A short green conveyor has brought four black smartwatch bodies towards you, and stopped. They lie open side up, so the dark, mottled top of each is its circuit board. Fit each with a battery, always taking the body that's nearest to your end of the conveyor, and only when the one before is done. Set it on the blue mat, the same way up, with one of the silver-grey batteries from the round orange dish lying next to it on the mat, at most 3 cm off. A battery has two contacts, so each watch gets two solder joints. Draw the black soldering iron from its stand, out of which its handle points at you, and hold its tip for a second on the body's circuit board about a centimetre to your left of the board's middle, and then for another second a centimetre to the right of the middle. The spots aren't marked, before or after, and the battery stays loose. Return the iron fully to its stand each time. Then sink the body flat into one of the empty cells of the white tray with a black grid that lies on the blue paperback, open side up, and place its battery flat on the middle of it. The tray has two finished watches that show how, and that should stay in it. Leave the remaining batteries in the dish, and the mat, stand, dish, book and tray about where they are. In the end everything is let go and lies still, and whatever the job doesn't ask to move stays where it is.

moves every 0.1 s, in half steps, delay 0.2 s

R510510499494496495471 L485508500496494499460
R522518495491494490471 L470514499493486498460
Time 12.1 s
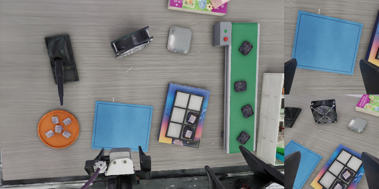C601 R564603202459516590591512539092 L506635200505572569599489504093

R539534492482488483479 L445528498485476498461
R557540488478484477500 L424540497480466498487
R546532488482484483500 L436532497482470497492
R542538481478480477500 L435536493482470495500
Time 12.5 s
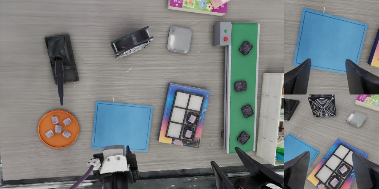C601 R568607202458523588591510541064 L502638200501574567599489510046

R539542477475476474500 L435538493479468494500
R536534482480478477500 L442536495482470495500
R545528482480478477500 L435540493479468494500
R542520479481474479500 L435542493477468495500
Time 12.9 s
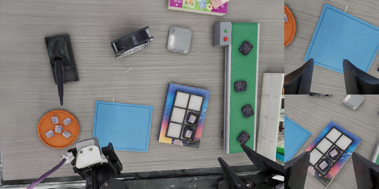C601 R576615201456538581589506545064 L491642200492580560596489528042

R534508481486476483500 L443534493482470495500
R536512482483474480500 L437538492480468496500
R537520478481470479500 L436540491479468494500
R533512484486474481500 L445534492482472495500
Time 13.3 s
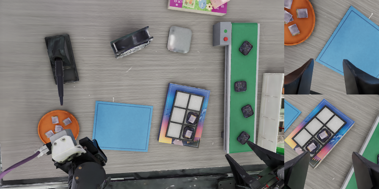C601 R583622199456553573587502550064 L481648200484585550590491544042

R537520484483476478500 L436540491480468496500
R536524480480472477500 L438542490479468494500
R531516486486474481500 L445536492481472493500
R545522488483474478500 L439544492482470495500
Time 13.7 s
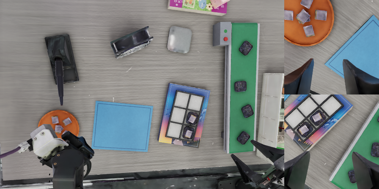C601 R590628197457565563582500557064 L471653200479589540582494557042

R547526483480470477500 L446550494484472495500
R536516487486474481500 L460538498489478497500
R541522485483472478500 L473544502495484497500
R545526482480470477500 L493546504501494497500
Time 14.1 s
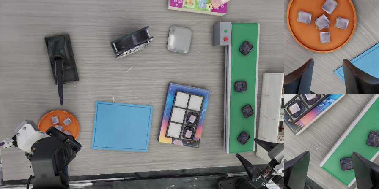C601 R597634196460576551577499563064 L462660198475593526572499569042

R560536483475468472500 L498536507
R564544484473470473500 L497522509
R547530483481472479500 L496506514504496501500
R535524485486476483500 L494500514504496501500
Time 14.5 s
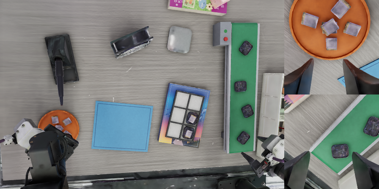C601 R605641194466587536571499571064 L460666196476594523570501571042

R528522489491478486500 L494500508
R529526493491482486500 L494500508
R531530492490486487500 L496498508
R524524488491490490500 L495498506
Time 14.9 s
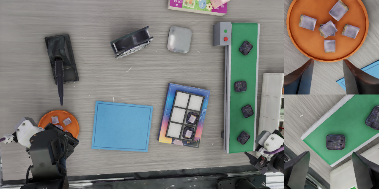C601 R610646193470592526563499577064 L460667197476594523570500571042

R517522488494494494500 L497498505
R512520490494496495500 L497496505
R508522491497496497500 L497496503
R508522498 L499496503
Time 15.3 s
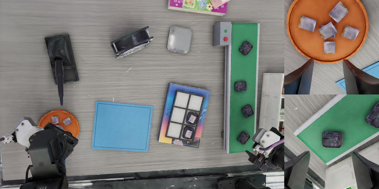C601 R613650192472594522560499580064 L460667198476594524569500572042

R507522502 L499496503
R506520505 L499496503
R504514507 L499496503
R504508507 L499496503
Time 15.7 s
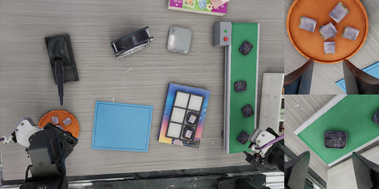C601 R613653191472594520560501580064 L460667198476594523569500572042

R504504507
R506502505
R505504503
R505504503
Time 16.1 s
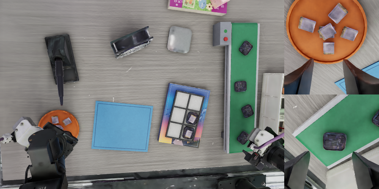C601 R613654191472594520560500580064 L460667198475594524569500572042

R505504503
R504502501
hold
hold
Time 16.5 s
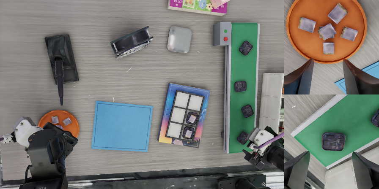C601 R613654191473594521559499581064 L460667198475594524569500572042

hold
hold
R501512502 L500514500
R501526504 L500526500
R501524504 L500526500
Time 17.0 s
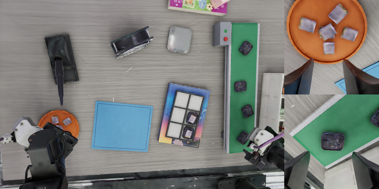C601 R614655191473594521559499581064 L460667198475594524569500572042

R500524506 L501536497
R499520509 L501542491
R500522508 L501546489
R500522506 L501544489
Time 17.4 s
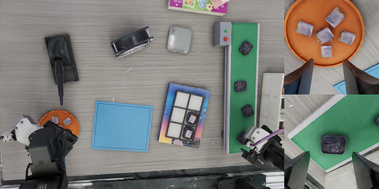C601 R614659191473594520559500581064 L460668200475593525569499572042

R500516506 L501538491
R498516507 L500534492
R498516507 L501534491
R500516506 L501534489
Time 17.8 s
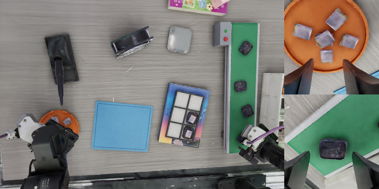C601 R614662191473594520559500581064 L460672200475594525569499572042

R500510506 L500530487
R500504506 L500524487
R499500504 L500520487
L500518487
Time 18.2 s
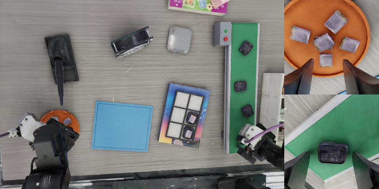C601 R614664191473594520559500581064 L460674200475593525569499572042

L502518485
L502518485
L502516485
L501510491
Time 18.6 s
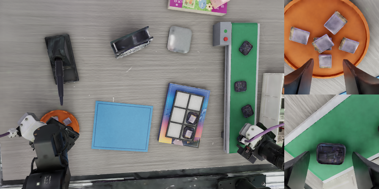C601 R614664192473594521559499581064 L460675200475593525569499572042

L499504498
hold
hold
hold
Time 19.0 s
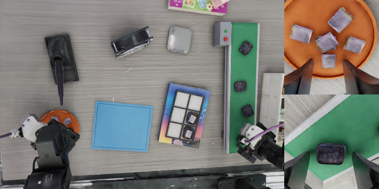C601 R614664192473594521559499581064 L460677198475594524569500573042

hold
R498500501500500500473 L502500499500500500470
R498500501500500500473 L502500499500500500470
R498500501500500500480 L502500499500500500479
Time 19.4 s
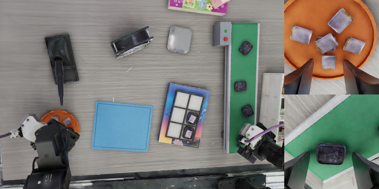C601 R614664192473594521559499581060 L460677198475594524569500573038

R498500501500500500494 L502500499500500500495
R498500501500500500494 L502500499500500500495
R498500501500500500494 L502500499500500500495
R500500500500500500504 L502500499500500500505
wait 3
L499488504
L499476509
L498462507
L498448507
L516440505502512499500
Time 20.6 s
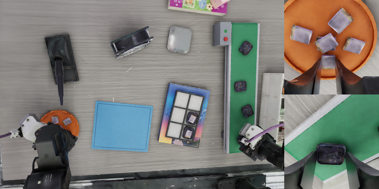C601 R614664192473594521559499581043 L460676198475594524569500573019

L535436499502522499500
L555442495504536501500
L572452496504546499500
L577464497504552499500
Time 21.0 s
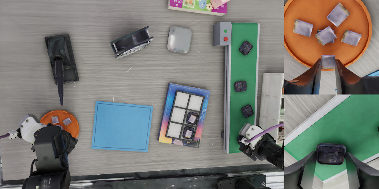C601 R614664192473594521559499581043 L462672198476594524572501570019

L577472497501552497500
L576478495501554497500
L578480495501554496500
L578482495501554496500
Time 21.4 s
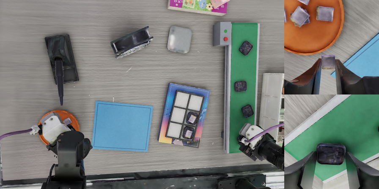C601 R614664192473594521559499581043 L472668197481594530586501551019

L578482495501554496500
L579482496501556496500
L579480498503556495500
L580480500503556495500
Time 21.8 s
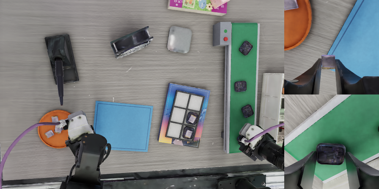C601 R614664192473594521559499581043 L483668196489594532596502527019

L583480503505556494500
L585480509504556492500
L588480512504556492500
L591484516504554492500
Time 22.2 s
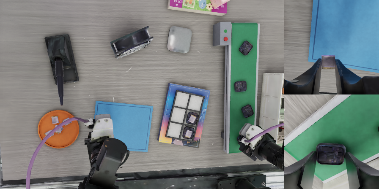C601 R614664192473594521559499581043 L493668193497594533600503501019

L594486513506556492500
L588496512506550492500
L578502514505544490500
L562502516505534490500
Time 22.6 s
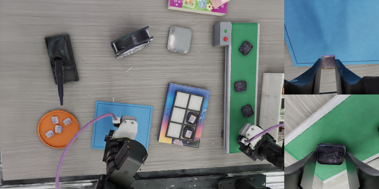C601 R614664192473594521559499581043 L504668192505595531597503476019

L548504519505522490500
L538504520507514489500
L531506518507510489500
L525510513505508490500
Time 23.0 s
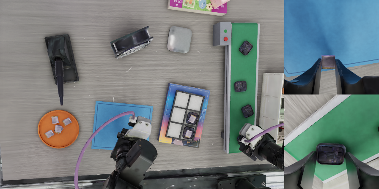C601 R614664192473594521559499581043 L510671192509595530593503462019

L521512506502508493500
L518516503500506494500
L518516503500506494500
L517516501500506494500
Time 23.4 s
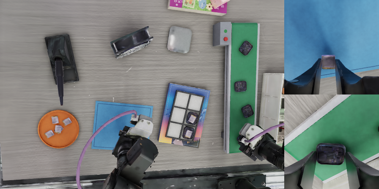C601 R614664192473594521559499581043 L511673194511594532592502461019

L517510501500506494500
L518504503500506494500
L518498503500506494500
L517498501500506494500
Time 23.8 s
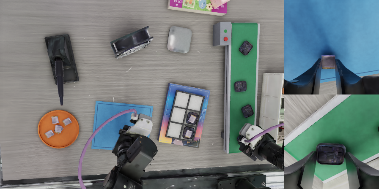C601 R614664192473594521559499581043 L511675194511594532592502461019

L517498501500506494500
L515498502500506494500
L515498500500506494500
L511498501501504496500
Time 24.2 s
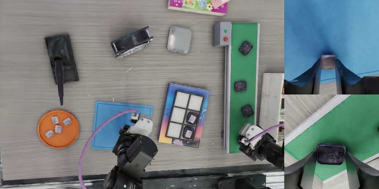C601 R614664192473594521559499581043 L512675194512594532592502461019

L506498500
hold
hold
hold
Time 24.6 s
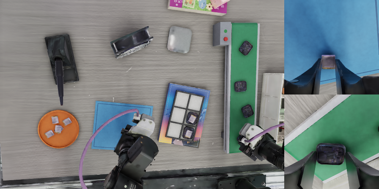C601 R614664192473594521559499581043 L513675194515594532591500459019

hold
L498500501500500500521
L498500501500500500521
L498500501500500500518
hold
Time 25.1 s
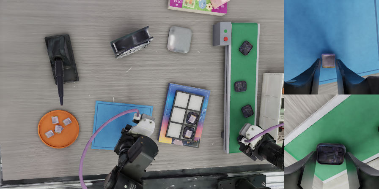C601 R614664192473594521559499581043 L513675194515594532591500459030

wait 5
R499488504 L503488503
R499476509 L506476506
R499460509 L504460507
R498446507 L504446507
R470438499 L497418509506496498500
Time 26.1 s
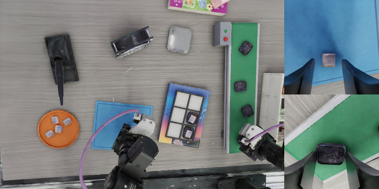C601 R614664192473594521559499581043 L513675194515594531591500458040

R441436485496498501500 L488394508510492499500
R415448483 L482384510516488497500
R409460484498500501500 L477384513518486498500
R413474489497506499500 L471396513519482500500
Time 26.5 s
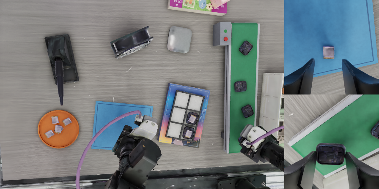C601 R609657193472594521556499583043 L514666195516593534591500459040

R438482496497510499500 L469424510511482503500
R435482506500510500500 L467424515513480502500
R430484511502510499500 L466418519515478502500
R412482515504508501500 L463404524521476500500
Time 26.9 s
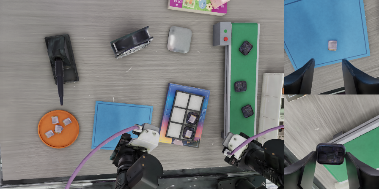C601 R595654190471594517552501585043 L512653197516589542592501462040

R424482518507506502500 L469414520519480500500
R424482519508508504500 L463416524521478500500
R421482521508508504500 L456420528521478500500
R406482521508506504500 L448416535523474499500
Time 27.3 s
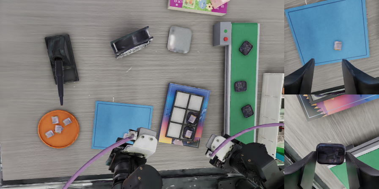C601 R584654189472595514551502586043 L510643200514586550595503468040

R417484517508504504500 L455424531523478499500
R417484517508506506500 L451428536525478499500
R417482517508506506500 L444434543525478499500
R401482518508504506500 L435434554529476499500
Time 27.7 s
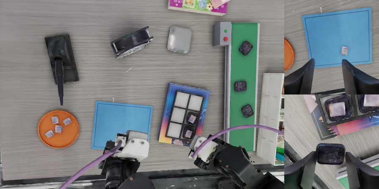C601 R573655189473595514550502586043 L505635204511581557597505476040

R416482518508504506500 L447436550527480500500
R417486517508506504500 L448440556531484499500
R417486515508506504500 L446446561532484496500
R402486514508504504500 L434450571534482496500
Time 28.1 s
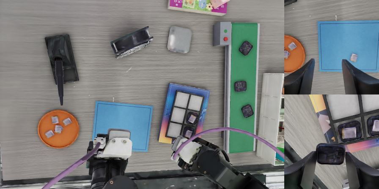C601 R561655189472595514549502587043 L497631209505578563599506485040

R418488511508502504500 L447458558530486497500
R420492512508504504500 L453474557529488497500
R419494515508504504500 L453486557529490497500
R402496514506502505500 L441490565530486497500
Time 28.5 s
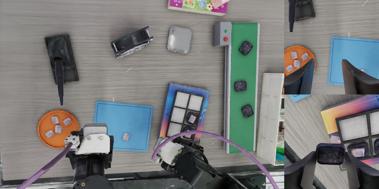C601 R549655189472595514548501588043 L488627217499570571600506495040

R419496510506502505500 L450484555528488495500
R423504507506502505500 L456486560530490497500
R425510507505504503500 L456496562532490496500
R407516510506502505500 L446510567532488496500
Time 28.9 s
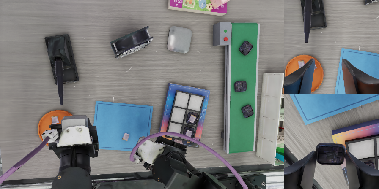C601 R537657189471595514547501588043 L479629223495564577600506502040

R421514508506502505500 L455504558527488498500
R437522507506502505500 L458506561529488497500
R449520510508502504500 L464508559530490497500
R446520515508504506500 L458516555530488497500
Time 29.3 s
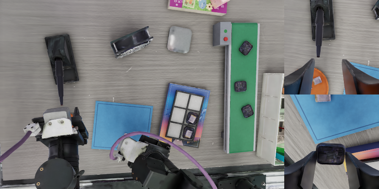C601 R527662189472595513545502589043 L472633229491557581600504509040

R445520513509502508500 L459514550527488498500
R455512512507502508500 L472498544525492499500
R466508513507502508500 L482480537523496499500
R473506513507504508500 L490474528518498498500
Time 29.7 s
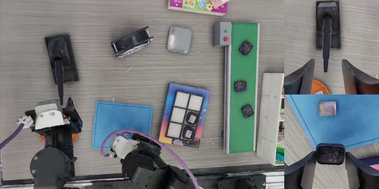C601 R522668189473595513545501589043 L467640234487552585599503514040

R474506512507504508500 L491476519515498500500
R480512510506504506500 L492484515510498499500
R486516509505502503500 L493488511506498500500
R491520505 L493490511506498500500
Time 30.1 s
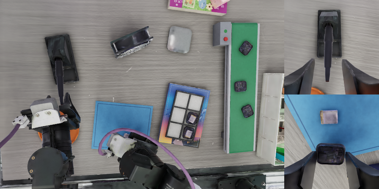C601 R520669189470595514545501589043 L466638237486546587599502515040

R495524504 L494492508
R497522503 L496494508
R495518504 L497496505
R495512504
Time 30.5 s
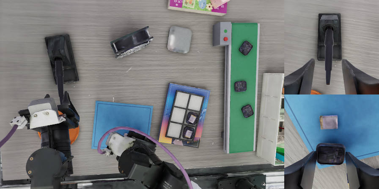C601 R519672190470594514545501589043 L465637238486544588599501516040

R493508504
R495506504
R497506503
R497506503
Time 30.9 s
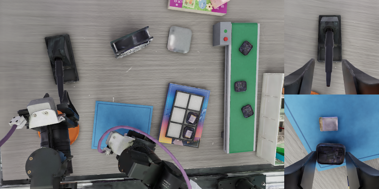C601 R519673190470594514545501589043 L465637239485544589599501516040

R496504501
R498504501
hold
hold
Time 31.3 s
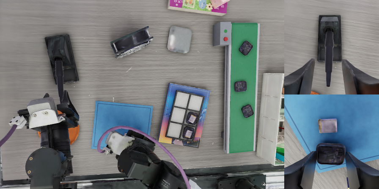C601 R518673190470594515546500589043 L465637239485544589599501516040

hold
hold
hold
R502500499500500500519 L498518507
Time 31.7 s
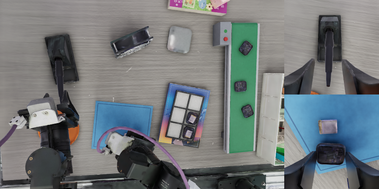C601 R518673190470594516546500589043 L465637239485544589599501516040

R500500500500500500519 L497536516
R500498500500500500516 L495562525
L494582529
L496566520
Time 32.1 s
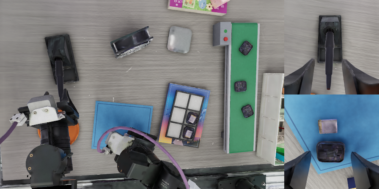C601 R518674190470594516546500589060 L465640240485544588599501516040

R494486502 L497546518506502500500
R491474505 L498524515511502501500
R491458505 L500506515513502500500
R493446504 L500506508508500500500
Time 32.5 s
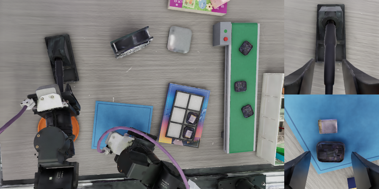C601 R518674190470594516546500589061 L464652242485547587599502516040

R509434495504500507500
R527426487506500513500
R542422479512500526500
R538414480519500542500 L501504497
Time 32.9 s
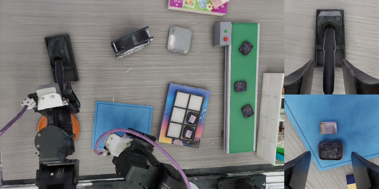C601 R518670191469594516546500589061 L464652244485544589599502516040

R527420487527500554500 L501504496
R517432493529500558500 L501502497
R509444495529500560500
R507450496530500562500
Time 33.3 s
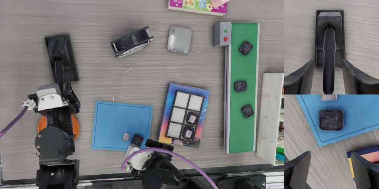C601 R529663185459589521546500589061 L464653244485543589599501516040

R509448495530500562500
R509442495530500564500
R502436499530500564500
R499436503529500558500
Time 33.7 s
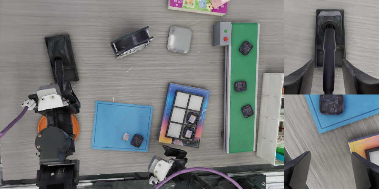C601 R537663180442576530546500589061 L464653244485543589599501516040

R493440504525500553500
R485444507519500540500
R487448506518500536500
R489450505516500531500
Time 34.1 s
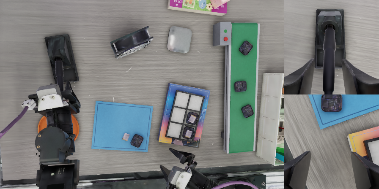C601 R542660178429560537546501589061 L464653244485543589599501516040

R497456503515500529500
R498456501513500529500
R498456501513500529500
R500458500513500527500
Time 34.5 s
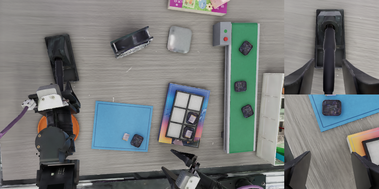C601 R543658178423551539546501589061 L464653244485543589599501516040

R497460503512500524500
R491460505510500520500
R487464506509500516500
R489468505506500513500
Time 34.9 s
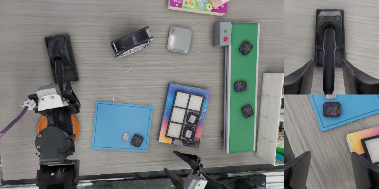C601 R545657177420544541546501589061 L464653244485543589599501516040

R491472505505500511500
R491474505505500511500
R493476504505500509500
R494484502504500507500
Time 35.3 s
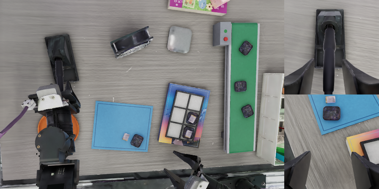C601 R544655177419541542546501589061 L464653244485543589599501516040

R498492501
hold
hold
hold
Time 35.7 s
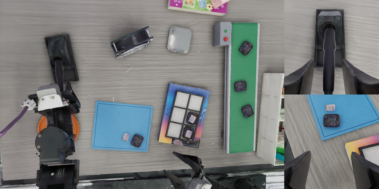C601 R543652178417537542546501589061 L464653244485543589599501516040

R502504499
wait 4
L500500500500500500460
L500500500500500500460
L500500500500500500474
L500500500500500500485
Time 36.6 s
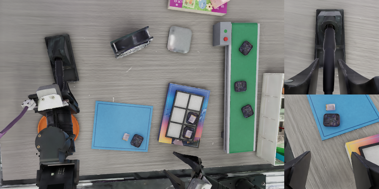C601 R543652178417537542546501589061 L464653244485543589599501516021

L500500500500500500485
L500500500500500500485
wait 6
L503486497503502501490
L508472491506502500490
L509466474509502501490
L508460458511502501490
L509460443513502500490
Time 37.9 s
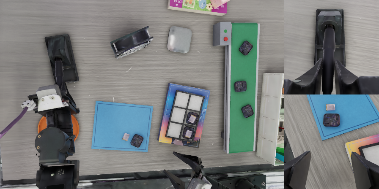C601 R543652178417537542546501589061 L464652243486543589599501516016

L511464436513504500490
L513470427515504500490
L512474425515504502490
L513474427517504501490
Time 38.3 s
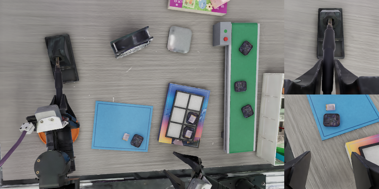C601 R543652178417537542546501589061 L465646234486538592599500515016

L513472433519504500490
L528472435508510504490
L542474434495516506490
L540486454490516507490
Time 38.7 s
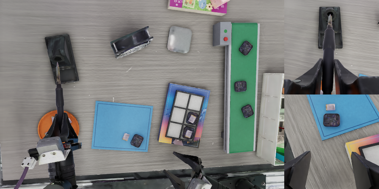C601 R543652178417537542546501589061 L466641222488529595599499513016

L545498455474518510490
L550504457463522516490
L562496456455528518490
L563482455456530520490
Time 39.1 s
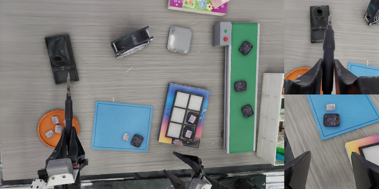C601 R543652178417537542546501589061 L473637214496531595600500504016

L557486453454528521490
L556498451450528522490
L553508450446528523490
L551510448447528525490
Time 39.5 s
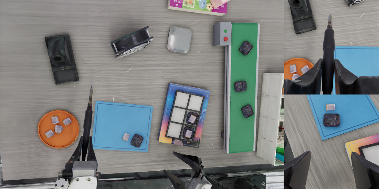C601 R543652178417537542546501589061 L485632209510546588599505487016

L549504449449528524490
L550500447451528524490
L550496447451530524490
L552496446450530522490
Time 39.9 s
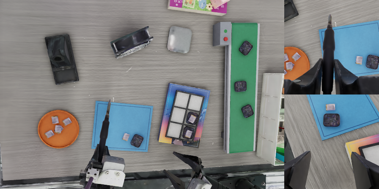C601 R543652178417537542546501589061 L495631203517566573595508471016

L554496443450532522490
L553496442450532522490
L554498439448532521490
L552498438450532520490
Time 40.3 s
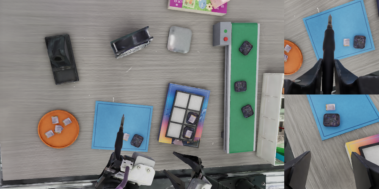C601 R543652178417537542546501589061 L505628198521580556589508455016

L532504448461522516490
L526512448463522516490
L521516452467518516490
L521514460471518513490
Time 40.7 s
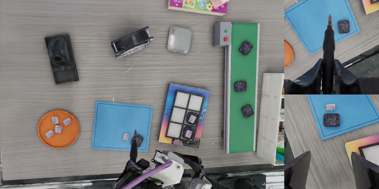C601 R543652178417537542546501589061 L515627192522590537581504442016

L511522469478514511490
L499526475486508509490
L492526482492506507490
L490530482492504507490
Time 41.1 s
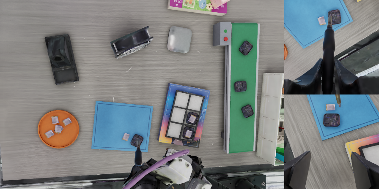C601 R543652178417537542546501589061 L518629188520594526578500437016

L493526485493504504490
L496520489497504503490
L496518489
L495518489
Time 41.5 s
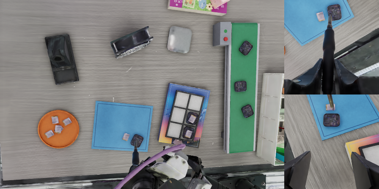C601 R543652178417537542546501589061 L517632186518596523578500437016

L495512489
L498506492
L498504494
L498504492
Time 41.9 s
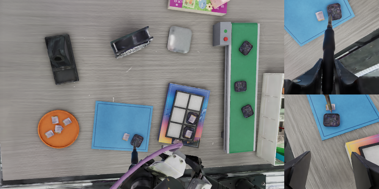C601 R543652178417537542546501589061 L516634185518596522578500437016

L498504492
L498504492
L498502494
L496502495
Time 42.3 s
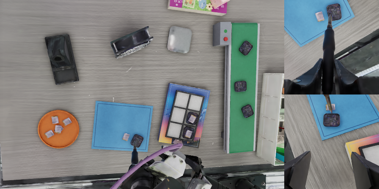C601 R543652178417537542546501589061 L516635185518596523577500437016

L497500497
hold
hold
hold
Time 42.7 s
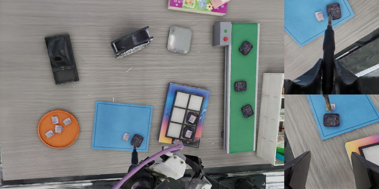C601 R543652178417537542546501589061 L516635185518596522577500436016

L502504499
L507508502497502503490
L505508503
L505512503495502504490
L503516503493500504490
L503518501493500504490
L501520502491500505490
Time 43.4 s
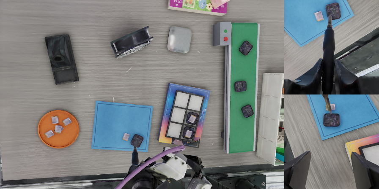C601 R543652178417537542546501589061 L517635185518596522576501435016

L501520502494500506490
L501522502492500507490
L500520500494498506490
L500518500493498504490
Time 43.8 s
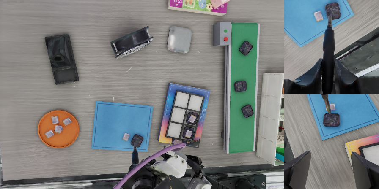C601 R543652178417537542546501589061 L517636185518596521575500434016

L498514501495498504490
L498514501495498504490
L498514501495498504490
L498514501495498504490
L498514501495498504490
L500510500
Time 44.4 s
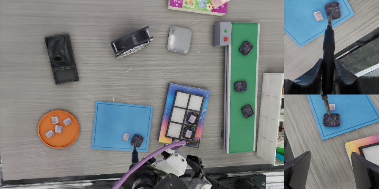C601 R543652178417537542546501589061 L517637185517597520575500434016

L500506500
L500506500
L500506500
L500506500
L500506500
L500506500
L500506500
L500506500
L500506500
L501506497
L501506497
L502506499
L500506500
L500506500
L500506500
L496492495501500497490
L495480491506500494490
L491468486510500491490
L488456481515500487490
L493448485517502486490
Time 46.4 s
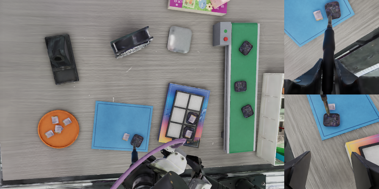C601 R543653177417537542546501589061 L517637184516597519575500434016

L504444492517504486490
L522458504512506490490
L535470510508508493490
L536472514508506493490
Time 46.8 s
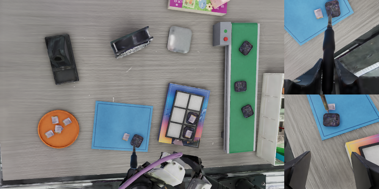C601 R543653177417537542546501589061 L516634183520595523575500434016

L530484516505504496490
L521488514505502496490
L521488514505502496490
L519486515505502496490
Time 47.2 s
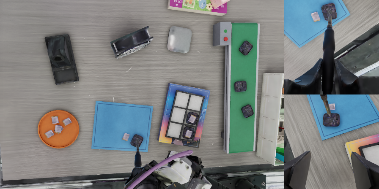C601 R543653177417537542546501589061 L519634183519596521573500432016

L519486515505502496490
L519488515505502496490
L516488512505500496490
L514484510506500494490
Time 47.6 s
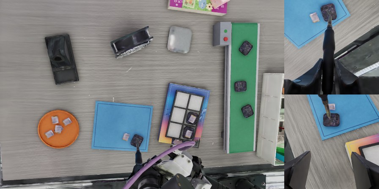C601 R543653177417537542546501589061 L520637184517597518573500432016

L514482510506500494490
L514482510506500494490
L514482510506502494490
L514482510506500494490
L513482508506500494490
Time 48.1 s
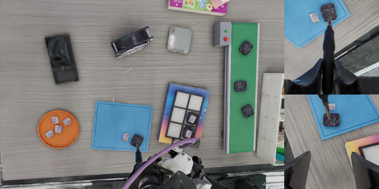C601 R543653177417537542546501589061 L520637184516597518573500432016

L513484508506502494490
L511484507506500494490
L508488506505500494490
L506492505
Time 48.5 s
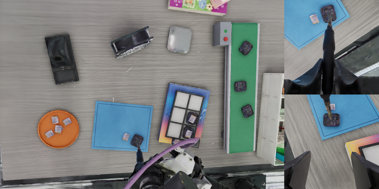C601 R543653177417537542546501589061 L521637185517597518573500431016

L503494501
L500496500
L500496500
L498496501
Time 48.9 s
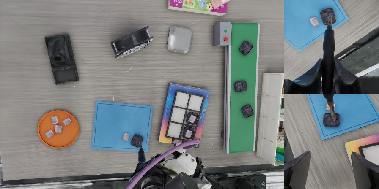C601 R543653177417537542546501589061 L522636185518596519573500431016

L497496499
L497496499
L498496501
L498496501
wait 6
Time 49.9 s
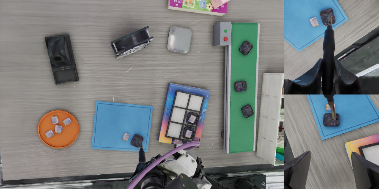C601 R543653177417537542546501589061 L522635185519596520573500431016

L500506500499500503490
L500512500497500505490
L500512500
L498516501495500506490
L497520499495500506490
L497522499494500506490
L497524499494500508490
L497524499494500508490
L497524499494500508490
L497524499494500508490
L497524499494500508490
L497522499494500506490
L497516497495500506490
L497508497
L497506497
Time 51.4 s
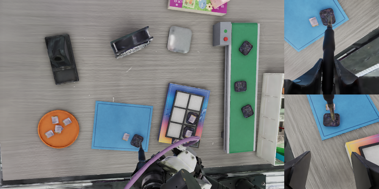C601 R543653177417537542546501589061 L522637186517597518573500431016

L496506495
L496506495
L496506495
L497506497
L497506497
L497506497
L497506497
L497506497
L497506497
L497506497
L497506497
L497504497
L497504497
L497506497
L497504497
L494492494503500497490
L491478490506500494490
L487466485510500491490
L484454484513500488490
R490502503496500493500 L468442499520492483490
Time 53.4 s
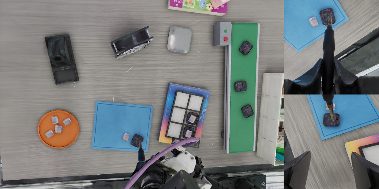C601 R543653177417537542546501589061 L522637185518597519573500431016

R483504507494500487500 L453430519529484480490
R471504513488500476500 L438434544533474479490
R460498519485500473500 L428444564536466480490
R464498518485500473500 L435456568533468485490
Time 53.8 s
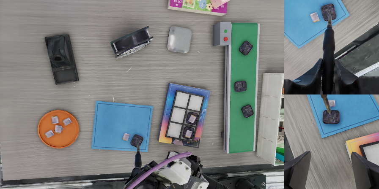C601 R543654178419542542546501589061 L517634183521595524574500433016

R469510516484502467500 L439462573534468487490
R476518512480502464500 L440460577536468487490
R478518511481502466500 L444460574536470487490
R476516512480502464500 L438456578538470488490
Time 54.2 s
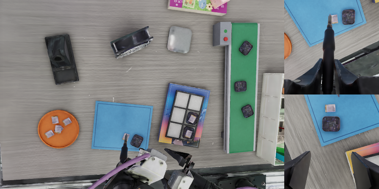C601 R535654181425554539546501589061 L507632190519592535585502448016

R478516511480502462500 L437452578541468489490
R480514508481502466500 L442452575539472490490
R482514510480502464500 L437452578539470492490
R485516507479502460500 L433450582541468491490
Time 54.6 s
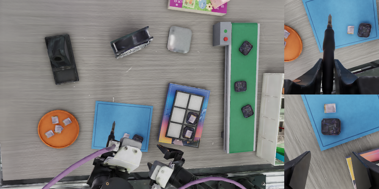C601 R529655185435568534546500589061 L497632198515588545593503463016

R483514507480502464500 L438450576539470492490
R483516507480504462500 L433446580541468491490
R489520505479504460500 L431444582544466493490
R491518505480504462500 L437444578544468493490
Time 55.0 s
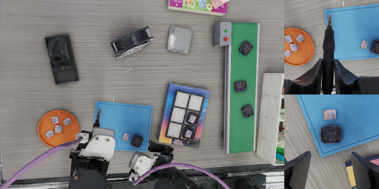C601 R523657188446579528546500589061 L488632206509584554597504478016

R494522502480504464500 L431446582542466493490
R501526497481504466500 L431446587542466493490
R501524497484504467500 L427446590540464494490
R507528496486504475500 L434458592534468496490
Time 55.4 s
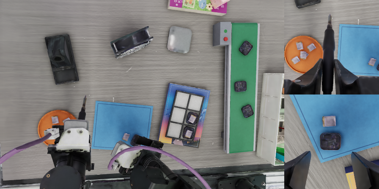C601 R518660191459589522546500589061 L479631214502578563600503493016

R516528491490504482500 L445464586529474497490
R521526487494504487500 L455462579527480498490
R514520491496504493500 L460454573527484498490
R512522492496504495500 L463440568529486499490
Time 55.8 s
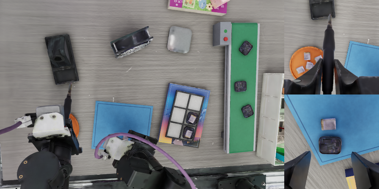C601 R516665191468593517546499589061 L471634222495575566600501507016

R512522492496504495500 L471432561530488501490
R510520493496504495500 L477430560530490501490
R505514494 L480432557528492502490
R503512497 L480436557526494502490
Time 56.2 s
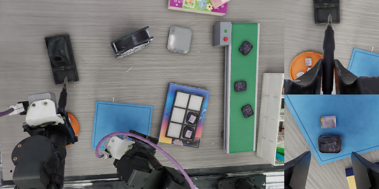C601 R518666191469594517546499589061 L468636226493576565599500511016

R503510497 L480440557524494503490
R503510497 L479440555524494503490
R503508497 L479438553524494503490
R503506497 L479434548526494502490
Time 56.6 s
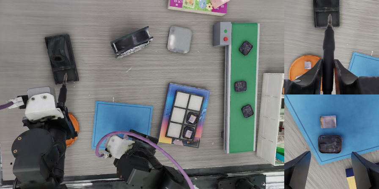C601 R518667191470594516547499588061 L468637229492576565599500512016

R503504497 L480432544526494502490
R501502497 L480430542526494502490
L479430540526494502490
L479432540526494502490
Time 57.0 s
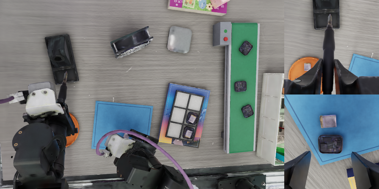C601 R518668190471594516548500588061 L468638230492576564599500512016

L480434538526494502490
L482440535523494501490
L489456524517496501490
L495474510509498501490
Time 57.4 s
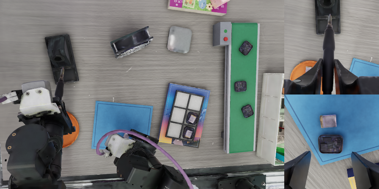C601 R518668190471594516548500588061 L466634234491573568599500513016

L500490500
L501496496
L503498495
L503498495
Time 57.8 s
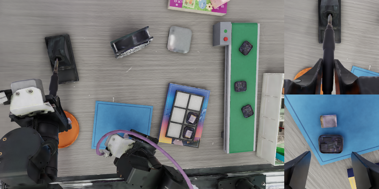C601 R518668190471594516548500588061 L465630236489569572599499515016

L503498495
L503498495
L503498495
L503498495
L503500495
L503504497
L501506497
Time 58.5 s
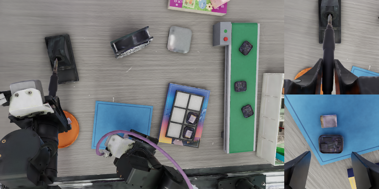C601 R518668190471594516548500588061 L465629236489568573599499515016

L501506497
L499506498
R500510500 L500512500
R498520501 L499520503494500500490
R498532501 L499528504491500499490
R498540501 L500538506489500499490
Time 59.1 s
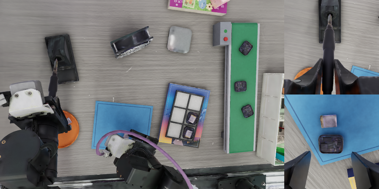C601 R518668190471594516548500588061 L465629236489568572599499515016

R498534501 L501546510487500500490
R494526502 L502552512485502498490
R490512503 L500544515487500500490
R490504503 L500534515491500499490
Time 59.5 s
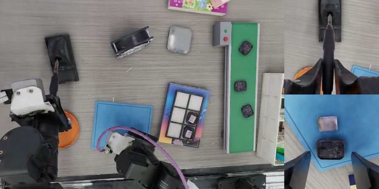C601 R519674190473595515548500588061 L465631236489570571599500515016

R492500502 L501522516
R496500501 L498518515
L501520516
L501522516
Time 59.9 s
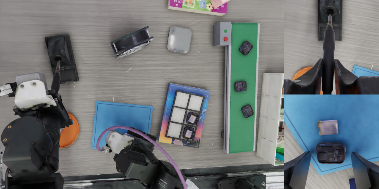C601 R518675190472595516548500588061 L465634237489572568599500515016

L500520519496500499490
L500520521
L500520521
L500520521
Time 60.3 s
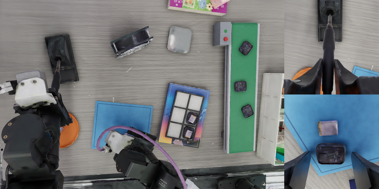C601 R518675190471594516548500588061 L465635238489573568599500515016

L500518519
L498516521
L499516517
L500514515
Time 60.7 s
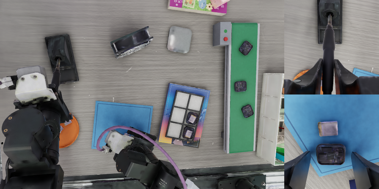C601 R518675190471594516548500588061 L465636240489573568599500515016

L499516511
L499516511
L499516511
L499516511
L499514509
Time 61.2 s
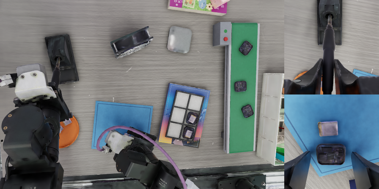C601 R518675190471594516548500588061 L465636240489573568599500515016

L500510506
L501506504
L501504502
hold
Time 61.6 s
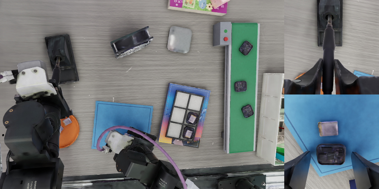C601 R518675190471594516548500588061 L464637241489574567599501515016

hold
hold
hold
R500498500500500500475 L501508496497500499507
R500498500500500500475 L502516493494500500500
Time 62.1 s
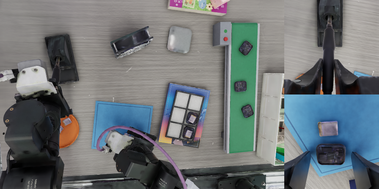C601 R518675190471594516548500588061 L464637242489574567599501516016

R500498500500500500482 L502526493492500500500
R500498500500500500494 L501534491489500499500
R500498500500500500494 L502538493489502499500
R500498500500500500494 L502538493489502499500
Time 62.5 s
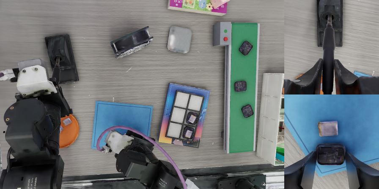C601 R518675190471594516548500588043 L464639242489574566599501515016

R500498500500500500504 L501540497489500499500
L500542500487500500500
L501542502487500500500
L499536503489500499500
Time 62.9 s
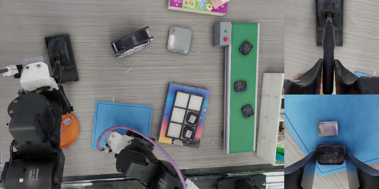C601 R518675190471594516548500588043 L464642242489576564599501515016

L501526502492500500500
L500520500494500500500
L499522498494500500500
L499522498492500500500
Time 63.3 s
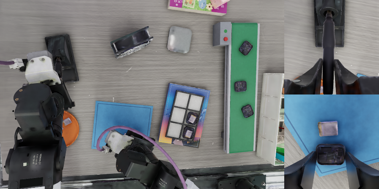C601 R518675190471594516548500588043 L464648243489579560599502515016

L499518496494500500500
L499518498494500500500
L499516498
L500516500
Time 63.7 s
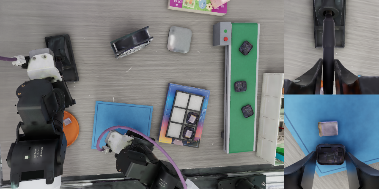C601 R518675190471594516548500588043 L464650244490581558599502515016

L499514503
L499512504496500501500
L499508504
L499506503
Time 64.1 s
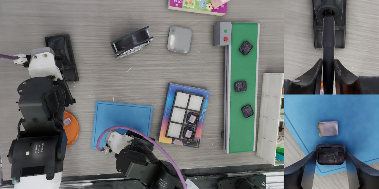C601 R518675190471594516548500588043 L464652244490582557599502515016

hold
hold
hold
L499500498498500501526
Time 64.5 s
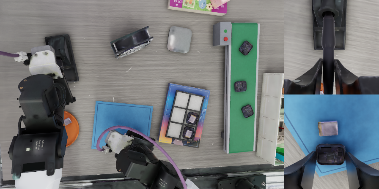C601 R518675190471594516548500588043 L464653245490582556599502515016

L499500498498500501526
L499500498498500501520
L501502496
L501502496
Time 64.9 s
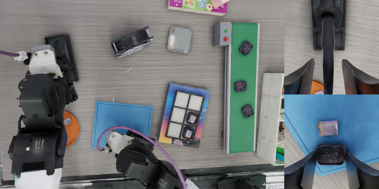C601 R518675190471594516548500588043 L464653245490582557599502515041

L501502496
L501502496
L501502496
hold
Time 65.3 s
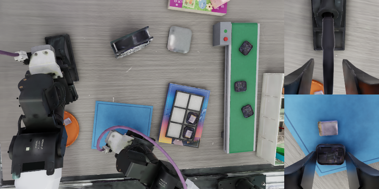C601 R518675190471594516548500588043 L464653245490582556599502515041

hold
hold
R495488504 L500484500
R489476505 L500468500
R491462505 L500438500
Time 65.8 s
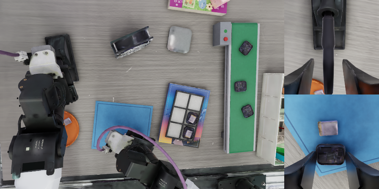C601 R518675190471594516548500588043 L464653244490582556599502515041

R494458502 L499416498504500501500
R506472498 L500430494
R529464506499498496500 L500458487
R545446515499496496500 L501478483
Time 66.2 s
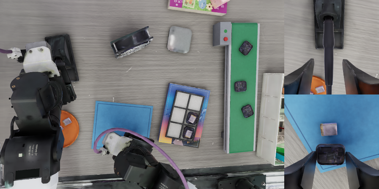C601 R516670191470594517548500588043 L464645246490582557599502515041

R546440521500494500500 L502482485
R559440536500490500500 L501480491
R571454547498488501500 L500478494
R585472551497486497500 L501478496
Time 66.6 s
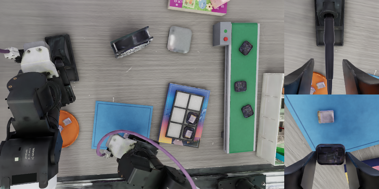C601 R520664191472595516547499588043 L464644245490583555599502515041

R574490536494488495500 L501480497
R574496529494484494500 L500486500
R572496528494482495500 L500498500
R584494535494480495500 L500508500
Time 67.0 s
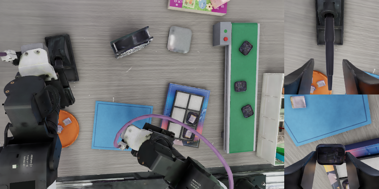C601 R530658200471594517545497589043 L464641244490582557599502515041

R572494530494484495500 L500508500
R573490534495484497500 L500508500
R570494530495482497500 L500508500
R582494535493482498500 L500508500
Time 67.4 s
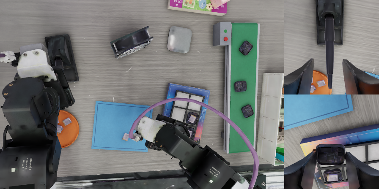C601 R540657207473595515540497591043 L464640244490581558599502515041

R569496527493484498500 L500508500
R573494527495484497500 L498508501
R571494526493482498500 L498508501
R576492529493480498500 L500508500
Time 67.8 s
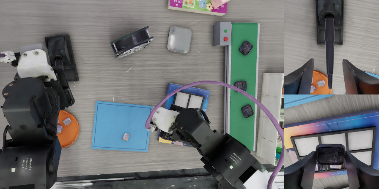C601 R550655214473595514536497593043 L464640244490581558599502515041

R564492524494484500500 L500508500
R558496526496486499500 L500508500
R544498522496484501500 L500506500
R538500520497484503500 L500506500
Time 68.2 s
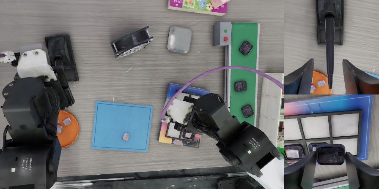C601 R560655219476596511531497595043 L464640244489581558599502515041

R536502520497488505500 L500506500
R528504514497490505500 L500506500
R514510506495492504500 L500506500
R506516498495494504500 L501504502
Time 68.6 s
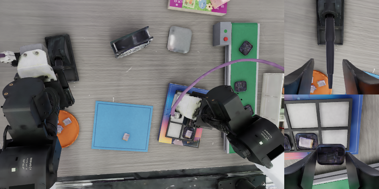C601 R566655223476597510527497596043 L464640244489581557599502515041

R501522496495494504500
R501528496495496504500
R501534496493496504500
R501538496493498504500
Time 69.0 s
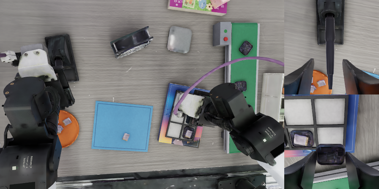C601 R567655224476597510525496597043 L464641244489582557599502515041

R501534496495498504500
R501532496495498504500
R501528497495498504500
R499524498495498504500
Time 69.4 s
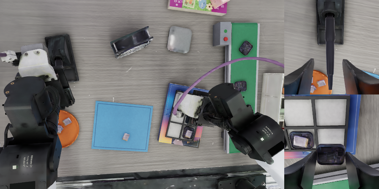C601 R567657223476597509524497597043 L464641244489582557599502515041

R499522498495498504500
R501522497495498504500
R501520497495498504500
R502516499
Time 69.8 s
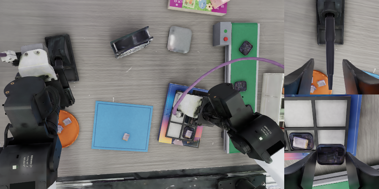C601 R567657223475596509524497597043 L464641244489582557599502515041

R500512500
R500508500
R499508498
R501504497
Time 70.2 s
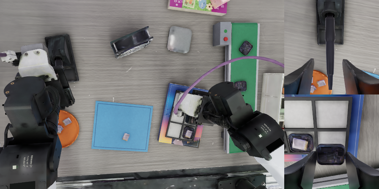C601 R567659223473596508523498597043 L464641244489582557599502515041

hold
hold
hold
R503508501
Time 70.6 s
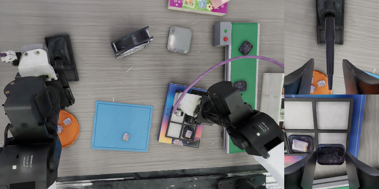C601 R567660223474596507523499597043 L464641244489582557599502515041

R503518503
R503518503
R501520504
R500518506
R498518507
R499518504
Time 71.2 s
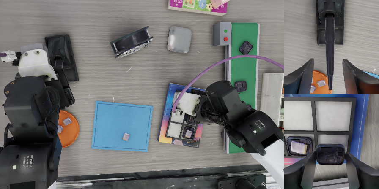C601 R568663223474596506523500597043 L464641244489582557599502515041

R499518504
R499518504
R499512504
R497506505
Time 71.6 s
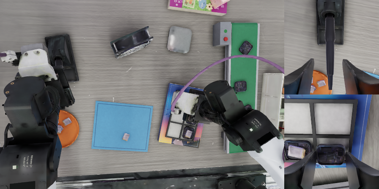C601 R568665223474596506523500597043 L464641244489582557599502515041

R499502504
R499500504
R499500504
hold
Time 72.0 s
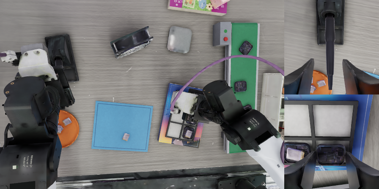C601 R568666223474596507523500597043 L464641244489582557599502515041

hold
R501500502500502500514
R501500502500502500507
R501500502500502500505
hold
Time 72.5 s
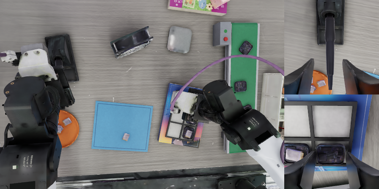C601 R568666223474596507523499597048 L464641244489582557599502515041

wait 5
R497486505
R495474510
R494460508
R497448505
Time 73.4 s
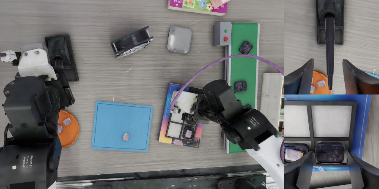C601 R568666223474596507523499597050 L464641244489582557599502515041

R479448479
R460448458497504499500
R462458458
R443466453498506501500
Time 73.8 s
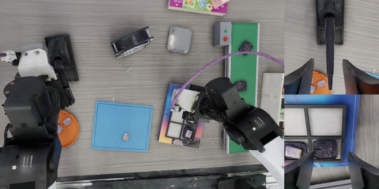C601 R566662225473596508524498597050 L464641244489582557599502515041

R434468456501508502500
R428468458503512503500
R417472455505510503500
R413478456505512503500
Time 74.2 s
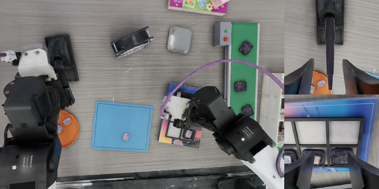C601 R558660219473596506526501597050 L464641244489582557599502515041

R413482464508514504500
R413488469506514505500
R413494469506514505500
R413494469506514505500
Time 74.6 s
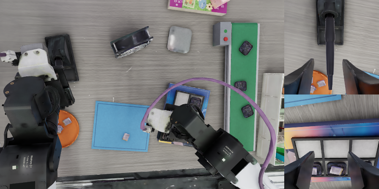C601 R546659211472596507528501596050 L464641244489582557599502515041

R408492468506514505500
R406492467506514505500
R408492468506514506500
R411494465506514505500
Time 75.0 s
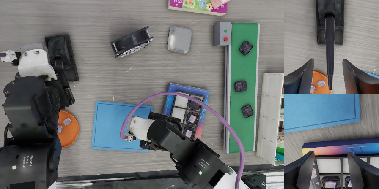C601 R533660205472596508532502595050 L464641244489582557599502515041

R413496462506514505500
R411494465508514504500
R442492474505512503500
R455500476504510501500
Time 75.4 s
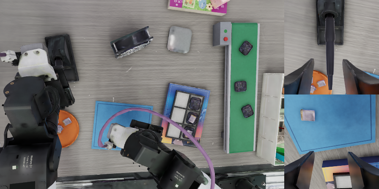C601 R520661200470595510535502594050 L464641244489582557599502515041

R465502482504510499500
R461506483504508501500
R464506484504508501500
R473502479504504499500
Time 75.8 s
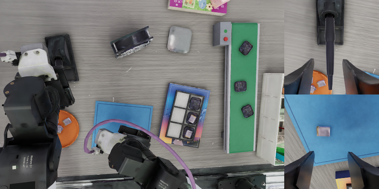C601 R512663196469594511539502592050 L464641244489582557599502515041

R477500488506504500500
R484500497507504502500
R492504500506504500500
R492510500507502502500
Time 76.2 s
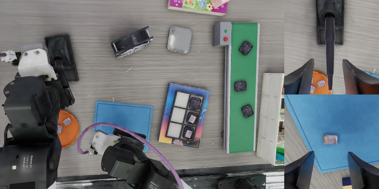C601 R509665194470595511540502592050 L464641244489582557599502515041

R493516498
R495522497
R495512497
R491504499
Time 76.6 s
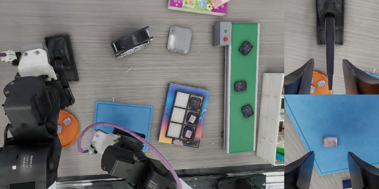C601 R509667194470595512541501591050 L464641244489582557599502515041

R493500498
R495500497
R495502497
R497502497
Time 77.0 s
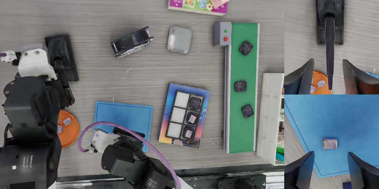C601 R509668194469594512541501591050 L464641244489582557599502515041

R497500497
R497500497
hold
hold
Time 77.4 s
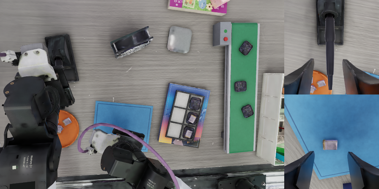C601 R508669194469594514541500591050 L464641244489582557599502515041

hold
hold
hold
R500508500
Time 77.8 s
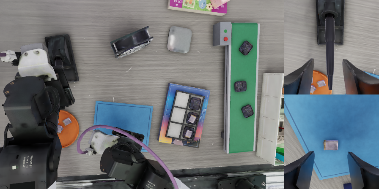C601 R508669194470594515541499591050 L464641244489582557599502515041

R500516500
R500518500
R500518500
R498518501
R498522501
R500524500
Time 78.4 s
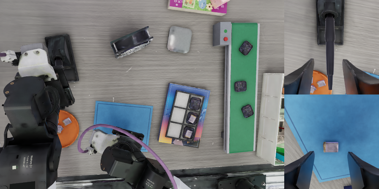C601 R508670194469594515541499591050 L464641244489582557599502515041

R500524500
R500528500
R500524500
R500520500
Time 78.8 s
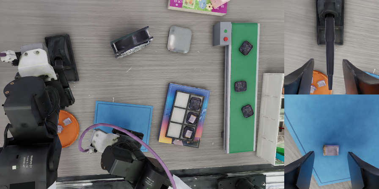C601 R508672194469594515541499591050 L464641244489582557599502515041

R502514499
R502510499
R502510499
R502510499
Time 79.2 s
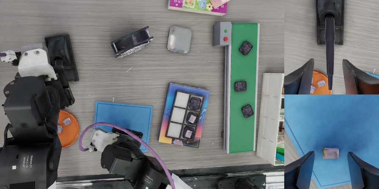C601 R508674194469594515541499591050 L464641244489582557599502515041

R502508499
R502504499
hold
hold
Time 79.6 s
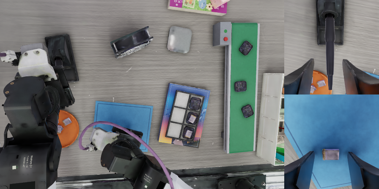C601 R508675194469594515541499591050 L464641244489582557599502515041

hold
R500498500500500500469 L496490489498508501500
R500498500500500500469 L493480477496516501500
R500498500500500500478 L488466455492532502500
R500498500500500500495 L481452433490542503500
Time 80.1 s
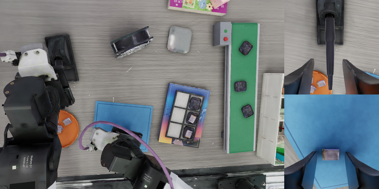C601 R508675194470594515541499591033 L464641244490582557599503515041

R500498500500500500495 L474444412489552505500
R500498500500500500495 L475444401489558505500
R494486502500500500505 L479460391487562506500
R491474505 L481482386483564505500
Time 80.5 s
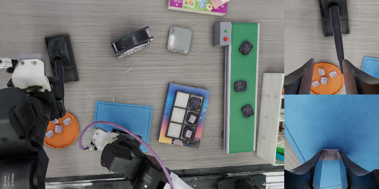C601 R508675194470594515541499591024 L460636238497583555600505499041

R491474505 L492504408482550502500
R493462504 L495524405479550500500
R502458499 L497536403477554501500
R529450506499498496500 L495548397477558501500
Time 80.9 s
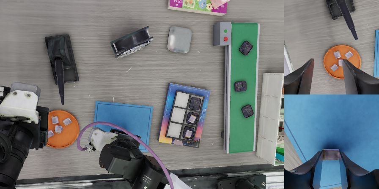C601 R507673195469594515541499591024 L455629226505584554596509476041

R553440515499496496500 L494548399479560500500
R553444515 L503538424485550498500
R568438525499492498500 L509544436484546497500
R574434536501490502500 L511550442486544496500
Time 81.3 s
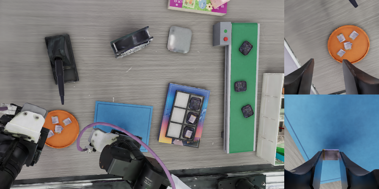C601 R509671195471595514541499591024 L451634215513588545588510454041

R585440536500488500500 L511556440484544497500
R590444539500486500500 L509562441484544497500
R587446538500484500500 L510562445486544496500
R586450534500484500500 L511566448486544494500
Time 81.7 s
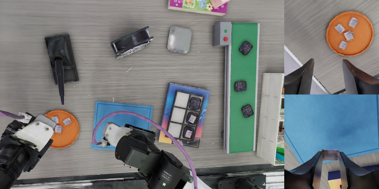C601 R520667200473595514541498591024 L450640210519591537578509438041

R587452531500482500500 L512572450486544494500
R587452531500482500500 L511578455486544494500
R587454531498482501500 L512584458486544494500
R587454531498482501500 L511590463486540494500
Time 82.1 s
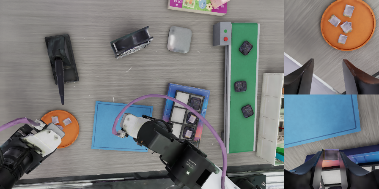C601 R532663207474596513538498593024 L449647205523593530565508424041

R589456531498480501500 L510590465487536493500
R587458525498480501500 L511588467487532493500
R587458525498480501500 L510578472489524493500
R589458524498480501500 L511570476491516492500
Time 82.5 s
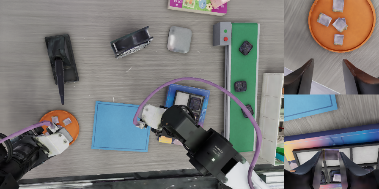C601 R545660214474596511535498594024 L449658202526594521550505414041

R586460521498480501500 L512562477493508492500
R562466510498482501500 L511546476493504492500
R554476504498484501500 L511534476491502490500
R544482499498484501500 L513526475491502490500
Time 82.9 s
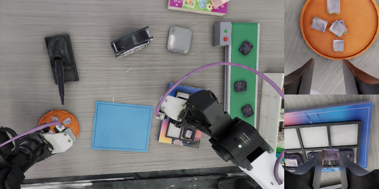C601 R558658221475596510531498595024 L448666201527595519544506410041

R544484501496486501500 L514524472488502489500
R545482503497488503500 L516522470488502489500
R536480501499490503500 L518522469488500489500
R521488493499490503500 L518520469488500489500
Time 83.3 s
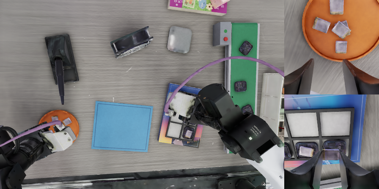C601 R564658223476597509527498596024 L448667202526594520543507410041

R510492486499490503500 L518512476491500490500
R504496486499492504500 L512504486494500494500
R501496489500492506500 L508500491
R498494494502494508500 L505500494
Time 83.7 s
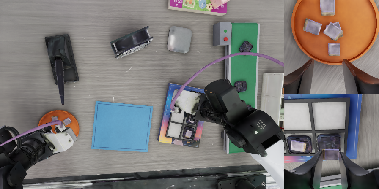C601 R567660224477597507526499597024 L449670199529594517543503410041

R496494499502494508500 L503500497
R496490499504494507500
R494484502504494507500
R496484499502494508500
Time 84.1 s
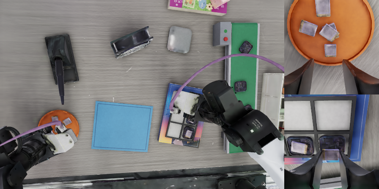C601 R568663223478597506525500597024 L450670199531594515543501410041

R496480499502494508500
R496480499502494508500
R497480499502494508500
R497482499502496506500
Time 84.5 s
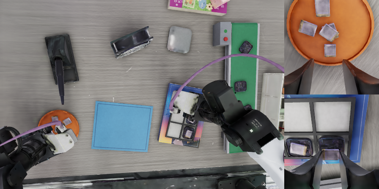C601 R568663223477597506525500597024 L450670198531594515543500410041

R499482498504498505500
R500488500
R502496499
hold
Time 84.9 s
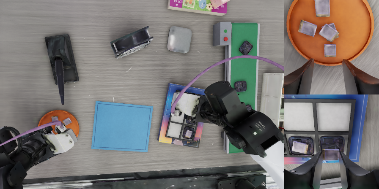C601 R567661223474596507523499597024 L450670198531594515543500410041

R503506501
R500506500
R500506500
R500504500
R500504500
R500504500
R500504500
R500504500
R502516499 L500510500
R503526501 L502518499
R503526501 L502520499
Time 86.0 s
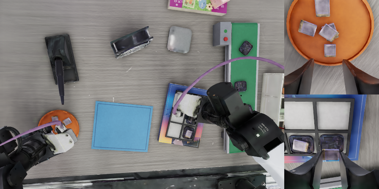C601 R567660223474596508523499597024 L450670198531594515543500410041

R501522504 L500522500
R500520506 L497520505
R499522504 L497520505
R501524502 L498520507
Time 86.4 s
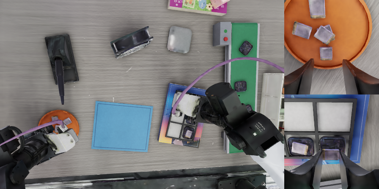C601 R567662222474596508523499597024 L451672197531594514544499410041

R501520502 L498520507
R501518502 L496520508
R503516501 L496516508
R503516501 L497510505
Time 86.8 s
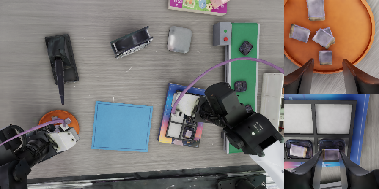C601 R567663223473596508523498597024 L451675197531594514544499410041

R502516499 L497504505
R502514499 L497502505
R502508499 L497500505
L497500505
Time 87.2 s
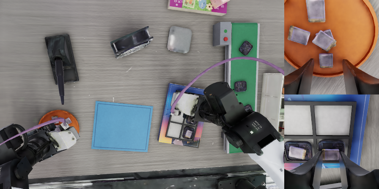C601 R567665223474596508523498597024 L451677197531594514544499410041

hold
hold
hold
hold
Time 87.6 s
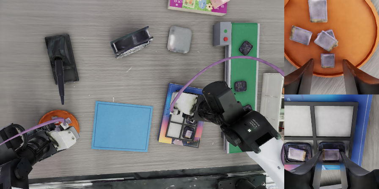C601 R567665223474596507523499597024 L450677198531594515544500410041

hold
R501498502500500500515 L499500498500500500471
R501498502500500500515 L499500498500500500471
R501498502500500500512 L499500498500500500480
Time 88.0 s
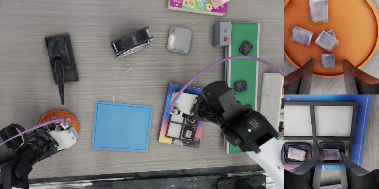C601 R567665223474596507523499597025 L450677198531594515544500410037

L499500498500500500495
L500500500500500500495
L500498500500500500495
L500500500500500500505
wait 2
R497486503
R494474508
R496460508 L499486504
R498454501 L497474509
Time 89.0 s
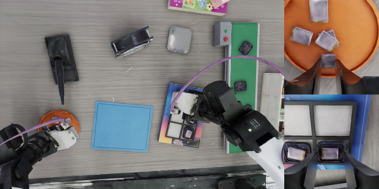C601 R567665223474596507523499597038 L450677198531594515544500410018

R527454487497512499500 L497460509
R555454476496524499500 L497446509
R578456476498536501500 L524442503500494500500
R590454474501544502500 L553438494502488499500
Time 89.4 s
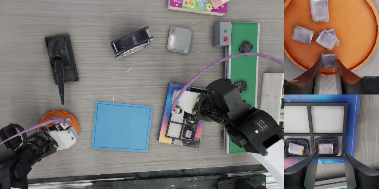C601 R567660225474596508524498597038 L450676198531594515544499410018

R574460477503540503500 L561444494503486501500
R562472478503538503500 L574458489500482500500
R555484481501536502500 L579478484496476499500
R557488482503536503500 L588492481493470498500
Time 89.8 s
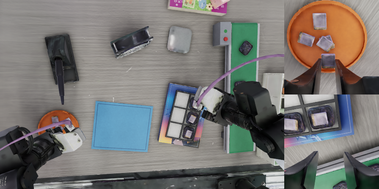C601 R580655223475596513542499591038 L457668199530594518546502411018

R543486491505530503500 L567492487497474499500
R544482493508530504500 L563488499503470501500
R543480497509532503500 L565486507506468500500
R553484494508536504500 L578488507505468503500
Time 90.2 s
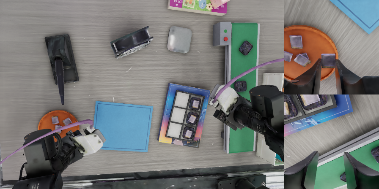C601 R588654221477596514555500584038 L470667195530594515552497415018

R544484495508530504500 L566488509506474500500
R543484497508530504500 L564488511506470500500
R544484495508530504500 L567488513508466500500
R552486492508536504500 L581488510509466501500
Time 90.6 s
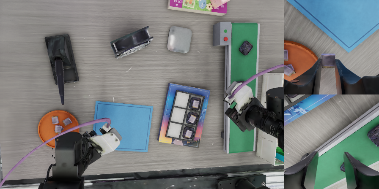C601 R596653220479596518566500575038 L482667193528595517559497420018

R544486493507530502500 L569486512508472500500
R544488495509530501500 L565486515510470499500
R544490495509530501500 L568488516510466499500
R554492492507536502500 L583488518510466499500
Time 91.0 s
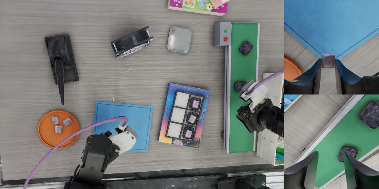C601 R604652220481596522576500565038 L493667192525595519567497426018

R545490496507530502500 L573488519510472499500
R541496498509528503500 L567498525510470497500
R537504497509526501500 L560502532511470496500
R538508494507526502500 L563502535513474496500
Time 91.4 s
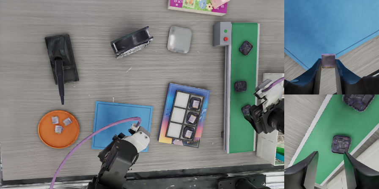C601 R612651219484595525585500553038 L503668189522596520574497433019

R531504499509522501500 L561500533513480496500
R518510503509516501500 L545500538515484495500
R507516502509510501500 L530502541515486495500
R501518504509506501500 L521504540515490495500
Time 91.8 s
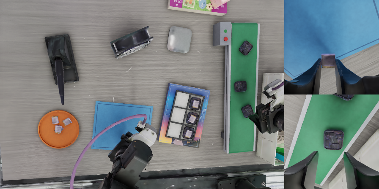C601 R617654218486595526590501544038 L510671188519596521580497440019

R499516504509504501500 L517506534513494496500
R500512506508504500500 L513510527511496496500
R500508506508504500500 L509514522510498497500
R500502506508504500500 L508518518508498498500
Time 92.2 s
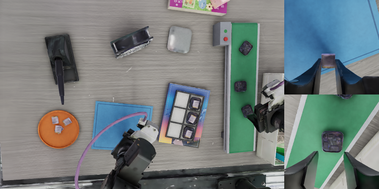C601 R618657217486595527590501543038 L512672191519595524582498443019

R499502504506504500500 L508516518508498500500
R501500502506504500500 L508510520508498498500
R501500502504504501500 L508504520508498498500
R500500500504504501500 L508500518508498498500
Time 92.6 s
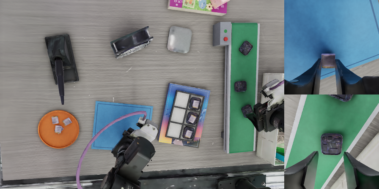C601 R618657218486595528590500543038 L512675191519595524582498443019

R500498500504504501500 L508500518508498498500
R501496502 L507500517508498500500
R501494504 L507500517506498500500
R501494504 L504500513506498500500
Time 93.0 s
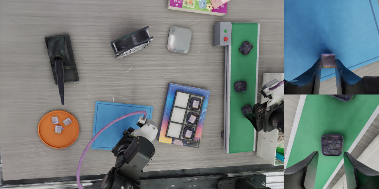C601 R618658217486595529591500542038 L512675191520595525582498443019

L503498510
L504496507
L503496503
L503496501
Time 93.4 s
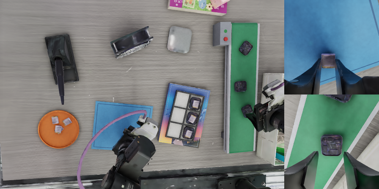C601 R618657218486594531591500541038 L513676193519594527583499444019

hold
hold
hold
R499510498500500500520 L501498502500500500521
R499520498500500500520 L501498502500500500521
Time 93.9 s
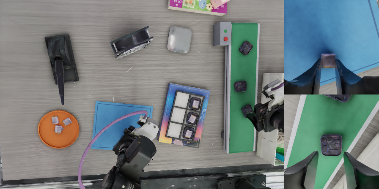C601 R618657218486594531591500541038 L513676193519594528583500444019

R501520497500500500514 L501498502500500500518
R500522500
R501520504
R499522504
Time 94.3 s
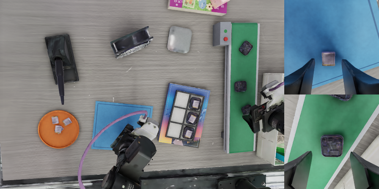C601 R618659217486594530591500541057 L513676193519594528583500444039

R501524502
R501526502
R501528502
R501524502
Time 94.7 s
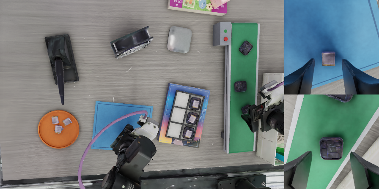C601 R618661217486594531591500541057 L513676193519594528583500444040

R498520501
R498518501
R500518500
R499518498
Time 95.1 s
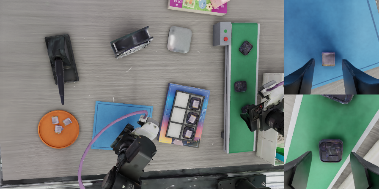C601 R618662218486594532591499541057 L513675193520594528583500444040

R499516498
R499516496
R499512496
R499506498
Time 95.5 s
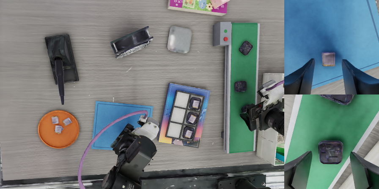C601 R618663218486594532591499541057 L513675193520594528583500444040

hold
hold
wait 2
R500500500500500500473 L503488503
R500500500500500500473 L504476507
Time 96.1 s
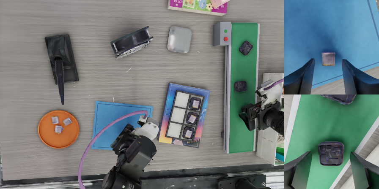C601 R618664218486594531591500541057 L513675193519594528583500444040

R500500500500500500480 L504462507
R500500500500500500494 L501456502
R500498500500500500494 L491440497502496499500
R500498500500500500494 L482420495508492498500
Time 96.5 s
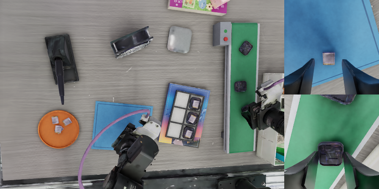C601 R618664218486594531591500541037 L514672195520594528583500444040

R500498500500500500504 L482420497510490497500
R499490504 L480410504515486495500
R498482507 L476410510518482497500
R499474511 L470410511518478497500
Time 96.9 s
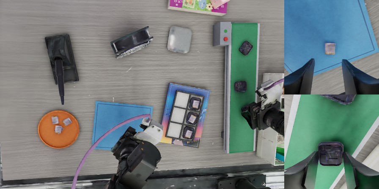C601 R618664218486594531591500541037 L514662195520593531583501445040

R499466511 L466402517520474496500
R498458507 L463400522524472495500
R498456501 L461402523524472497500
R480454489498496501500 L454408527524472497500
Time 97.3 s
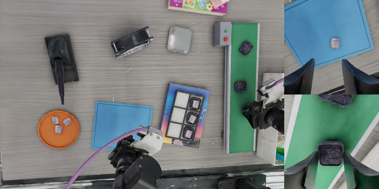C601 R618662219486594531591500541037 L511649198519589541587503451040

R461448481498494501500 L447412533526470496500
R449444476500492500500 L444418536526470496500
R428448472503490501500 L440430542526470496500
R418452473504490501500 L439438546528472495500
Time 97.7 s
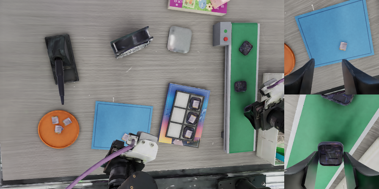C601 R616659218486595529591500542037 L506636202516584553593506463040

R412462473503492501500 L435444554527472494500
R437470480 L453454544524478495500
R440472481503498501500 L454456554529480493500
R436470482504498501500 L451460564534482494500
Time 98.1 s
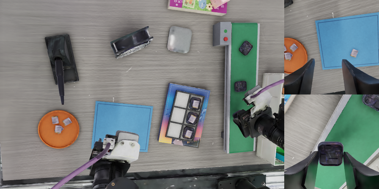C601 R603656214484595527587501550037 L497630208508579560597508476040

R419470481506494500500 L435464575537478492500
R433470485507494502500 L448472560532484494500
R433472487505496503500 L451488557530486495500
R434474489505498503500 L451498559530486495500
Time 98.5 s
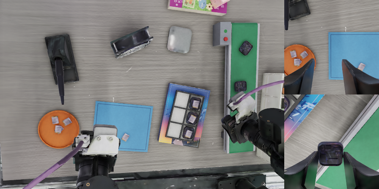C601 R592656210483595526584500554037 L489626216503573569599508488040

R416474486504496501500 L438504570532482494500
R431480488503494501500 L453498557528488495500
R433486487502496499500 L458504561530488497500
R435486487502498499500 L461518563530488497500
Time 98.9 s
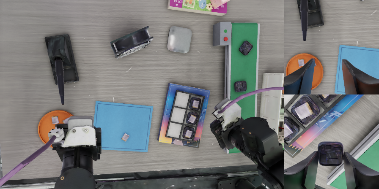C601 R581654207480594527581500559037 L480628222497566575600507498040

R418484486503494501500 L448536569532484496500
R431484486503494501500 L457526555526486496500
R433484485503496501500 L459524557530486497500
R433486487502498499500 L462522560534486496500
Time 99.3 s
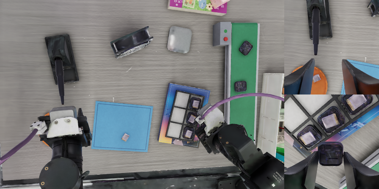C601 R571654204479595525578500563037 L474633229491560579600506507040

R416484486504494501500 L453536563538482494500
R433486485503494501500 L459530549530484495500
R434488483502494499500 L473506536526488496500
R433488485502496499500 L487476527525494499500
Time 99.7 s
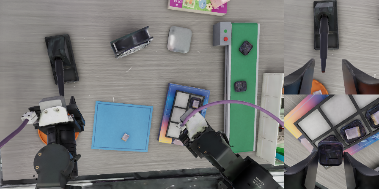C601 R560655202478594524575500566037 L468641235487554583599504513040

R416488484504494501500 L492468521523494499500
R434490483 L492480513516496499500
R437494480502494499500 L492486507512496498500
R433496485502494499500 L493490504510496499500
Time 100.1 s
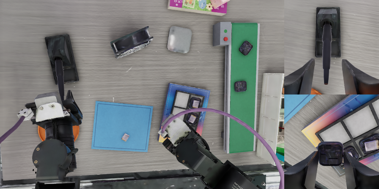C601 R549655199477594524571500570037 L467641238485549586599502516040

R416498486503492501500 L494492502506496498500
R436498484502494499500 L494490502
R439506479502494499500 L496490501
R438510482502494499500 L498492501
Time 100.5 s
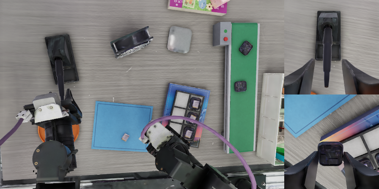C601 R538657196475594522568500574037 L466641239484546587599501517040

R421516483504492501500 L500494500
R436510484503492501500 L500494500
R447518485503494501500 L500494500
R455518495503496503500 L500494500
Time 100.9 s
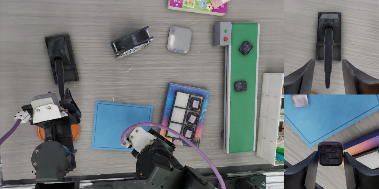C601 R528661193476595520564500577037 L466640239484546587598501518040

R449520499506498506500
R452518500506498506500
R462516499506498506500
R470508503506500506500
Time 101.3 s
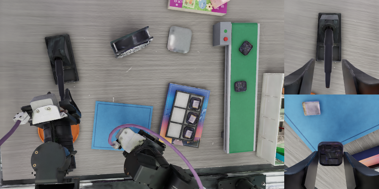C601 R524667191477595519562500579037 L466640239484545588598501518040

R475506508507500508500
R482508508506502506500
R485510505504502505500
R492516500
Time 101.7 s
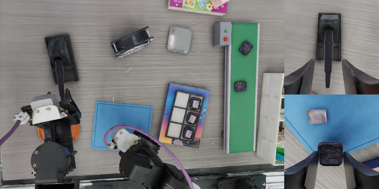C601 R521670191475595519561500579037 L466640239484545588598501518040

R496520499
R497520499
R497514499
R496508499
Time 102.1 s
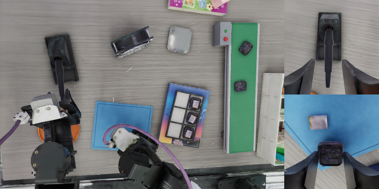C601 R520672191474594520561500579037 L466640239484545588598501518040

R496504499
R496502499
hold
hold
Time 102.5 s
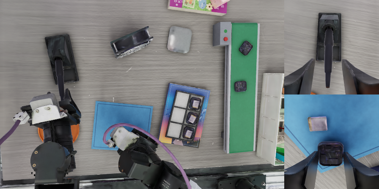C601 R520673191474594520561500579037 L466639239484545588598501518040

hold
hold
hold
hold
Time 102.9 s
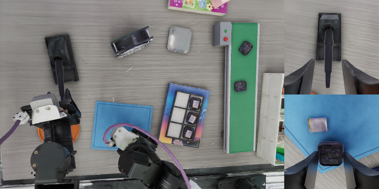C601 R520673191473594520562500579037 L466639239484545588598501518040

hold
hold
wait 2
R500500500500498500519 L498518507
R500500500500498500519 L497534516
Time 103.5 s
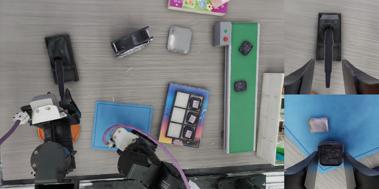C601 R520673191474594521562500579037 L466639239484545588598501518040

R500500500500500500516 L495558525
L493582531
R497488503 L497586524
R493476504 L498578513
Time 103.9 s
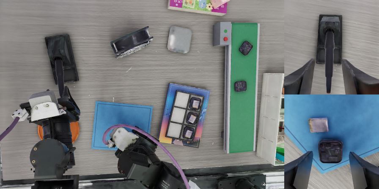C601 R520673191474594521562500579055 L465642242483545588598501519040

R493462504 L502550506
R495446504 L501528504
R507430496506498506500 L502520499
R524418488510496513500 L501524496
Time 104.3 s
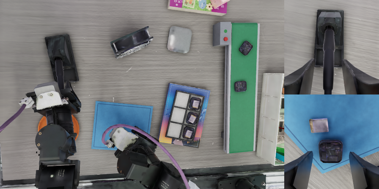C601 R519672191474594521562500579055 L464650244483546587598500519040

R538416482517494526500 L502530493
R536408480525490540500 L501532491
R524414488531488553500 L502530493
R513426494534486556500 L501520496
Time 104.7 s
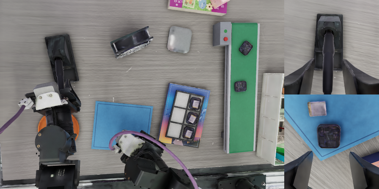C601 R525668188472594522561500579055 L464650245483544588598500519040

R509438495537486558500 L500506500
R507444496537486558500
R506442494537486560500
R503436495538486561500
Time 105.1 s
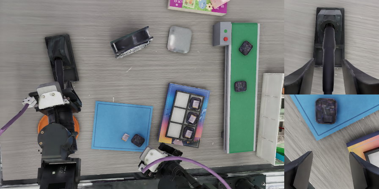C601 R535663183454584531558502582055 L464653244483545587598501518040

R499432496538486561500
R493432498534486556500
R489432497531486551500
R480436502525488540500
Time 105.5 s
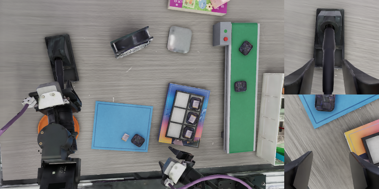C601 R542662180438568539554502584055 L464653244483545588598501518040

R482440502521490535500
R484444503520490531500
R493452498517490528500
R495454497517490528500
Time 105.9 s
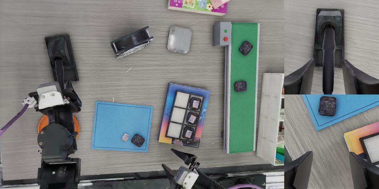C601 R543659179428555542552502586055 L464653244483545588598501518040

R495452497517490528500
R495452497517492528500
R491454499515492522500
R486454502512494519500
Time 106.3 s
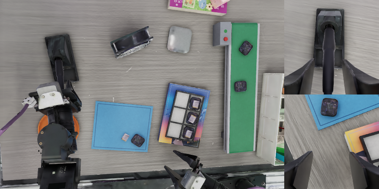C601 R545658177423548543550502587055 L464653244483545588598501518040

R483458505511494515500
R487464504509494514500
R487466504508494512500
R488468502508494512500
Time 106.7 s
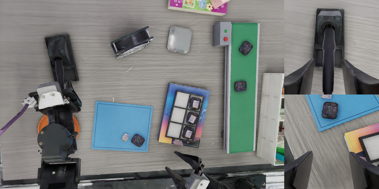C601 R546657177421543543549502587055 L464653244483545588598501518040

R490470503507496510500
R493478504506498506500
R497490503
hold
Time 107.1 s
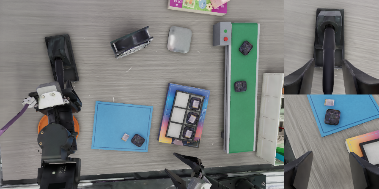C601 R544653177418539543547502588055 L464653244483545588598501518040

hold
hold
L500500500501500502460
L500500500501500502460
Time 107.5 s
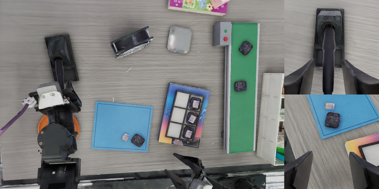C601 R544652177418537543546501589055 L464653244483545588598501518040

L500500500503500501474
L500500500502500499485
L500500500502500499485
L500500500502500499485
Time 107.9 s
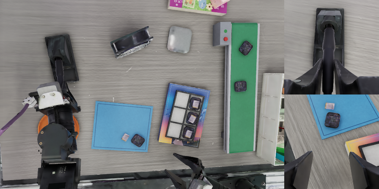C601 R544652177418537543546501589055 L464653244483545588598501518016

hold
hold
hold
hold
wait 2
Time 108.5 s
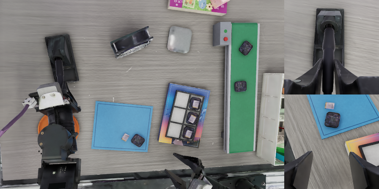C601 R544653177418538543546501589055 L464653244484545588598501518016

L505486494503500501490
L508472491506502500490
L511466474509502501490
L512460458511504501490
L514454445513504500490
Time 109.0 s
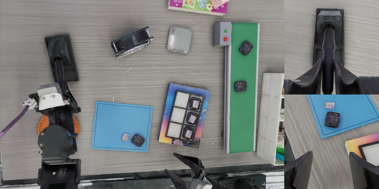C601 R544653177418538543546501589055 L464653243484544588598501518016

L514452439515504500490
L516454432515504502490
L517458428517504501490
L518460429517504501490
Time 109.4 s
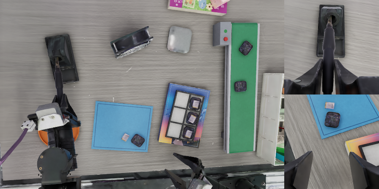C601 R544653177418538543546501589055 L465648234484540590598499518016

L515462433519504500490
L530462436508510504490
L545464436495518506490
L543476457490516507490
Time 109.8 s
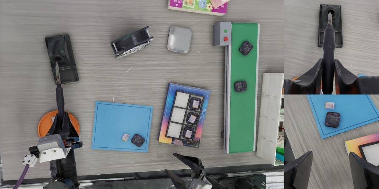C601 R544653177418538543546501589055 L466643222486531594599498516016

L550486457476520510490
L557488461466524513490
L568478458459530515490
L572466455461532516490
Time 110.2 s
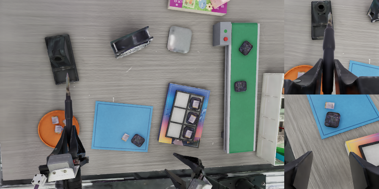C601 R544653177418538543546501589055 L473640215494534594600500507016

L567470452457532518490
L566482448453532519490
L562492449450532520490
L561494447450532520490
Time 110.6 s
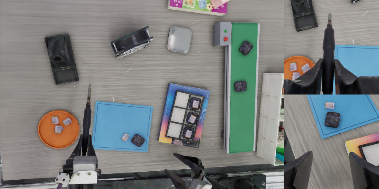C601 R544653177418538543546501589055 L485634210507549587599505490016

L562492445450532520490
L562486443452534519490
L564482442451534517490
L561482441451534517490
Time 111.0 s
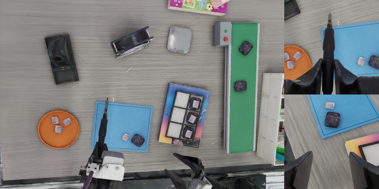C601 R544653177418538543546501589055 L495633204515567573596509472016

L561484439451534517490
L559484435452534519490
L558486432452534519490
L558486432452534519490
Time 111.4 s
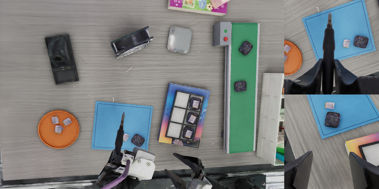C601 R544653177418538543546501589055 L506630199520582554589507455016

L537490443463526516490
L529498445466524513490
L521504447469520514490
L524500455474520510490
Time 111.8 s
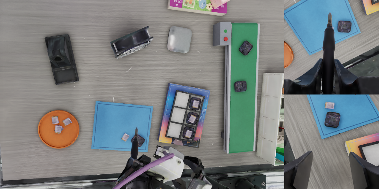C601 R544653177418538543546501589055 L515629193521591535581504442016

L516508464482514508490
L503514470487510506490
L494514475491506505490
L492520475493506504490
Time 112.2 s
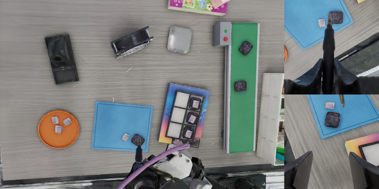C601 R544653177418538543546501589055 L518630189520595525577500437016

L495514478495506504490
L498510482
L499504484
L499504484
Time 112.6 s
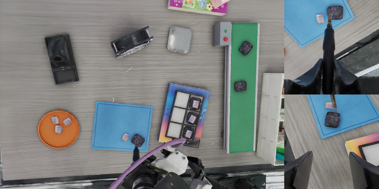C601 R544653177418538543546501589055 L517634187517596521577500436016

L500498485
L500494487
L503490489
L500490487
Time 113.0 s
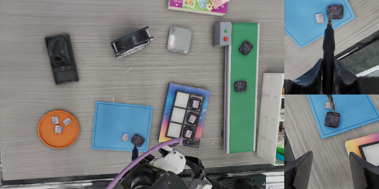C601 R544653177418538543546501589055 L517636186518596521577500436016

L500490487
L500490487
L500490487
L499494490
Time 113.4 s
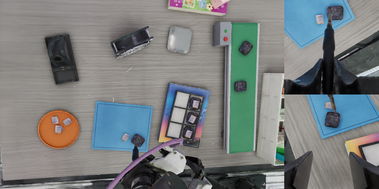C601 R544653177418538543546501589055 L517636186518596522577500436016

L497496490
L496498495
L497498497
hold
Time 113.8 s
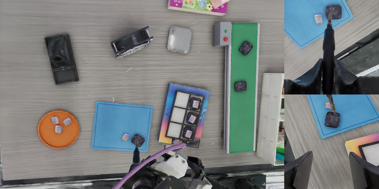C601 R544653177418538543546501589055 L517635185519596522576500435016

hold
hold
L503498503
L503498503
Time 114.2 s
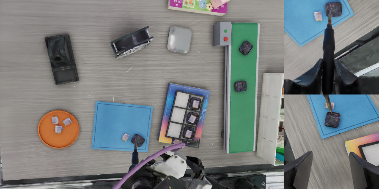C601 R544653177418538543546501589055 L517635184518596521576500434016

L503498503
L503498503
L503498503
hold
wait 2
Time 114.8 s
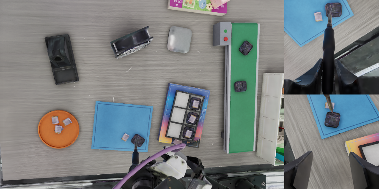C601 R544653177418538543546501589055 L517635185518596521576500434016

hold
L503504501
L504508501498500501490
L504512499497500503490
L504516499495500504490
L502520499495500504490
L500522500494500506490
L500522500494500506490
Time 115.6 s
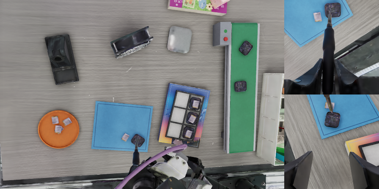C601 R544653177418538543546501589055 L517635184518596521575500434016

L497522499494500506490
L497520499495500504490
L497516499
L497514499
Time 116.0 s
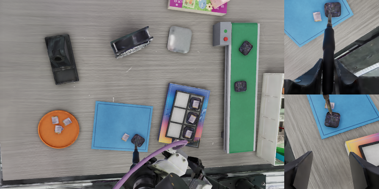C601 R544653177418538543546501589055 L517636184517597519575500434016

L497514499
L497514499
L497514499
L497514499
L497512499
L497508499
L497506499
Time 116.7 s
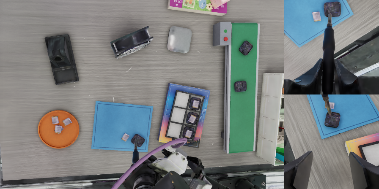C601 R544653177418538543546501589055 L517637184517597518575500434016

L497506499
L499506498
L499506498
L499506498
L497504499
L497504499
L499504498
L499504498
L499504498
L497504499
L497504499
L497504499
L499504498
L496492495504500499490
L493478492507500496490
L488468487512500490490
L484454484515500489490
L494448487515500487490
L505442494517502486490
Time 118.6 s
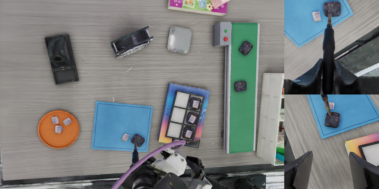C601 R544653177418538543546501589055 L517637183518597519575500434016

L521458502510506493490
L532466509507508496490
L533468513507506496490
L525480513504504499490
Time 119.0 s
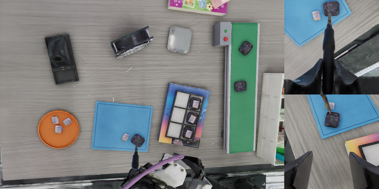C601 R544653177418538543546501589055 L517634182521595523574500433016

L516488510500502500490
L514488512
L514486512502500499490
L514486510502500499490
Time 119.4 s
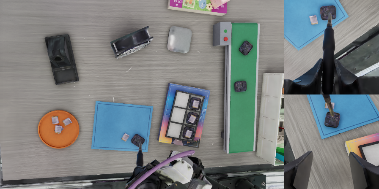C601 R544653177418538543546501589055 L520635183520596521572500431016

L514486510502500499490
L511486509502500499490
L511482507
L511480507
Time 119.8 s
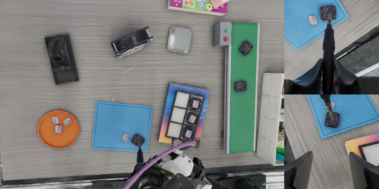C601 R544653177418538543546501589055 L521638184518597518572500431016

L511480507
L511480507
L509480508
L509480508
L508482506
L503484503
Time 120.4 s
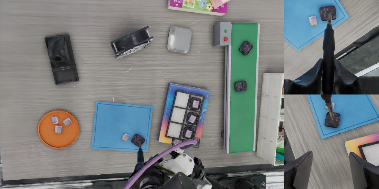C601 R544653177418538543546501589055 L521637184518597518572500431016

L500490500
L497494497
L497496497
L497496497
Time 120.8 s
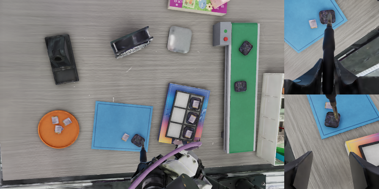C601 R544653177418538543546501589055 L523636185519596520572500431016

L497496497
L497496497
hold
hold
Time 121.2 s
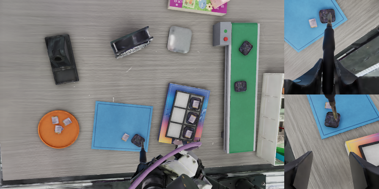C601 R544653177418538543546501589055 L522636185519596519572500431016

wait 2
L500504500498500501490
L500510500
L500514500497500503490
L498518501495500506490
L498520501495500506490
L498522501494500506490
L498522501494500506490
L498522501494500506490
L497522499494500506490
L498522501494500506490
L498522501494500506490
L497520499495500506490
L497514499
L497506497
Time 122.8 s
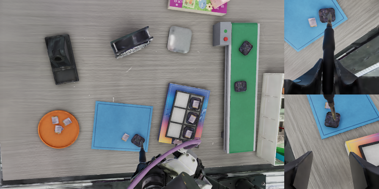C601 R544653177418538543546501589055 L522637185518597518572500431016

L497506497
L497504499
L497504499
L497504499
L497504497
L497504499
L497504499
L499504498
hold
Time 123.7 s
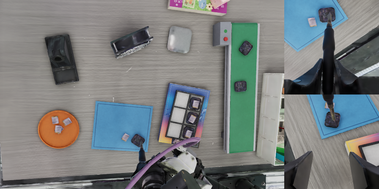C601 R544653177418538543546501589055 L522638185517597517572500431016

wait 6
L497490497501500497490
L494478494506500494490
L490464488510500491490
L487452485513500488490
R493502504496500495500 L470440503520492483490
R484504509492502488500 L455434524528484481490
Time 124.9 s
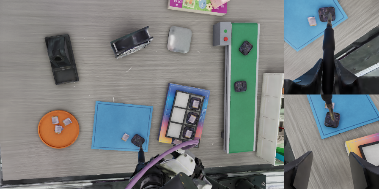C601 R544653177418538543546501589055 L521637184518597518572500431016

R473508515485504478500 L438442544530474482490
R470512518480508471500 L430450566533468484490
R477520513480508469500 L442462568529470487490
R485532511478510463500 L445466574531470486490
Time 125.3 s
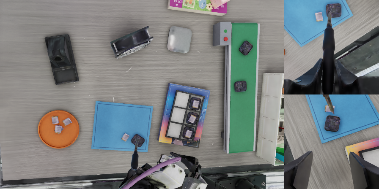C601 R540651179419542542546501589055 L514632184522594527578500437016

R488538510477510459500 L444466576532470488490
R490536509477510461500 L447464573532472488490
R490534509477510461500 L443458579536472489490
R492534509476512457500 L442458581536472489490
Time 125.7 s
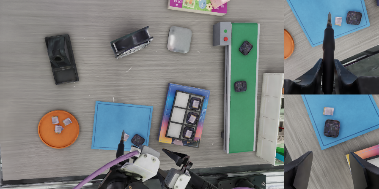C601 R533652183427556540549503587055 L504632192518591537588502452016

R494532506477510461500 L445458578537474491490
R494532506477512459500 L442456581537472491490
R499534504476510457500 L440456582539470492490
R499532503479510458500 L443454579537472492490
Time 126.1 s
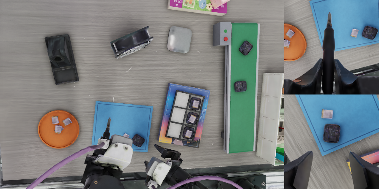C601 R527654186437569536553503585055 L494631200514587547594503467016

R499534504478510457500 L437452580537470492490
R503536501476510455500 L436448585539468492490
R505532503478510457500 L440450582537468492490
R508536500479510458500 L436456585537468492490
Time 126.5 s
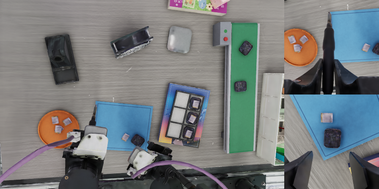C601 R521656189449580531556503583055 L485631208508583555598503481016

R515540495479508458500 L434460590536466493490
R515540495481508460500 L431464593534466494490
R520544492486506469500 L439470594530470495490
R532544488490506476500 L452470588526476496490
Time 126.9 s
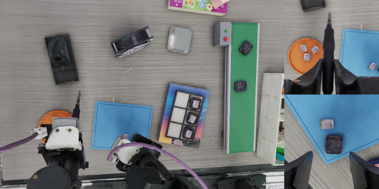C601 R516659192462589525559503581055 L475630216500577564600502497016

R537540484494504481500 L461466583524482497490
R532536488495504485500 L466458578525484499490
R530540489496504487500 L469446575527486498490
R528538489496504487500 L476438564529490499490
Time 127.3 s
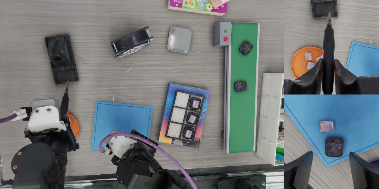C601 R515663192468592522560502580055 L469635223495577563600500508016

R526534490498502486500 L481438560527492500490
R521526493499502490500 L484442557525494500490
R521524493499502490500 L485446559523494501490
R521522493499502490500 L483448560521494502490
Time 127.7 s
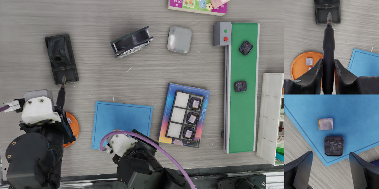C601 R517665191470593521560502580055 L467635227493577564599499511016

R521522493499502490500 L482448558521494502490
R519520494500502492500 L484444555521494502490
R513514496500502494500 L484444549523494501490
R508508498 L485442545523494501490
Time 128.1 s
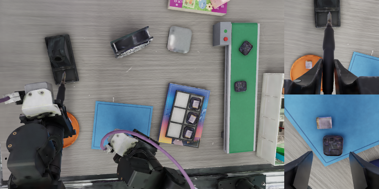C601 R518666191471593521561501580055 L467637230493577563599499512016

L485442540523496501490
L483442541523496501490
L483442541523496501490
L485442540523496501490
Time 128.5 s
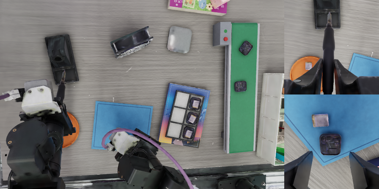C601 R519668191474594522561499579055 L467637231493578563599499512016

L489446537521496502490
L494462527515498502490
L498482513507498502490
L499496503
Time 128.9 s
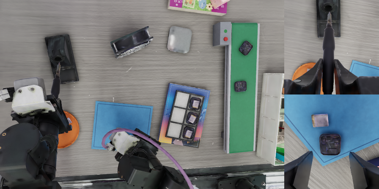C601 R519668191474594522561499579055 L465631235492572569599499513016

L499504498
L501504496
L501504497
L501504497
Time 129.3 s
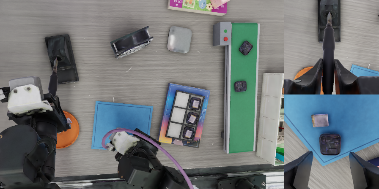C601 R519668191474594522561499579055 L465629237490570571599499514016

L503504497
L503504497
L503502497
L501502497
L501502497
R499510498 L501512497496502499490
R497520499 L503520497493502498490
R497530499 L504528499491502499490
R497542499 L504530499491502499490
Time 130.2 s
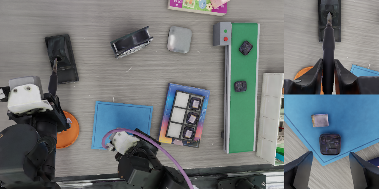C601 R519668191474594522561499579055 L465630237490571570599499515016

R498540501 L504530499491502499490
R496534501 L502530499491502499490
R493520504 L501526504491502499490
R491510505 L502524506493502498490
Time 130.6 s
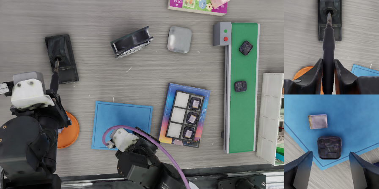C601 R520673191476595521561499579055 L465633237490573568599500515015

R490506503 L502516508
R492506502 L502510506
R494506502 L502510506
R494508502 L502510506
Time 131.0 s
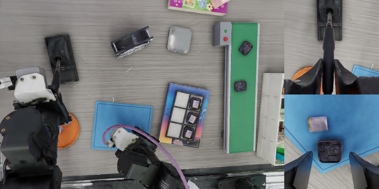C601 R520674191475595521561499579055 L465636238490575566599500515016

R496506501 L500510508497502499490
R498506501 L500512508
L501510510
L501508510
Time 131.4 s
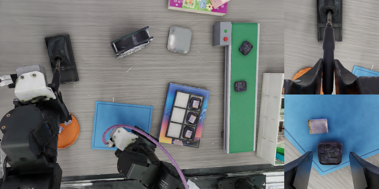C601 R519674191474594521562499579055 L464636239490575565599500515016

L499506511
L500506513
L500504508
L499502504
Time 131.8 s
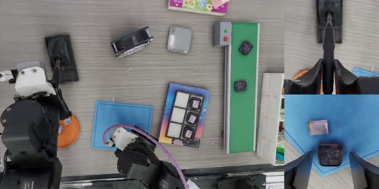C601 R519675191474594522562499579055 L464637241490576565599500515016

hold
hold
R502500499500500500475 L502508499497502499507
R502500499500500500475 L501516497495502497500
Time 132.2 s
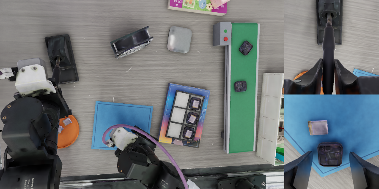C601 R519675191473594522562499579055 L464638241490576565599500515016

R500498500500500500482 L503526495493502498500
R500498500500500500494 L503534495491502499500
R500498500500500500494 L501538496489502499500
R498498501500500500494 L501542497489502497500
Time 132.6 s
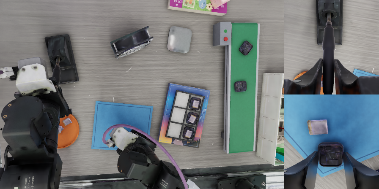C601 R519675191474594522562499579037 L464638241490576564599500515016

R500498500500500500504 L500544500489502497500
L501542502489502497500
L499538504489502499500
L500534506491500499500
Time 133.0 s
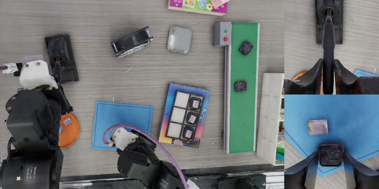C601 R519675191474594522562499579037 L464643242490579561599501515016

L499532504491500499500
L499530503491500499500
L500530500491500499500
L499528496491500499500
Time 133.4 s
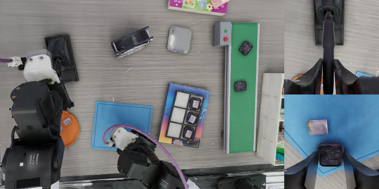C601 R519675191474594522562499579037 L464647243491581558599501515016

L500524494493500498500
L501522496493500498500
L499522496493500498500
L498524501493500498500
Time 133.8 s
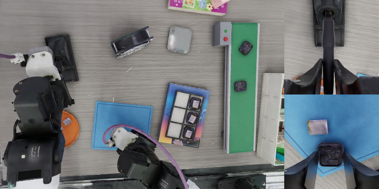C601 R519675191474594522562499579037 L464649244491582556599501515016

L499522503493500498500
L499518503
L498514501
L499510496
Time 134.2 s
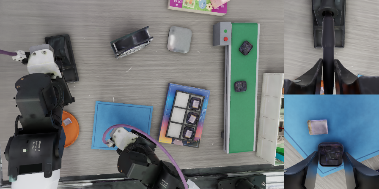C601 R519675191474594522562499579037 L464652245491583555599502515016

L498508494
L498508494
L498508494
L498508494
L498508494
L500508494
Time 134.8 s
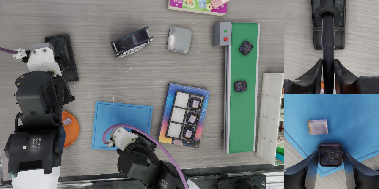C601 R519675191474594522562499579037 L464652245491583555599501515016

L500508494
L500508494
L500506494
L500506494
L501506496
L501506496
L501506496
L501506496
L501504496
L501504497
L499504498
L499502498
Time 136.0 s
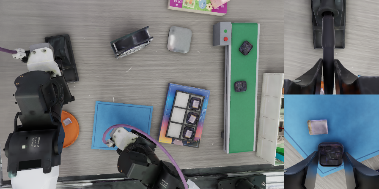C601 R520675191474594521562499579037 L464653245491584554599501515016

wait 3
L499500498500500500526
L499500498500500500526
L500500500500500500521
L501496502
L501496504
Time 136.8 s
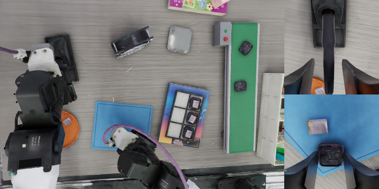C601 R520675191474594521562499579037 L464654244491585552599501515041

L501496504
L501496504
L501496504
L501496504
L501496504
L501496504
R495486504 L501480504504500501500
R489474505 L501464504506500500500
R491462505 L501434502509500501500
R498462501 L501404502511500503500
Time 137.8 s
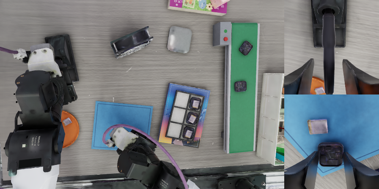C601 R519674191474594522562499579037 L464654244491585552599501515041

R509478495 L501402504513500502500
R528466502498510494500 L501416502513500502500
R540448515499520496500 L501440496509500501500
R554440531501536497500 L500460494507500502500
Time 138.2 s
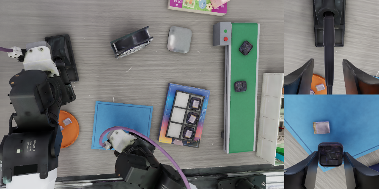C601 R517669192473594522562499579037 L464647245491584554599501515041

R562434550504548499500 L501464497507500502500
R570440564506556500500 L501462502507500502500
R571450568506558498500 L501462502509500501500
R575464565505558496500 L501464502507500502500
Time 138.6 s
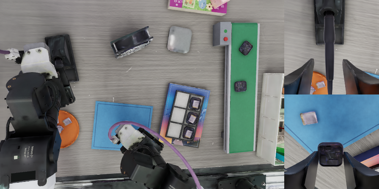C601 R524664195479595524572499570037 L464646244491584554599501515041

R573470561505558496500 L501468502507500502500
R573470561505560496500 L501480502
R573468561508560498500 L499496503
R574464563508560498500 L497508499
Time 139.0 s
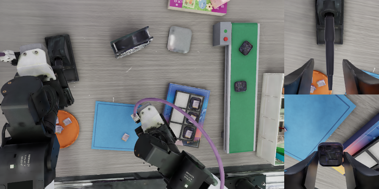C601 R534662205488595529588496548037 L464641244491582557599501515041

R574466563510560497500 L497510499
R576466562510558497500 L500510500
R576470562509558495500 L500508500
R577472560507558496500 L500508500
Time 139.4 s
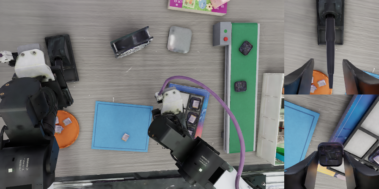C601 R544660214498595532597495522037 L464640244490581557599501515041

R574474556506556494500 L500508500
R561486540504544492500 L500508500
R553506529501536491500 L501508502
R546524519499530490500 L500508500
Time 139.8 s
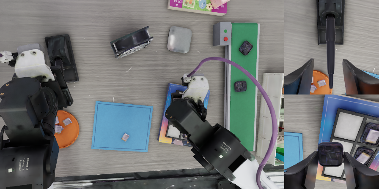C601 R553655224506594535600496495037 L463640244490581557599501515041

R543534518496528489500 L500508500
R539532517497524490500 L500508500
R531532511497516490500 L500508500
R523528505500510492500 L500508500
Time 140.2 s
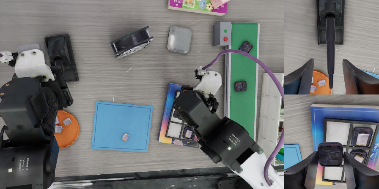C601 R557655228511593534598495481037 L463640244490581557599501515041

R518530503500506492500 L500506500
R517536501500504492500 L500504500
R517542501500504492500
R517548501500504492500
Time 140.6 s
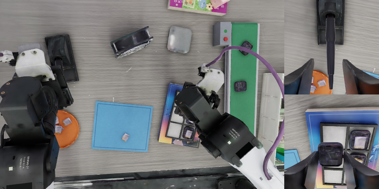C601 R559656228513593533597495478037 L463641244490582557599501515041

R515540502500504492500
R516534503500504492500
R516530503500504492500
R515528502500504492500
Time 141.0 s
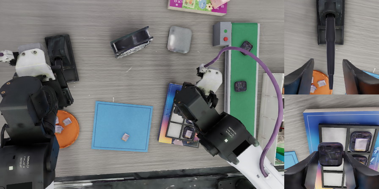C601 R559659228513594533597494477037 L463641244490582557599501515041

R515528502500504492500
R517526501500504492500
R515526502500502492500
R513518500
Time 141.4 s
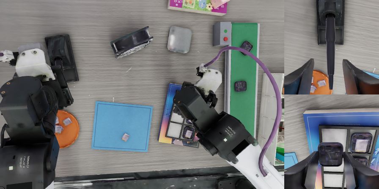C601 R559660228514593533597494477037 L463641244490582557599501515041

R508506504
R503498503
R501496502
R500496500
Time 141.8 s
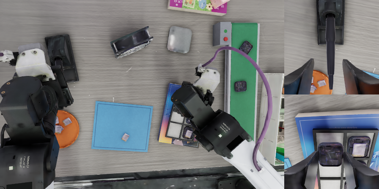C601 R561663228517593532597490476037 L463641244490582557599501515041

R499496498
R499496498
R499496498
R499496498
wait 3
R498504501
R498510501
R499516503499500503500
R499518503
R497518503
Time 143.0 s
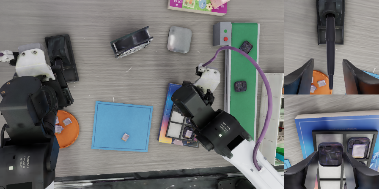C601 R561663229517593533597490476037 L463641244490582557599501515041

R497522503
R496520501
R496518501
R496514501
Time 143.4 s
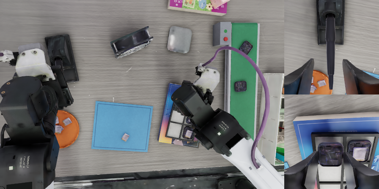C601 R561665229517593533597491476037 L463641244490582557599501515041

R494510502
R496510499
R497510499
R497510499
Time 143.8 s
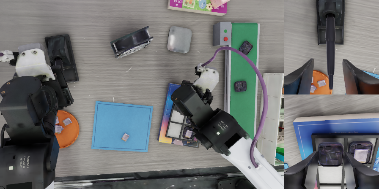C601 R561666229517593533597491476037 L463641244490582557599501515041

R497510499
R497510497
R497506497
hold
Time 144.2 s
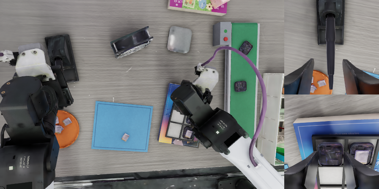C601 R561666229517593533597491475037 L463641244490582557599501515041

hold
hold
hold
R500498500502500499514
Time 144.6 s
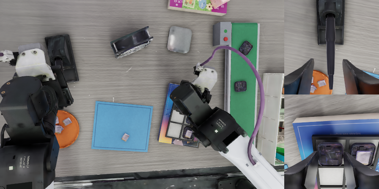C601 R561667229516593532597491476037 L463641244490582557599501515041

R500498500502500499506
R500498500502500499505
hold
hold
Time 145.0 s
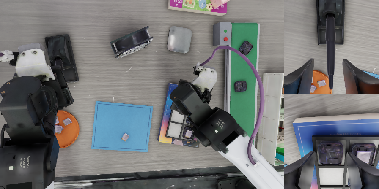C601 R561667229516593532597491476045 L463641244490582557599501515041

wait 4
R499486504
R497474509
R497458509
R498444507
R484444488500488500500
R471450467497476499500
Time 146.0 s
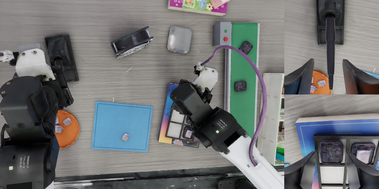C601 R560665230516593533597492476044 L463641244490582557599501515041

R449458451496460499500
R427456441499448503500
R414458439500442506500
R411460444499440509500
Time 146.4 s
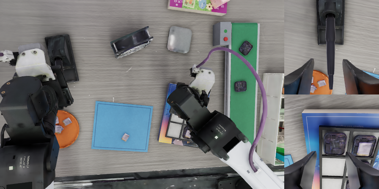C601 R557663226515593533598490485044 L463641244490582557599501515041

R413464450499440511500
R412468452499440511500
R407470456500438513500
R402472455500436515500
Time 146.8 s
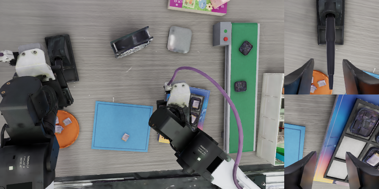C601 R546662217506594533599489512044 L463641244490582557599501515041

R398476456500436515500
R400482454498436513500
R397488452497438511500
R398496450497436509500
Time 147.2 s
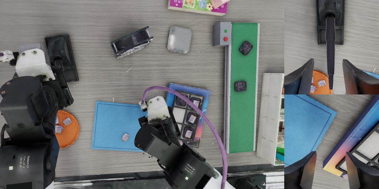C601 R534660209494594532592492539044 L463641244490582557599501515041

R400506447496436508500
R406508448494438508500
R425502463496452508500
R435506468496460508500
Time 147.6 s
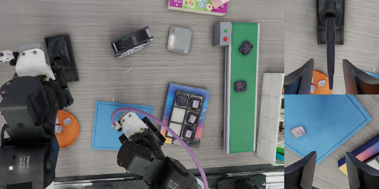C601 R521660202483595528577495563044 L463641244490582557599501515041

R445508473496466508500
R446512475496470508500
R449512476497472509500
R457512482497480509500
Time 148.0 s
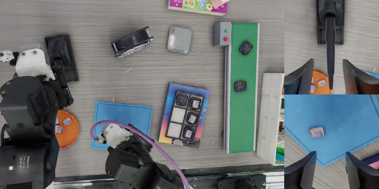C601 R514662197479595524565496576044 L464641244490582557599501515041

R465510490499484509500
R471514494499490509500
R475520495498492507500
R479526492497492505500
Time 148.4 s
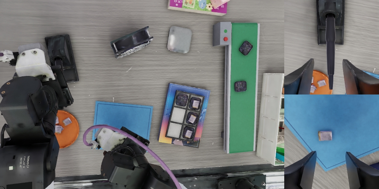C601 R511664195476595522559497580044 L464641244490582557599501515041

R484530490495492504500
R484526490495492504500
R484520488495494504500
R484516490497494503500
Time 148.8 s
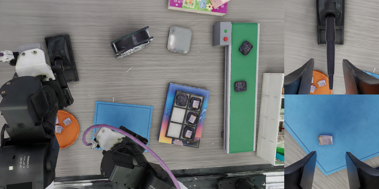C601 R510666196475594522559497581044 L464641244490582557599501515041

R484514490497494503500
R486514490497494503500
R486512490496494501500
R488512489496494501500
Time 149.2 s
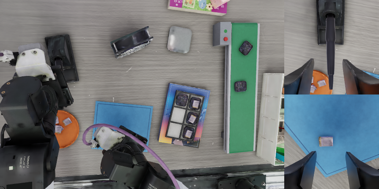C601 R510667196474594522559497581044 L464641244490582557599501515041

R491508492496496501500
R492498496
R492490502
R495488504
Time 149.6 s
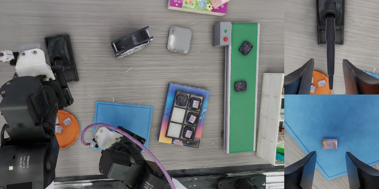C601 R509669194474595519557499582044 L464641244490582557599501515041

R495488506
R495488506
R495490506
R497492505
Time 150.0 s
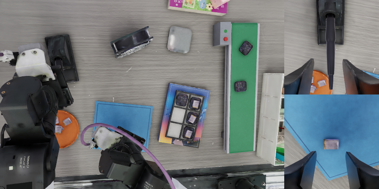C601 R509669194474595519557499582044 L464641244490582557599501515041

R501494502
R501496502
R501496502
R501496502
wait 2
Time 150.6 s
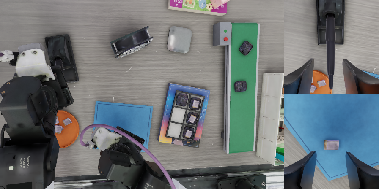C601 R508668194472594519557500582044 L464641244490582557599501515041

R504500501
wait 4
R504510499
R504520499
R504520499
R504526499
R502528499
R500530500
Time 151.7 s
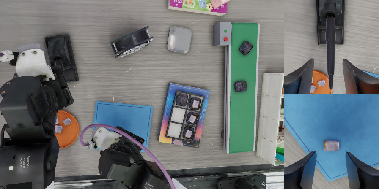C601 R508669194473594519557500582044 L464641244490582557599501515041

R500530500
R500532500
R503536501
R504534501
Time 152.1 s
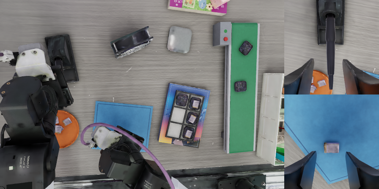C601 R508671194472594519557500582044 L464641244490582557599501515041

R504530499
R502526499
R504524499
R504526499
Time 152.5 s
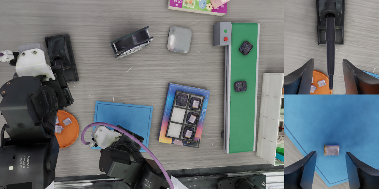C601 R508672194472594520557500582044 L464641244490582557599501515041

R506526498
R506522498
R504520499
R502514499
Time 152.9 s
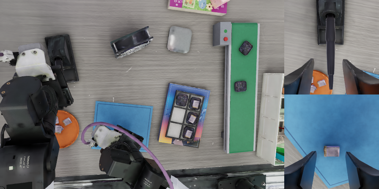C601 R508673194471594520557500582044 L464641244490582557599501515041

R500508500
hold
hold
hold
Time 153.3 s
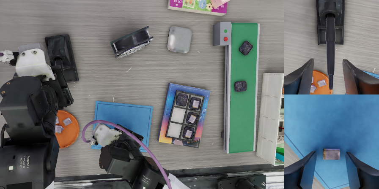C601 R508675194473594519557500582044 L464641244490582557599501515041

R500498500500500500475 L502490493502508499500
R500498500500500500475 L502480485502516499500
R500498500500500500482 L503466468500530500500
R500498500500500500495 L503450449502542499500
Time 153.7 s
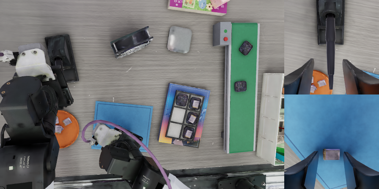C601 R508675194473594519557500582030 L464641244491582557599501514041

R500498500500500500495 L498442432503550501500
R500498500500500500495 L498444421503554501500
R496486501500500500505 L502462413503558501500
R491474505 L507482410500562500500
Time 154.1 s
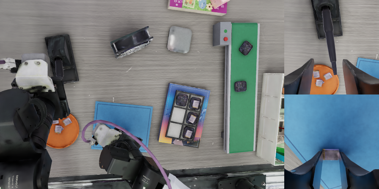C601 R508675194473594519557500582024 L464635238501582558600501497041

R493458504 L510506411498562501500
R495446504 L510516417498564501500
R524442511499496498500 L512530431500562500500
R552440519499492496500 L513536441501560497500
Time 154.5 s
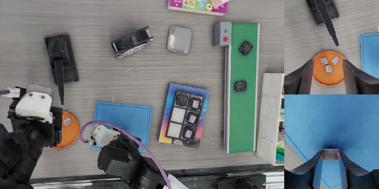C601 R506673195472594520557500582024 L463632226515582556596501472041

R554442519499490496500 L512530458503548497500
R569434533497488499500 L513530469503544497500
R571430541499484503500 L513530475505542496500
R580434542498480501500 L513536473505544496500
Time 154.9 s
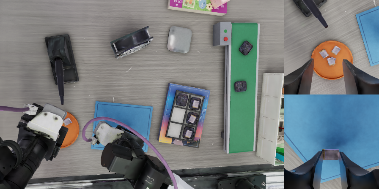C601 R511671197475595519555498584024 L464638218528583549587501450042

R585440545498478501500 L511542474503544497500
R585444543498476501500 L509546476503544497500
R583448539498474501500 L510550478503544495500
R583448537497474499500 L510562478500544494500
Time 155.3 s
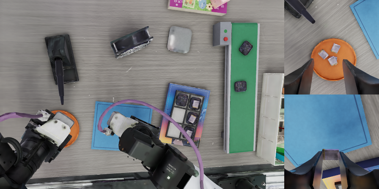C601 R522665206475595517550497586024 L464644215536582544576502435042

R581448538498474501500 L510570478498542494500
R583448537498474501500 L512570479500542494500
R585450536496474499500 L511568482500540494500
R584450535496474499500 L510566486504536492500
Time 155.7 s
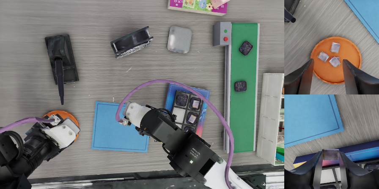C601 R534663214476596515543497590024 L464652212543583536563502422042

R582452533496474499500 L508566491504532492500
R554452519497478503500 L508550493504524492500
R545456517499478504500 L510540497504516492500
R534456515500480508500 L508532500504510492500
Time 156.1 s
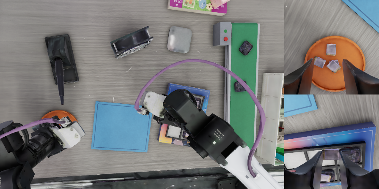C601 R548662222478597510535498594024 L465662209548583528549501413042

R533458517502482508500 L510532497502506493500
R531460518500486508500 L510532497500504492500
R527460513502488508500 L509528495500502492500
R513468502500490508500 L510518497500502492500
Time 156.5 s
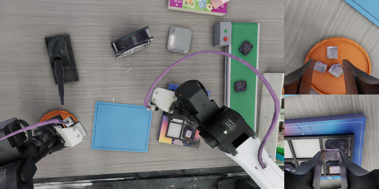C601 R554662225479597508528498596024 L465666209549583527545503411042

R503474495500492508500 L509512495500500492500
R497480490500494508500 L509510495497500490500
R497486490500496508500 L510510493497500490500
R497490490500498508500 L510510491497500490500
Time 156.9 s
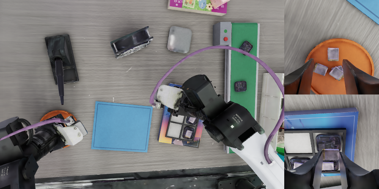C601 R556662227479597508525498597024 L465668210549583528545504411042

R494488494500498508500 L510508491497500490500
R492482496503498510500 L506504494498500494500
R491478499503498510500 L504500499
R492478496501498510500
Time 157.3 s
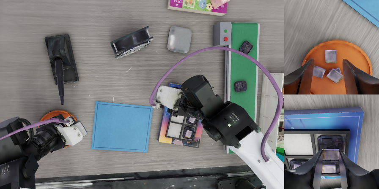C601 R557664226479598506525499597024 L466669209551581527545502411042

R492474496501498510500
R492474496501498510500
R492474496500498508500
R495474497502498508500
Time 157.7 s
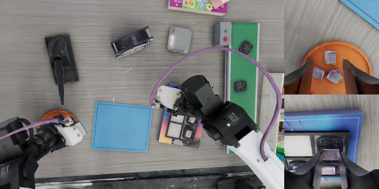C601 R557665226479597507525499597024 L466669209552581527545501411042

R497476499502498506500
R499484498
R501494497
R504504499
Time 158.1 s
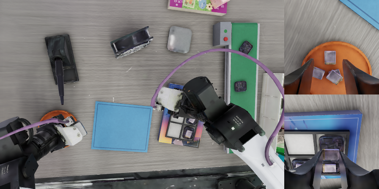C601 R556662226475597508524499597024 L466669209552581527545501411042

R504508499
R504506499
R503506497
R503506497
R503506497
R501506497
R502506499
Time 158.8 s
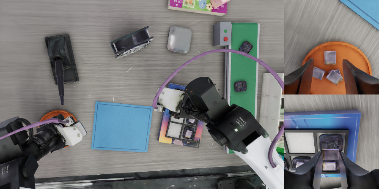C601 R556661226474596508524499597024 L466669209552581527545501411042

R502506499
R500506500
R500506500
R501518502 L499510498500500500490
R499528503 L499518496500500500490
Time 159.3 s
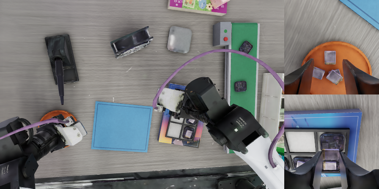C601 R556661226475596507524499597024 L466669209552581527545501411042

R499530503 L499520496500500500492
R499532503 L497524497
R497530505 L497522503
R495526506 L495522506
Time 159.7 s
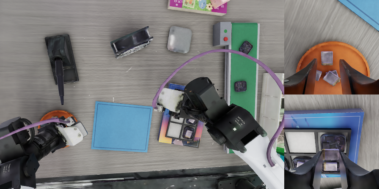C601 R556662225475597506524500597024 L466671208553581526545499411032

R496526508 L495522506
R494522508 L494522506
R494518508 L494522506
R494516508 L494518506
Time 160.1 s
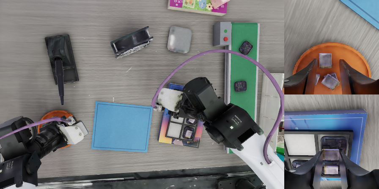C601 R556664225475597506524500597024 L467673208553581525545499410032

R496514508 L494512506
R495512506 L495506506
R495514506 L495504506
R497512505 L495504504
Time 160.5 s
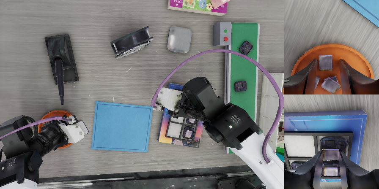C601 R556665225475597506524500597024 L466676208553581526544499410032

R499510503 L497502503
R499504503 L497502503
hold
hold
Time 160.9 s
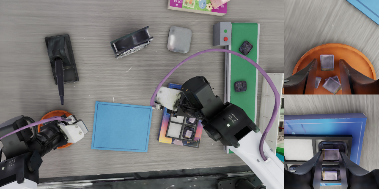C601 R556667226475597506524500597024 L466676208552581527545501411032

hold
hold
hold
R500498500499500498515 L501500497498500501481
R500498500499500498515 L501500497498500501481
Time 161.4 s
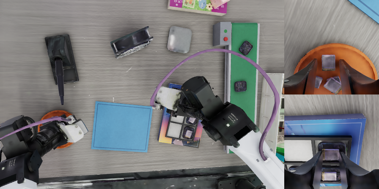C601 R556667226475597507524499597024 L466676209552581527545501411032

R500498500499500498513 L499500498500500500486
L499500498500500500495
L501500497498500501495
L501500497500500500495
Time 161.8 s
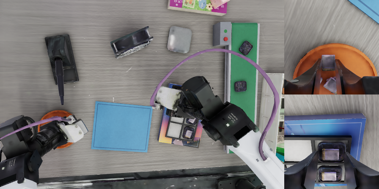C601 R556667226475597507524499597038 L466676209552581527545501411018

L499500498500500500505
hold
hold
R497484503
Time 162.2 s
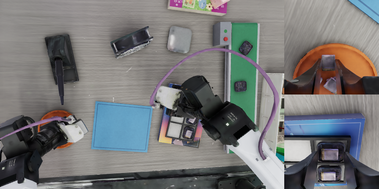C601 R556667226476597507524499597038 L466676209552581527545501411018

R494474506
R494460506 L499488504
R498454501 L500476508
R524456495498512501500 L499460509
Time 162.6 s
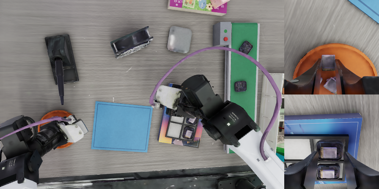C601 R555665227476597507524499597038 L466676209552581527545501411018

R546456494498524501500 L499446509
R562462497500536500500 L523436501502492499500
R575458504503546503500 L548432491504486501500
R564458505506542505500 L555438489504484501500
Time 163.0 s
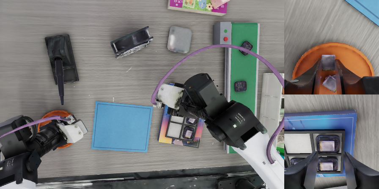C601 R557661228476597507527499596038 L466674208553581526545499411018

R554464504506540505500 L574456481502480499500
R544470507508538506500 L576476482500472500500
R542476508508538506500 L583486483498466501500
R535478510508532506500 L562482497503470501500
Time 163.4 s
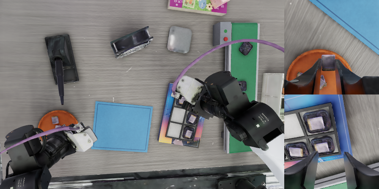C601 R567657229479597511545499590038 L475667204552581529549500413018

R534472515511532507500 L557476509507466502500
R534472516511534507500 L560478511509464501500
R542474514511536507500 L576482501509462501500
R536474514511532507500 L565478507510468499500
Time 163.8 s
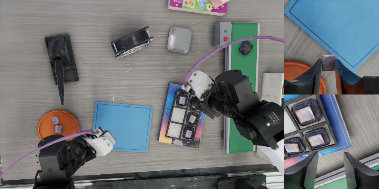C601 R572657230481597513557500582038 L486667199548582531558497419018

R536474514513532507500 L562476512510464499500
R536476514513534507500 L563478514512460498500
R540476515513536507500 L578480507510458499500
R534476515513532507500 L568478508511466496500
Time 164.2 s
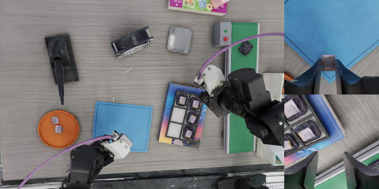C601 R578656231483597517568499574038 L497667195543583535566497425018

R541474517513536507500 L562486516513462496500
R545474517513540507500 L564498518515460495500
R543476516513538507500 L560502517515462495500
R554474519513544507500 L548514519513472494500
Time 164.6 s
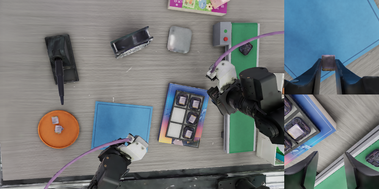C601 R584655232485597520577499563038 L507668191538584539574498432018

R561474521514550506500 L522524531515476493500
R569474520514556506500 L509522537515480493500
R574474523514560504500 L513516536515488493500
R577476524514560504500 L518496538517492493500
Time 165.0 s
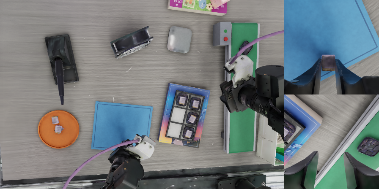C601 R592654234488597523588499547038 L513673189534585541579498439018

R572480524514558504500 L518486538518492492500
R552482517514544504500 L514486531515494493500
R545486515514540504500 L513484527513494496500
R536490514513534502500 L512486526511494496500
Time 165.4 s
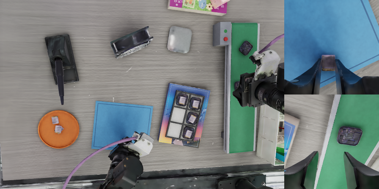C601 R604653237495596527598499522038 L513676190534584543580499440018

R536494514513532502500 L510486526511494496500
R531492513513526502500 L510486524511494496500
R522498510513518502500 L508486518509496495500
R511500509513512500500 L508490512505498496500
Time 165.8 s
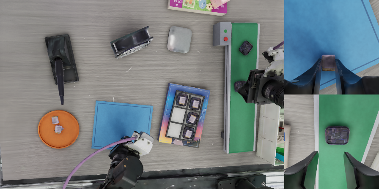C601 R609654238499596528600499508038 L513676192533583546581500442018

R507504508513508500500 L506492506
R505502511515506500500 L503494503
R505504511513506500500 L503496501
R505504511513506500500 L503496501
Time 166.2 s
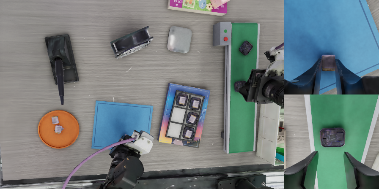C601 R611657238500596528600499504038 L514675193533581549582500443018

R505496511513506500500 L503496501
R505494509513506500500 L503496501
R505492509511506501500 L503496501
R505490509511506501500 L503496501
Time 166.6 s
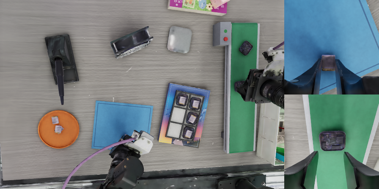C601 R611659238500596529600499504038 L514675193533581549582500443019

R505488509511506501500 L503496501
R504488507511506501500
R504488507511504501500
R506486506508504500500 L499502496
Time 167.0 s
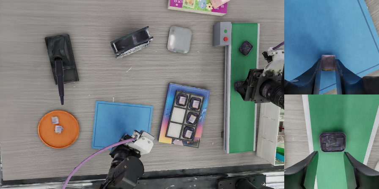C601 R611659238500596529600499503038 L514674194534580549582500443019

R504488507506502500500 L499502496
R503496503 L497502497
L497502497
hold
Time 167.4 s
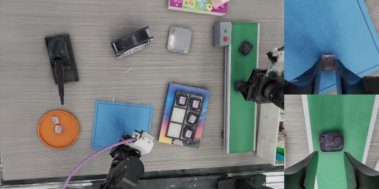C601 R611657239500594534600499501038 L514674194534580549582500443019

R499504498
R499504498
R499502498
R499504498
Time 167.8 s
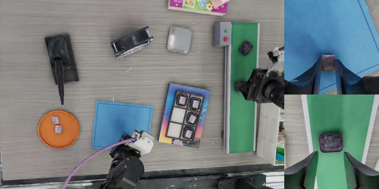C601 R611657239500594534600499501038 L514674194533581549582500443019

R499502498
R499502498
R499502498
R499502498
R500512500500500500525 L500500500500500500521
R499522504500500500525 L500500500500500500521
R499522504500500500518 L500500500500500500517
R498524507
R499526509
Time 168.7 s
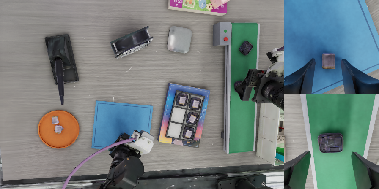C601 R612658239500594534600499501062 L514674194533581549582500443038

R498530507
R500532506
R500534506
R500536506
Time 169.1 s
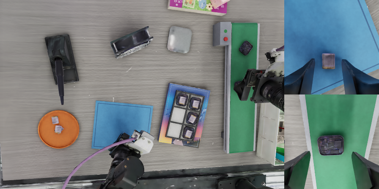C601 R611659239500594535600499501062 L514674194533581549582500443039

R499534504
R499528504
R499522504
R499520504
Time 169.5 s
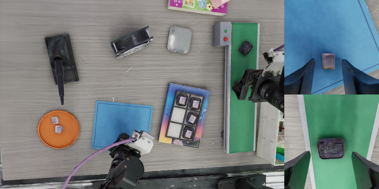C601 R611662240500594535600500501062 L514674194533581549582500443039

R499520504
R499520503
R501518502
R500510500
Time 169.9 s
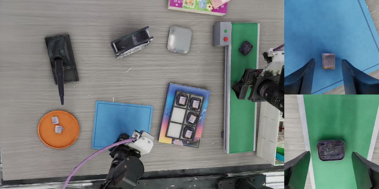C601 R611662240500594535600500501062 L514674194533581549582500443039

hold
hold
hold
hold
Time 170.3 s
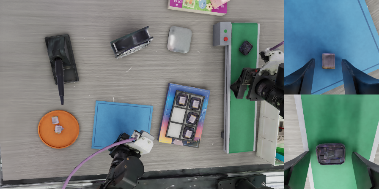C601 R611664240500594534600499501062 L514674194533581549582500443039

hold
R500500500500500500474 L503488503
R500500500500500500474 L506476506
R500500500500500500480 L506460506
R500500500500500500494 L504448507
R500500500500500500494 L495430504504496499500
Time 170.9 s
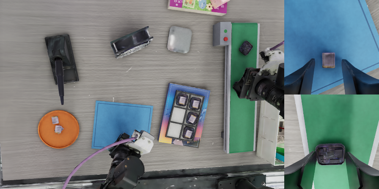C601 R611664240500594534600499501043 L514673194533581548582500443039

R500500500500500500494 L486420502504492501500
R500500500500500500504 L485432498504490501500
R499492503 L480430504504486501500
R500484506 L473432506504482501500
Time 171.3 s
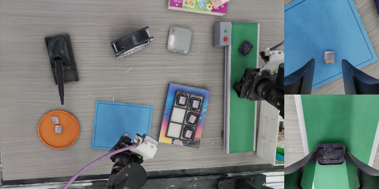C601 R611664240500594534600499501043 L515662195535578551582500443039

R499476509 L470424511505478503500
R499466509 L468412518508474500500
R499456509 L463410522510470499500
R499454504 L459414523510470499500
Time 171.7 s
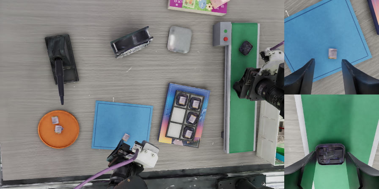C601 R611664240500594534600499501043 L513651197533576556585502448039

R483454486498494501500 L450422528511468501500
R466452473498488501500 L446426534511468501500
R453448462498484501500 L443428539513466500500
R432446456502478499500 L437438545513466500500
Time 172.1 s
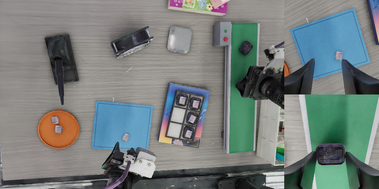C601 R611660241500594534600499501043 L509637201527571565591504458039

R416446453504472501500 L432446551514468498500
R408456447504470501500 L427454556514468498500
R438472455500478500500 L447470544510476499500
R441480451498478501500 L450478549512480498500
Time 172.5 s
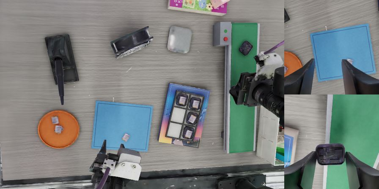C601 R601656237497594534599499511043 L500627207518566573596505472039

R439482452500478500500 L449488558515482500500
R424480444500472500500 L435490573516478499500
R435476453503476501500 L453490565516484497500
R434474456503476501500 L457500564516486497500
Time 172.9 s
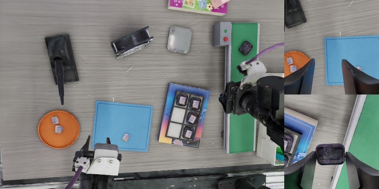C601 R592656231493594532597499522043 L491624213509563577599505484039

R438476455503478501500 L456508566518486497500
R426478450503474501500 L444516574520482498500
R438478456501478502500 L456520560514486498500
R436478455501478502500 L458530559514486498500
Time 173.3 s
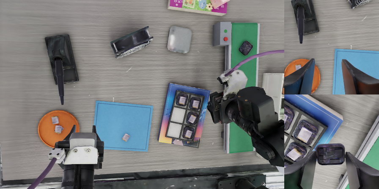C601 R581656225489594532594499534043 L483624221502558581600504494039

R438478456503478501500 L458534561516486499500
R426478450503474501500 L446544567520480498500
R437478459501478502500 L456540554516484499500
R433478460501478502500 L458540553518484498500
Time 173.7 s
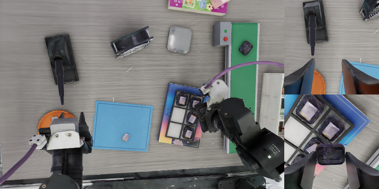C601 R571656219486594530589499545043 L476628228496555584600504502039

R434478464501478502500 L456538554520482498500
R420478460501474502500 L449550558522478497500
R430482465501478502500 L456544547518480498500
R429490461500478500500 L470524532516484497500
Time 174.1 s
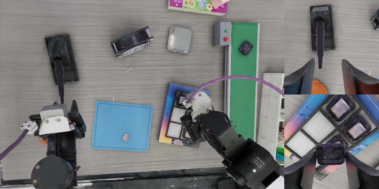C601 R561655213482594529583499555043 L470635234491551586600503509039

R431492461498478501500 L484496524516490497500
R420492458500474500500 L487486519514492498500
R434490464500478500500 L487494512510492499500
R431494461500476500500 L488500508506492500500
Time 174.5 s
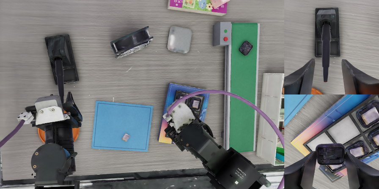C601 R550655208478594527576499565043 L467640238487548587599502514039

R432498463500476500500 L489504505504494499500
R418500459500472500500 L492508502
R434500464500476500500 L496510499
R434506462500472500500 L499508498
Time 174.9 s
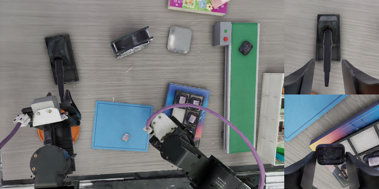C601 R540656202476594524569499572043 L466638239485544588599501516039

R434510464500472500500 L501506497
R419514460501468502500 L502504499
R432510465499472503500
R439518465499474504500
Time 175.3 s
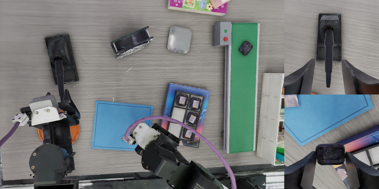C601 R531660197475594521561498579043 L465639239484544588598501517039

R447520477500478506500
R444522482502480508500
R447522485502482508500
R453518485502484508500
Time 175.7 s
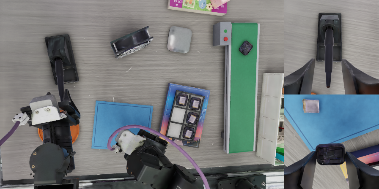C601 R525665192475595518553498585043 L465640239484545588598501517039

R461510489501488510500
R469506495501492510500
R477510495500492508500
R483514493499492504500
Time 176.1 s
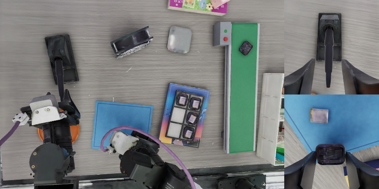C601 R521670191473595517550498587043 L465640239484545588598501517039

R489522491499492503500
R491522490499492503500
R491520490499492503500
R491514490499492503500
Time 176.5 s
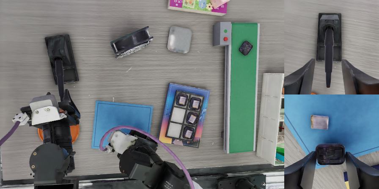C601 R520671192472594518550498587043 L465640239484545588598501517039

R489508491499494503500
R489504491499494503500
R490504488498494501500
R490504488498494501500
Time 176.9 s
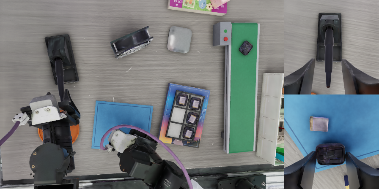C601 R520673192471594518549498587043 L465640239484545588598501517039

R492504488496494501500
R490502488498494501500
R491498492499494503500
R492496496
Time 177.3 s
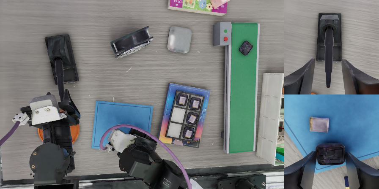C601 R520674191472594518549498587043 L465640239484545588598501517039

R496496499
R497496503
R499496503
R499496503
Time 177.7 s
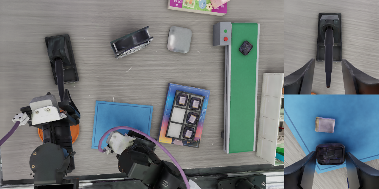C601 R519674190471594516547499588043 L465640239484545588598501517039

R499496503
R501496502
R501496502
R501496502
R501496502
R501496502
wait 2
R501496502500500500519 L499514509
R500496500500500500519 L497530516
R500496500500500500516 L494552527
L492566534
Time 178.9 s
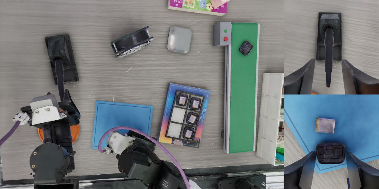C601 R519674190470594516547499588053 L465641239484546588598501517039

R495484504 L490558528
R491472505 L490544522507498502500
R491458505 L492512515511498501500
R498454501 L492492515513498502500
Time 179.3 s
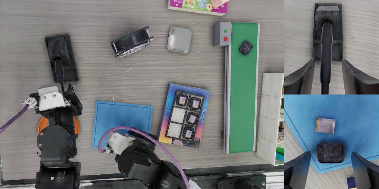C601 R519673190470594517547499588061 L465653242485550585599501517039

R520448490501500504500 L492488509511498503500
R536438482505500509500 L491492505509498501500
R549436476511500522500 L492496502507498502500
R545434477518500536500 L492498500
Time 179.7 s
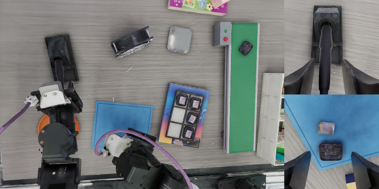C601 R517668191468593518547499588061 L465653244485547587599501517039

R536450480523500545500 L492498500
R527464485526500550500 L492496502
R520472490527500552500 L494496502
R518474490527500554500
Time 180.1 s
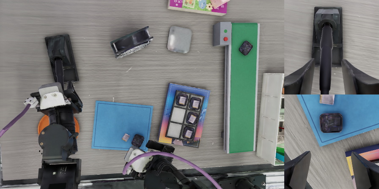C601 R528660186457587523547500588061 L465653244485545588599501517039

R517468493528500556500
R516464491529500558500
R500466500523500547500
R498466501522500543500
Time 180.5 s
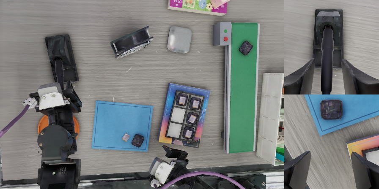C601 R537659181440574531547500588061 L465653244484544588599501517039

R496466501521500540500
R511476495518500536500
R505476496515500529500
R498472501513500527500
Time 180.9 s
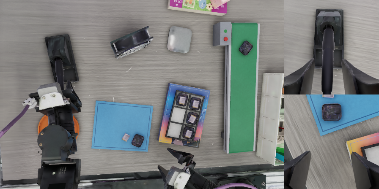C601 R540657179429560537547501589061 L464653244484544588598501517039

R498476501512500526500
R508484498511500522500
R509484495511500522500
R507480496511500522500
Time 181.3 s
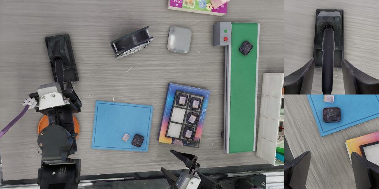C601 R542655178423550540546501589061 L464653244484544588598501517039

R507480496511500522500
R504484499510500518500
R500486500506500513500
R494488502505500509500
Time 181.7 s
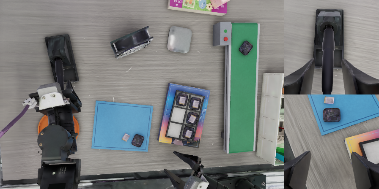C601 R544654177420543542546501589061 L464653244484544588598501517039

R496492501504500507500
R496494501504500505500
R499496503502500506500
hold
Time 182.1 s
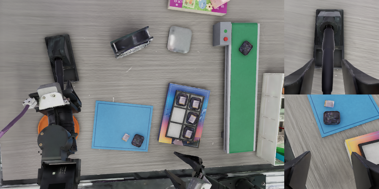C601 R544653177418540542546501589061 L464653244484544588598501517039

hold
hold
hold
hold
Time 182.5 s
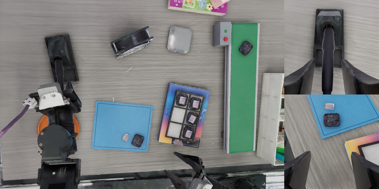C601 R544652177418537543546501589061 L464653244484544588598501517039

hold
R502504499
R502504499 L500500500500500500461
R502504499 L500500500500500500461
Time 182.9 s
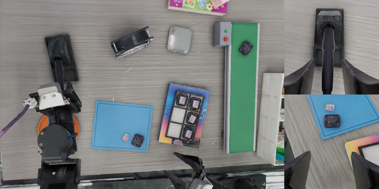C601 R544652177417537542546501589061 L464653244484545588598501517039

L500500500500502500474
L502500499500502500485
L502500499500502500485
L502500499500502500485
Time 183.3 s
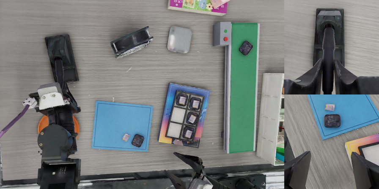C601 R544652177417537542546501589061 L464653244484545588598501517015

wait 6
L503486495504500499490
L505472490506500500490
L506464473508502500490
L510458459510502499490
L512454446515502500490
L514452439516502499490
L517454434518504498490
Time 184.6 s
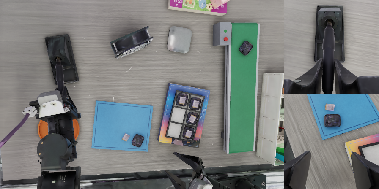C601 R544652177417537542546501589061 L465651239485543589599501516015

L516454432519504500490
L515454433521502500490
L518454436523504499490
L533454439513510502490
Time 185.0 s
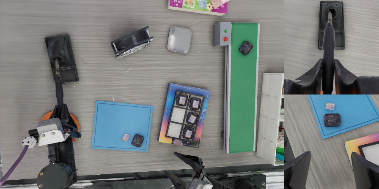C601 R544652177417537542546501589061 L465646227485537592599500516015

L548456439501516504490
L544466459495516506490
L551478461482520508490
L556480464470522511490
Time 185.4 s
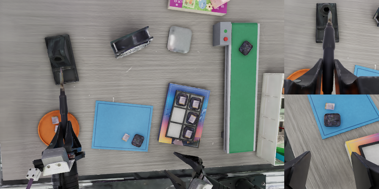C601 R544652177417537542546501589061 L470640217491531595599499510015

L572470463464530513490
L574456460464532513490
L567462458462530514490
L565474454459528515490
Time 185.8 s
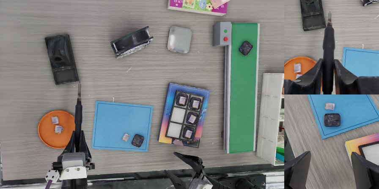C601 R544652177417537542546501589061 L479639211501544590600504496015

L567484454455530516490
L567486452453530517490
L562482451455530516490
L562478451457530516490
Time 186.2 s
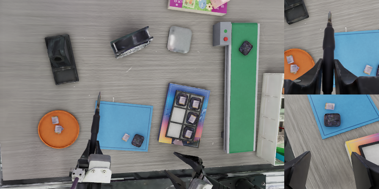C601 R544652177417537542546501589061 L490634206512560579597508479015

L566476448457532516490
L566476448457532516490
L567478446457532516490
L564478444454532514490
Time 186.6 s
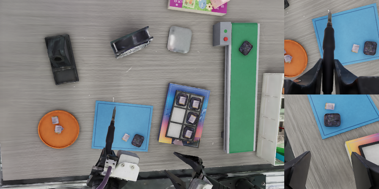C601 R544652177417537542546501589061 L500632200517576562592510463015

L566480442454532514490
L563480440454532514490
L543486451466524511490
L537496451470522511490
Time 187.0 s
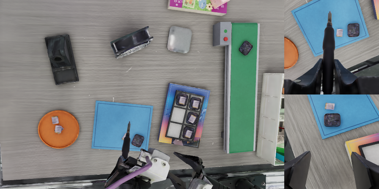C601 R544652177417537542546501589061 L510629194520588543584506447015

L529502453472520511490
L532500461478518509490
L523506472485512505490
L510512478490508503490
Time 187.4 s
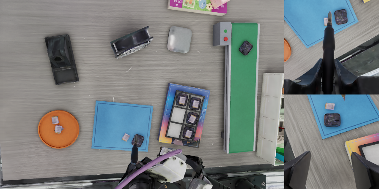C601 R544652177417537542546501589061 L516629189519594527578502438015

L503512482496504501490
L501516483
L502514487
L505506490
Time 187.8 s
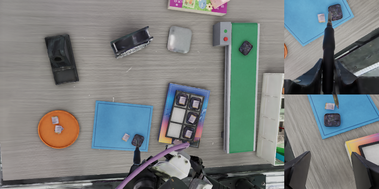C601 R544652177417537542546501589061 L517632186517596521576501435015

L508504491503504495490
L508502491505504494490
L508498493505504494490
L509494495505502496490
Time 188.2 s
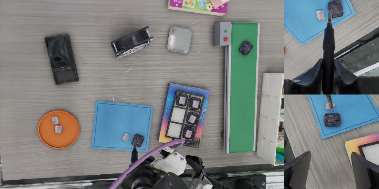C601 R544652177417537542546501589061 L516635185516597520576500435015

L509488495503502497490
L509488495
L508488493
L509488495
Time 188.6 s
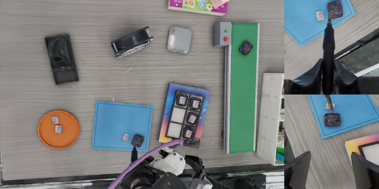C601 R544652177417537542546501589061 L516636185517597520576500435015

L507488496
L505488496
L502490499
L502490499
L501494502
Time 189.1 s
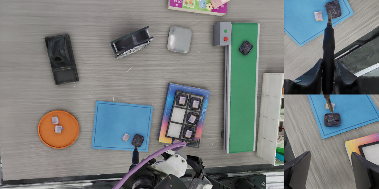C601 R544652177417537542546501589061 L517636184517596520575500434015

L501496502
hold
hold
hold
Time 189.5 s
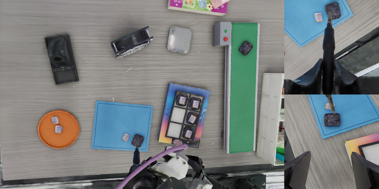C601 R544652177417537542546501589061 L517635185519596521575500434015

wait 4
L499506498
L501510496499502503490
L498514494497502503490
L498518494495502504490
L498522494493502504490
L496524495494502506490
L496526495492502507490
L496528493492502507490
L496528493492502507490
L496526493492502507490
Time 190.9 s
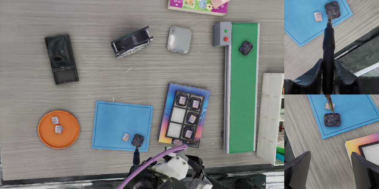C601 R544652177417537542546501589061 L517635184518596521575500434015

L496526493492502507490
L496526493494502506490
L496524493494502506490
L496516495
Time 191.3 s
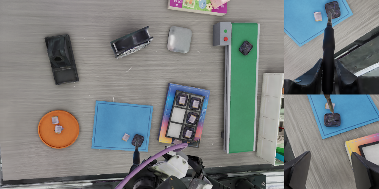C601 R544652177417537542546501589061 L517636184517596520575500434015

L502506499
L502506499
L502506499
L502504499
L500504500
L500504500
L500504500
L500504500
L500504500
L500504500
L500504500
L500504500
L500504500
L500504500
L500504500
L500504500
L500504500
L497492497503500497490
L494478494508500493490
L490466487511500488490
L486454483517500486490
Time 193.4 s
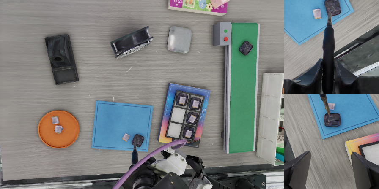C601 R544652177417537542546501589061 L517638183516597518575500434015

L496446487516500484490
L507440496518502484490
L523450505513504488490
L533458511510506491490
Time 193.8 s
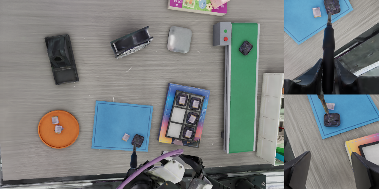C601 R544652177417537542546501589061 L516636181519596521574500433015

L534460516510504491490
L529470518506502494490
L519476515505500496490
L517476516505500496490
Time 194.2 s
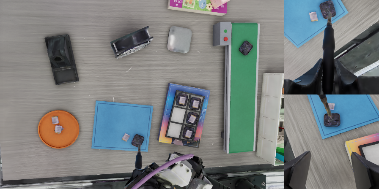C601 R544652177417537542546501589061 L519635181520596521572500430015

L516476516505500494490
L513476515505498494490
L510476513505498494490
L510480513505498496490
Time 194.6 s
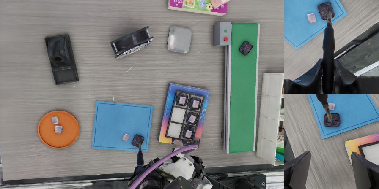C601 R544652177417537542546501589061 L521638182518597518571500430015

L510480513505498496490
L508480512505498494490
L508480512506498494490
L508480512506498494490
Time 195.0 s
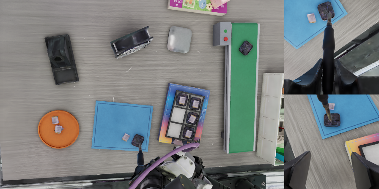C601 R544652177417537542546501589061 L521638182517597517571500430015

L508480512506498494490
L508480512506498494490
L507482510506498494490
L507482510506498494490
L505482509505498494490
L504484505
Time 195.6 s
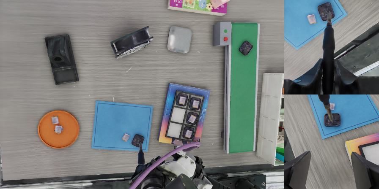C601 R544652177417537542546501589061 L522637183517597517571500430015

L501490502
L499496496
L497498497
L497498497
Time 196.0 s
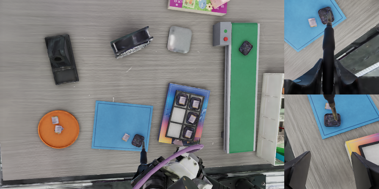C601 R544652177417537542546501589061 L523636184519596519571500430015

L497498497
L497498497
L497498497
L497498497
L497498497
L497498497
L497498497
L495504497499500503490
L493512498497498505490
L491514499495498506490
L491518497495498506490
L491520497494498506490
L491522497494498508490
L491524497492498509490
L491524497492498509490
L491524497494498508490
L491524497494498508490
L493524498494498508490
L493522498494498506490
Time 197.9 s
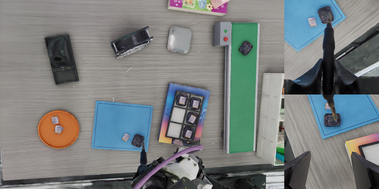C601 R544652177417537542546501589061 L523635184519596519571500430015

L496516499495498506490
L496510499
L498504501
L498504501
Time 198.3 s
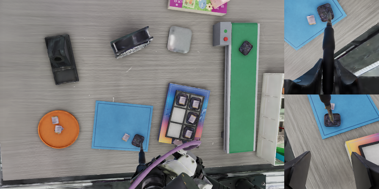C601 R544652177417537542546501589061 L522638183517597517571499430015

L498504501
L498504501
L498504501
L498504501
L498504501
L498504501
L498504501
L498504501
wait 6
L495490497503500497490
L491478492506500494490
L488466489512500490490
L484454484515502487490
R491502505498500492500 L466442500522492483490
R483504507494500487500 L454430521529484478490
R471506515488500476500 L438436544533474479490
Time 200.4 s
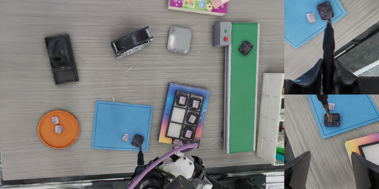C601 R544653177418538542546501589061 L520637182518597518572499430015

R462500518487500471500 L434446558536472482490
R466502517487500471500 L447458558533476485490
R471512513483498466500 L451462564534476487490
R476520512482498462500 L451460570536476487490
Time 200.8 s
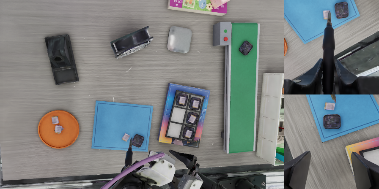C601 R539653180421546540546501589061 L510632186520594529582501442015

R478520511482498462500 L452460567536478487490
R478516511482498462500 L449456570538476488490
R482518510481498460500 L447454573540474487490
R484518509482498462500 L452454569539478490490
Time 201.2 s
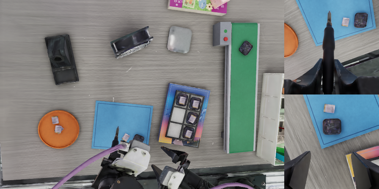C601 R533654183429560537546501589061 L500632194516591538590502457015

R484518509481498460500 L448454575541474489490
R488520508481498458500 L447450577541474491490
R490518507481498460500 L452450574541476491490
R489518505481496460500 L447448577541474491490
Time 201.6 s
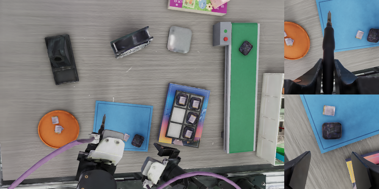C601 R527656186439573531546501589061 L490632202511588547596503472015

R493522504480496456500 L445448580544472493490
R495518504481496460500 L449450577542474493490
R497522503482496462500 L448452581540472494490
R506528498484496461500 L445454586538472494490
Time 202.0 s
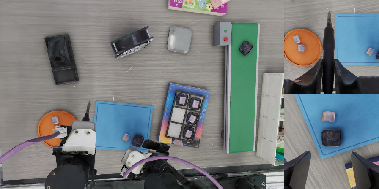C601 R520658189451584525546500589061 L481631210505583556599503488015

R506526498484496463500 L442456589538470494490
R511530495487496473500 L449460591534474496490
R522530489492496480500 L462458587532480496490
R525526486493496485500 L473456582529486497490
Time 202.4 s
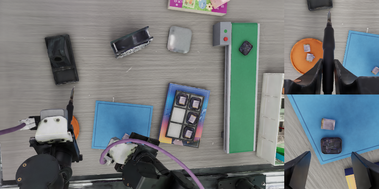C601 R516662191463591519546500589061 L471632218497579561600501503015

R520522490496496489500 L480448576529488499490
R520526490496496489500 L482434571532490501490
R520526490497496490500 L487428560534494502490
R518524490497496490500 L491430557530496501490
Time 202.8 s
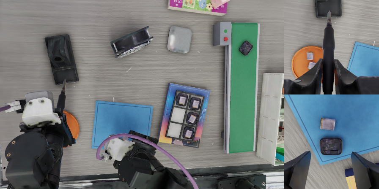C601 R517664191466592518546500589061 L467636225493580560599500512015

R515516493498496492500 L494436554528498502490
R509510495498496494500 L496440556526498502490
R509510495498496494500 L495444552524500503490
R507508496498496494500 L495442552524500503490
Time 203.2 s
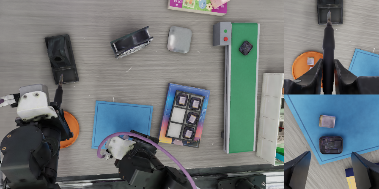C601 R518666191468593517546500589061 L465636228492579561599499514015

R507508496 L495440552526500502490
R508506498 L497436545526500502490
R508502498 L498436540528500502490
R506498498 L497432539528500502490
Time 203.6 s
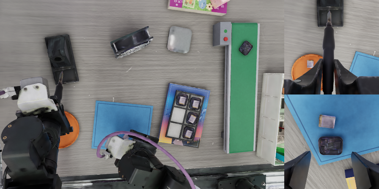C601 R518668191469594516545499589061 L465638231492580560599499514015

R505498496 L499432538528500502490
R501496497 L499432538528500502490
R500496500 L499432538528500502490
R498496501 L499438536526500502490
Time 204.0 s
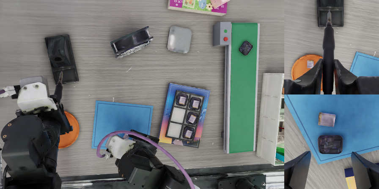C601 R519668190470594516544499590061 L465638231492580560599499514015

R497496503 L499452523520500502490
R496496501 L501470510511500503490
R497496503 L502482499506500500490
R496496501 L503486497
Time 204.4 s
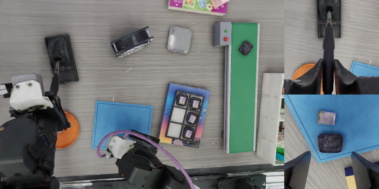C601 R520668190471595515544499590061 L465632236491574567599499514015

R496496501 L503492497
R496496501 L503500497
R496496501 L502504499
R497496503 L502506499
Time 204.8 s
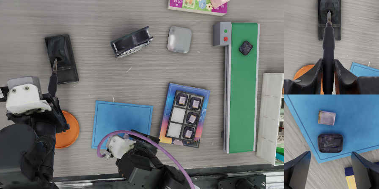C601 R520668190471595515544499590061 L464629236491572569599498515015

R496496501 L502506499
R496496501 L502506499
L502504499
L501504497
L501504497
L501504497
L501504497
R498508501 L502514499496502501490
R496518501 L503522501494502500490
R496530501 L501530504492502500490
R496542501 L499538504489502499490
R499548498 L500546506485502500490
R505552496 L502550508485502500490
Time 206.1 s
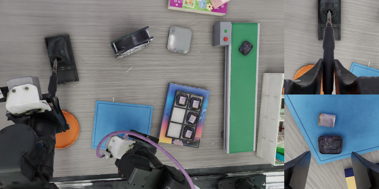C601 R518668191469594516544499590061 L464629236491572569599498515015

R509546495 L503540510487502500490
R509536495 L501528510492502500490
R509528495 L499520511
R509526495 L499516511
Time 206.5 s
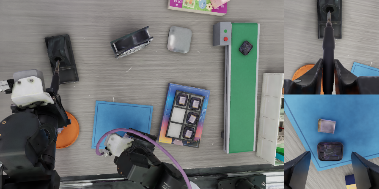C601 R518671191469594516544499590061 L464634237491575565599499515015

R511526495 L499516511
R511526495 L500516513496500499490
R511524495 L500518513
R507518496 L500518515
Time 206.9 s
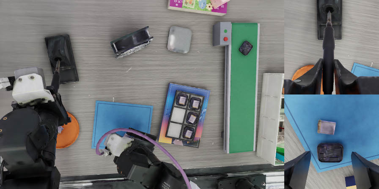C601 R518672191469594516544499590061 L464635238491576565599499515015

R502508499 L500518513
L498516515
L499514517
L499514517
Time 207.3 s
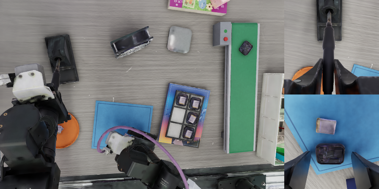C601 R519675190471594515544499590061 L464636239491576564599499515015

L500512515
L500512508
L500512506
L501512504
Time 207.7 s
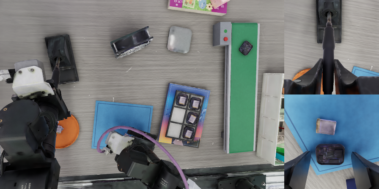C601 R519675190471594516544499590061 L464636240491576564599499515015

L502514506
L501512504
L501508504
L500506500
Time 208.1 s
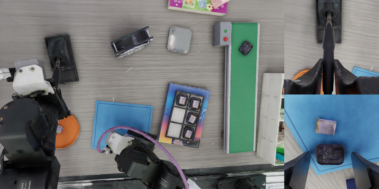C601 R519675190471594516544499590061 L464637241491576564599499515015

L500504500
L499504498
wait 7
R500498500500500500475 L501512496496500501508
R500498500500500500475 L500520494494500500500
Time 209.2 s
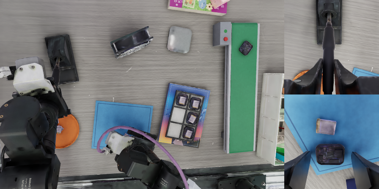C601 R519675190471594516544499590061 L464637241491576564599499515015

R500498500500500500482 L500528492492500500500
R500498500500500500494 L501534491489502499500
R500498500500500500494 L502536493487500500500
R500498500500500500494 L502540493487500500500
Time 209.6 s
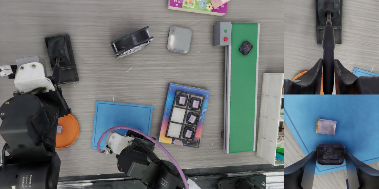C601 R519675190471594516544499590042 L464639241491577563599499515016

R500498500500500500504 L501540496487500500500
L500536500489500499500
L501530502492500500500
L499526504492500500500
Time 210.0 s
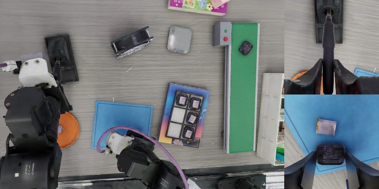C601 R519675190470594516544499590042 L464644242491580559599500515016

L499522504494500500500
L500518506494500500500
L501518502
L500514500496500499500
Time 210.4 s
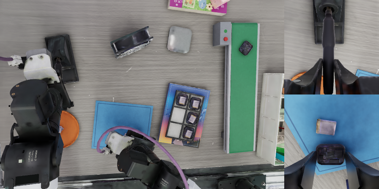C601 R519675190470594516544499590042 L464649242492583556599500515016

L501510497
L500510500496500499500
L499512503
L499512504
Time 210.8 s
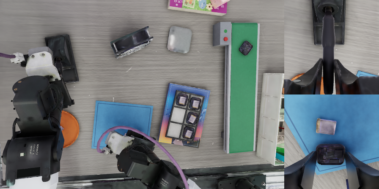C601 R519675190471594516544499590042 L464651243492584554599500515016

L498510507
L498506507498500501500
L499502509
L498498507
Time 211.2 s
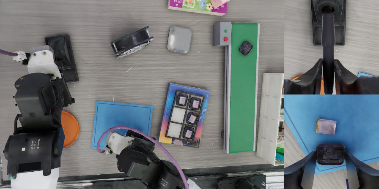C601 R519675190471594516544499590042 L464653243492585552599501515016

L497496505
L499494503
L499494503
L499494503
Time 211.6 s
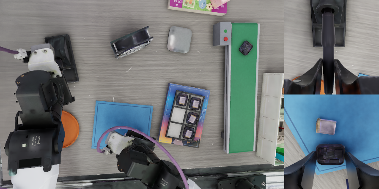C601 R519675190471594515544499590042 L464654244492585552599501515016

L499494503
L499494503
L498494501
L498494501
L498496501
L498496501
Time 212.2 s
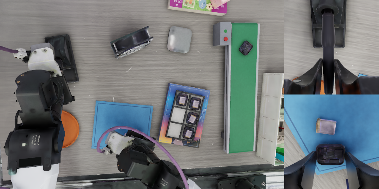C601 R519675190471594515544499590042 L464654244492585552599501515016

hold
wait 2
L499498498500500500526
L499498498500500500526
L499498498500500500520
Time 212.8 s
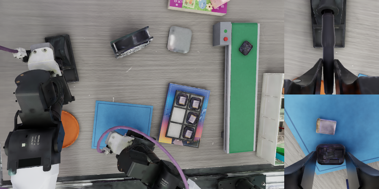C601 R519675190471594515544499590043 L464653244492585552599501515018

hold
hold
hold
hold
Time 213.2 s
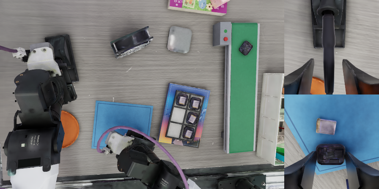C601 R519675190471594515544499590043 L464653244492585552599501515041

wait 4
R496488501 L501484497
R491476505 L501468497503500501500
R492464502 L501438497507500502500
R498460501 L501412497513500502500
R509476495 L501416497513500502500
R530462501498498494500 L501434497511500501500
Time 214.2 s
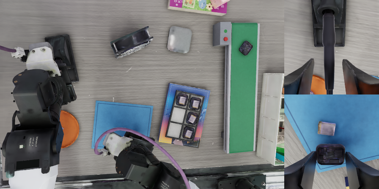C601 R517670191469594516544499590043 L464651244492585552599501515041

R543442510499496496500 L501462497507500502500
R537440511 L501488496
R549436529502490499500 L503494495
R560444544503486501500 L501494496
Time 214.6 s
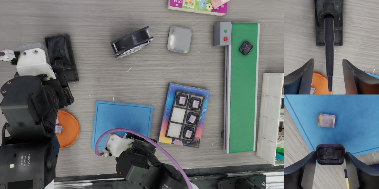C601 R520668191473595514544499590043 L464642245491582557599500515041

R571456547501482497500 L501494496
R583466550501480496500 L501494497
R590478545500478494500 L501494497
R589488535498476492500 L501494497
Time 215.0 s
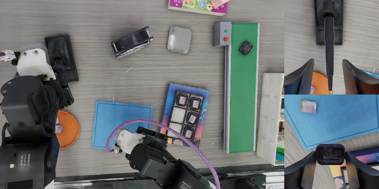C601 R526660198471595515542499591043 L464642244491582557599500515041

R592492534497476490500 L501494497
R590492535498476492500 L499498498
R585490532496476493500
R564492518496480495500 L499506498
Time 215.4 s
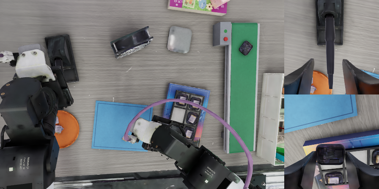C601 R538657206472595513537498593043 L464641244491581557599501515041

R554502512496480495500 L500506500
R544508507497482497500 L500506500
R544510507497482497500 L500506500
R544512507497486497500 L500506500
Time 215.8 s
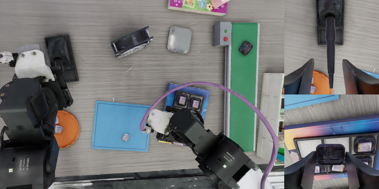C601 R547656212474596511531498595043 L463640244490581557599501515041

R536514501497488499500 L502506499
R523518493497490499500 L500506500
R513520488498492501500 L500506500
R506518492501492502500 L500506500
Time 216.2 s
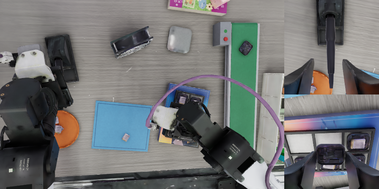C601 R552658214475596509528498596043 L463640244490581557599501515041

R503518495501494504500 L502506499
R501518497501494504500 L502504499
R499514498501494504500 L500504500
R499510498501494504500 L500504500
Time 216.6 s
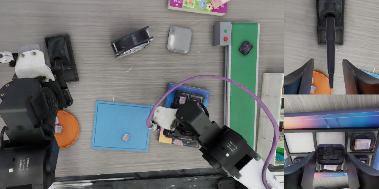C601 R553661213476597507526499596043 L463640244490581557599501515041

R501508497501496504500
R503508497
R503508495
R503506497
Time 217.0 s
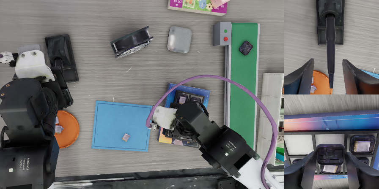C601 R552662213475597508526499597043 L463641244490581557599501515041

R503502497
hold
R499494503
R499494503
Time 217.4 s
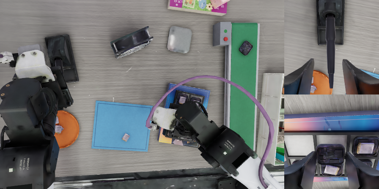C601 R553663212475597507525500597043 L463641244490581557599501515041

hold
hold
hold
hold
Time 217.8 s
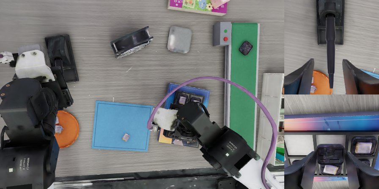C601 R553662213474596508524499597043 L463641244490581557599501515041

hold
R502510499
R502516499
R502522499
R501522502
R499522503
R499524503
R499526503
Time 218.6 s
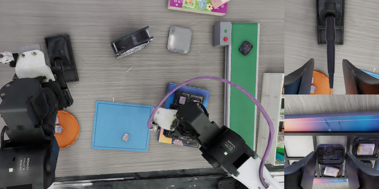C601 R553664212474596508524499597043 L463641244490581557599501515041

R499520503
R499516503
R499514503
R500514500
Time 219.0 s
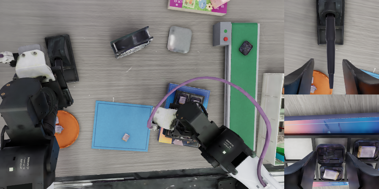C601 R553666213473596508524498597043 L463641244490582557599501515041

R500514500
R502514499
R502514499
R502514499
R501514497
R501514497
R501510497
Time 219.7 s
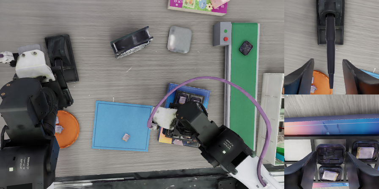C601 R553666213473596509525498597043 L463641244490582557599501515041

R501504497
hold
hold
hold
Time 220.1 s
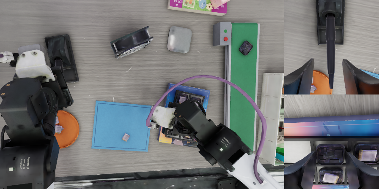C601 R553668213474596508525499597043 L463641244490582557599501515041

R500498500500500500514 L494482487
R500498500500500500507 L490466474
R500498500500500500505 L482452449500502500500
L477438427502506499500
L471424415506506498500
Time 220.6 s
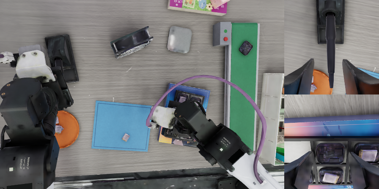C601 R553668213474596507525499597051 L463641243490582556599501515041

R497490503 L469440407506506498500
R495482506 L473468406506508498500
R494474508 L477500405501510497500
R494464506 L481530420501510497500
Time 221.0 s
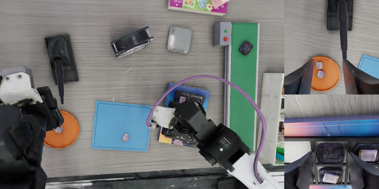C601 R553668213474596507525499597050 L458634232490582557599502515041

R495462506 L485542444506510498500
R500462500 L488552462510510499500
R503470497 L494528487515510500500
R486468488499504498500 L492526500517508501500
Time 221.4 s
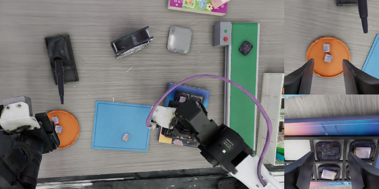C601 R552664214473596508525498597050 L455643217492585552599502514041

R468466477500508500500 L493528511521508502500
R449460472501512502500 L491546505519508500500
R456466474501512502500 L494532506517506501500
R444476469501516502500 L492524515519506500500
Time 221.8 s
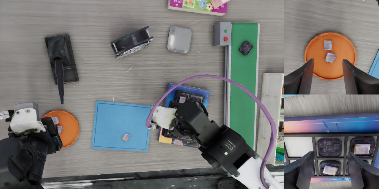C601 R551662213474596508526499597050 L454653212493585552599501511041

R437488467500522500500 L494522521521506502500
R422490464501526502500 L493538517519506500500
R408494460501526502500 L494538514515504500500
R408496460501528502500 L496528522515504500500
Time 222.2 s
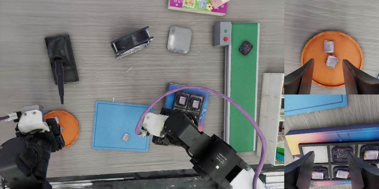C601 R542659209472596510530499595050 L453662210494584553599501510041

R410496467503532503500 L496522526515504500500
R413498469503532503500 L497510524513504500500
R412498467503534503500 L498500521513504500500
R413498469503532503500 L498490520510504499500
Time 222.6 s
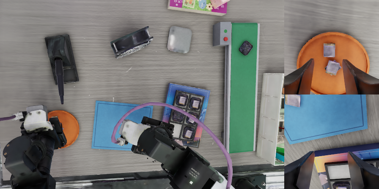C601 R528660202472595512538500593050 L453670210494583555600501510041

R438496477503526501500 L499488517510504499500
R452502479503524501500 L500490513508504498500
R464506484502522499500 L500490513506502498500
R460508485504520499500 L499492511506502498500
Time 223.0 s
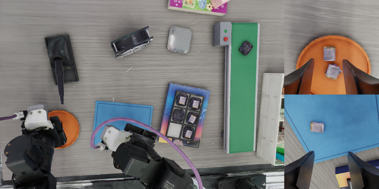C601 R515661197470594515547501588050 L453670211494582556600501509041

R460510485504518501500 L500492506
R468506485504514499500 L500494506
R482506489504512499500 L499494504
R487504500504510501500 L499496503
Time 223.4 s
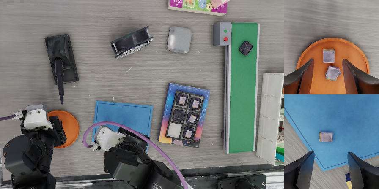C601 R510664195472594516553501585050 L453670212495581558600500508041

R492508502504508501500 L499496503
R492512502504506501500 L499496503
R492518502504506501500 L499496503
R494522502504506501500 L499496503
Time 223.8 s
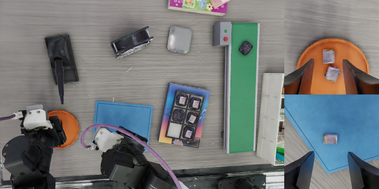C601 R509665194472595517555501584050 L453669212495581558600500508041

R494520502504506501500 L499496503
R494514502504504501500 L499496503
R492506502504504501500 L499496503
R493504504504504501500 L499496503
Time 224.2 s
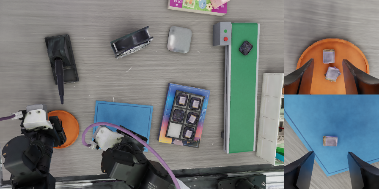C601 R510667194472595517555501584050 L453669212495581558600500508041

R492504502504504501500 L499496503
R494504502504504501500
R494504502504504501500 L499496503
R496504501
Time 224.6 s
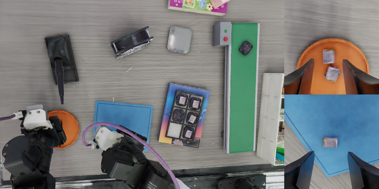C601 R509668194472594517555501583050 L453669212495581558600500508041

R497504499
R499504498
hold
hold
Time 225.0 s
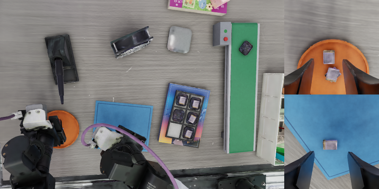C601 R508668195472594520556500583050 L453669213495581559600500508041

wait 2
R499510498
R499518498
R499518498
R497518499
R496516499
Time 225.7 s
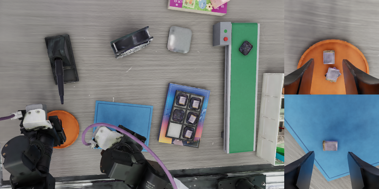C601 R509670194473594519557500582050 L453669213495581559600500508041

R496518499
R496518499
R496518499
R496518501
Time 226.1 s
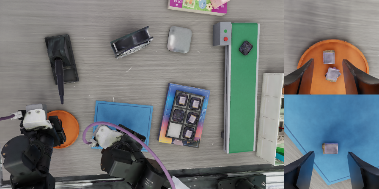C601 R509672194473594519557500582050 L453669213495581559600500508041

R496512501
R496506501
R496502501
hold
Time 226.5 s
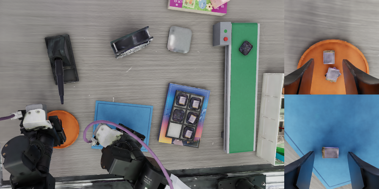C601 R509675194473594519557500582050 L453669213495581559600500508041

hold
hold
hold
R500500500500500500469 L499510498
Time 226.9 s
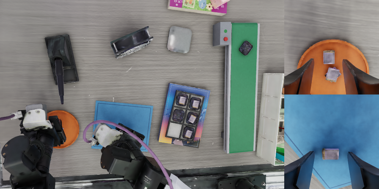C601 R508675194472594520557500582050 L453669213495581559600500508041

R500500500500500500469 L499520498
R500500500500500500477 L499532498
R500500500500500500495 L499544498
R500500500500500500495 L501552496
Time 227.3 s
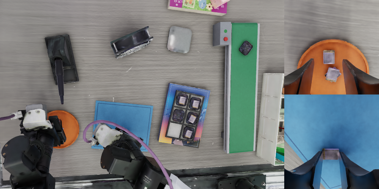C601 R508675194472594520557500582024 L453669213495581559600500508041

R500500500500500500495 L501554491
R496488501500500500505 L501542491
R490476503 L500530494
R493462504 L502524493
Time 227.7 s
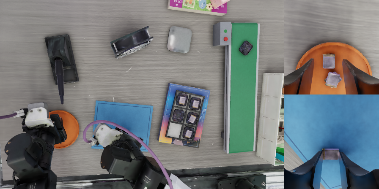C601 R508675194472594520557500582024 L453673213495580559600500508041

R494448502 L501526489
R525438507499496498500 L502528487
R552432513499492496500 L502528487
R562432516499490496500 L502524487
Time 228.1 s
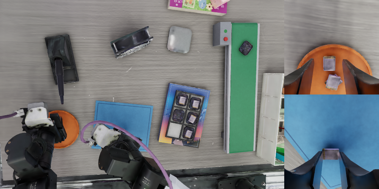C601 R507673195471594520557500582024 L453673214495580560600501508041

R576424522499484498500 L500514494
R584420535500480500500
R594426540498476501500
R574440529498480501500
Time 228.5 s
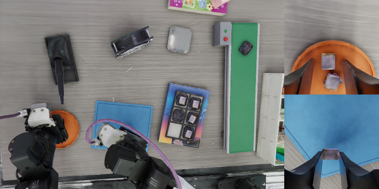C601 R514669196474595518554498584024 L453676212495581558600500508041

R573446525498476501500
R576448520498474501500
R589448523497472499500
R571446520498476501500
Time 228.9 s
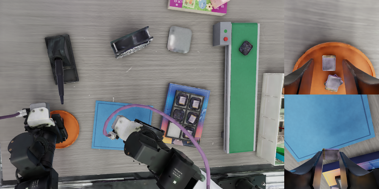C601 R525665202475595517549498587024 L453676213495580559600500508041

R573444527499476503500
R577448524498474501500
R588452521497472499500
R576454516498476501500
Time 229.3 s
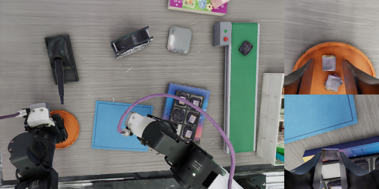C601 R535662207475596514541497591024 L453676213495580559600500508041

R569460514498478501500
R559468507496476501500
R556474506496478501500
R554478504496480501500
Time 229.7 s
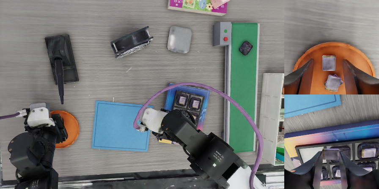C601 R545659212476596512534497594024 L453676213495580559600500508041

R545474503497484503500
R528476495497486505500
R517480493498490507500
R511486488498492507500
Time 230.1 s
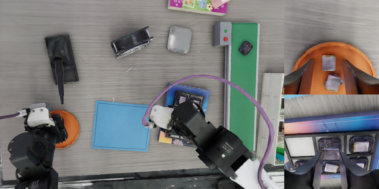C601 R551661214477597509529497596024 L453676213495580559600500508041

R508488491500494506500
R503486497502494508500
R501484502503494510500
R499480503503496510500
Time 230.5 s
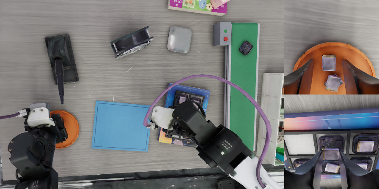C601 R553663212479598507527499596024 L453676213495580559600500508041

R499476503503496510500
R499474503503496510500
R500474500503496510500
R502474499500496508500
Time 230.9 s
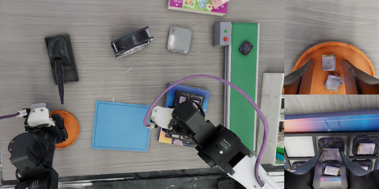C601 R553665213479597507526499596024 L453676212495581559600500508041

R502472499500496508500
R501472502502496508500
R503478501502498506500
R502488499
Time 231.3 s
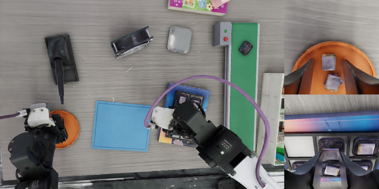C601 R553664213477597507526499597024 L453676212495581559600500508041

R503500495
R503508495
R503508497
R503508497
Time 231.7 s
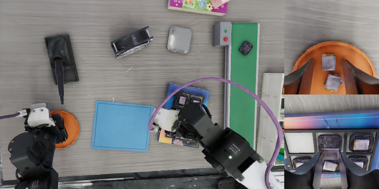C601 R553660213473596509525498597024 L453676212495581559600500508041

R503508497
R503506497
R501506497
R502506499
R500506500
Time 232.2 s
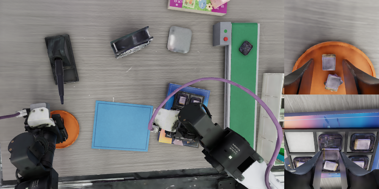C601 R553660213474596508525498597024 L453676212495581559600500508041

R500506500
R500514500
R500520500
R500526500
R498528501
R495528506
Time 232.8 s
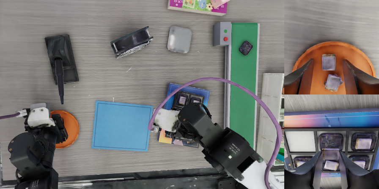C601 R553661212475596507525499597024 L453676212495581559600500508041

R492526509
R490526509
R490520509
R490514509
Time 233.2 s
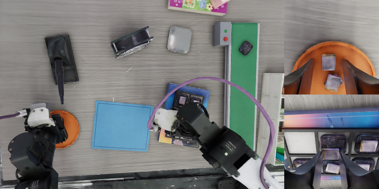C601 R554664211476597506525500597024 L453676212495581559600500508041

R490508509
R492508509
R494508506
R495506506
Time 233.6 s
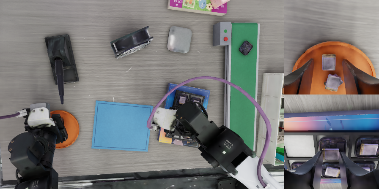C601 R554665212475597507525500597024 L453676212495581559600500508041

R497504503
hold
hold
hold
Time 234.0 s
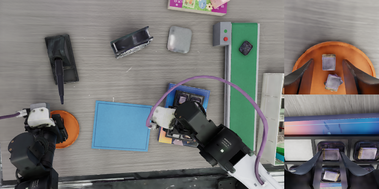C601 R553667213475596507525499597024 L453676212495581559600500508041

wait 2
R502498499499500498515 L500500500500500500471
R502498499499500498515 L500500500500500500471
R502498499499500498513 L500500500500500500479
L500500500500500500495
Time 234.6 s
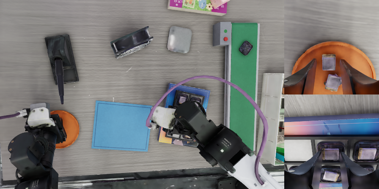C601 R553667213474596508525499597031 L453676212495581559600500508026

L500500500500500500495
R500496500 L500500500500500500495
R500496500 L500500500500500500505
R500496500
R500496500
R497484503
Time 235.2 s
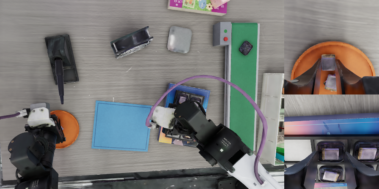C601 R553667213475597507525499597038 L453676212495581559600500508019

R492474509
R494460508 L499488504
R499456503 L497476511
R526456511499502503500 L499462509
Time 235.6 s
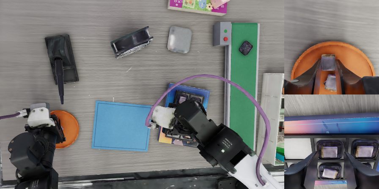C601 R552664214475596508525499597038 L453676212495581559600500508019

R549454522499506504500 L497450511
R550460526502506506500 L499452509
R557458541505508511500 L519448500504504501500
R551454549509506516500 L539446492506510500500
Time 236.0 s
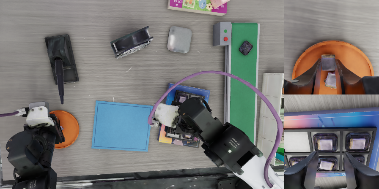C601 R555661216476597507527500596038 L453674212496582557600500508019

R553452557510504520500 L559444488506514500500
R560456563510506520500 L579452484506518500500
R556460566512506519500 L591468476504520501500
R550460566515504521500 L595484468500520500500
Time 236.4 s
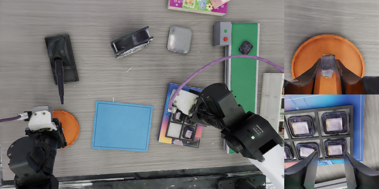C601 R565659224474596510535500594038 L457668211498581558600500503019

R530462549514500519500 L572494469497514499500
R529464552514500519500 L568496470497512499500
R531464558514500519500 L571494472499512498500
R539464570515502521500 L586494467499516498500
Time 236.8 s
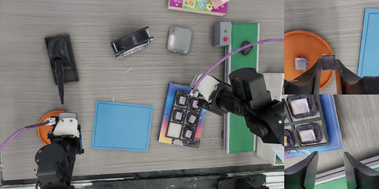C601 R576657232471595513541500591038 L471665208505581559600501490019

R535472558514502517500 L573494473501512497500
R538484555509502516500 L569494472501510497500
R535494552507502515500 L569494472499510498500
R543492564508502518500 L582494468499514498500
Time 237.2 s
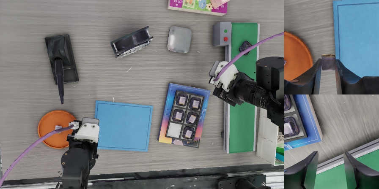C601 R583652241466592520546498589038 L483665204511581558598500480019

R534492550507502515500 L569492474501512497500
R541490550507502515500 L566492475501510497500
R536490549507502515500 L568492477504510499500
R544488560507502517500 L581492472504514499500
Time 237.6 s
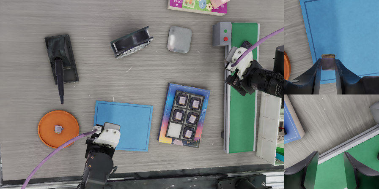C601 R591652249463590524551498586038 L494665200517582555596500470018

R535492546507502515500 L569492479503512497500
R543494545505502515500 L558502484501506497500
R544492547505502515500 L553510490501504497500
R546488559507504517500 L562516489504506499500
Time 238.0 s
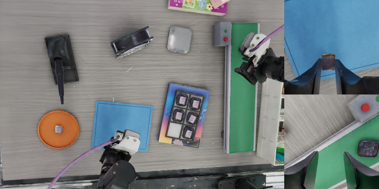C601 R599651257461588528555498583038 L505665196522582553592500461018

R535492544507502515500 L555508495505506496500
R531502532504502513500 L535508506509500495500
R521506527504498513500 L516512512509496495500
R518506532504498513500 L510518512507496496500
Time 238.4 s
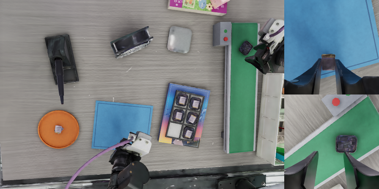C601 R607650266459585533560498580038 L512669192524583550590501456018

R520508531505498511500 L507520508505496496500
R517506522503498510500 L507514508505496496500
R507508510503496510500 L509506510506498494500
R497508505504494507500 L509504510506496494500
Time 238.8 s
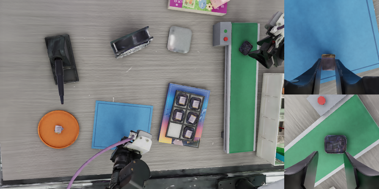C601 R611652270457584534562499579038 L513672193524583551590501456018

R492512502504494507500 L509504508507498496500
R492518502504494507500 L510506505505498496500
R493520504504494507500 L508506504
R492518507506494506500 L506504506503498497500
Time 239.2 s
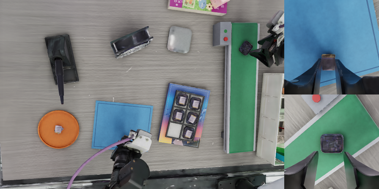C601 R612654270457584534562500578038 L513673193524582552590501457018

R492512509508494506500 L506502505503496497500
R494510508506496506500 L506500505503498497500
R494504506506496506500 L508498504505498496500
R494500508508496506500 L508498504505498496500
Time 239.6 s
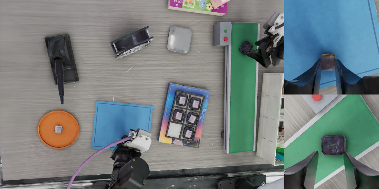C601 R612656270457584533562501579038 L513674193524582551590501457018

R494500508508494506500 L508498504
R494500506506496506500 L506498505
R495494506506496506500 L504496505
R497492505506496505500
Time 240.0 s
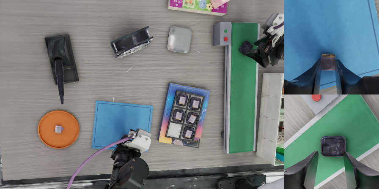C601 R612658270456583533562501579038 L513674194524582552590500457018

R499492504
R501492502
R500492500
R500492500
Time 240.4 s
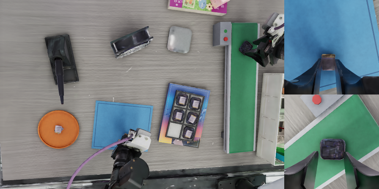C601 R611658271453582534560501580038 L513674194525581554591500458018

R500494500
R500494500
R500494500
R500494500
R500494500
R500494500
R500494500
R500494500
R501504502500500500525 L499500498500500500522
R501512502500500500525 L499500498500500500522
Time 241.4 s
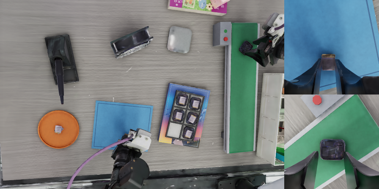C601 R611658271453581534560501580038 L514674194525581554591500458018

R501518504500500500518 L499500498500500500517
R500522506
R500528506
R501534504
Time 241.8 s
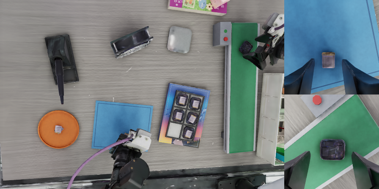C601 R611658271453581534560501580062 L513674194525581553591500458040

R501540504
R500542500
R500536500
R500532500
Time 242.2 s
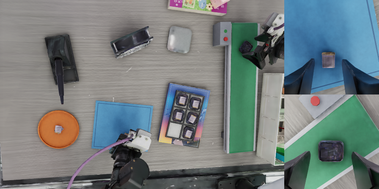C601 R611658272453581535560500580062 L513674194525581553591500458040

R499530498
R499530498
R499530498
R499528498
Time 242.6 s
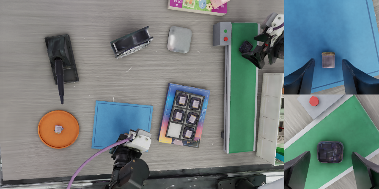C601 R611659272453581536560500580062 L513674194525581554591500458040

R500522500
R500518500
R499516498
R501516497
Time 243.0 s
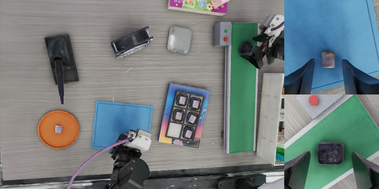C601 R611661272453581536560500580062 L513674194525581554591500458040

R501512497
R499504498
hold
hold
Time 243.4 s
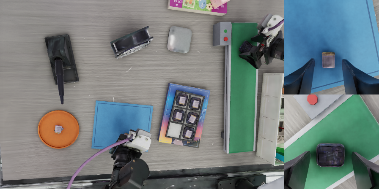C601 R611663272453581534560501580062 L513674194525581554591500458040

hold
hold
R499498498500500500474 L503488503
R500498500500500500474 L505476509
R500496500500500500480 L505462509
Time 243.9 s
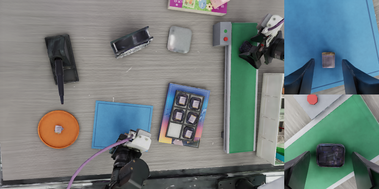C601 R611663272453581534560501580059 L513674194525581554591500458040

R500496500500500500494 L507446510
R500496500500500500494 L502420514506496498500
R500496500500500500494 L493406513508494498500
R500496500500500500504 L490418509506492498500
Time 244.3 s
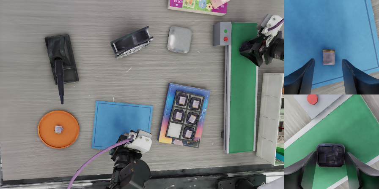C601 R611663272453581534560501580042 L513671194524581553591500458040

R501488502 L485418511506490500500
R500480506 L477420513505486503500
R499472509 L474412518507484502500
R499466511 L472402523511482501500
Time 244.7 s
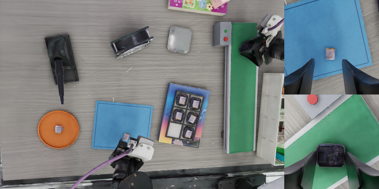C601 R611663272453581534560501580042 L513658196524578558592500460040

R499468503 L467398527513480500500
R498472494 L461402529511478501500
R485472478 L454408535511476501500
R472470465 L449414539513476500500
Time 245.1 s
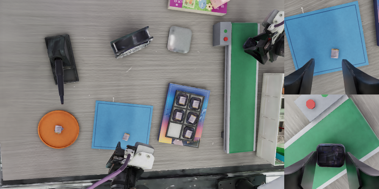C601 R611658274453581536560499580042 L511644198521574564594502467040

R460464454 L446416542515476502500
R444456442500498500500 L440426548515476502500
R426442445508498500500 L434432556517478501500
R419442450513498500500 L428438564517478501500
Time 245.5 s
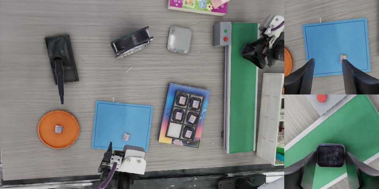C601 R610659268452583530559505580042 L505633204514570570597503477040

R421452454515500500500 L427454567517480501500
R426462456514502498500 L431462574519484500500
R430468457512504498500 L435472581521486500500
R430468457512504498500 L439484586521488500500
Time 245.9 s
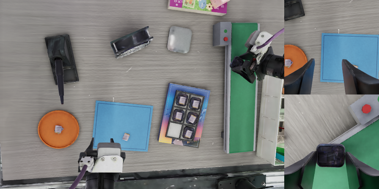C601 R597656257451583527555506583042 L493627211504566575600504491040

R429466459513506500500 L441494587523490499500
R428466458513506500500 L441502587522492497500
R428468458513506500500 L442520583522490497500
R428470458513506500500 L444530582523490499500
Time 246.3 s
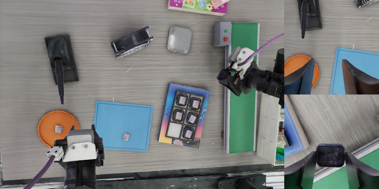C601 R586655247451583526553505584042 L482626220496560580600504502040

R427472456513506500500 L445536580523490499500
R427472456511506501500 L449540579525490499500
R427472456511506503500 L449542577527488500500
R428472458511508503500 L452544574527488500500
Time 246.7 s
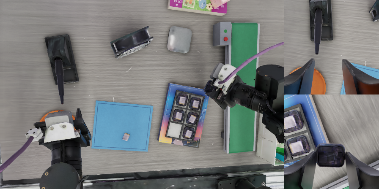C601 R575655238451583525551504586042 L473633229489556582599503511040

R429474455511508503500 L466522559523494501500
R429474455511508503500 L477496547521496500500
R427474456511508503500 L488476535519500500500
R427476456512508505500 L492476528515500502500
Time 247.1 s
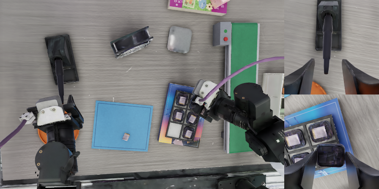C601 R564655228451583525550504587042 L467643235484552584598502517040

R427476456512508505500 L492484521511500501500
R429478455510508505500 L491490518509500501500
R427478456510508505500 L492492515
R426480456510510505500 L495498510
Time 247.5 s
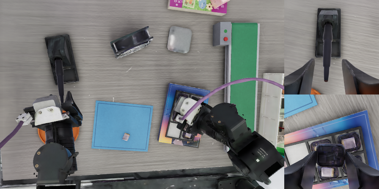C601 R552655218451584524547503588042 L466640238484547587598501518040

R427482456510510505500 L499502504
R427488456511510507500
R427496456511510507500
R428502458508510506500
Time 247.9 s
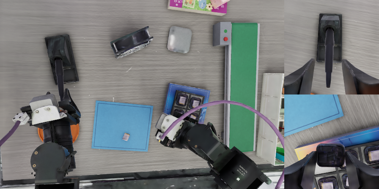C601 R541655208450584523545502589042 L465640239483544588598501518040

R426512458508510506500
R425522461508510504500
R425530463508510504500
R432536471508510504500
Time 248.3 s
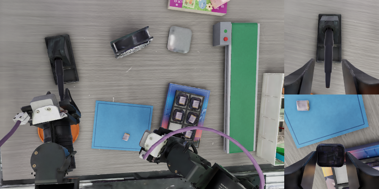C601 R531656198449583523544502590042 L465640239484544588598501518040

R440534481509510508500
R450530493509510510500
R458522500509512510500
R472524505509510508500
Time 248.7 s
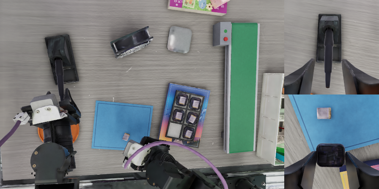C601 R523663191450584522543501590042 L465640239484544588598501518040

R480524508506510506500
R487524510506508505500
R488524510506508505500
R491520511506508505500
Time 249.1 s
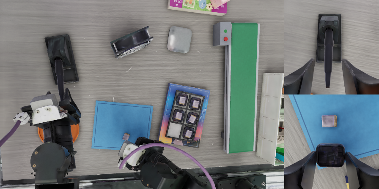C601 R520667190449583523544501590042 L465640239484544588598501518040

R490518509506508505500
R491518511508508504500
R491518511508508504500
R490514509506508505500
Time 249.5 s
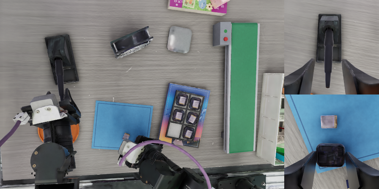C601 R520670190449583523544502590042 L465640239484544588598501518040

R490508509506508505500
R490502509506508505500
R490500509506508505500
R492502509506508505500
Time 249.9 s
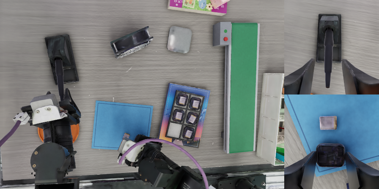C601 R520672190449583524544501590042 L465640239484544588598501518040

R492500509506508505500
R494502506505506503500
R495500504
R496500501
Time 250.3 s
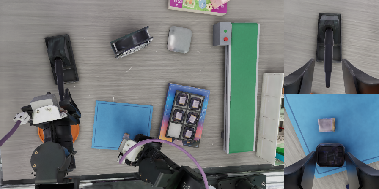C601 R519672191449582526546501589042 L465640239484545588598501518040

hold
hold
hold
hold
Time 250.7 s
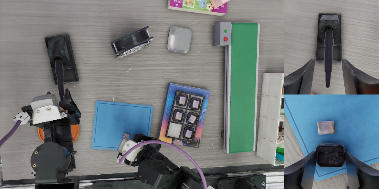C601 R518672191448581528547500588042 L465640239484545588598501518040

hold
R502500499500498500519 L496516508
R502500499500498500519 L495532516498500501500
R500500500500498500516 L491554526
L492564536
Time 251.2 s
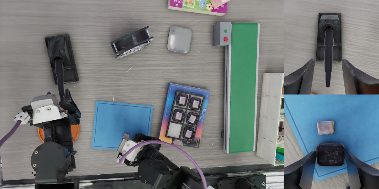C601 R518672191449581528547500588052 L465641239484545588598501518040

R496488501 L496550533
R491476505 L497530532510502499500
R493462504 L500500527515502500500
R492446502 L500480525515502500500
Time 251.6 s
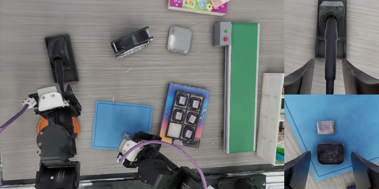C601 R519672191449581528547500588060 L464655241483551584598502518040

R507426496504500507500 L500478521513502500500
R524410488506500513500 L501480516511502501500
R543406478513500527500 L500482515511502501500
R558412469518500536500 L500484515509502501500
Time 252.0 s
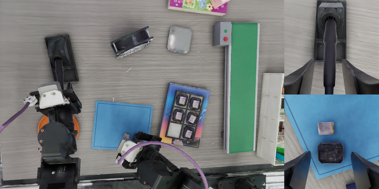C601 R518669191449581528547500588060 L464655242483550585598502518040

R563434468522500543500 L499486511506502500500
R552444473526500550500 L500492506
R538448480527500552500 L499496504
R527446487526500550500 L501496504
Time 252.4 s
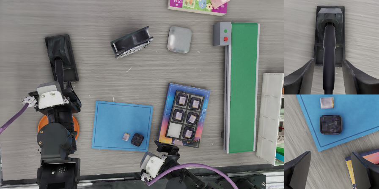C601 R531661185440573532547500588060 L464654244484547587598501518040

R511440495524500549500
R496442501521500540500
R494446502517500534500
R496452501515500529500
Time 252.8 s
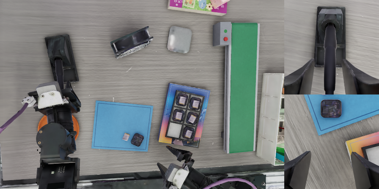C601 R540660180429559538547500588060 L464654244484546587598501518040

R506458498514500525500
R506460498512500524500
R504460499512500524500
R504462499511500522500
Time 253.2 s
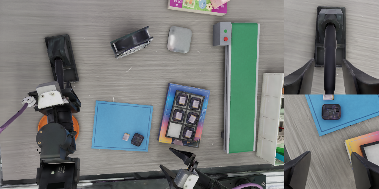C601 R542658179423550540547501588060 L464654244484546587598501518040

R505466496510500520500
R504466499510500518500
R498468501509500516500
R494470502506500513500
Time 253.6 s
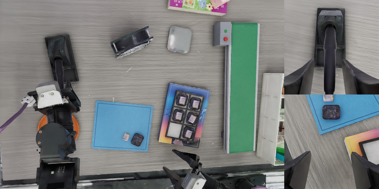C601 R544656178421544542547501588060 L464653244484546587598501518040

R493472504505500511500
R493474504505500509500 L501504497
R492476502505500509500
R492476502505500509500
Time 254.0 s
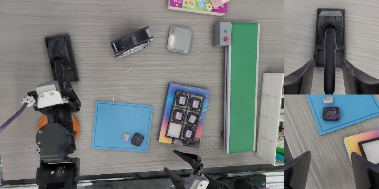C601 R544656178420542542547501588060 L464653244484546587598501518040

R493478504505500509500
R496486501504500505500
R498494501
hold
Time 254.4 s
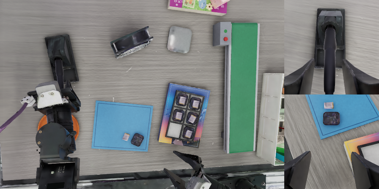C601 R544653178418538543547501588060 L464653244484546587598501518040

hold
hold
hold
hold
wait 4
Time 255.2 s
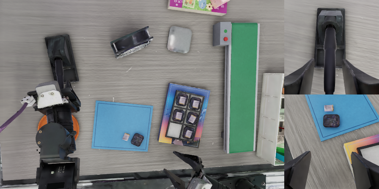C601 R543652178418537543547501588060 L464653244484546587598501518040

L499502498500500500460
L499502498500500500460
L499502498500500500474
L499502498500498500485
L499502498500498500485
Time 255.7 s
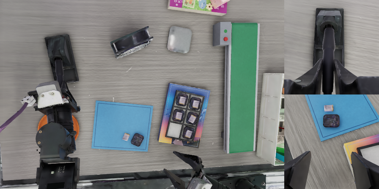C601 R543652178418537544547501588060 L464653244484546587598501517015

L497502499501498502485
L496502499
L496502499
L496502499
L496502499
L497502499
L496502499
L500488494503500501490
L503474491506500500490
L508466472509502501490
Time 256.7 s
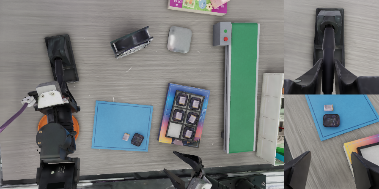C601 R543652178418537543547501588060 L464653244484546588598501517015

L509460455511502501490
L512452438513502500490
L513446433515504500490
L515448428516504499490
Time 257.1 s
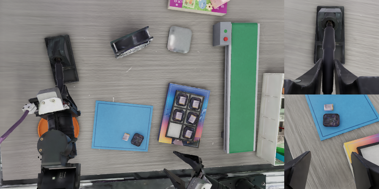C601 R544652178418537543547501588060 L464652240484544588598501518015

L517450426518506498490
L517450426521506500490
L517450428523506499490
L534450433513514500490
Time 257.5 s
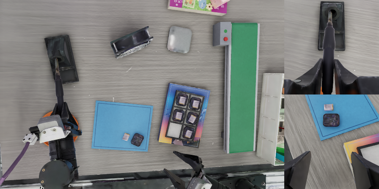C601 R544652178418537543547501588060 L465647228484538591598500518015

L551452434501522504490
L547464456495520504490
L556476457479526507490
L560482458469528510490
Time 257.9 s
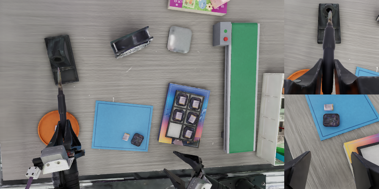C601 R544652178418537543547501588060 L469640218488531594599500513015

L572470456462534512490
L576458453464536511490
L571460453460536513490
L567472448456536514490
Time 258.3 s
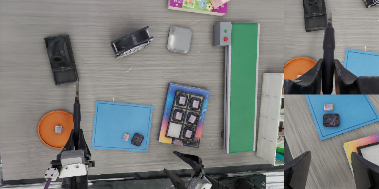C601 R544652178418537543547501588060 L478639212498544590600505500015

L567484446452536515490
L568486443452536513490
L568484441452536513490
L569478441453536510490
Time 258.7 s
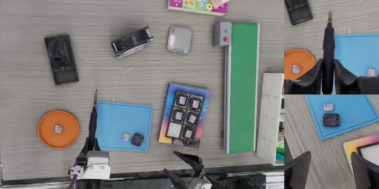C601 R544652178418537543547501588060 L488634207508560580598510483015

L569476439453536510490
L568476437452536509490
L565476434452536509490
L565476432450536509490
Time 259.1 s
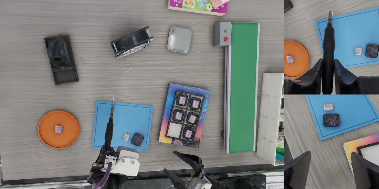C601 R544652178418537543547501588060 L499632202514576564593512465015

L565476427450536509490
L565478427450536509490
L543482436462528506490
L533490437464524505490
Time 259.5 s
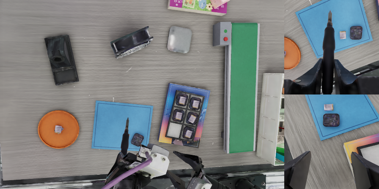C601 R544652178418537543547501588060 L510630197518588544586509449015

L527494439468522504490
L528492447471520503490
L522502456479516500490
L507506462485510498490
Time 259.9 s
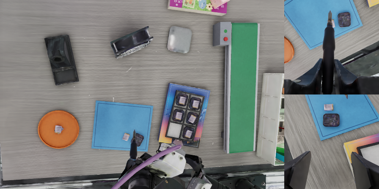C601 R544652178418537543547501588060 L515630191516594530580505440015

L501506468491506497490
L497510470491506497490
L500506473492506494490
L503500476496506493490
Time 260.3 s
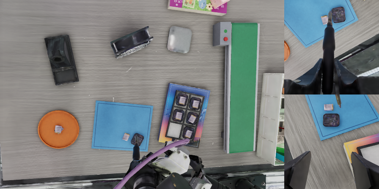C601 R544652178418537543547501588060 L517633189515596524577504437015

L504498478499504490490
L501498477499504490490
L504490478499504490490
L507482481499504490490
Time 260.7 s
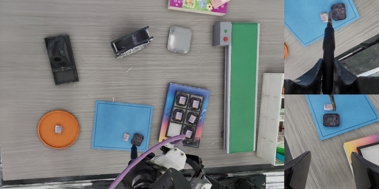C601 R544652178418537543547501588060 L516637188513597522577504437015

L507480483499504490490
L507482483499504490490
L507482481497504490490
L505482482497504490490
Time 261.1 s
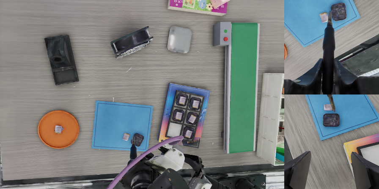C601 R544652178418537543547501588060 L516637187514596522577504437015

L503482482498504492490
L502488485
L500494487
L498500492
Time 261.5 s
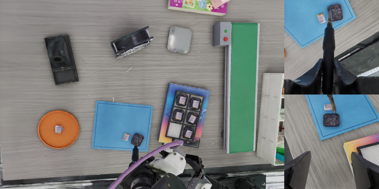C601 R544652178418537543547501588060 L517635186518596523577501436015

L499502496
hold
hold
hold
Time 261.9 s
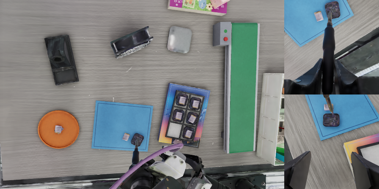C601 R544652178418537543547501588060 L516635185519596521576499435015

hold
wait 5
L501504502
L498506501499500503490
L497510499497500503490
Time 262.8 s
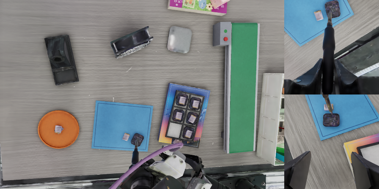C601 R544652178418537543547501588060 L516635185518596521576499435015

L497514497
L497516497495500504490
L496516495495500504490
L496518495495500504490
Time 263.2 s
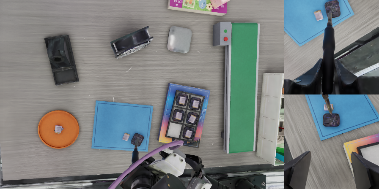C601 R544652178418537543547501588060 L516636185518596520576499435015

L496518495495500504490
L496516495495500504490
L496514495
L494512495
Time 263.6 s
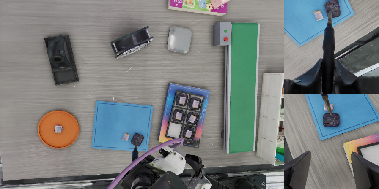C601 R544652178418537543547501588060 L517637185517597519576499435015

L494510494
L494510494
L494508494
L494508494
L496506495
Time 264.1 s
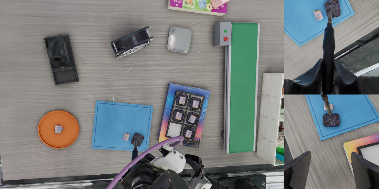C601 R544652178418537543547501588060 L516638185516597518576499435015

L497506497
L497506497
L497504497
L497504497
L497504497
L497504497
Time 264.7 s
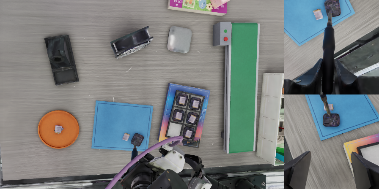C601 R544652178418537543547501588060 L516638185516597518576499435015

L497504497
L497504499
L497504499
L497504499
L497504499
L497504499
L497504499
L497504499
L497504499
L496490495504500499490
L493478490507500496490
L488466487512500490490
L486454481515500487490
L498446488517502486490
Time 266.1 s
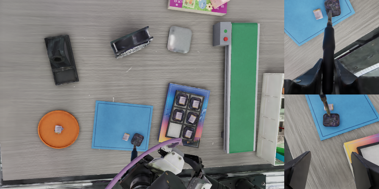C601 R544652178418537543547501588060 L516638184517597519576499435015

L513442500519504486490
L531456511513506490490
L541466519510508491490
L541466525510506491490
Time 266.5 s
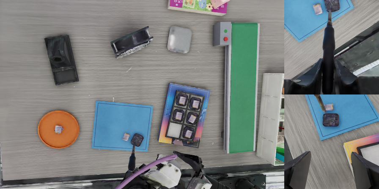C601 R544652178418537543547501588060 L514635181520596522575499434015

L537478526506504494490
L531482524505502496490
L528484523505502496490
L526484523505502494490
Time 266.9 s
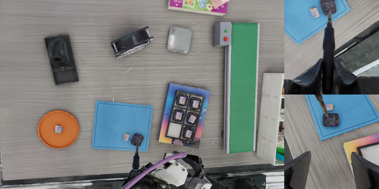C601 R544652178418537543547501588060 L517635181519596520573499432015

L523484520505500494490
L523484520505500494490
L521484521506500494490
L521480521506500494490
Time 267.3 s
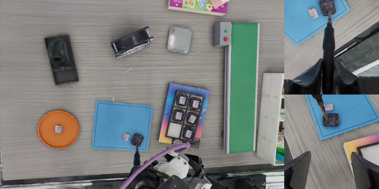C601 R544652178418537543547501588060 L518638182517597517573499432015

L521480519508500493490
L521480519508500493490
L521480519508500493490
L521480519508500493490
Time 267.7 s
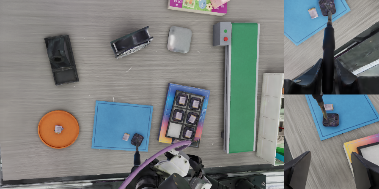C601 R544652178418537543547501588060 L518638182516597516573499432015

L521480519508500493490
L518482517508500491490
L515482514508500493490
L509486510506500494490
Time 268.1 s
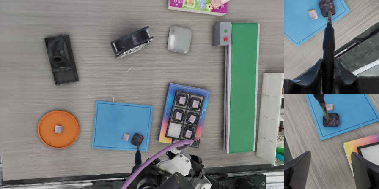C601 R544652178418537543547501588060 L519637183516597516573499431015

L506490506505500496490
L501494504
hold
hold
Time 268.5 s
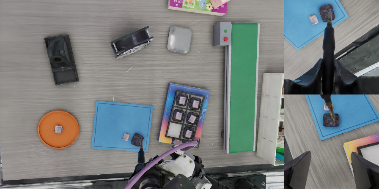C601 R544652178418537543547501588060 L521636184519596519573499431015

hold
hold
hold
hold
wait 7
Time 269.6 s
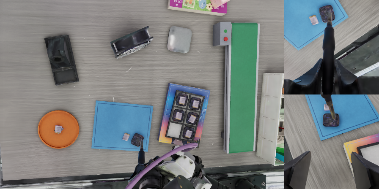C601 R544652178418537543547501588060 L521635184519596519573499431015

L500508500496500501490
L497514499495500504490
L497514499
L499516498495500504490
L499520496493500504490
L497522497494500506490
L497524497492500507490
L497524497492500507490
L497524497492500507490
L497524497492500507490
L497524497492500507490
L497522497494500506490
L496516495495500504490
L496510495
L497506497
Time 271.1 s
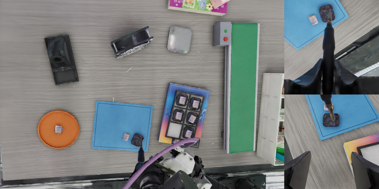C601 R544652178418537543547501588060 L521637185517597517573499431015

L499504496
L499504496
L499504496
L497504497
L497504497
L497504497
L499504496
L499502496
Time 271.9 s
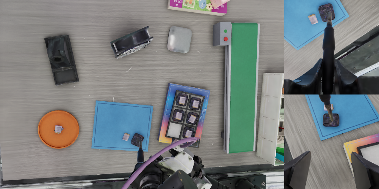C601 R544652178418537543547501588060 L521638184517597517573499431015

L499502498
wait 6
L494490495503500497490
L491476492506500494490
L488466487510500491490
L486452483515500487490
R493502504496500493500 L468440499522492485490
R484504509492500488500 L457430522529484480490
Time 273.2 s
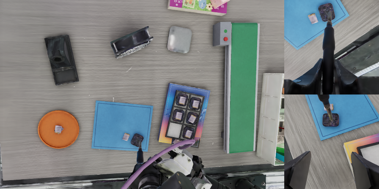C601 R544652178418537543547501588060 L520638183517597518573499431015

R473506515487500477500 L441436546531474480490
R466510519484500469500 L430446564533466484490
R475516514484502467500 L441458565531470486490
R481526512480502464500 L445462572532472488490
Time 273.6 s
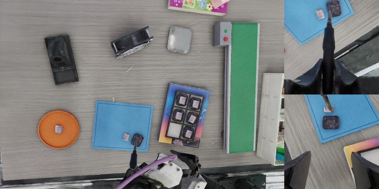C601 R540652180420542542547500588060 L513632184521594526578500438015

R486532509479502458500 L444462576536470487490
R486530509479502460500 L448460575536472489490
R484528509479502460500 L444456576538470488490
R488530508477502459500 L443452581539470490490
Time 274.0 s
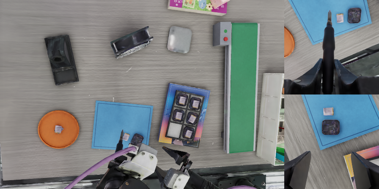C601 R533652184427556539547500588060 L502632192518592535588501452015

R492528507479502460500 L447452577539472490490
R492528507477502459500 L441452579539470490490
R494528506476502457500 L440452582539468492490
R495526504477502459500 L444450576539470492490
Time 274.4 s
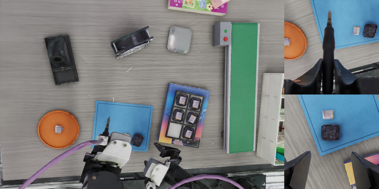C601 R527654187436569534547500588060 L493632200513589544594502467015

R497528503476502457500 L440448582541468491490
R501532502476502455500 L438450584541468491490
R503528501476502457500 L439450580539468492490
R506534498477504461500 L439452586538466494490
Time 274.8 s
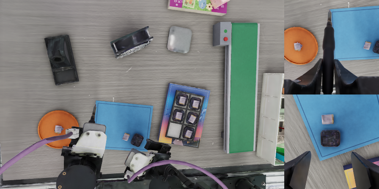C601 R521656190448581528547499588060 L484631208508585553598503481015

R513536494479504460500 L438456591536466495490
R513536494480504462500 L435460594534466496490
R518538492483504472500 L439460594532468496490
R527538487487502479500 L451456591532474496490
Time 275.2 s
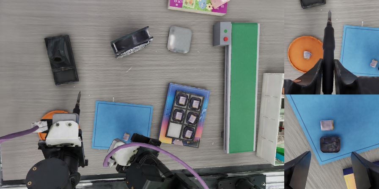C601 R516660192460589522547499588060 L475631216501580559600502497015

R534536483491502484500 L462450585530480497490
R527532487492502488500 L469442581531484499490
R527536487492502488500 L471434574532484501490
R524530488493502490500 L478432563532488501490
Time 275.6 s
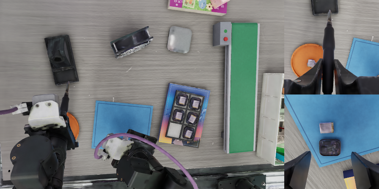C601 R515663193466592519547499588060 L469636223495581559600500508015

R522528489493502492500 L481436558530490501490
R520522490495502491500 L482438556528492502490
R518520492496504493500 L482440558526492502490
R517518493496504493500 L484442557525494500490
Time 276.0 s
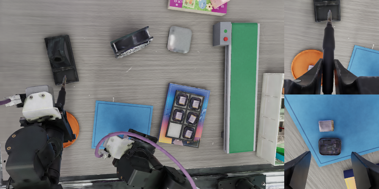C601 R516665192468593519547499588060 L467636227494580560599500511015

R517518493496502493500 L484442557525494500490
R515516493496502493500 L483440553525494500490
R513512494496502495500 L486438550526494502490
R509508495 L487434546528494502490
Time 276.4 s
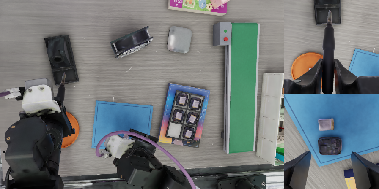C601 R517666192469593518547499588060 L466638230493580559599500511015

R507504496 L488434542528494502490
R504500499 L488434542528494502490
R504500499 L489434539528494502490
R504500499 L489434539528494502490
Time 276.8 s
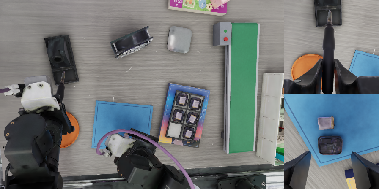C601 R518668191470594517548499588060 L466638231493581559599500512015

L490438537525496500490
L491452526519496500490
L493470513511498501490
L498486501
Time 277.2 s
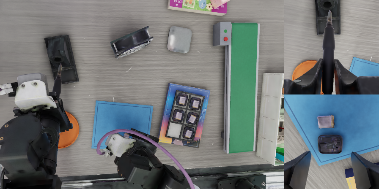C601 R518668191471594517548499588060 L465633235492576565599499513015

L500494494
L500494494
L500496494
L501500496
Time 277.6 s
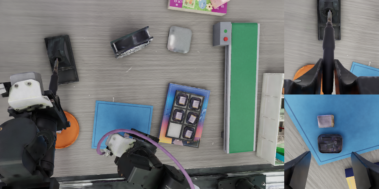C601 R519668191471594517548499588060 L465630237491573568599499514015

L501504496
L501506496
L501506496
L501506496
L501506496
L501506497
L501506497
L501506497
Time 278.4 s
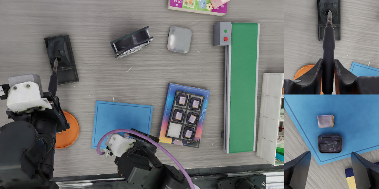C601 R519668191471594517548499588060 L465629236491573568599499514015

L502504499
L502504499
hold
R498508501 L500512500497500499490
R496518499 L499522503496500499490
R496530499 L499530503492500500490
R496542501 L499538504489500499490
R496542501 L498546507487500500490
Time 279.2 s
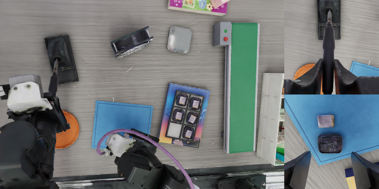C601 R519668191471594517548499588060 L465629236491573568599499514015

R494534502 L498550507487500500490
R490520503 L500542508489500499490
R490510503 L500532508491500499490
R490506503 L501526510494500500490
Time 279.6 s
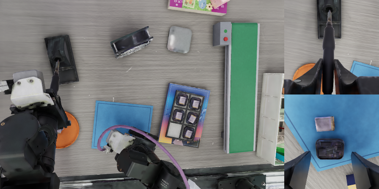C601 R519674191473595516548499588060 L465633236491575565599499514015

R494506502 L499524511
R494508502 L500520513
R496508501 L500518515
R496506501 L499520517
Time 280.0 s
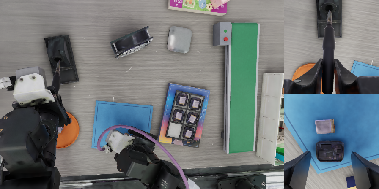C601 R519674191472594517548499588060 L465635237491577564599500514015

R498504501 L499520517496500499490
L498518520
L498516521
L498516520
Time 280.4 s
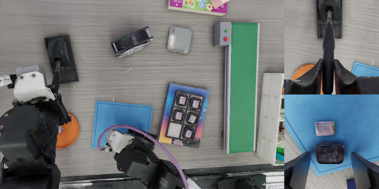C601 R518674191471594517548499588060 L464636238491577563599500514015

L499512517
L498512515
L500510513
L499510509
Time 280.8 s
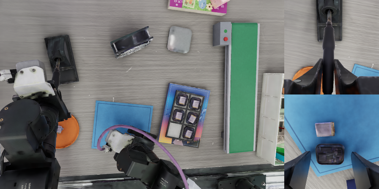C601 R518674191470594517548499588060 L464636240491577563599500514015

L500510508
L500510508
L500510508
L500510506
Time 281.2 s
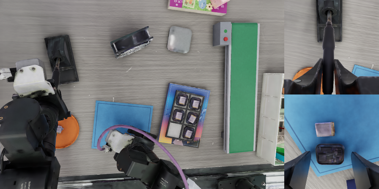C601 R518674191470594517548499588060 L464636240491577563599500514015

L501508502
L500504500
hold
hold
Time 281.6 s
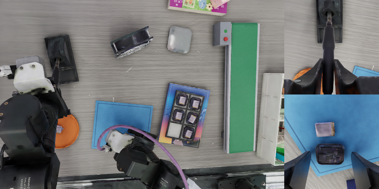C601 R518674191470594517548499588060 L464637241491578562599500515015

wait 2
R499500498499500498476 L501512497498500501508
R502502499499500498476 L503520495496500499500
R499500498499500498482 L503528495492500500500
R500500500500500500494 L504538492489500499500
R500500500500500500494 L503542495489500499500
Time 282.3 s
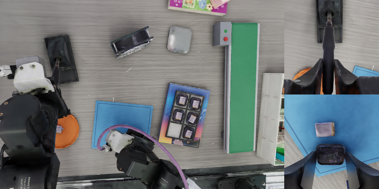C601 R518675191471594517548499588043 L464638241491578562599500515016

R500500500500500500494 L505542496489500499500
R499500498500500500504 L504540499489500499500
R500500500 L503540501489500499500
L503538503489500499500
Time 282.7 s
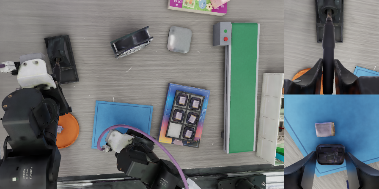C601 R518675191471594517548499588043 L464642241491580559599500515016

L502532506491500499500
L502526506494500500500
L502520508
L501518504496500499500
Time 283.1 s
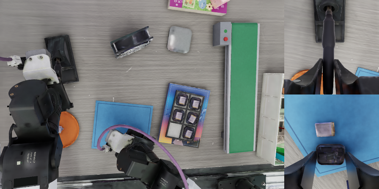C601 R518675191471594517548499588043 L464648242491583555599501515016

L503518503
L503514501
L503512501496500499500
L501514504
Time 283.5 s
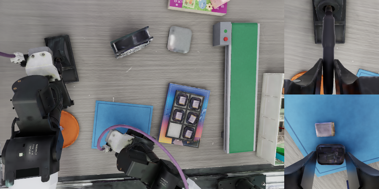C601 R518675191471594517548499588043 L464651242491585553599501514016

L502514506
L500512506
L500506508
L500504508
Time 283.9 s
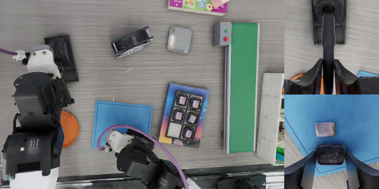C601 R518675191471594517548499588043 L464653243491585551599501514016

L500502506
L499500504
L501498504
L499498504
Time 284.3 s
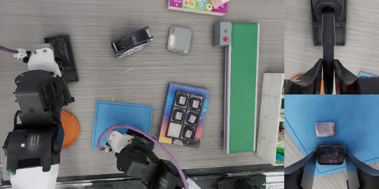C601 R518675191471594517548499588043 L464654243491586551599501514016

L501498504
L501498504
L501498504
L501498504
L501498504
L501498504
L501496502
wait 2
L501496502500500500526
L501496502500500500526
L500498500500500500520
L501504496
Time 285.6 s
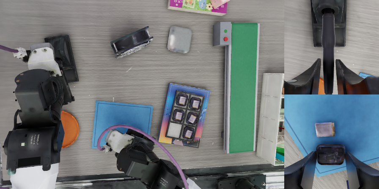C601 R518675191471594517548499588043 L464653244491585551599501514031

L500508494
L502508493
L500508494
L500508494
L500508494
L500508494
L500506494
R496488501 L500490494500500500500
R490476503 L500474494503500501500
R492462502 L500444494507500502500
R491448505 L502414493513500502500
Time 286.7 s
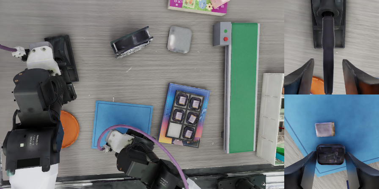C601 R518675191471594517548499588043 L464652245491585552599501514041

R494452502 L501410496515500502500
R514438504501496502500 L502412499516500503500
R531422507501492502500 L501430502515500502500
R532416509501492504500 L502450499509500501500
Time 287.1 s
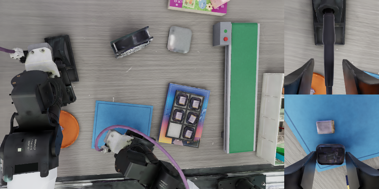C601 R518672191473595516548499588043 L464649244491585552599501514041

R545408517504486505500 L501462497507500502500
R562412531504482507500 L502462499507500502500
R583424537503478503500 L503460501509500501500
R572444528503482501500 L501462502509500501500
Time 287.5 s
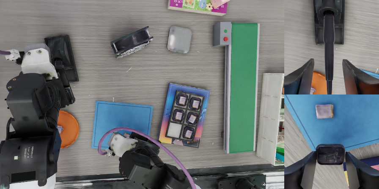C601 R523667191475596514544499590043 L464646244491584554599501515041

R572456524502480499500 L499466503509500501500
R573462519503476501500 L499478503
R584462520500474500500 L498494501
R569458520501480504500 L498508501
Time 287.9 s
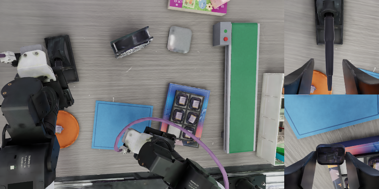C601 R533661195475596512539498592043 L464641244491582557599501515041

R558464524504482505500 L497512499
R549476516504482505500 L497510499
R547484510501482504500 L500510500
R542484512501484504500 L500510500
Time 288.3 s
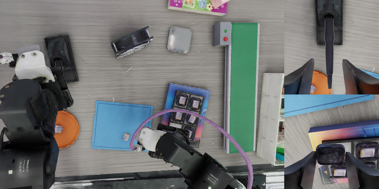C601 R543660198476597509532499595043 L464640244491581558599501515041

R527476513504488507500 L500510500
R515480508504490507500 L500510500
R507486502504492507500 L500510500
R503490503505494509500 L500510500
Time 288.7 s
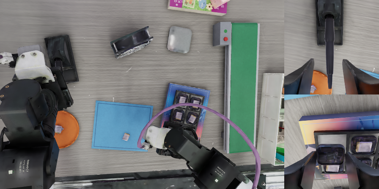C601 R549662199478597507527499596043 L464640244491581558599501515041

R502494506505496509500 L499510498
R497494509505496511500 L500508500
R493492513506496513500 L500508500
R492488513506496513500 L500508500
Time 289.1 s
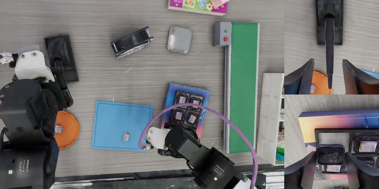C601 R550664198479598505525500597043 L464640244491581558599501515041

R493486513505498511500 L500508500
R493482513505498511500 L499506498
R495482512505498511500 L500502500
R495482512505498509500 L499502498
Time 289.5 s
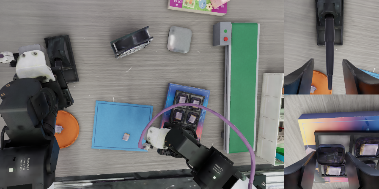C601 R550665198478597505525500597043 L464641244491581557599501515041

R497482511505498509500
R497480511505498509500
R496482508504498507500
R497486503504498505500
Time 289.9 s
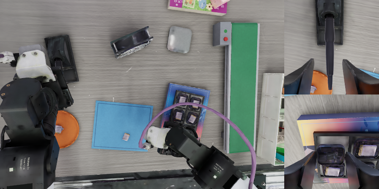C601 R550665199477597506525500597043 L464641244491582557599501515041

R496494501
hold
R501504497
R501504497
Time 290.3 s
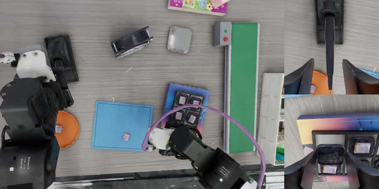C601 R549662200474596508524499597043 L464641244491582557599501515041

R501504497
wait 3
R499510498
R499518498
R499522498
R498522501
R497522503
R497524503
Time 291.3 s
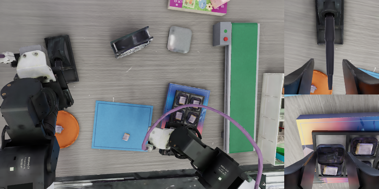C601 R550664199474596507524499597043 L464641244491582557599501515041

R498526501
R498524501
R498518501
R499516503
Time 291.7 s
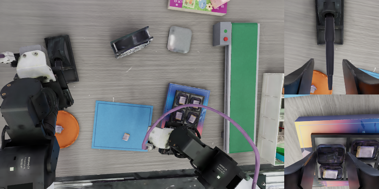C601 R550665199473596508524498597043 L464641244491582557599501515041

R498516501
R500516500
R499516498
R502514499
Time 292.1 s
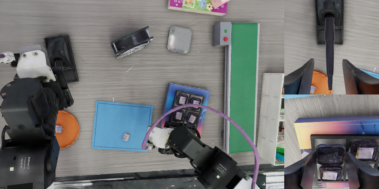C601 R550666200473596509524498597043 L464641244491582557599501515041

R501512497
R500506500
hold
hold
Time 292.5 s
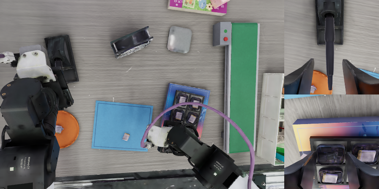C601 R550668200474596507524499597043 L464641244491582557599501515041

hold
hold
R500498500500502500514
R500498500500502500506
hold
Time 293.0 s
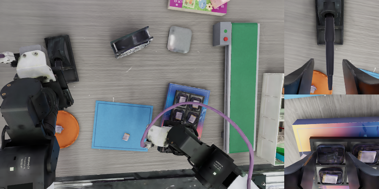C601 R550668200474596507524499597043 L464641244491582557599501515041

hold
hold
hold
hold
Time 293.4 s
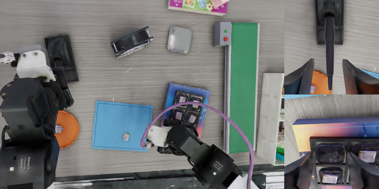C601 R550668200474596507524499597049 L464641244491582557599501515041

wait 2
R497486505
R494474508
R494460506
R495450504
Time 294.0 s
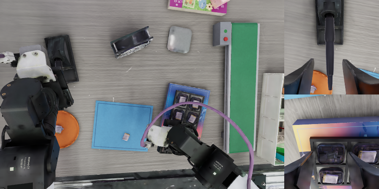C601 R550668200474596507524499597049 L464641244491582557599501515041

R479452492500502500500
R461452483498506501500
R433462479498510501500
R415478476498512501500
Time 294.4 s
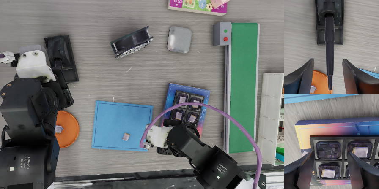C601 R547662201473596509525498597049 L464641244491582557599501515041

R423496476497512499500
R430506478497514497500
R429502482497516499500
R429496489501516502500
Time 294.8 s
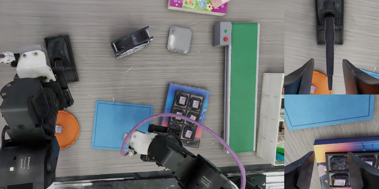C601 R534659198470595510528499596049 L464641244491582557599501515041

R422498486501516502500
R424502484501516502500
R426504485501514502500
R437512486500512500500
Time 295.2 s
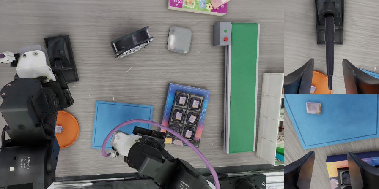C601 R522660197470595512535500594049 L464641244491582557599501515041

R452514488499512498500
R462512493502510499500
R471510494502508499500
R482504495502506499500
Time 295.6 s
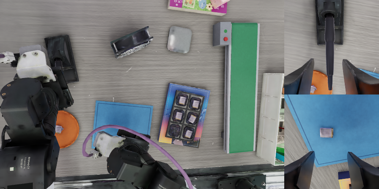C601 R511663195469594513539500592049 L464641244491582557599501515041

R487504498
R494506500
R496510499
R496516499
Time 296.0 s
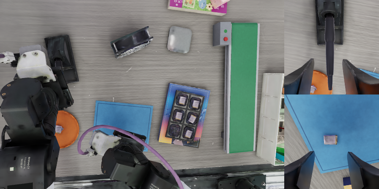C601 R509665194469594514542501591049 L464641244491582557599501515041

R496522499
R497526499
R496522499
R496518499
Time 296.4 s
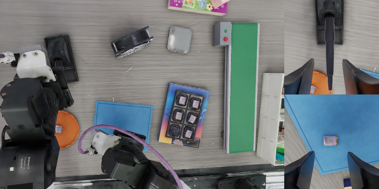C601 R509666194469594514543501590049 L464641244491582557599501515041

R496512499
R497510499
R497510499
R497510499
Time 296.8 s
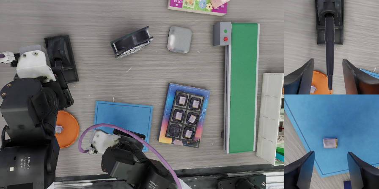C601 R508667194469594514543501590049 L464641244491582557599501515041

R497508499
R499508498
R499504498
hold
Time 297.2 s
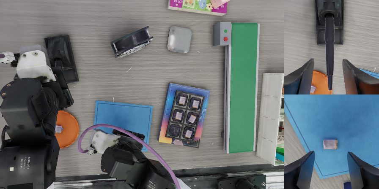C601 R508668194469594515543500591049 L464641244491582557599501515041

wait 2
R500508500
R498518501
R500518500
R500520500
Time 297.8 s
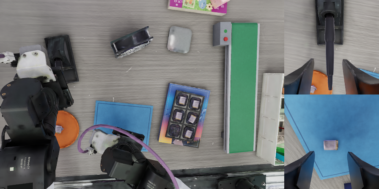C601 R508669194469594515542499591049 L464641244491582557599501515041

R498518501
R498518501
R498518501
R500520500
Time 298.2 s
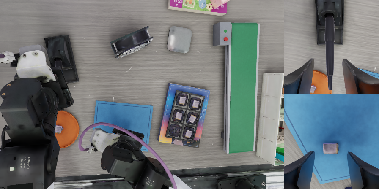C601 R508672194470594515542499591049 L464641244491582557599501515041

R498520501
R498514501
R498508501
hold
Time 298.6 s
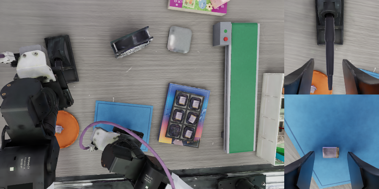C601 R508675194470594515542499591049 L464641244491582557599501515041

hold
hold
hold
hold
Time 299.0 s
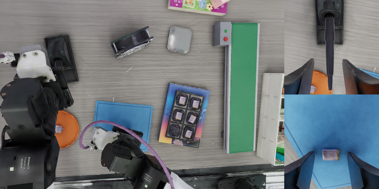C601 R508675194469594515542499591049 L464641244491582557599501515041

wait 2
R500498500500500500470
R500498500500500500470
R500498500500500500478
R500498500500500500495
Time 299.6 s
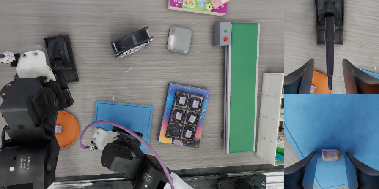C601 R508675194469594515542499591032 L464641244491582557599501515041

R500498500500500500495
R500498500500500500495
R500498500500500500505
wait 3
R496486501
R491474505
R493460504
R493448504
R526444502499498498500
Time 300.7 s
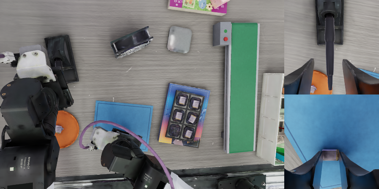C601 R508674194469594515542499591024 L464641244491582557599501515041

R555440502498494494500
R581436504498490494500
R595424508499486496500
R592422519500486500500
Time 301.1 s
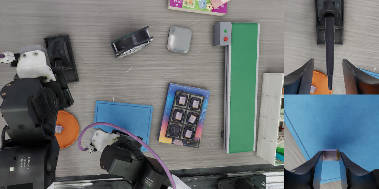C601 R510671194471595514542499591024 L464641244491582557599501515041

R591430524501486502500
R593444517500484500500
R591456509497482499500
R591456509497480499500
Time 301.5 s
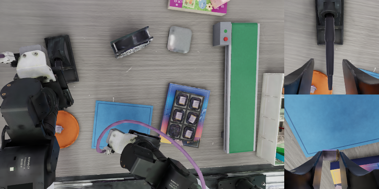C601 R523663196473595514538498592024 L464641244491582557599501515041

R590454512498480501500
R589456510497480499500
R582466508497482499500
R571474505498482501500
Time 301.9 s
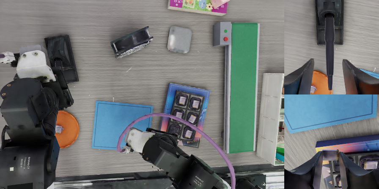C601 R536660198475596511533498594024 L464641244491582557599501515041

R561486500496484501500
R552488498496486501500
R533484498499490503500
R518488498499492504500
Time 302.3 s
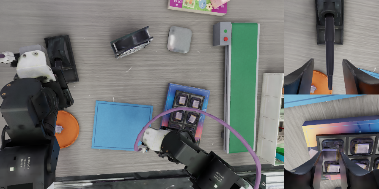C601 R546659200476597509528498596024 L464641244491582557599501515041

R510492497499494504500
R506498498500494506500
R504500499500496506500
R501500502500496508500
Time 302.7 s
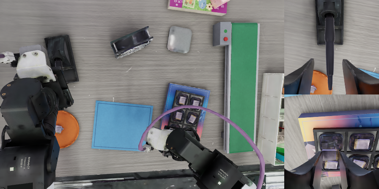C601 R549660199478597508525498597024 L464641244491582557599501515041

R497500505500496508500
R495496506501496510500
R497492505500498508500
R497490505500498508500
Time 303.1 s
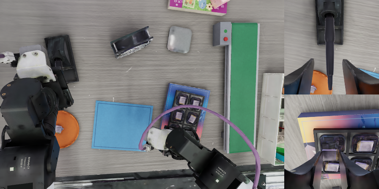C601 R550663199478597507525498597024 L464641244491582557599501515041

R499488504500498508500
R499488504500498506500
R499488504500498506500
R499486504500498506500
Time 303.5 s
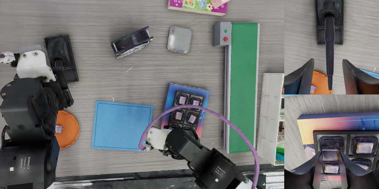C601 R550663199477597508524498597024 L464641244491582557599501515041

R499486503
R498488501
R497492499
hold
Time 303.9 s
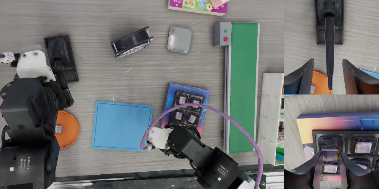C601 R550662200475597507524499597024 L464641244491582557599501515041

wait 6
R500512500
R502518499
R500522500
R501522502
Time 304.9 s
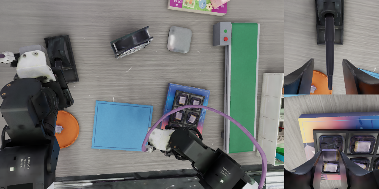C601 R550662199474596507524499597024 L464641244491582557599501515041

R497522503
R499524503
R499526503
R499522503
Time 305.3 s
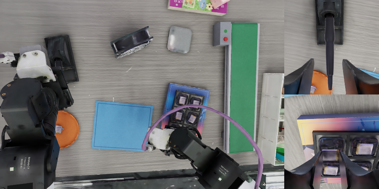C601 R550664199474596507524499597024 L464641244491582557599501515041

R499518503
R499514503
R501516502
R502516499496500495500
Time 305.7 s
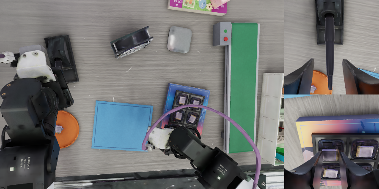C601 R549665199473596508524498597024 L464641244491582557599501515041

R502516499496500495500
R502514499
R500508500
R501500502
R499496503
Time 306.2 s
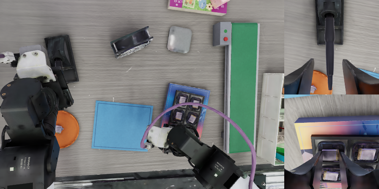C601 R550667199475596507524499597024 L464641244491582557599501515041

R499496503
R499496503
R499496503
R501496502
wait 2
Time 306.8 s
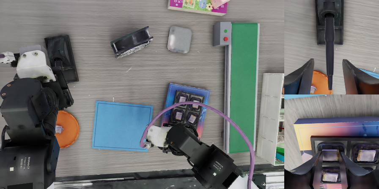C601 R549667200475596507524499597024 L464641244491582557599501515041

hold
hold
hold
hold
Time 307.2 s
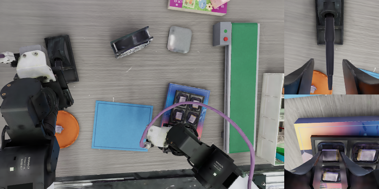C601 R550667199475597506523500597024 L464641244491582557599501515041

R500500500502500499515
R501500502502500499515
R500498500502500499513
hold
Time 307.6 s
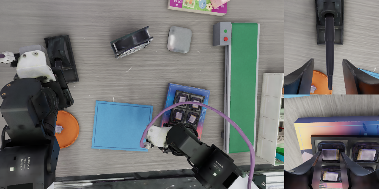C601 R550667199475597506523500597031 L464641244491582557599501515041

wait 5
R495488504
R492476507
R492460507
R497454503
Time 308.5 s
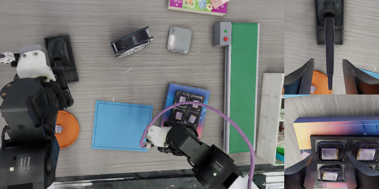C601 R550666200475597507524499597038 L464641244491582557599501515041

R512448490
R523440480
R535418470
R539396465498500501500
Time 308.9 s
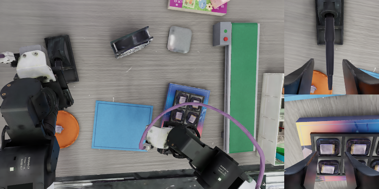C601 R548660201475597507524499597038 L464641244491582557599501515041

R529412472
R521442479
R514478485
R511498488
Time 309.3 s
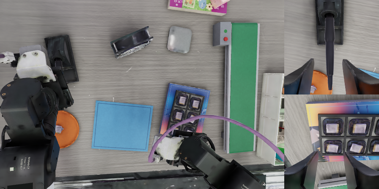C601 R552648198474596508524498597038 L464641244491582557599501515041

R506498492
R505496494
R503496495
R501496497
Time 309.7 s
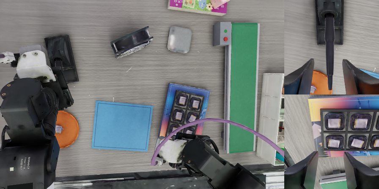C601 R553647197476597507523499597038 L464641244491582557599501515041

R499496498
hold
hold
R497496499
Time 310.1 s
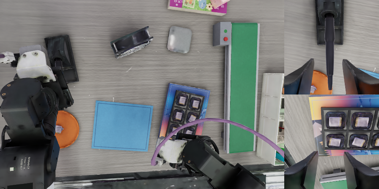C601 R554647196476597506523499597038 L464641244491582557599501515041

hold
hold
hold
hold
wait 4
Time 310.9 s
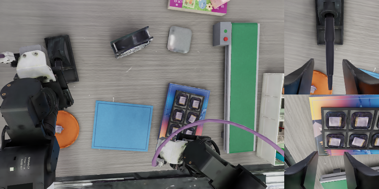C601 R554647196476597507523499597038 L464641244491582557599501515041

hold
hold
hold
hold
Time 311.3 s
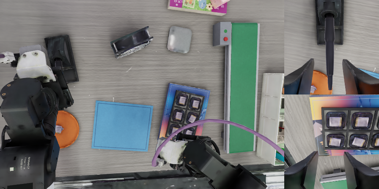C601 R554647196475597506523500597038 L464641244491582557599501515041

hold
hold
hold
hold
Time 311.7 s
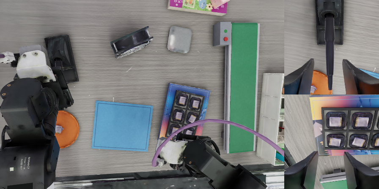C601 R554647196475597506523500597038 L464641244491582557599501515041

hold
hold
hold
hold
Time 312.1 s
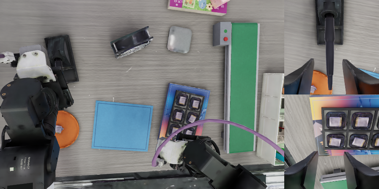C601 R554647196475597506523500597038 L464641244491582557599501515041

done
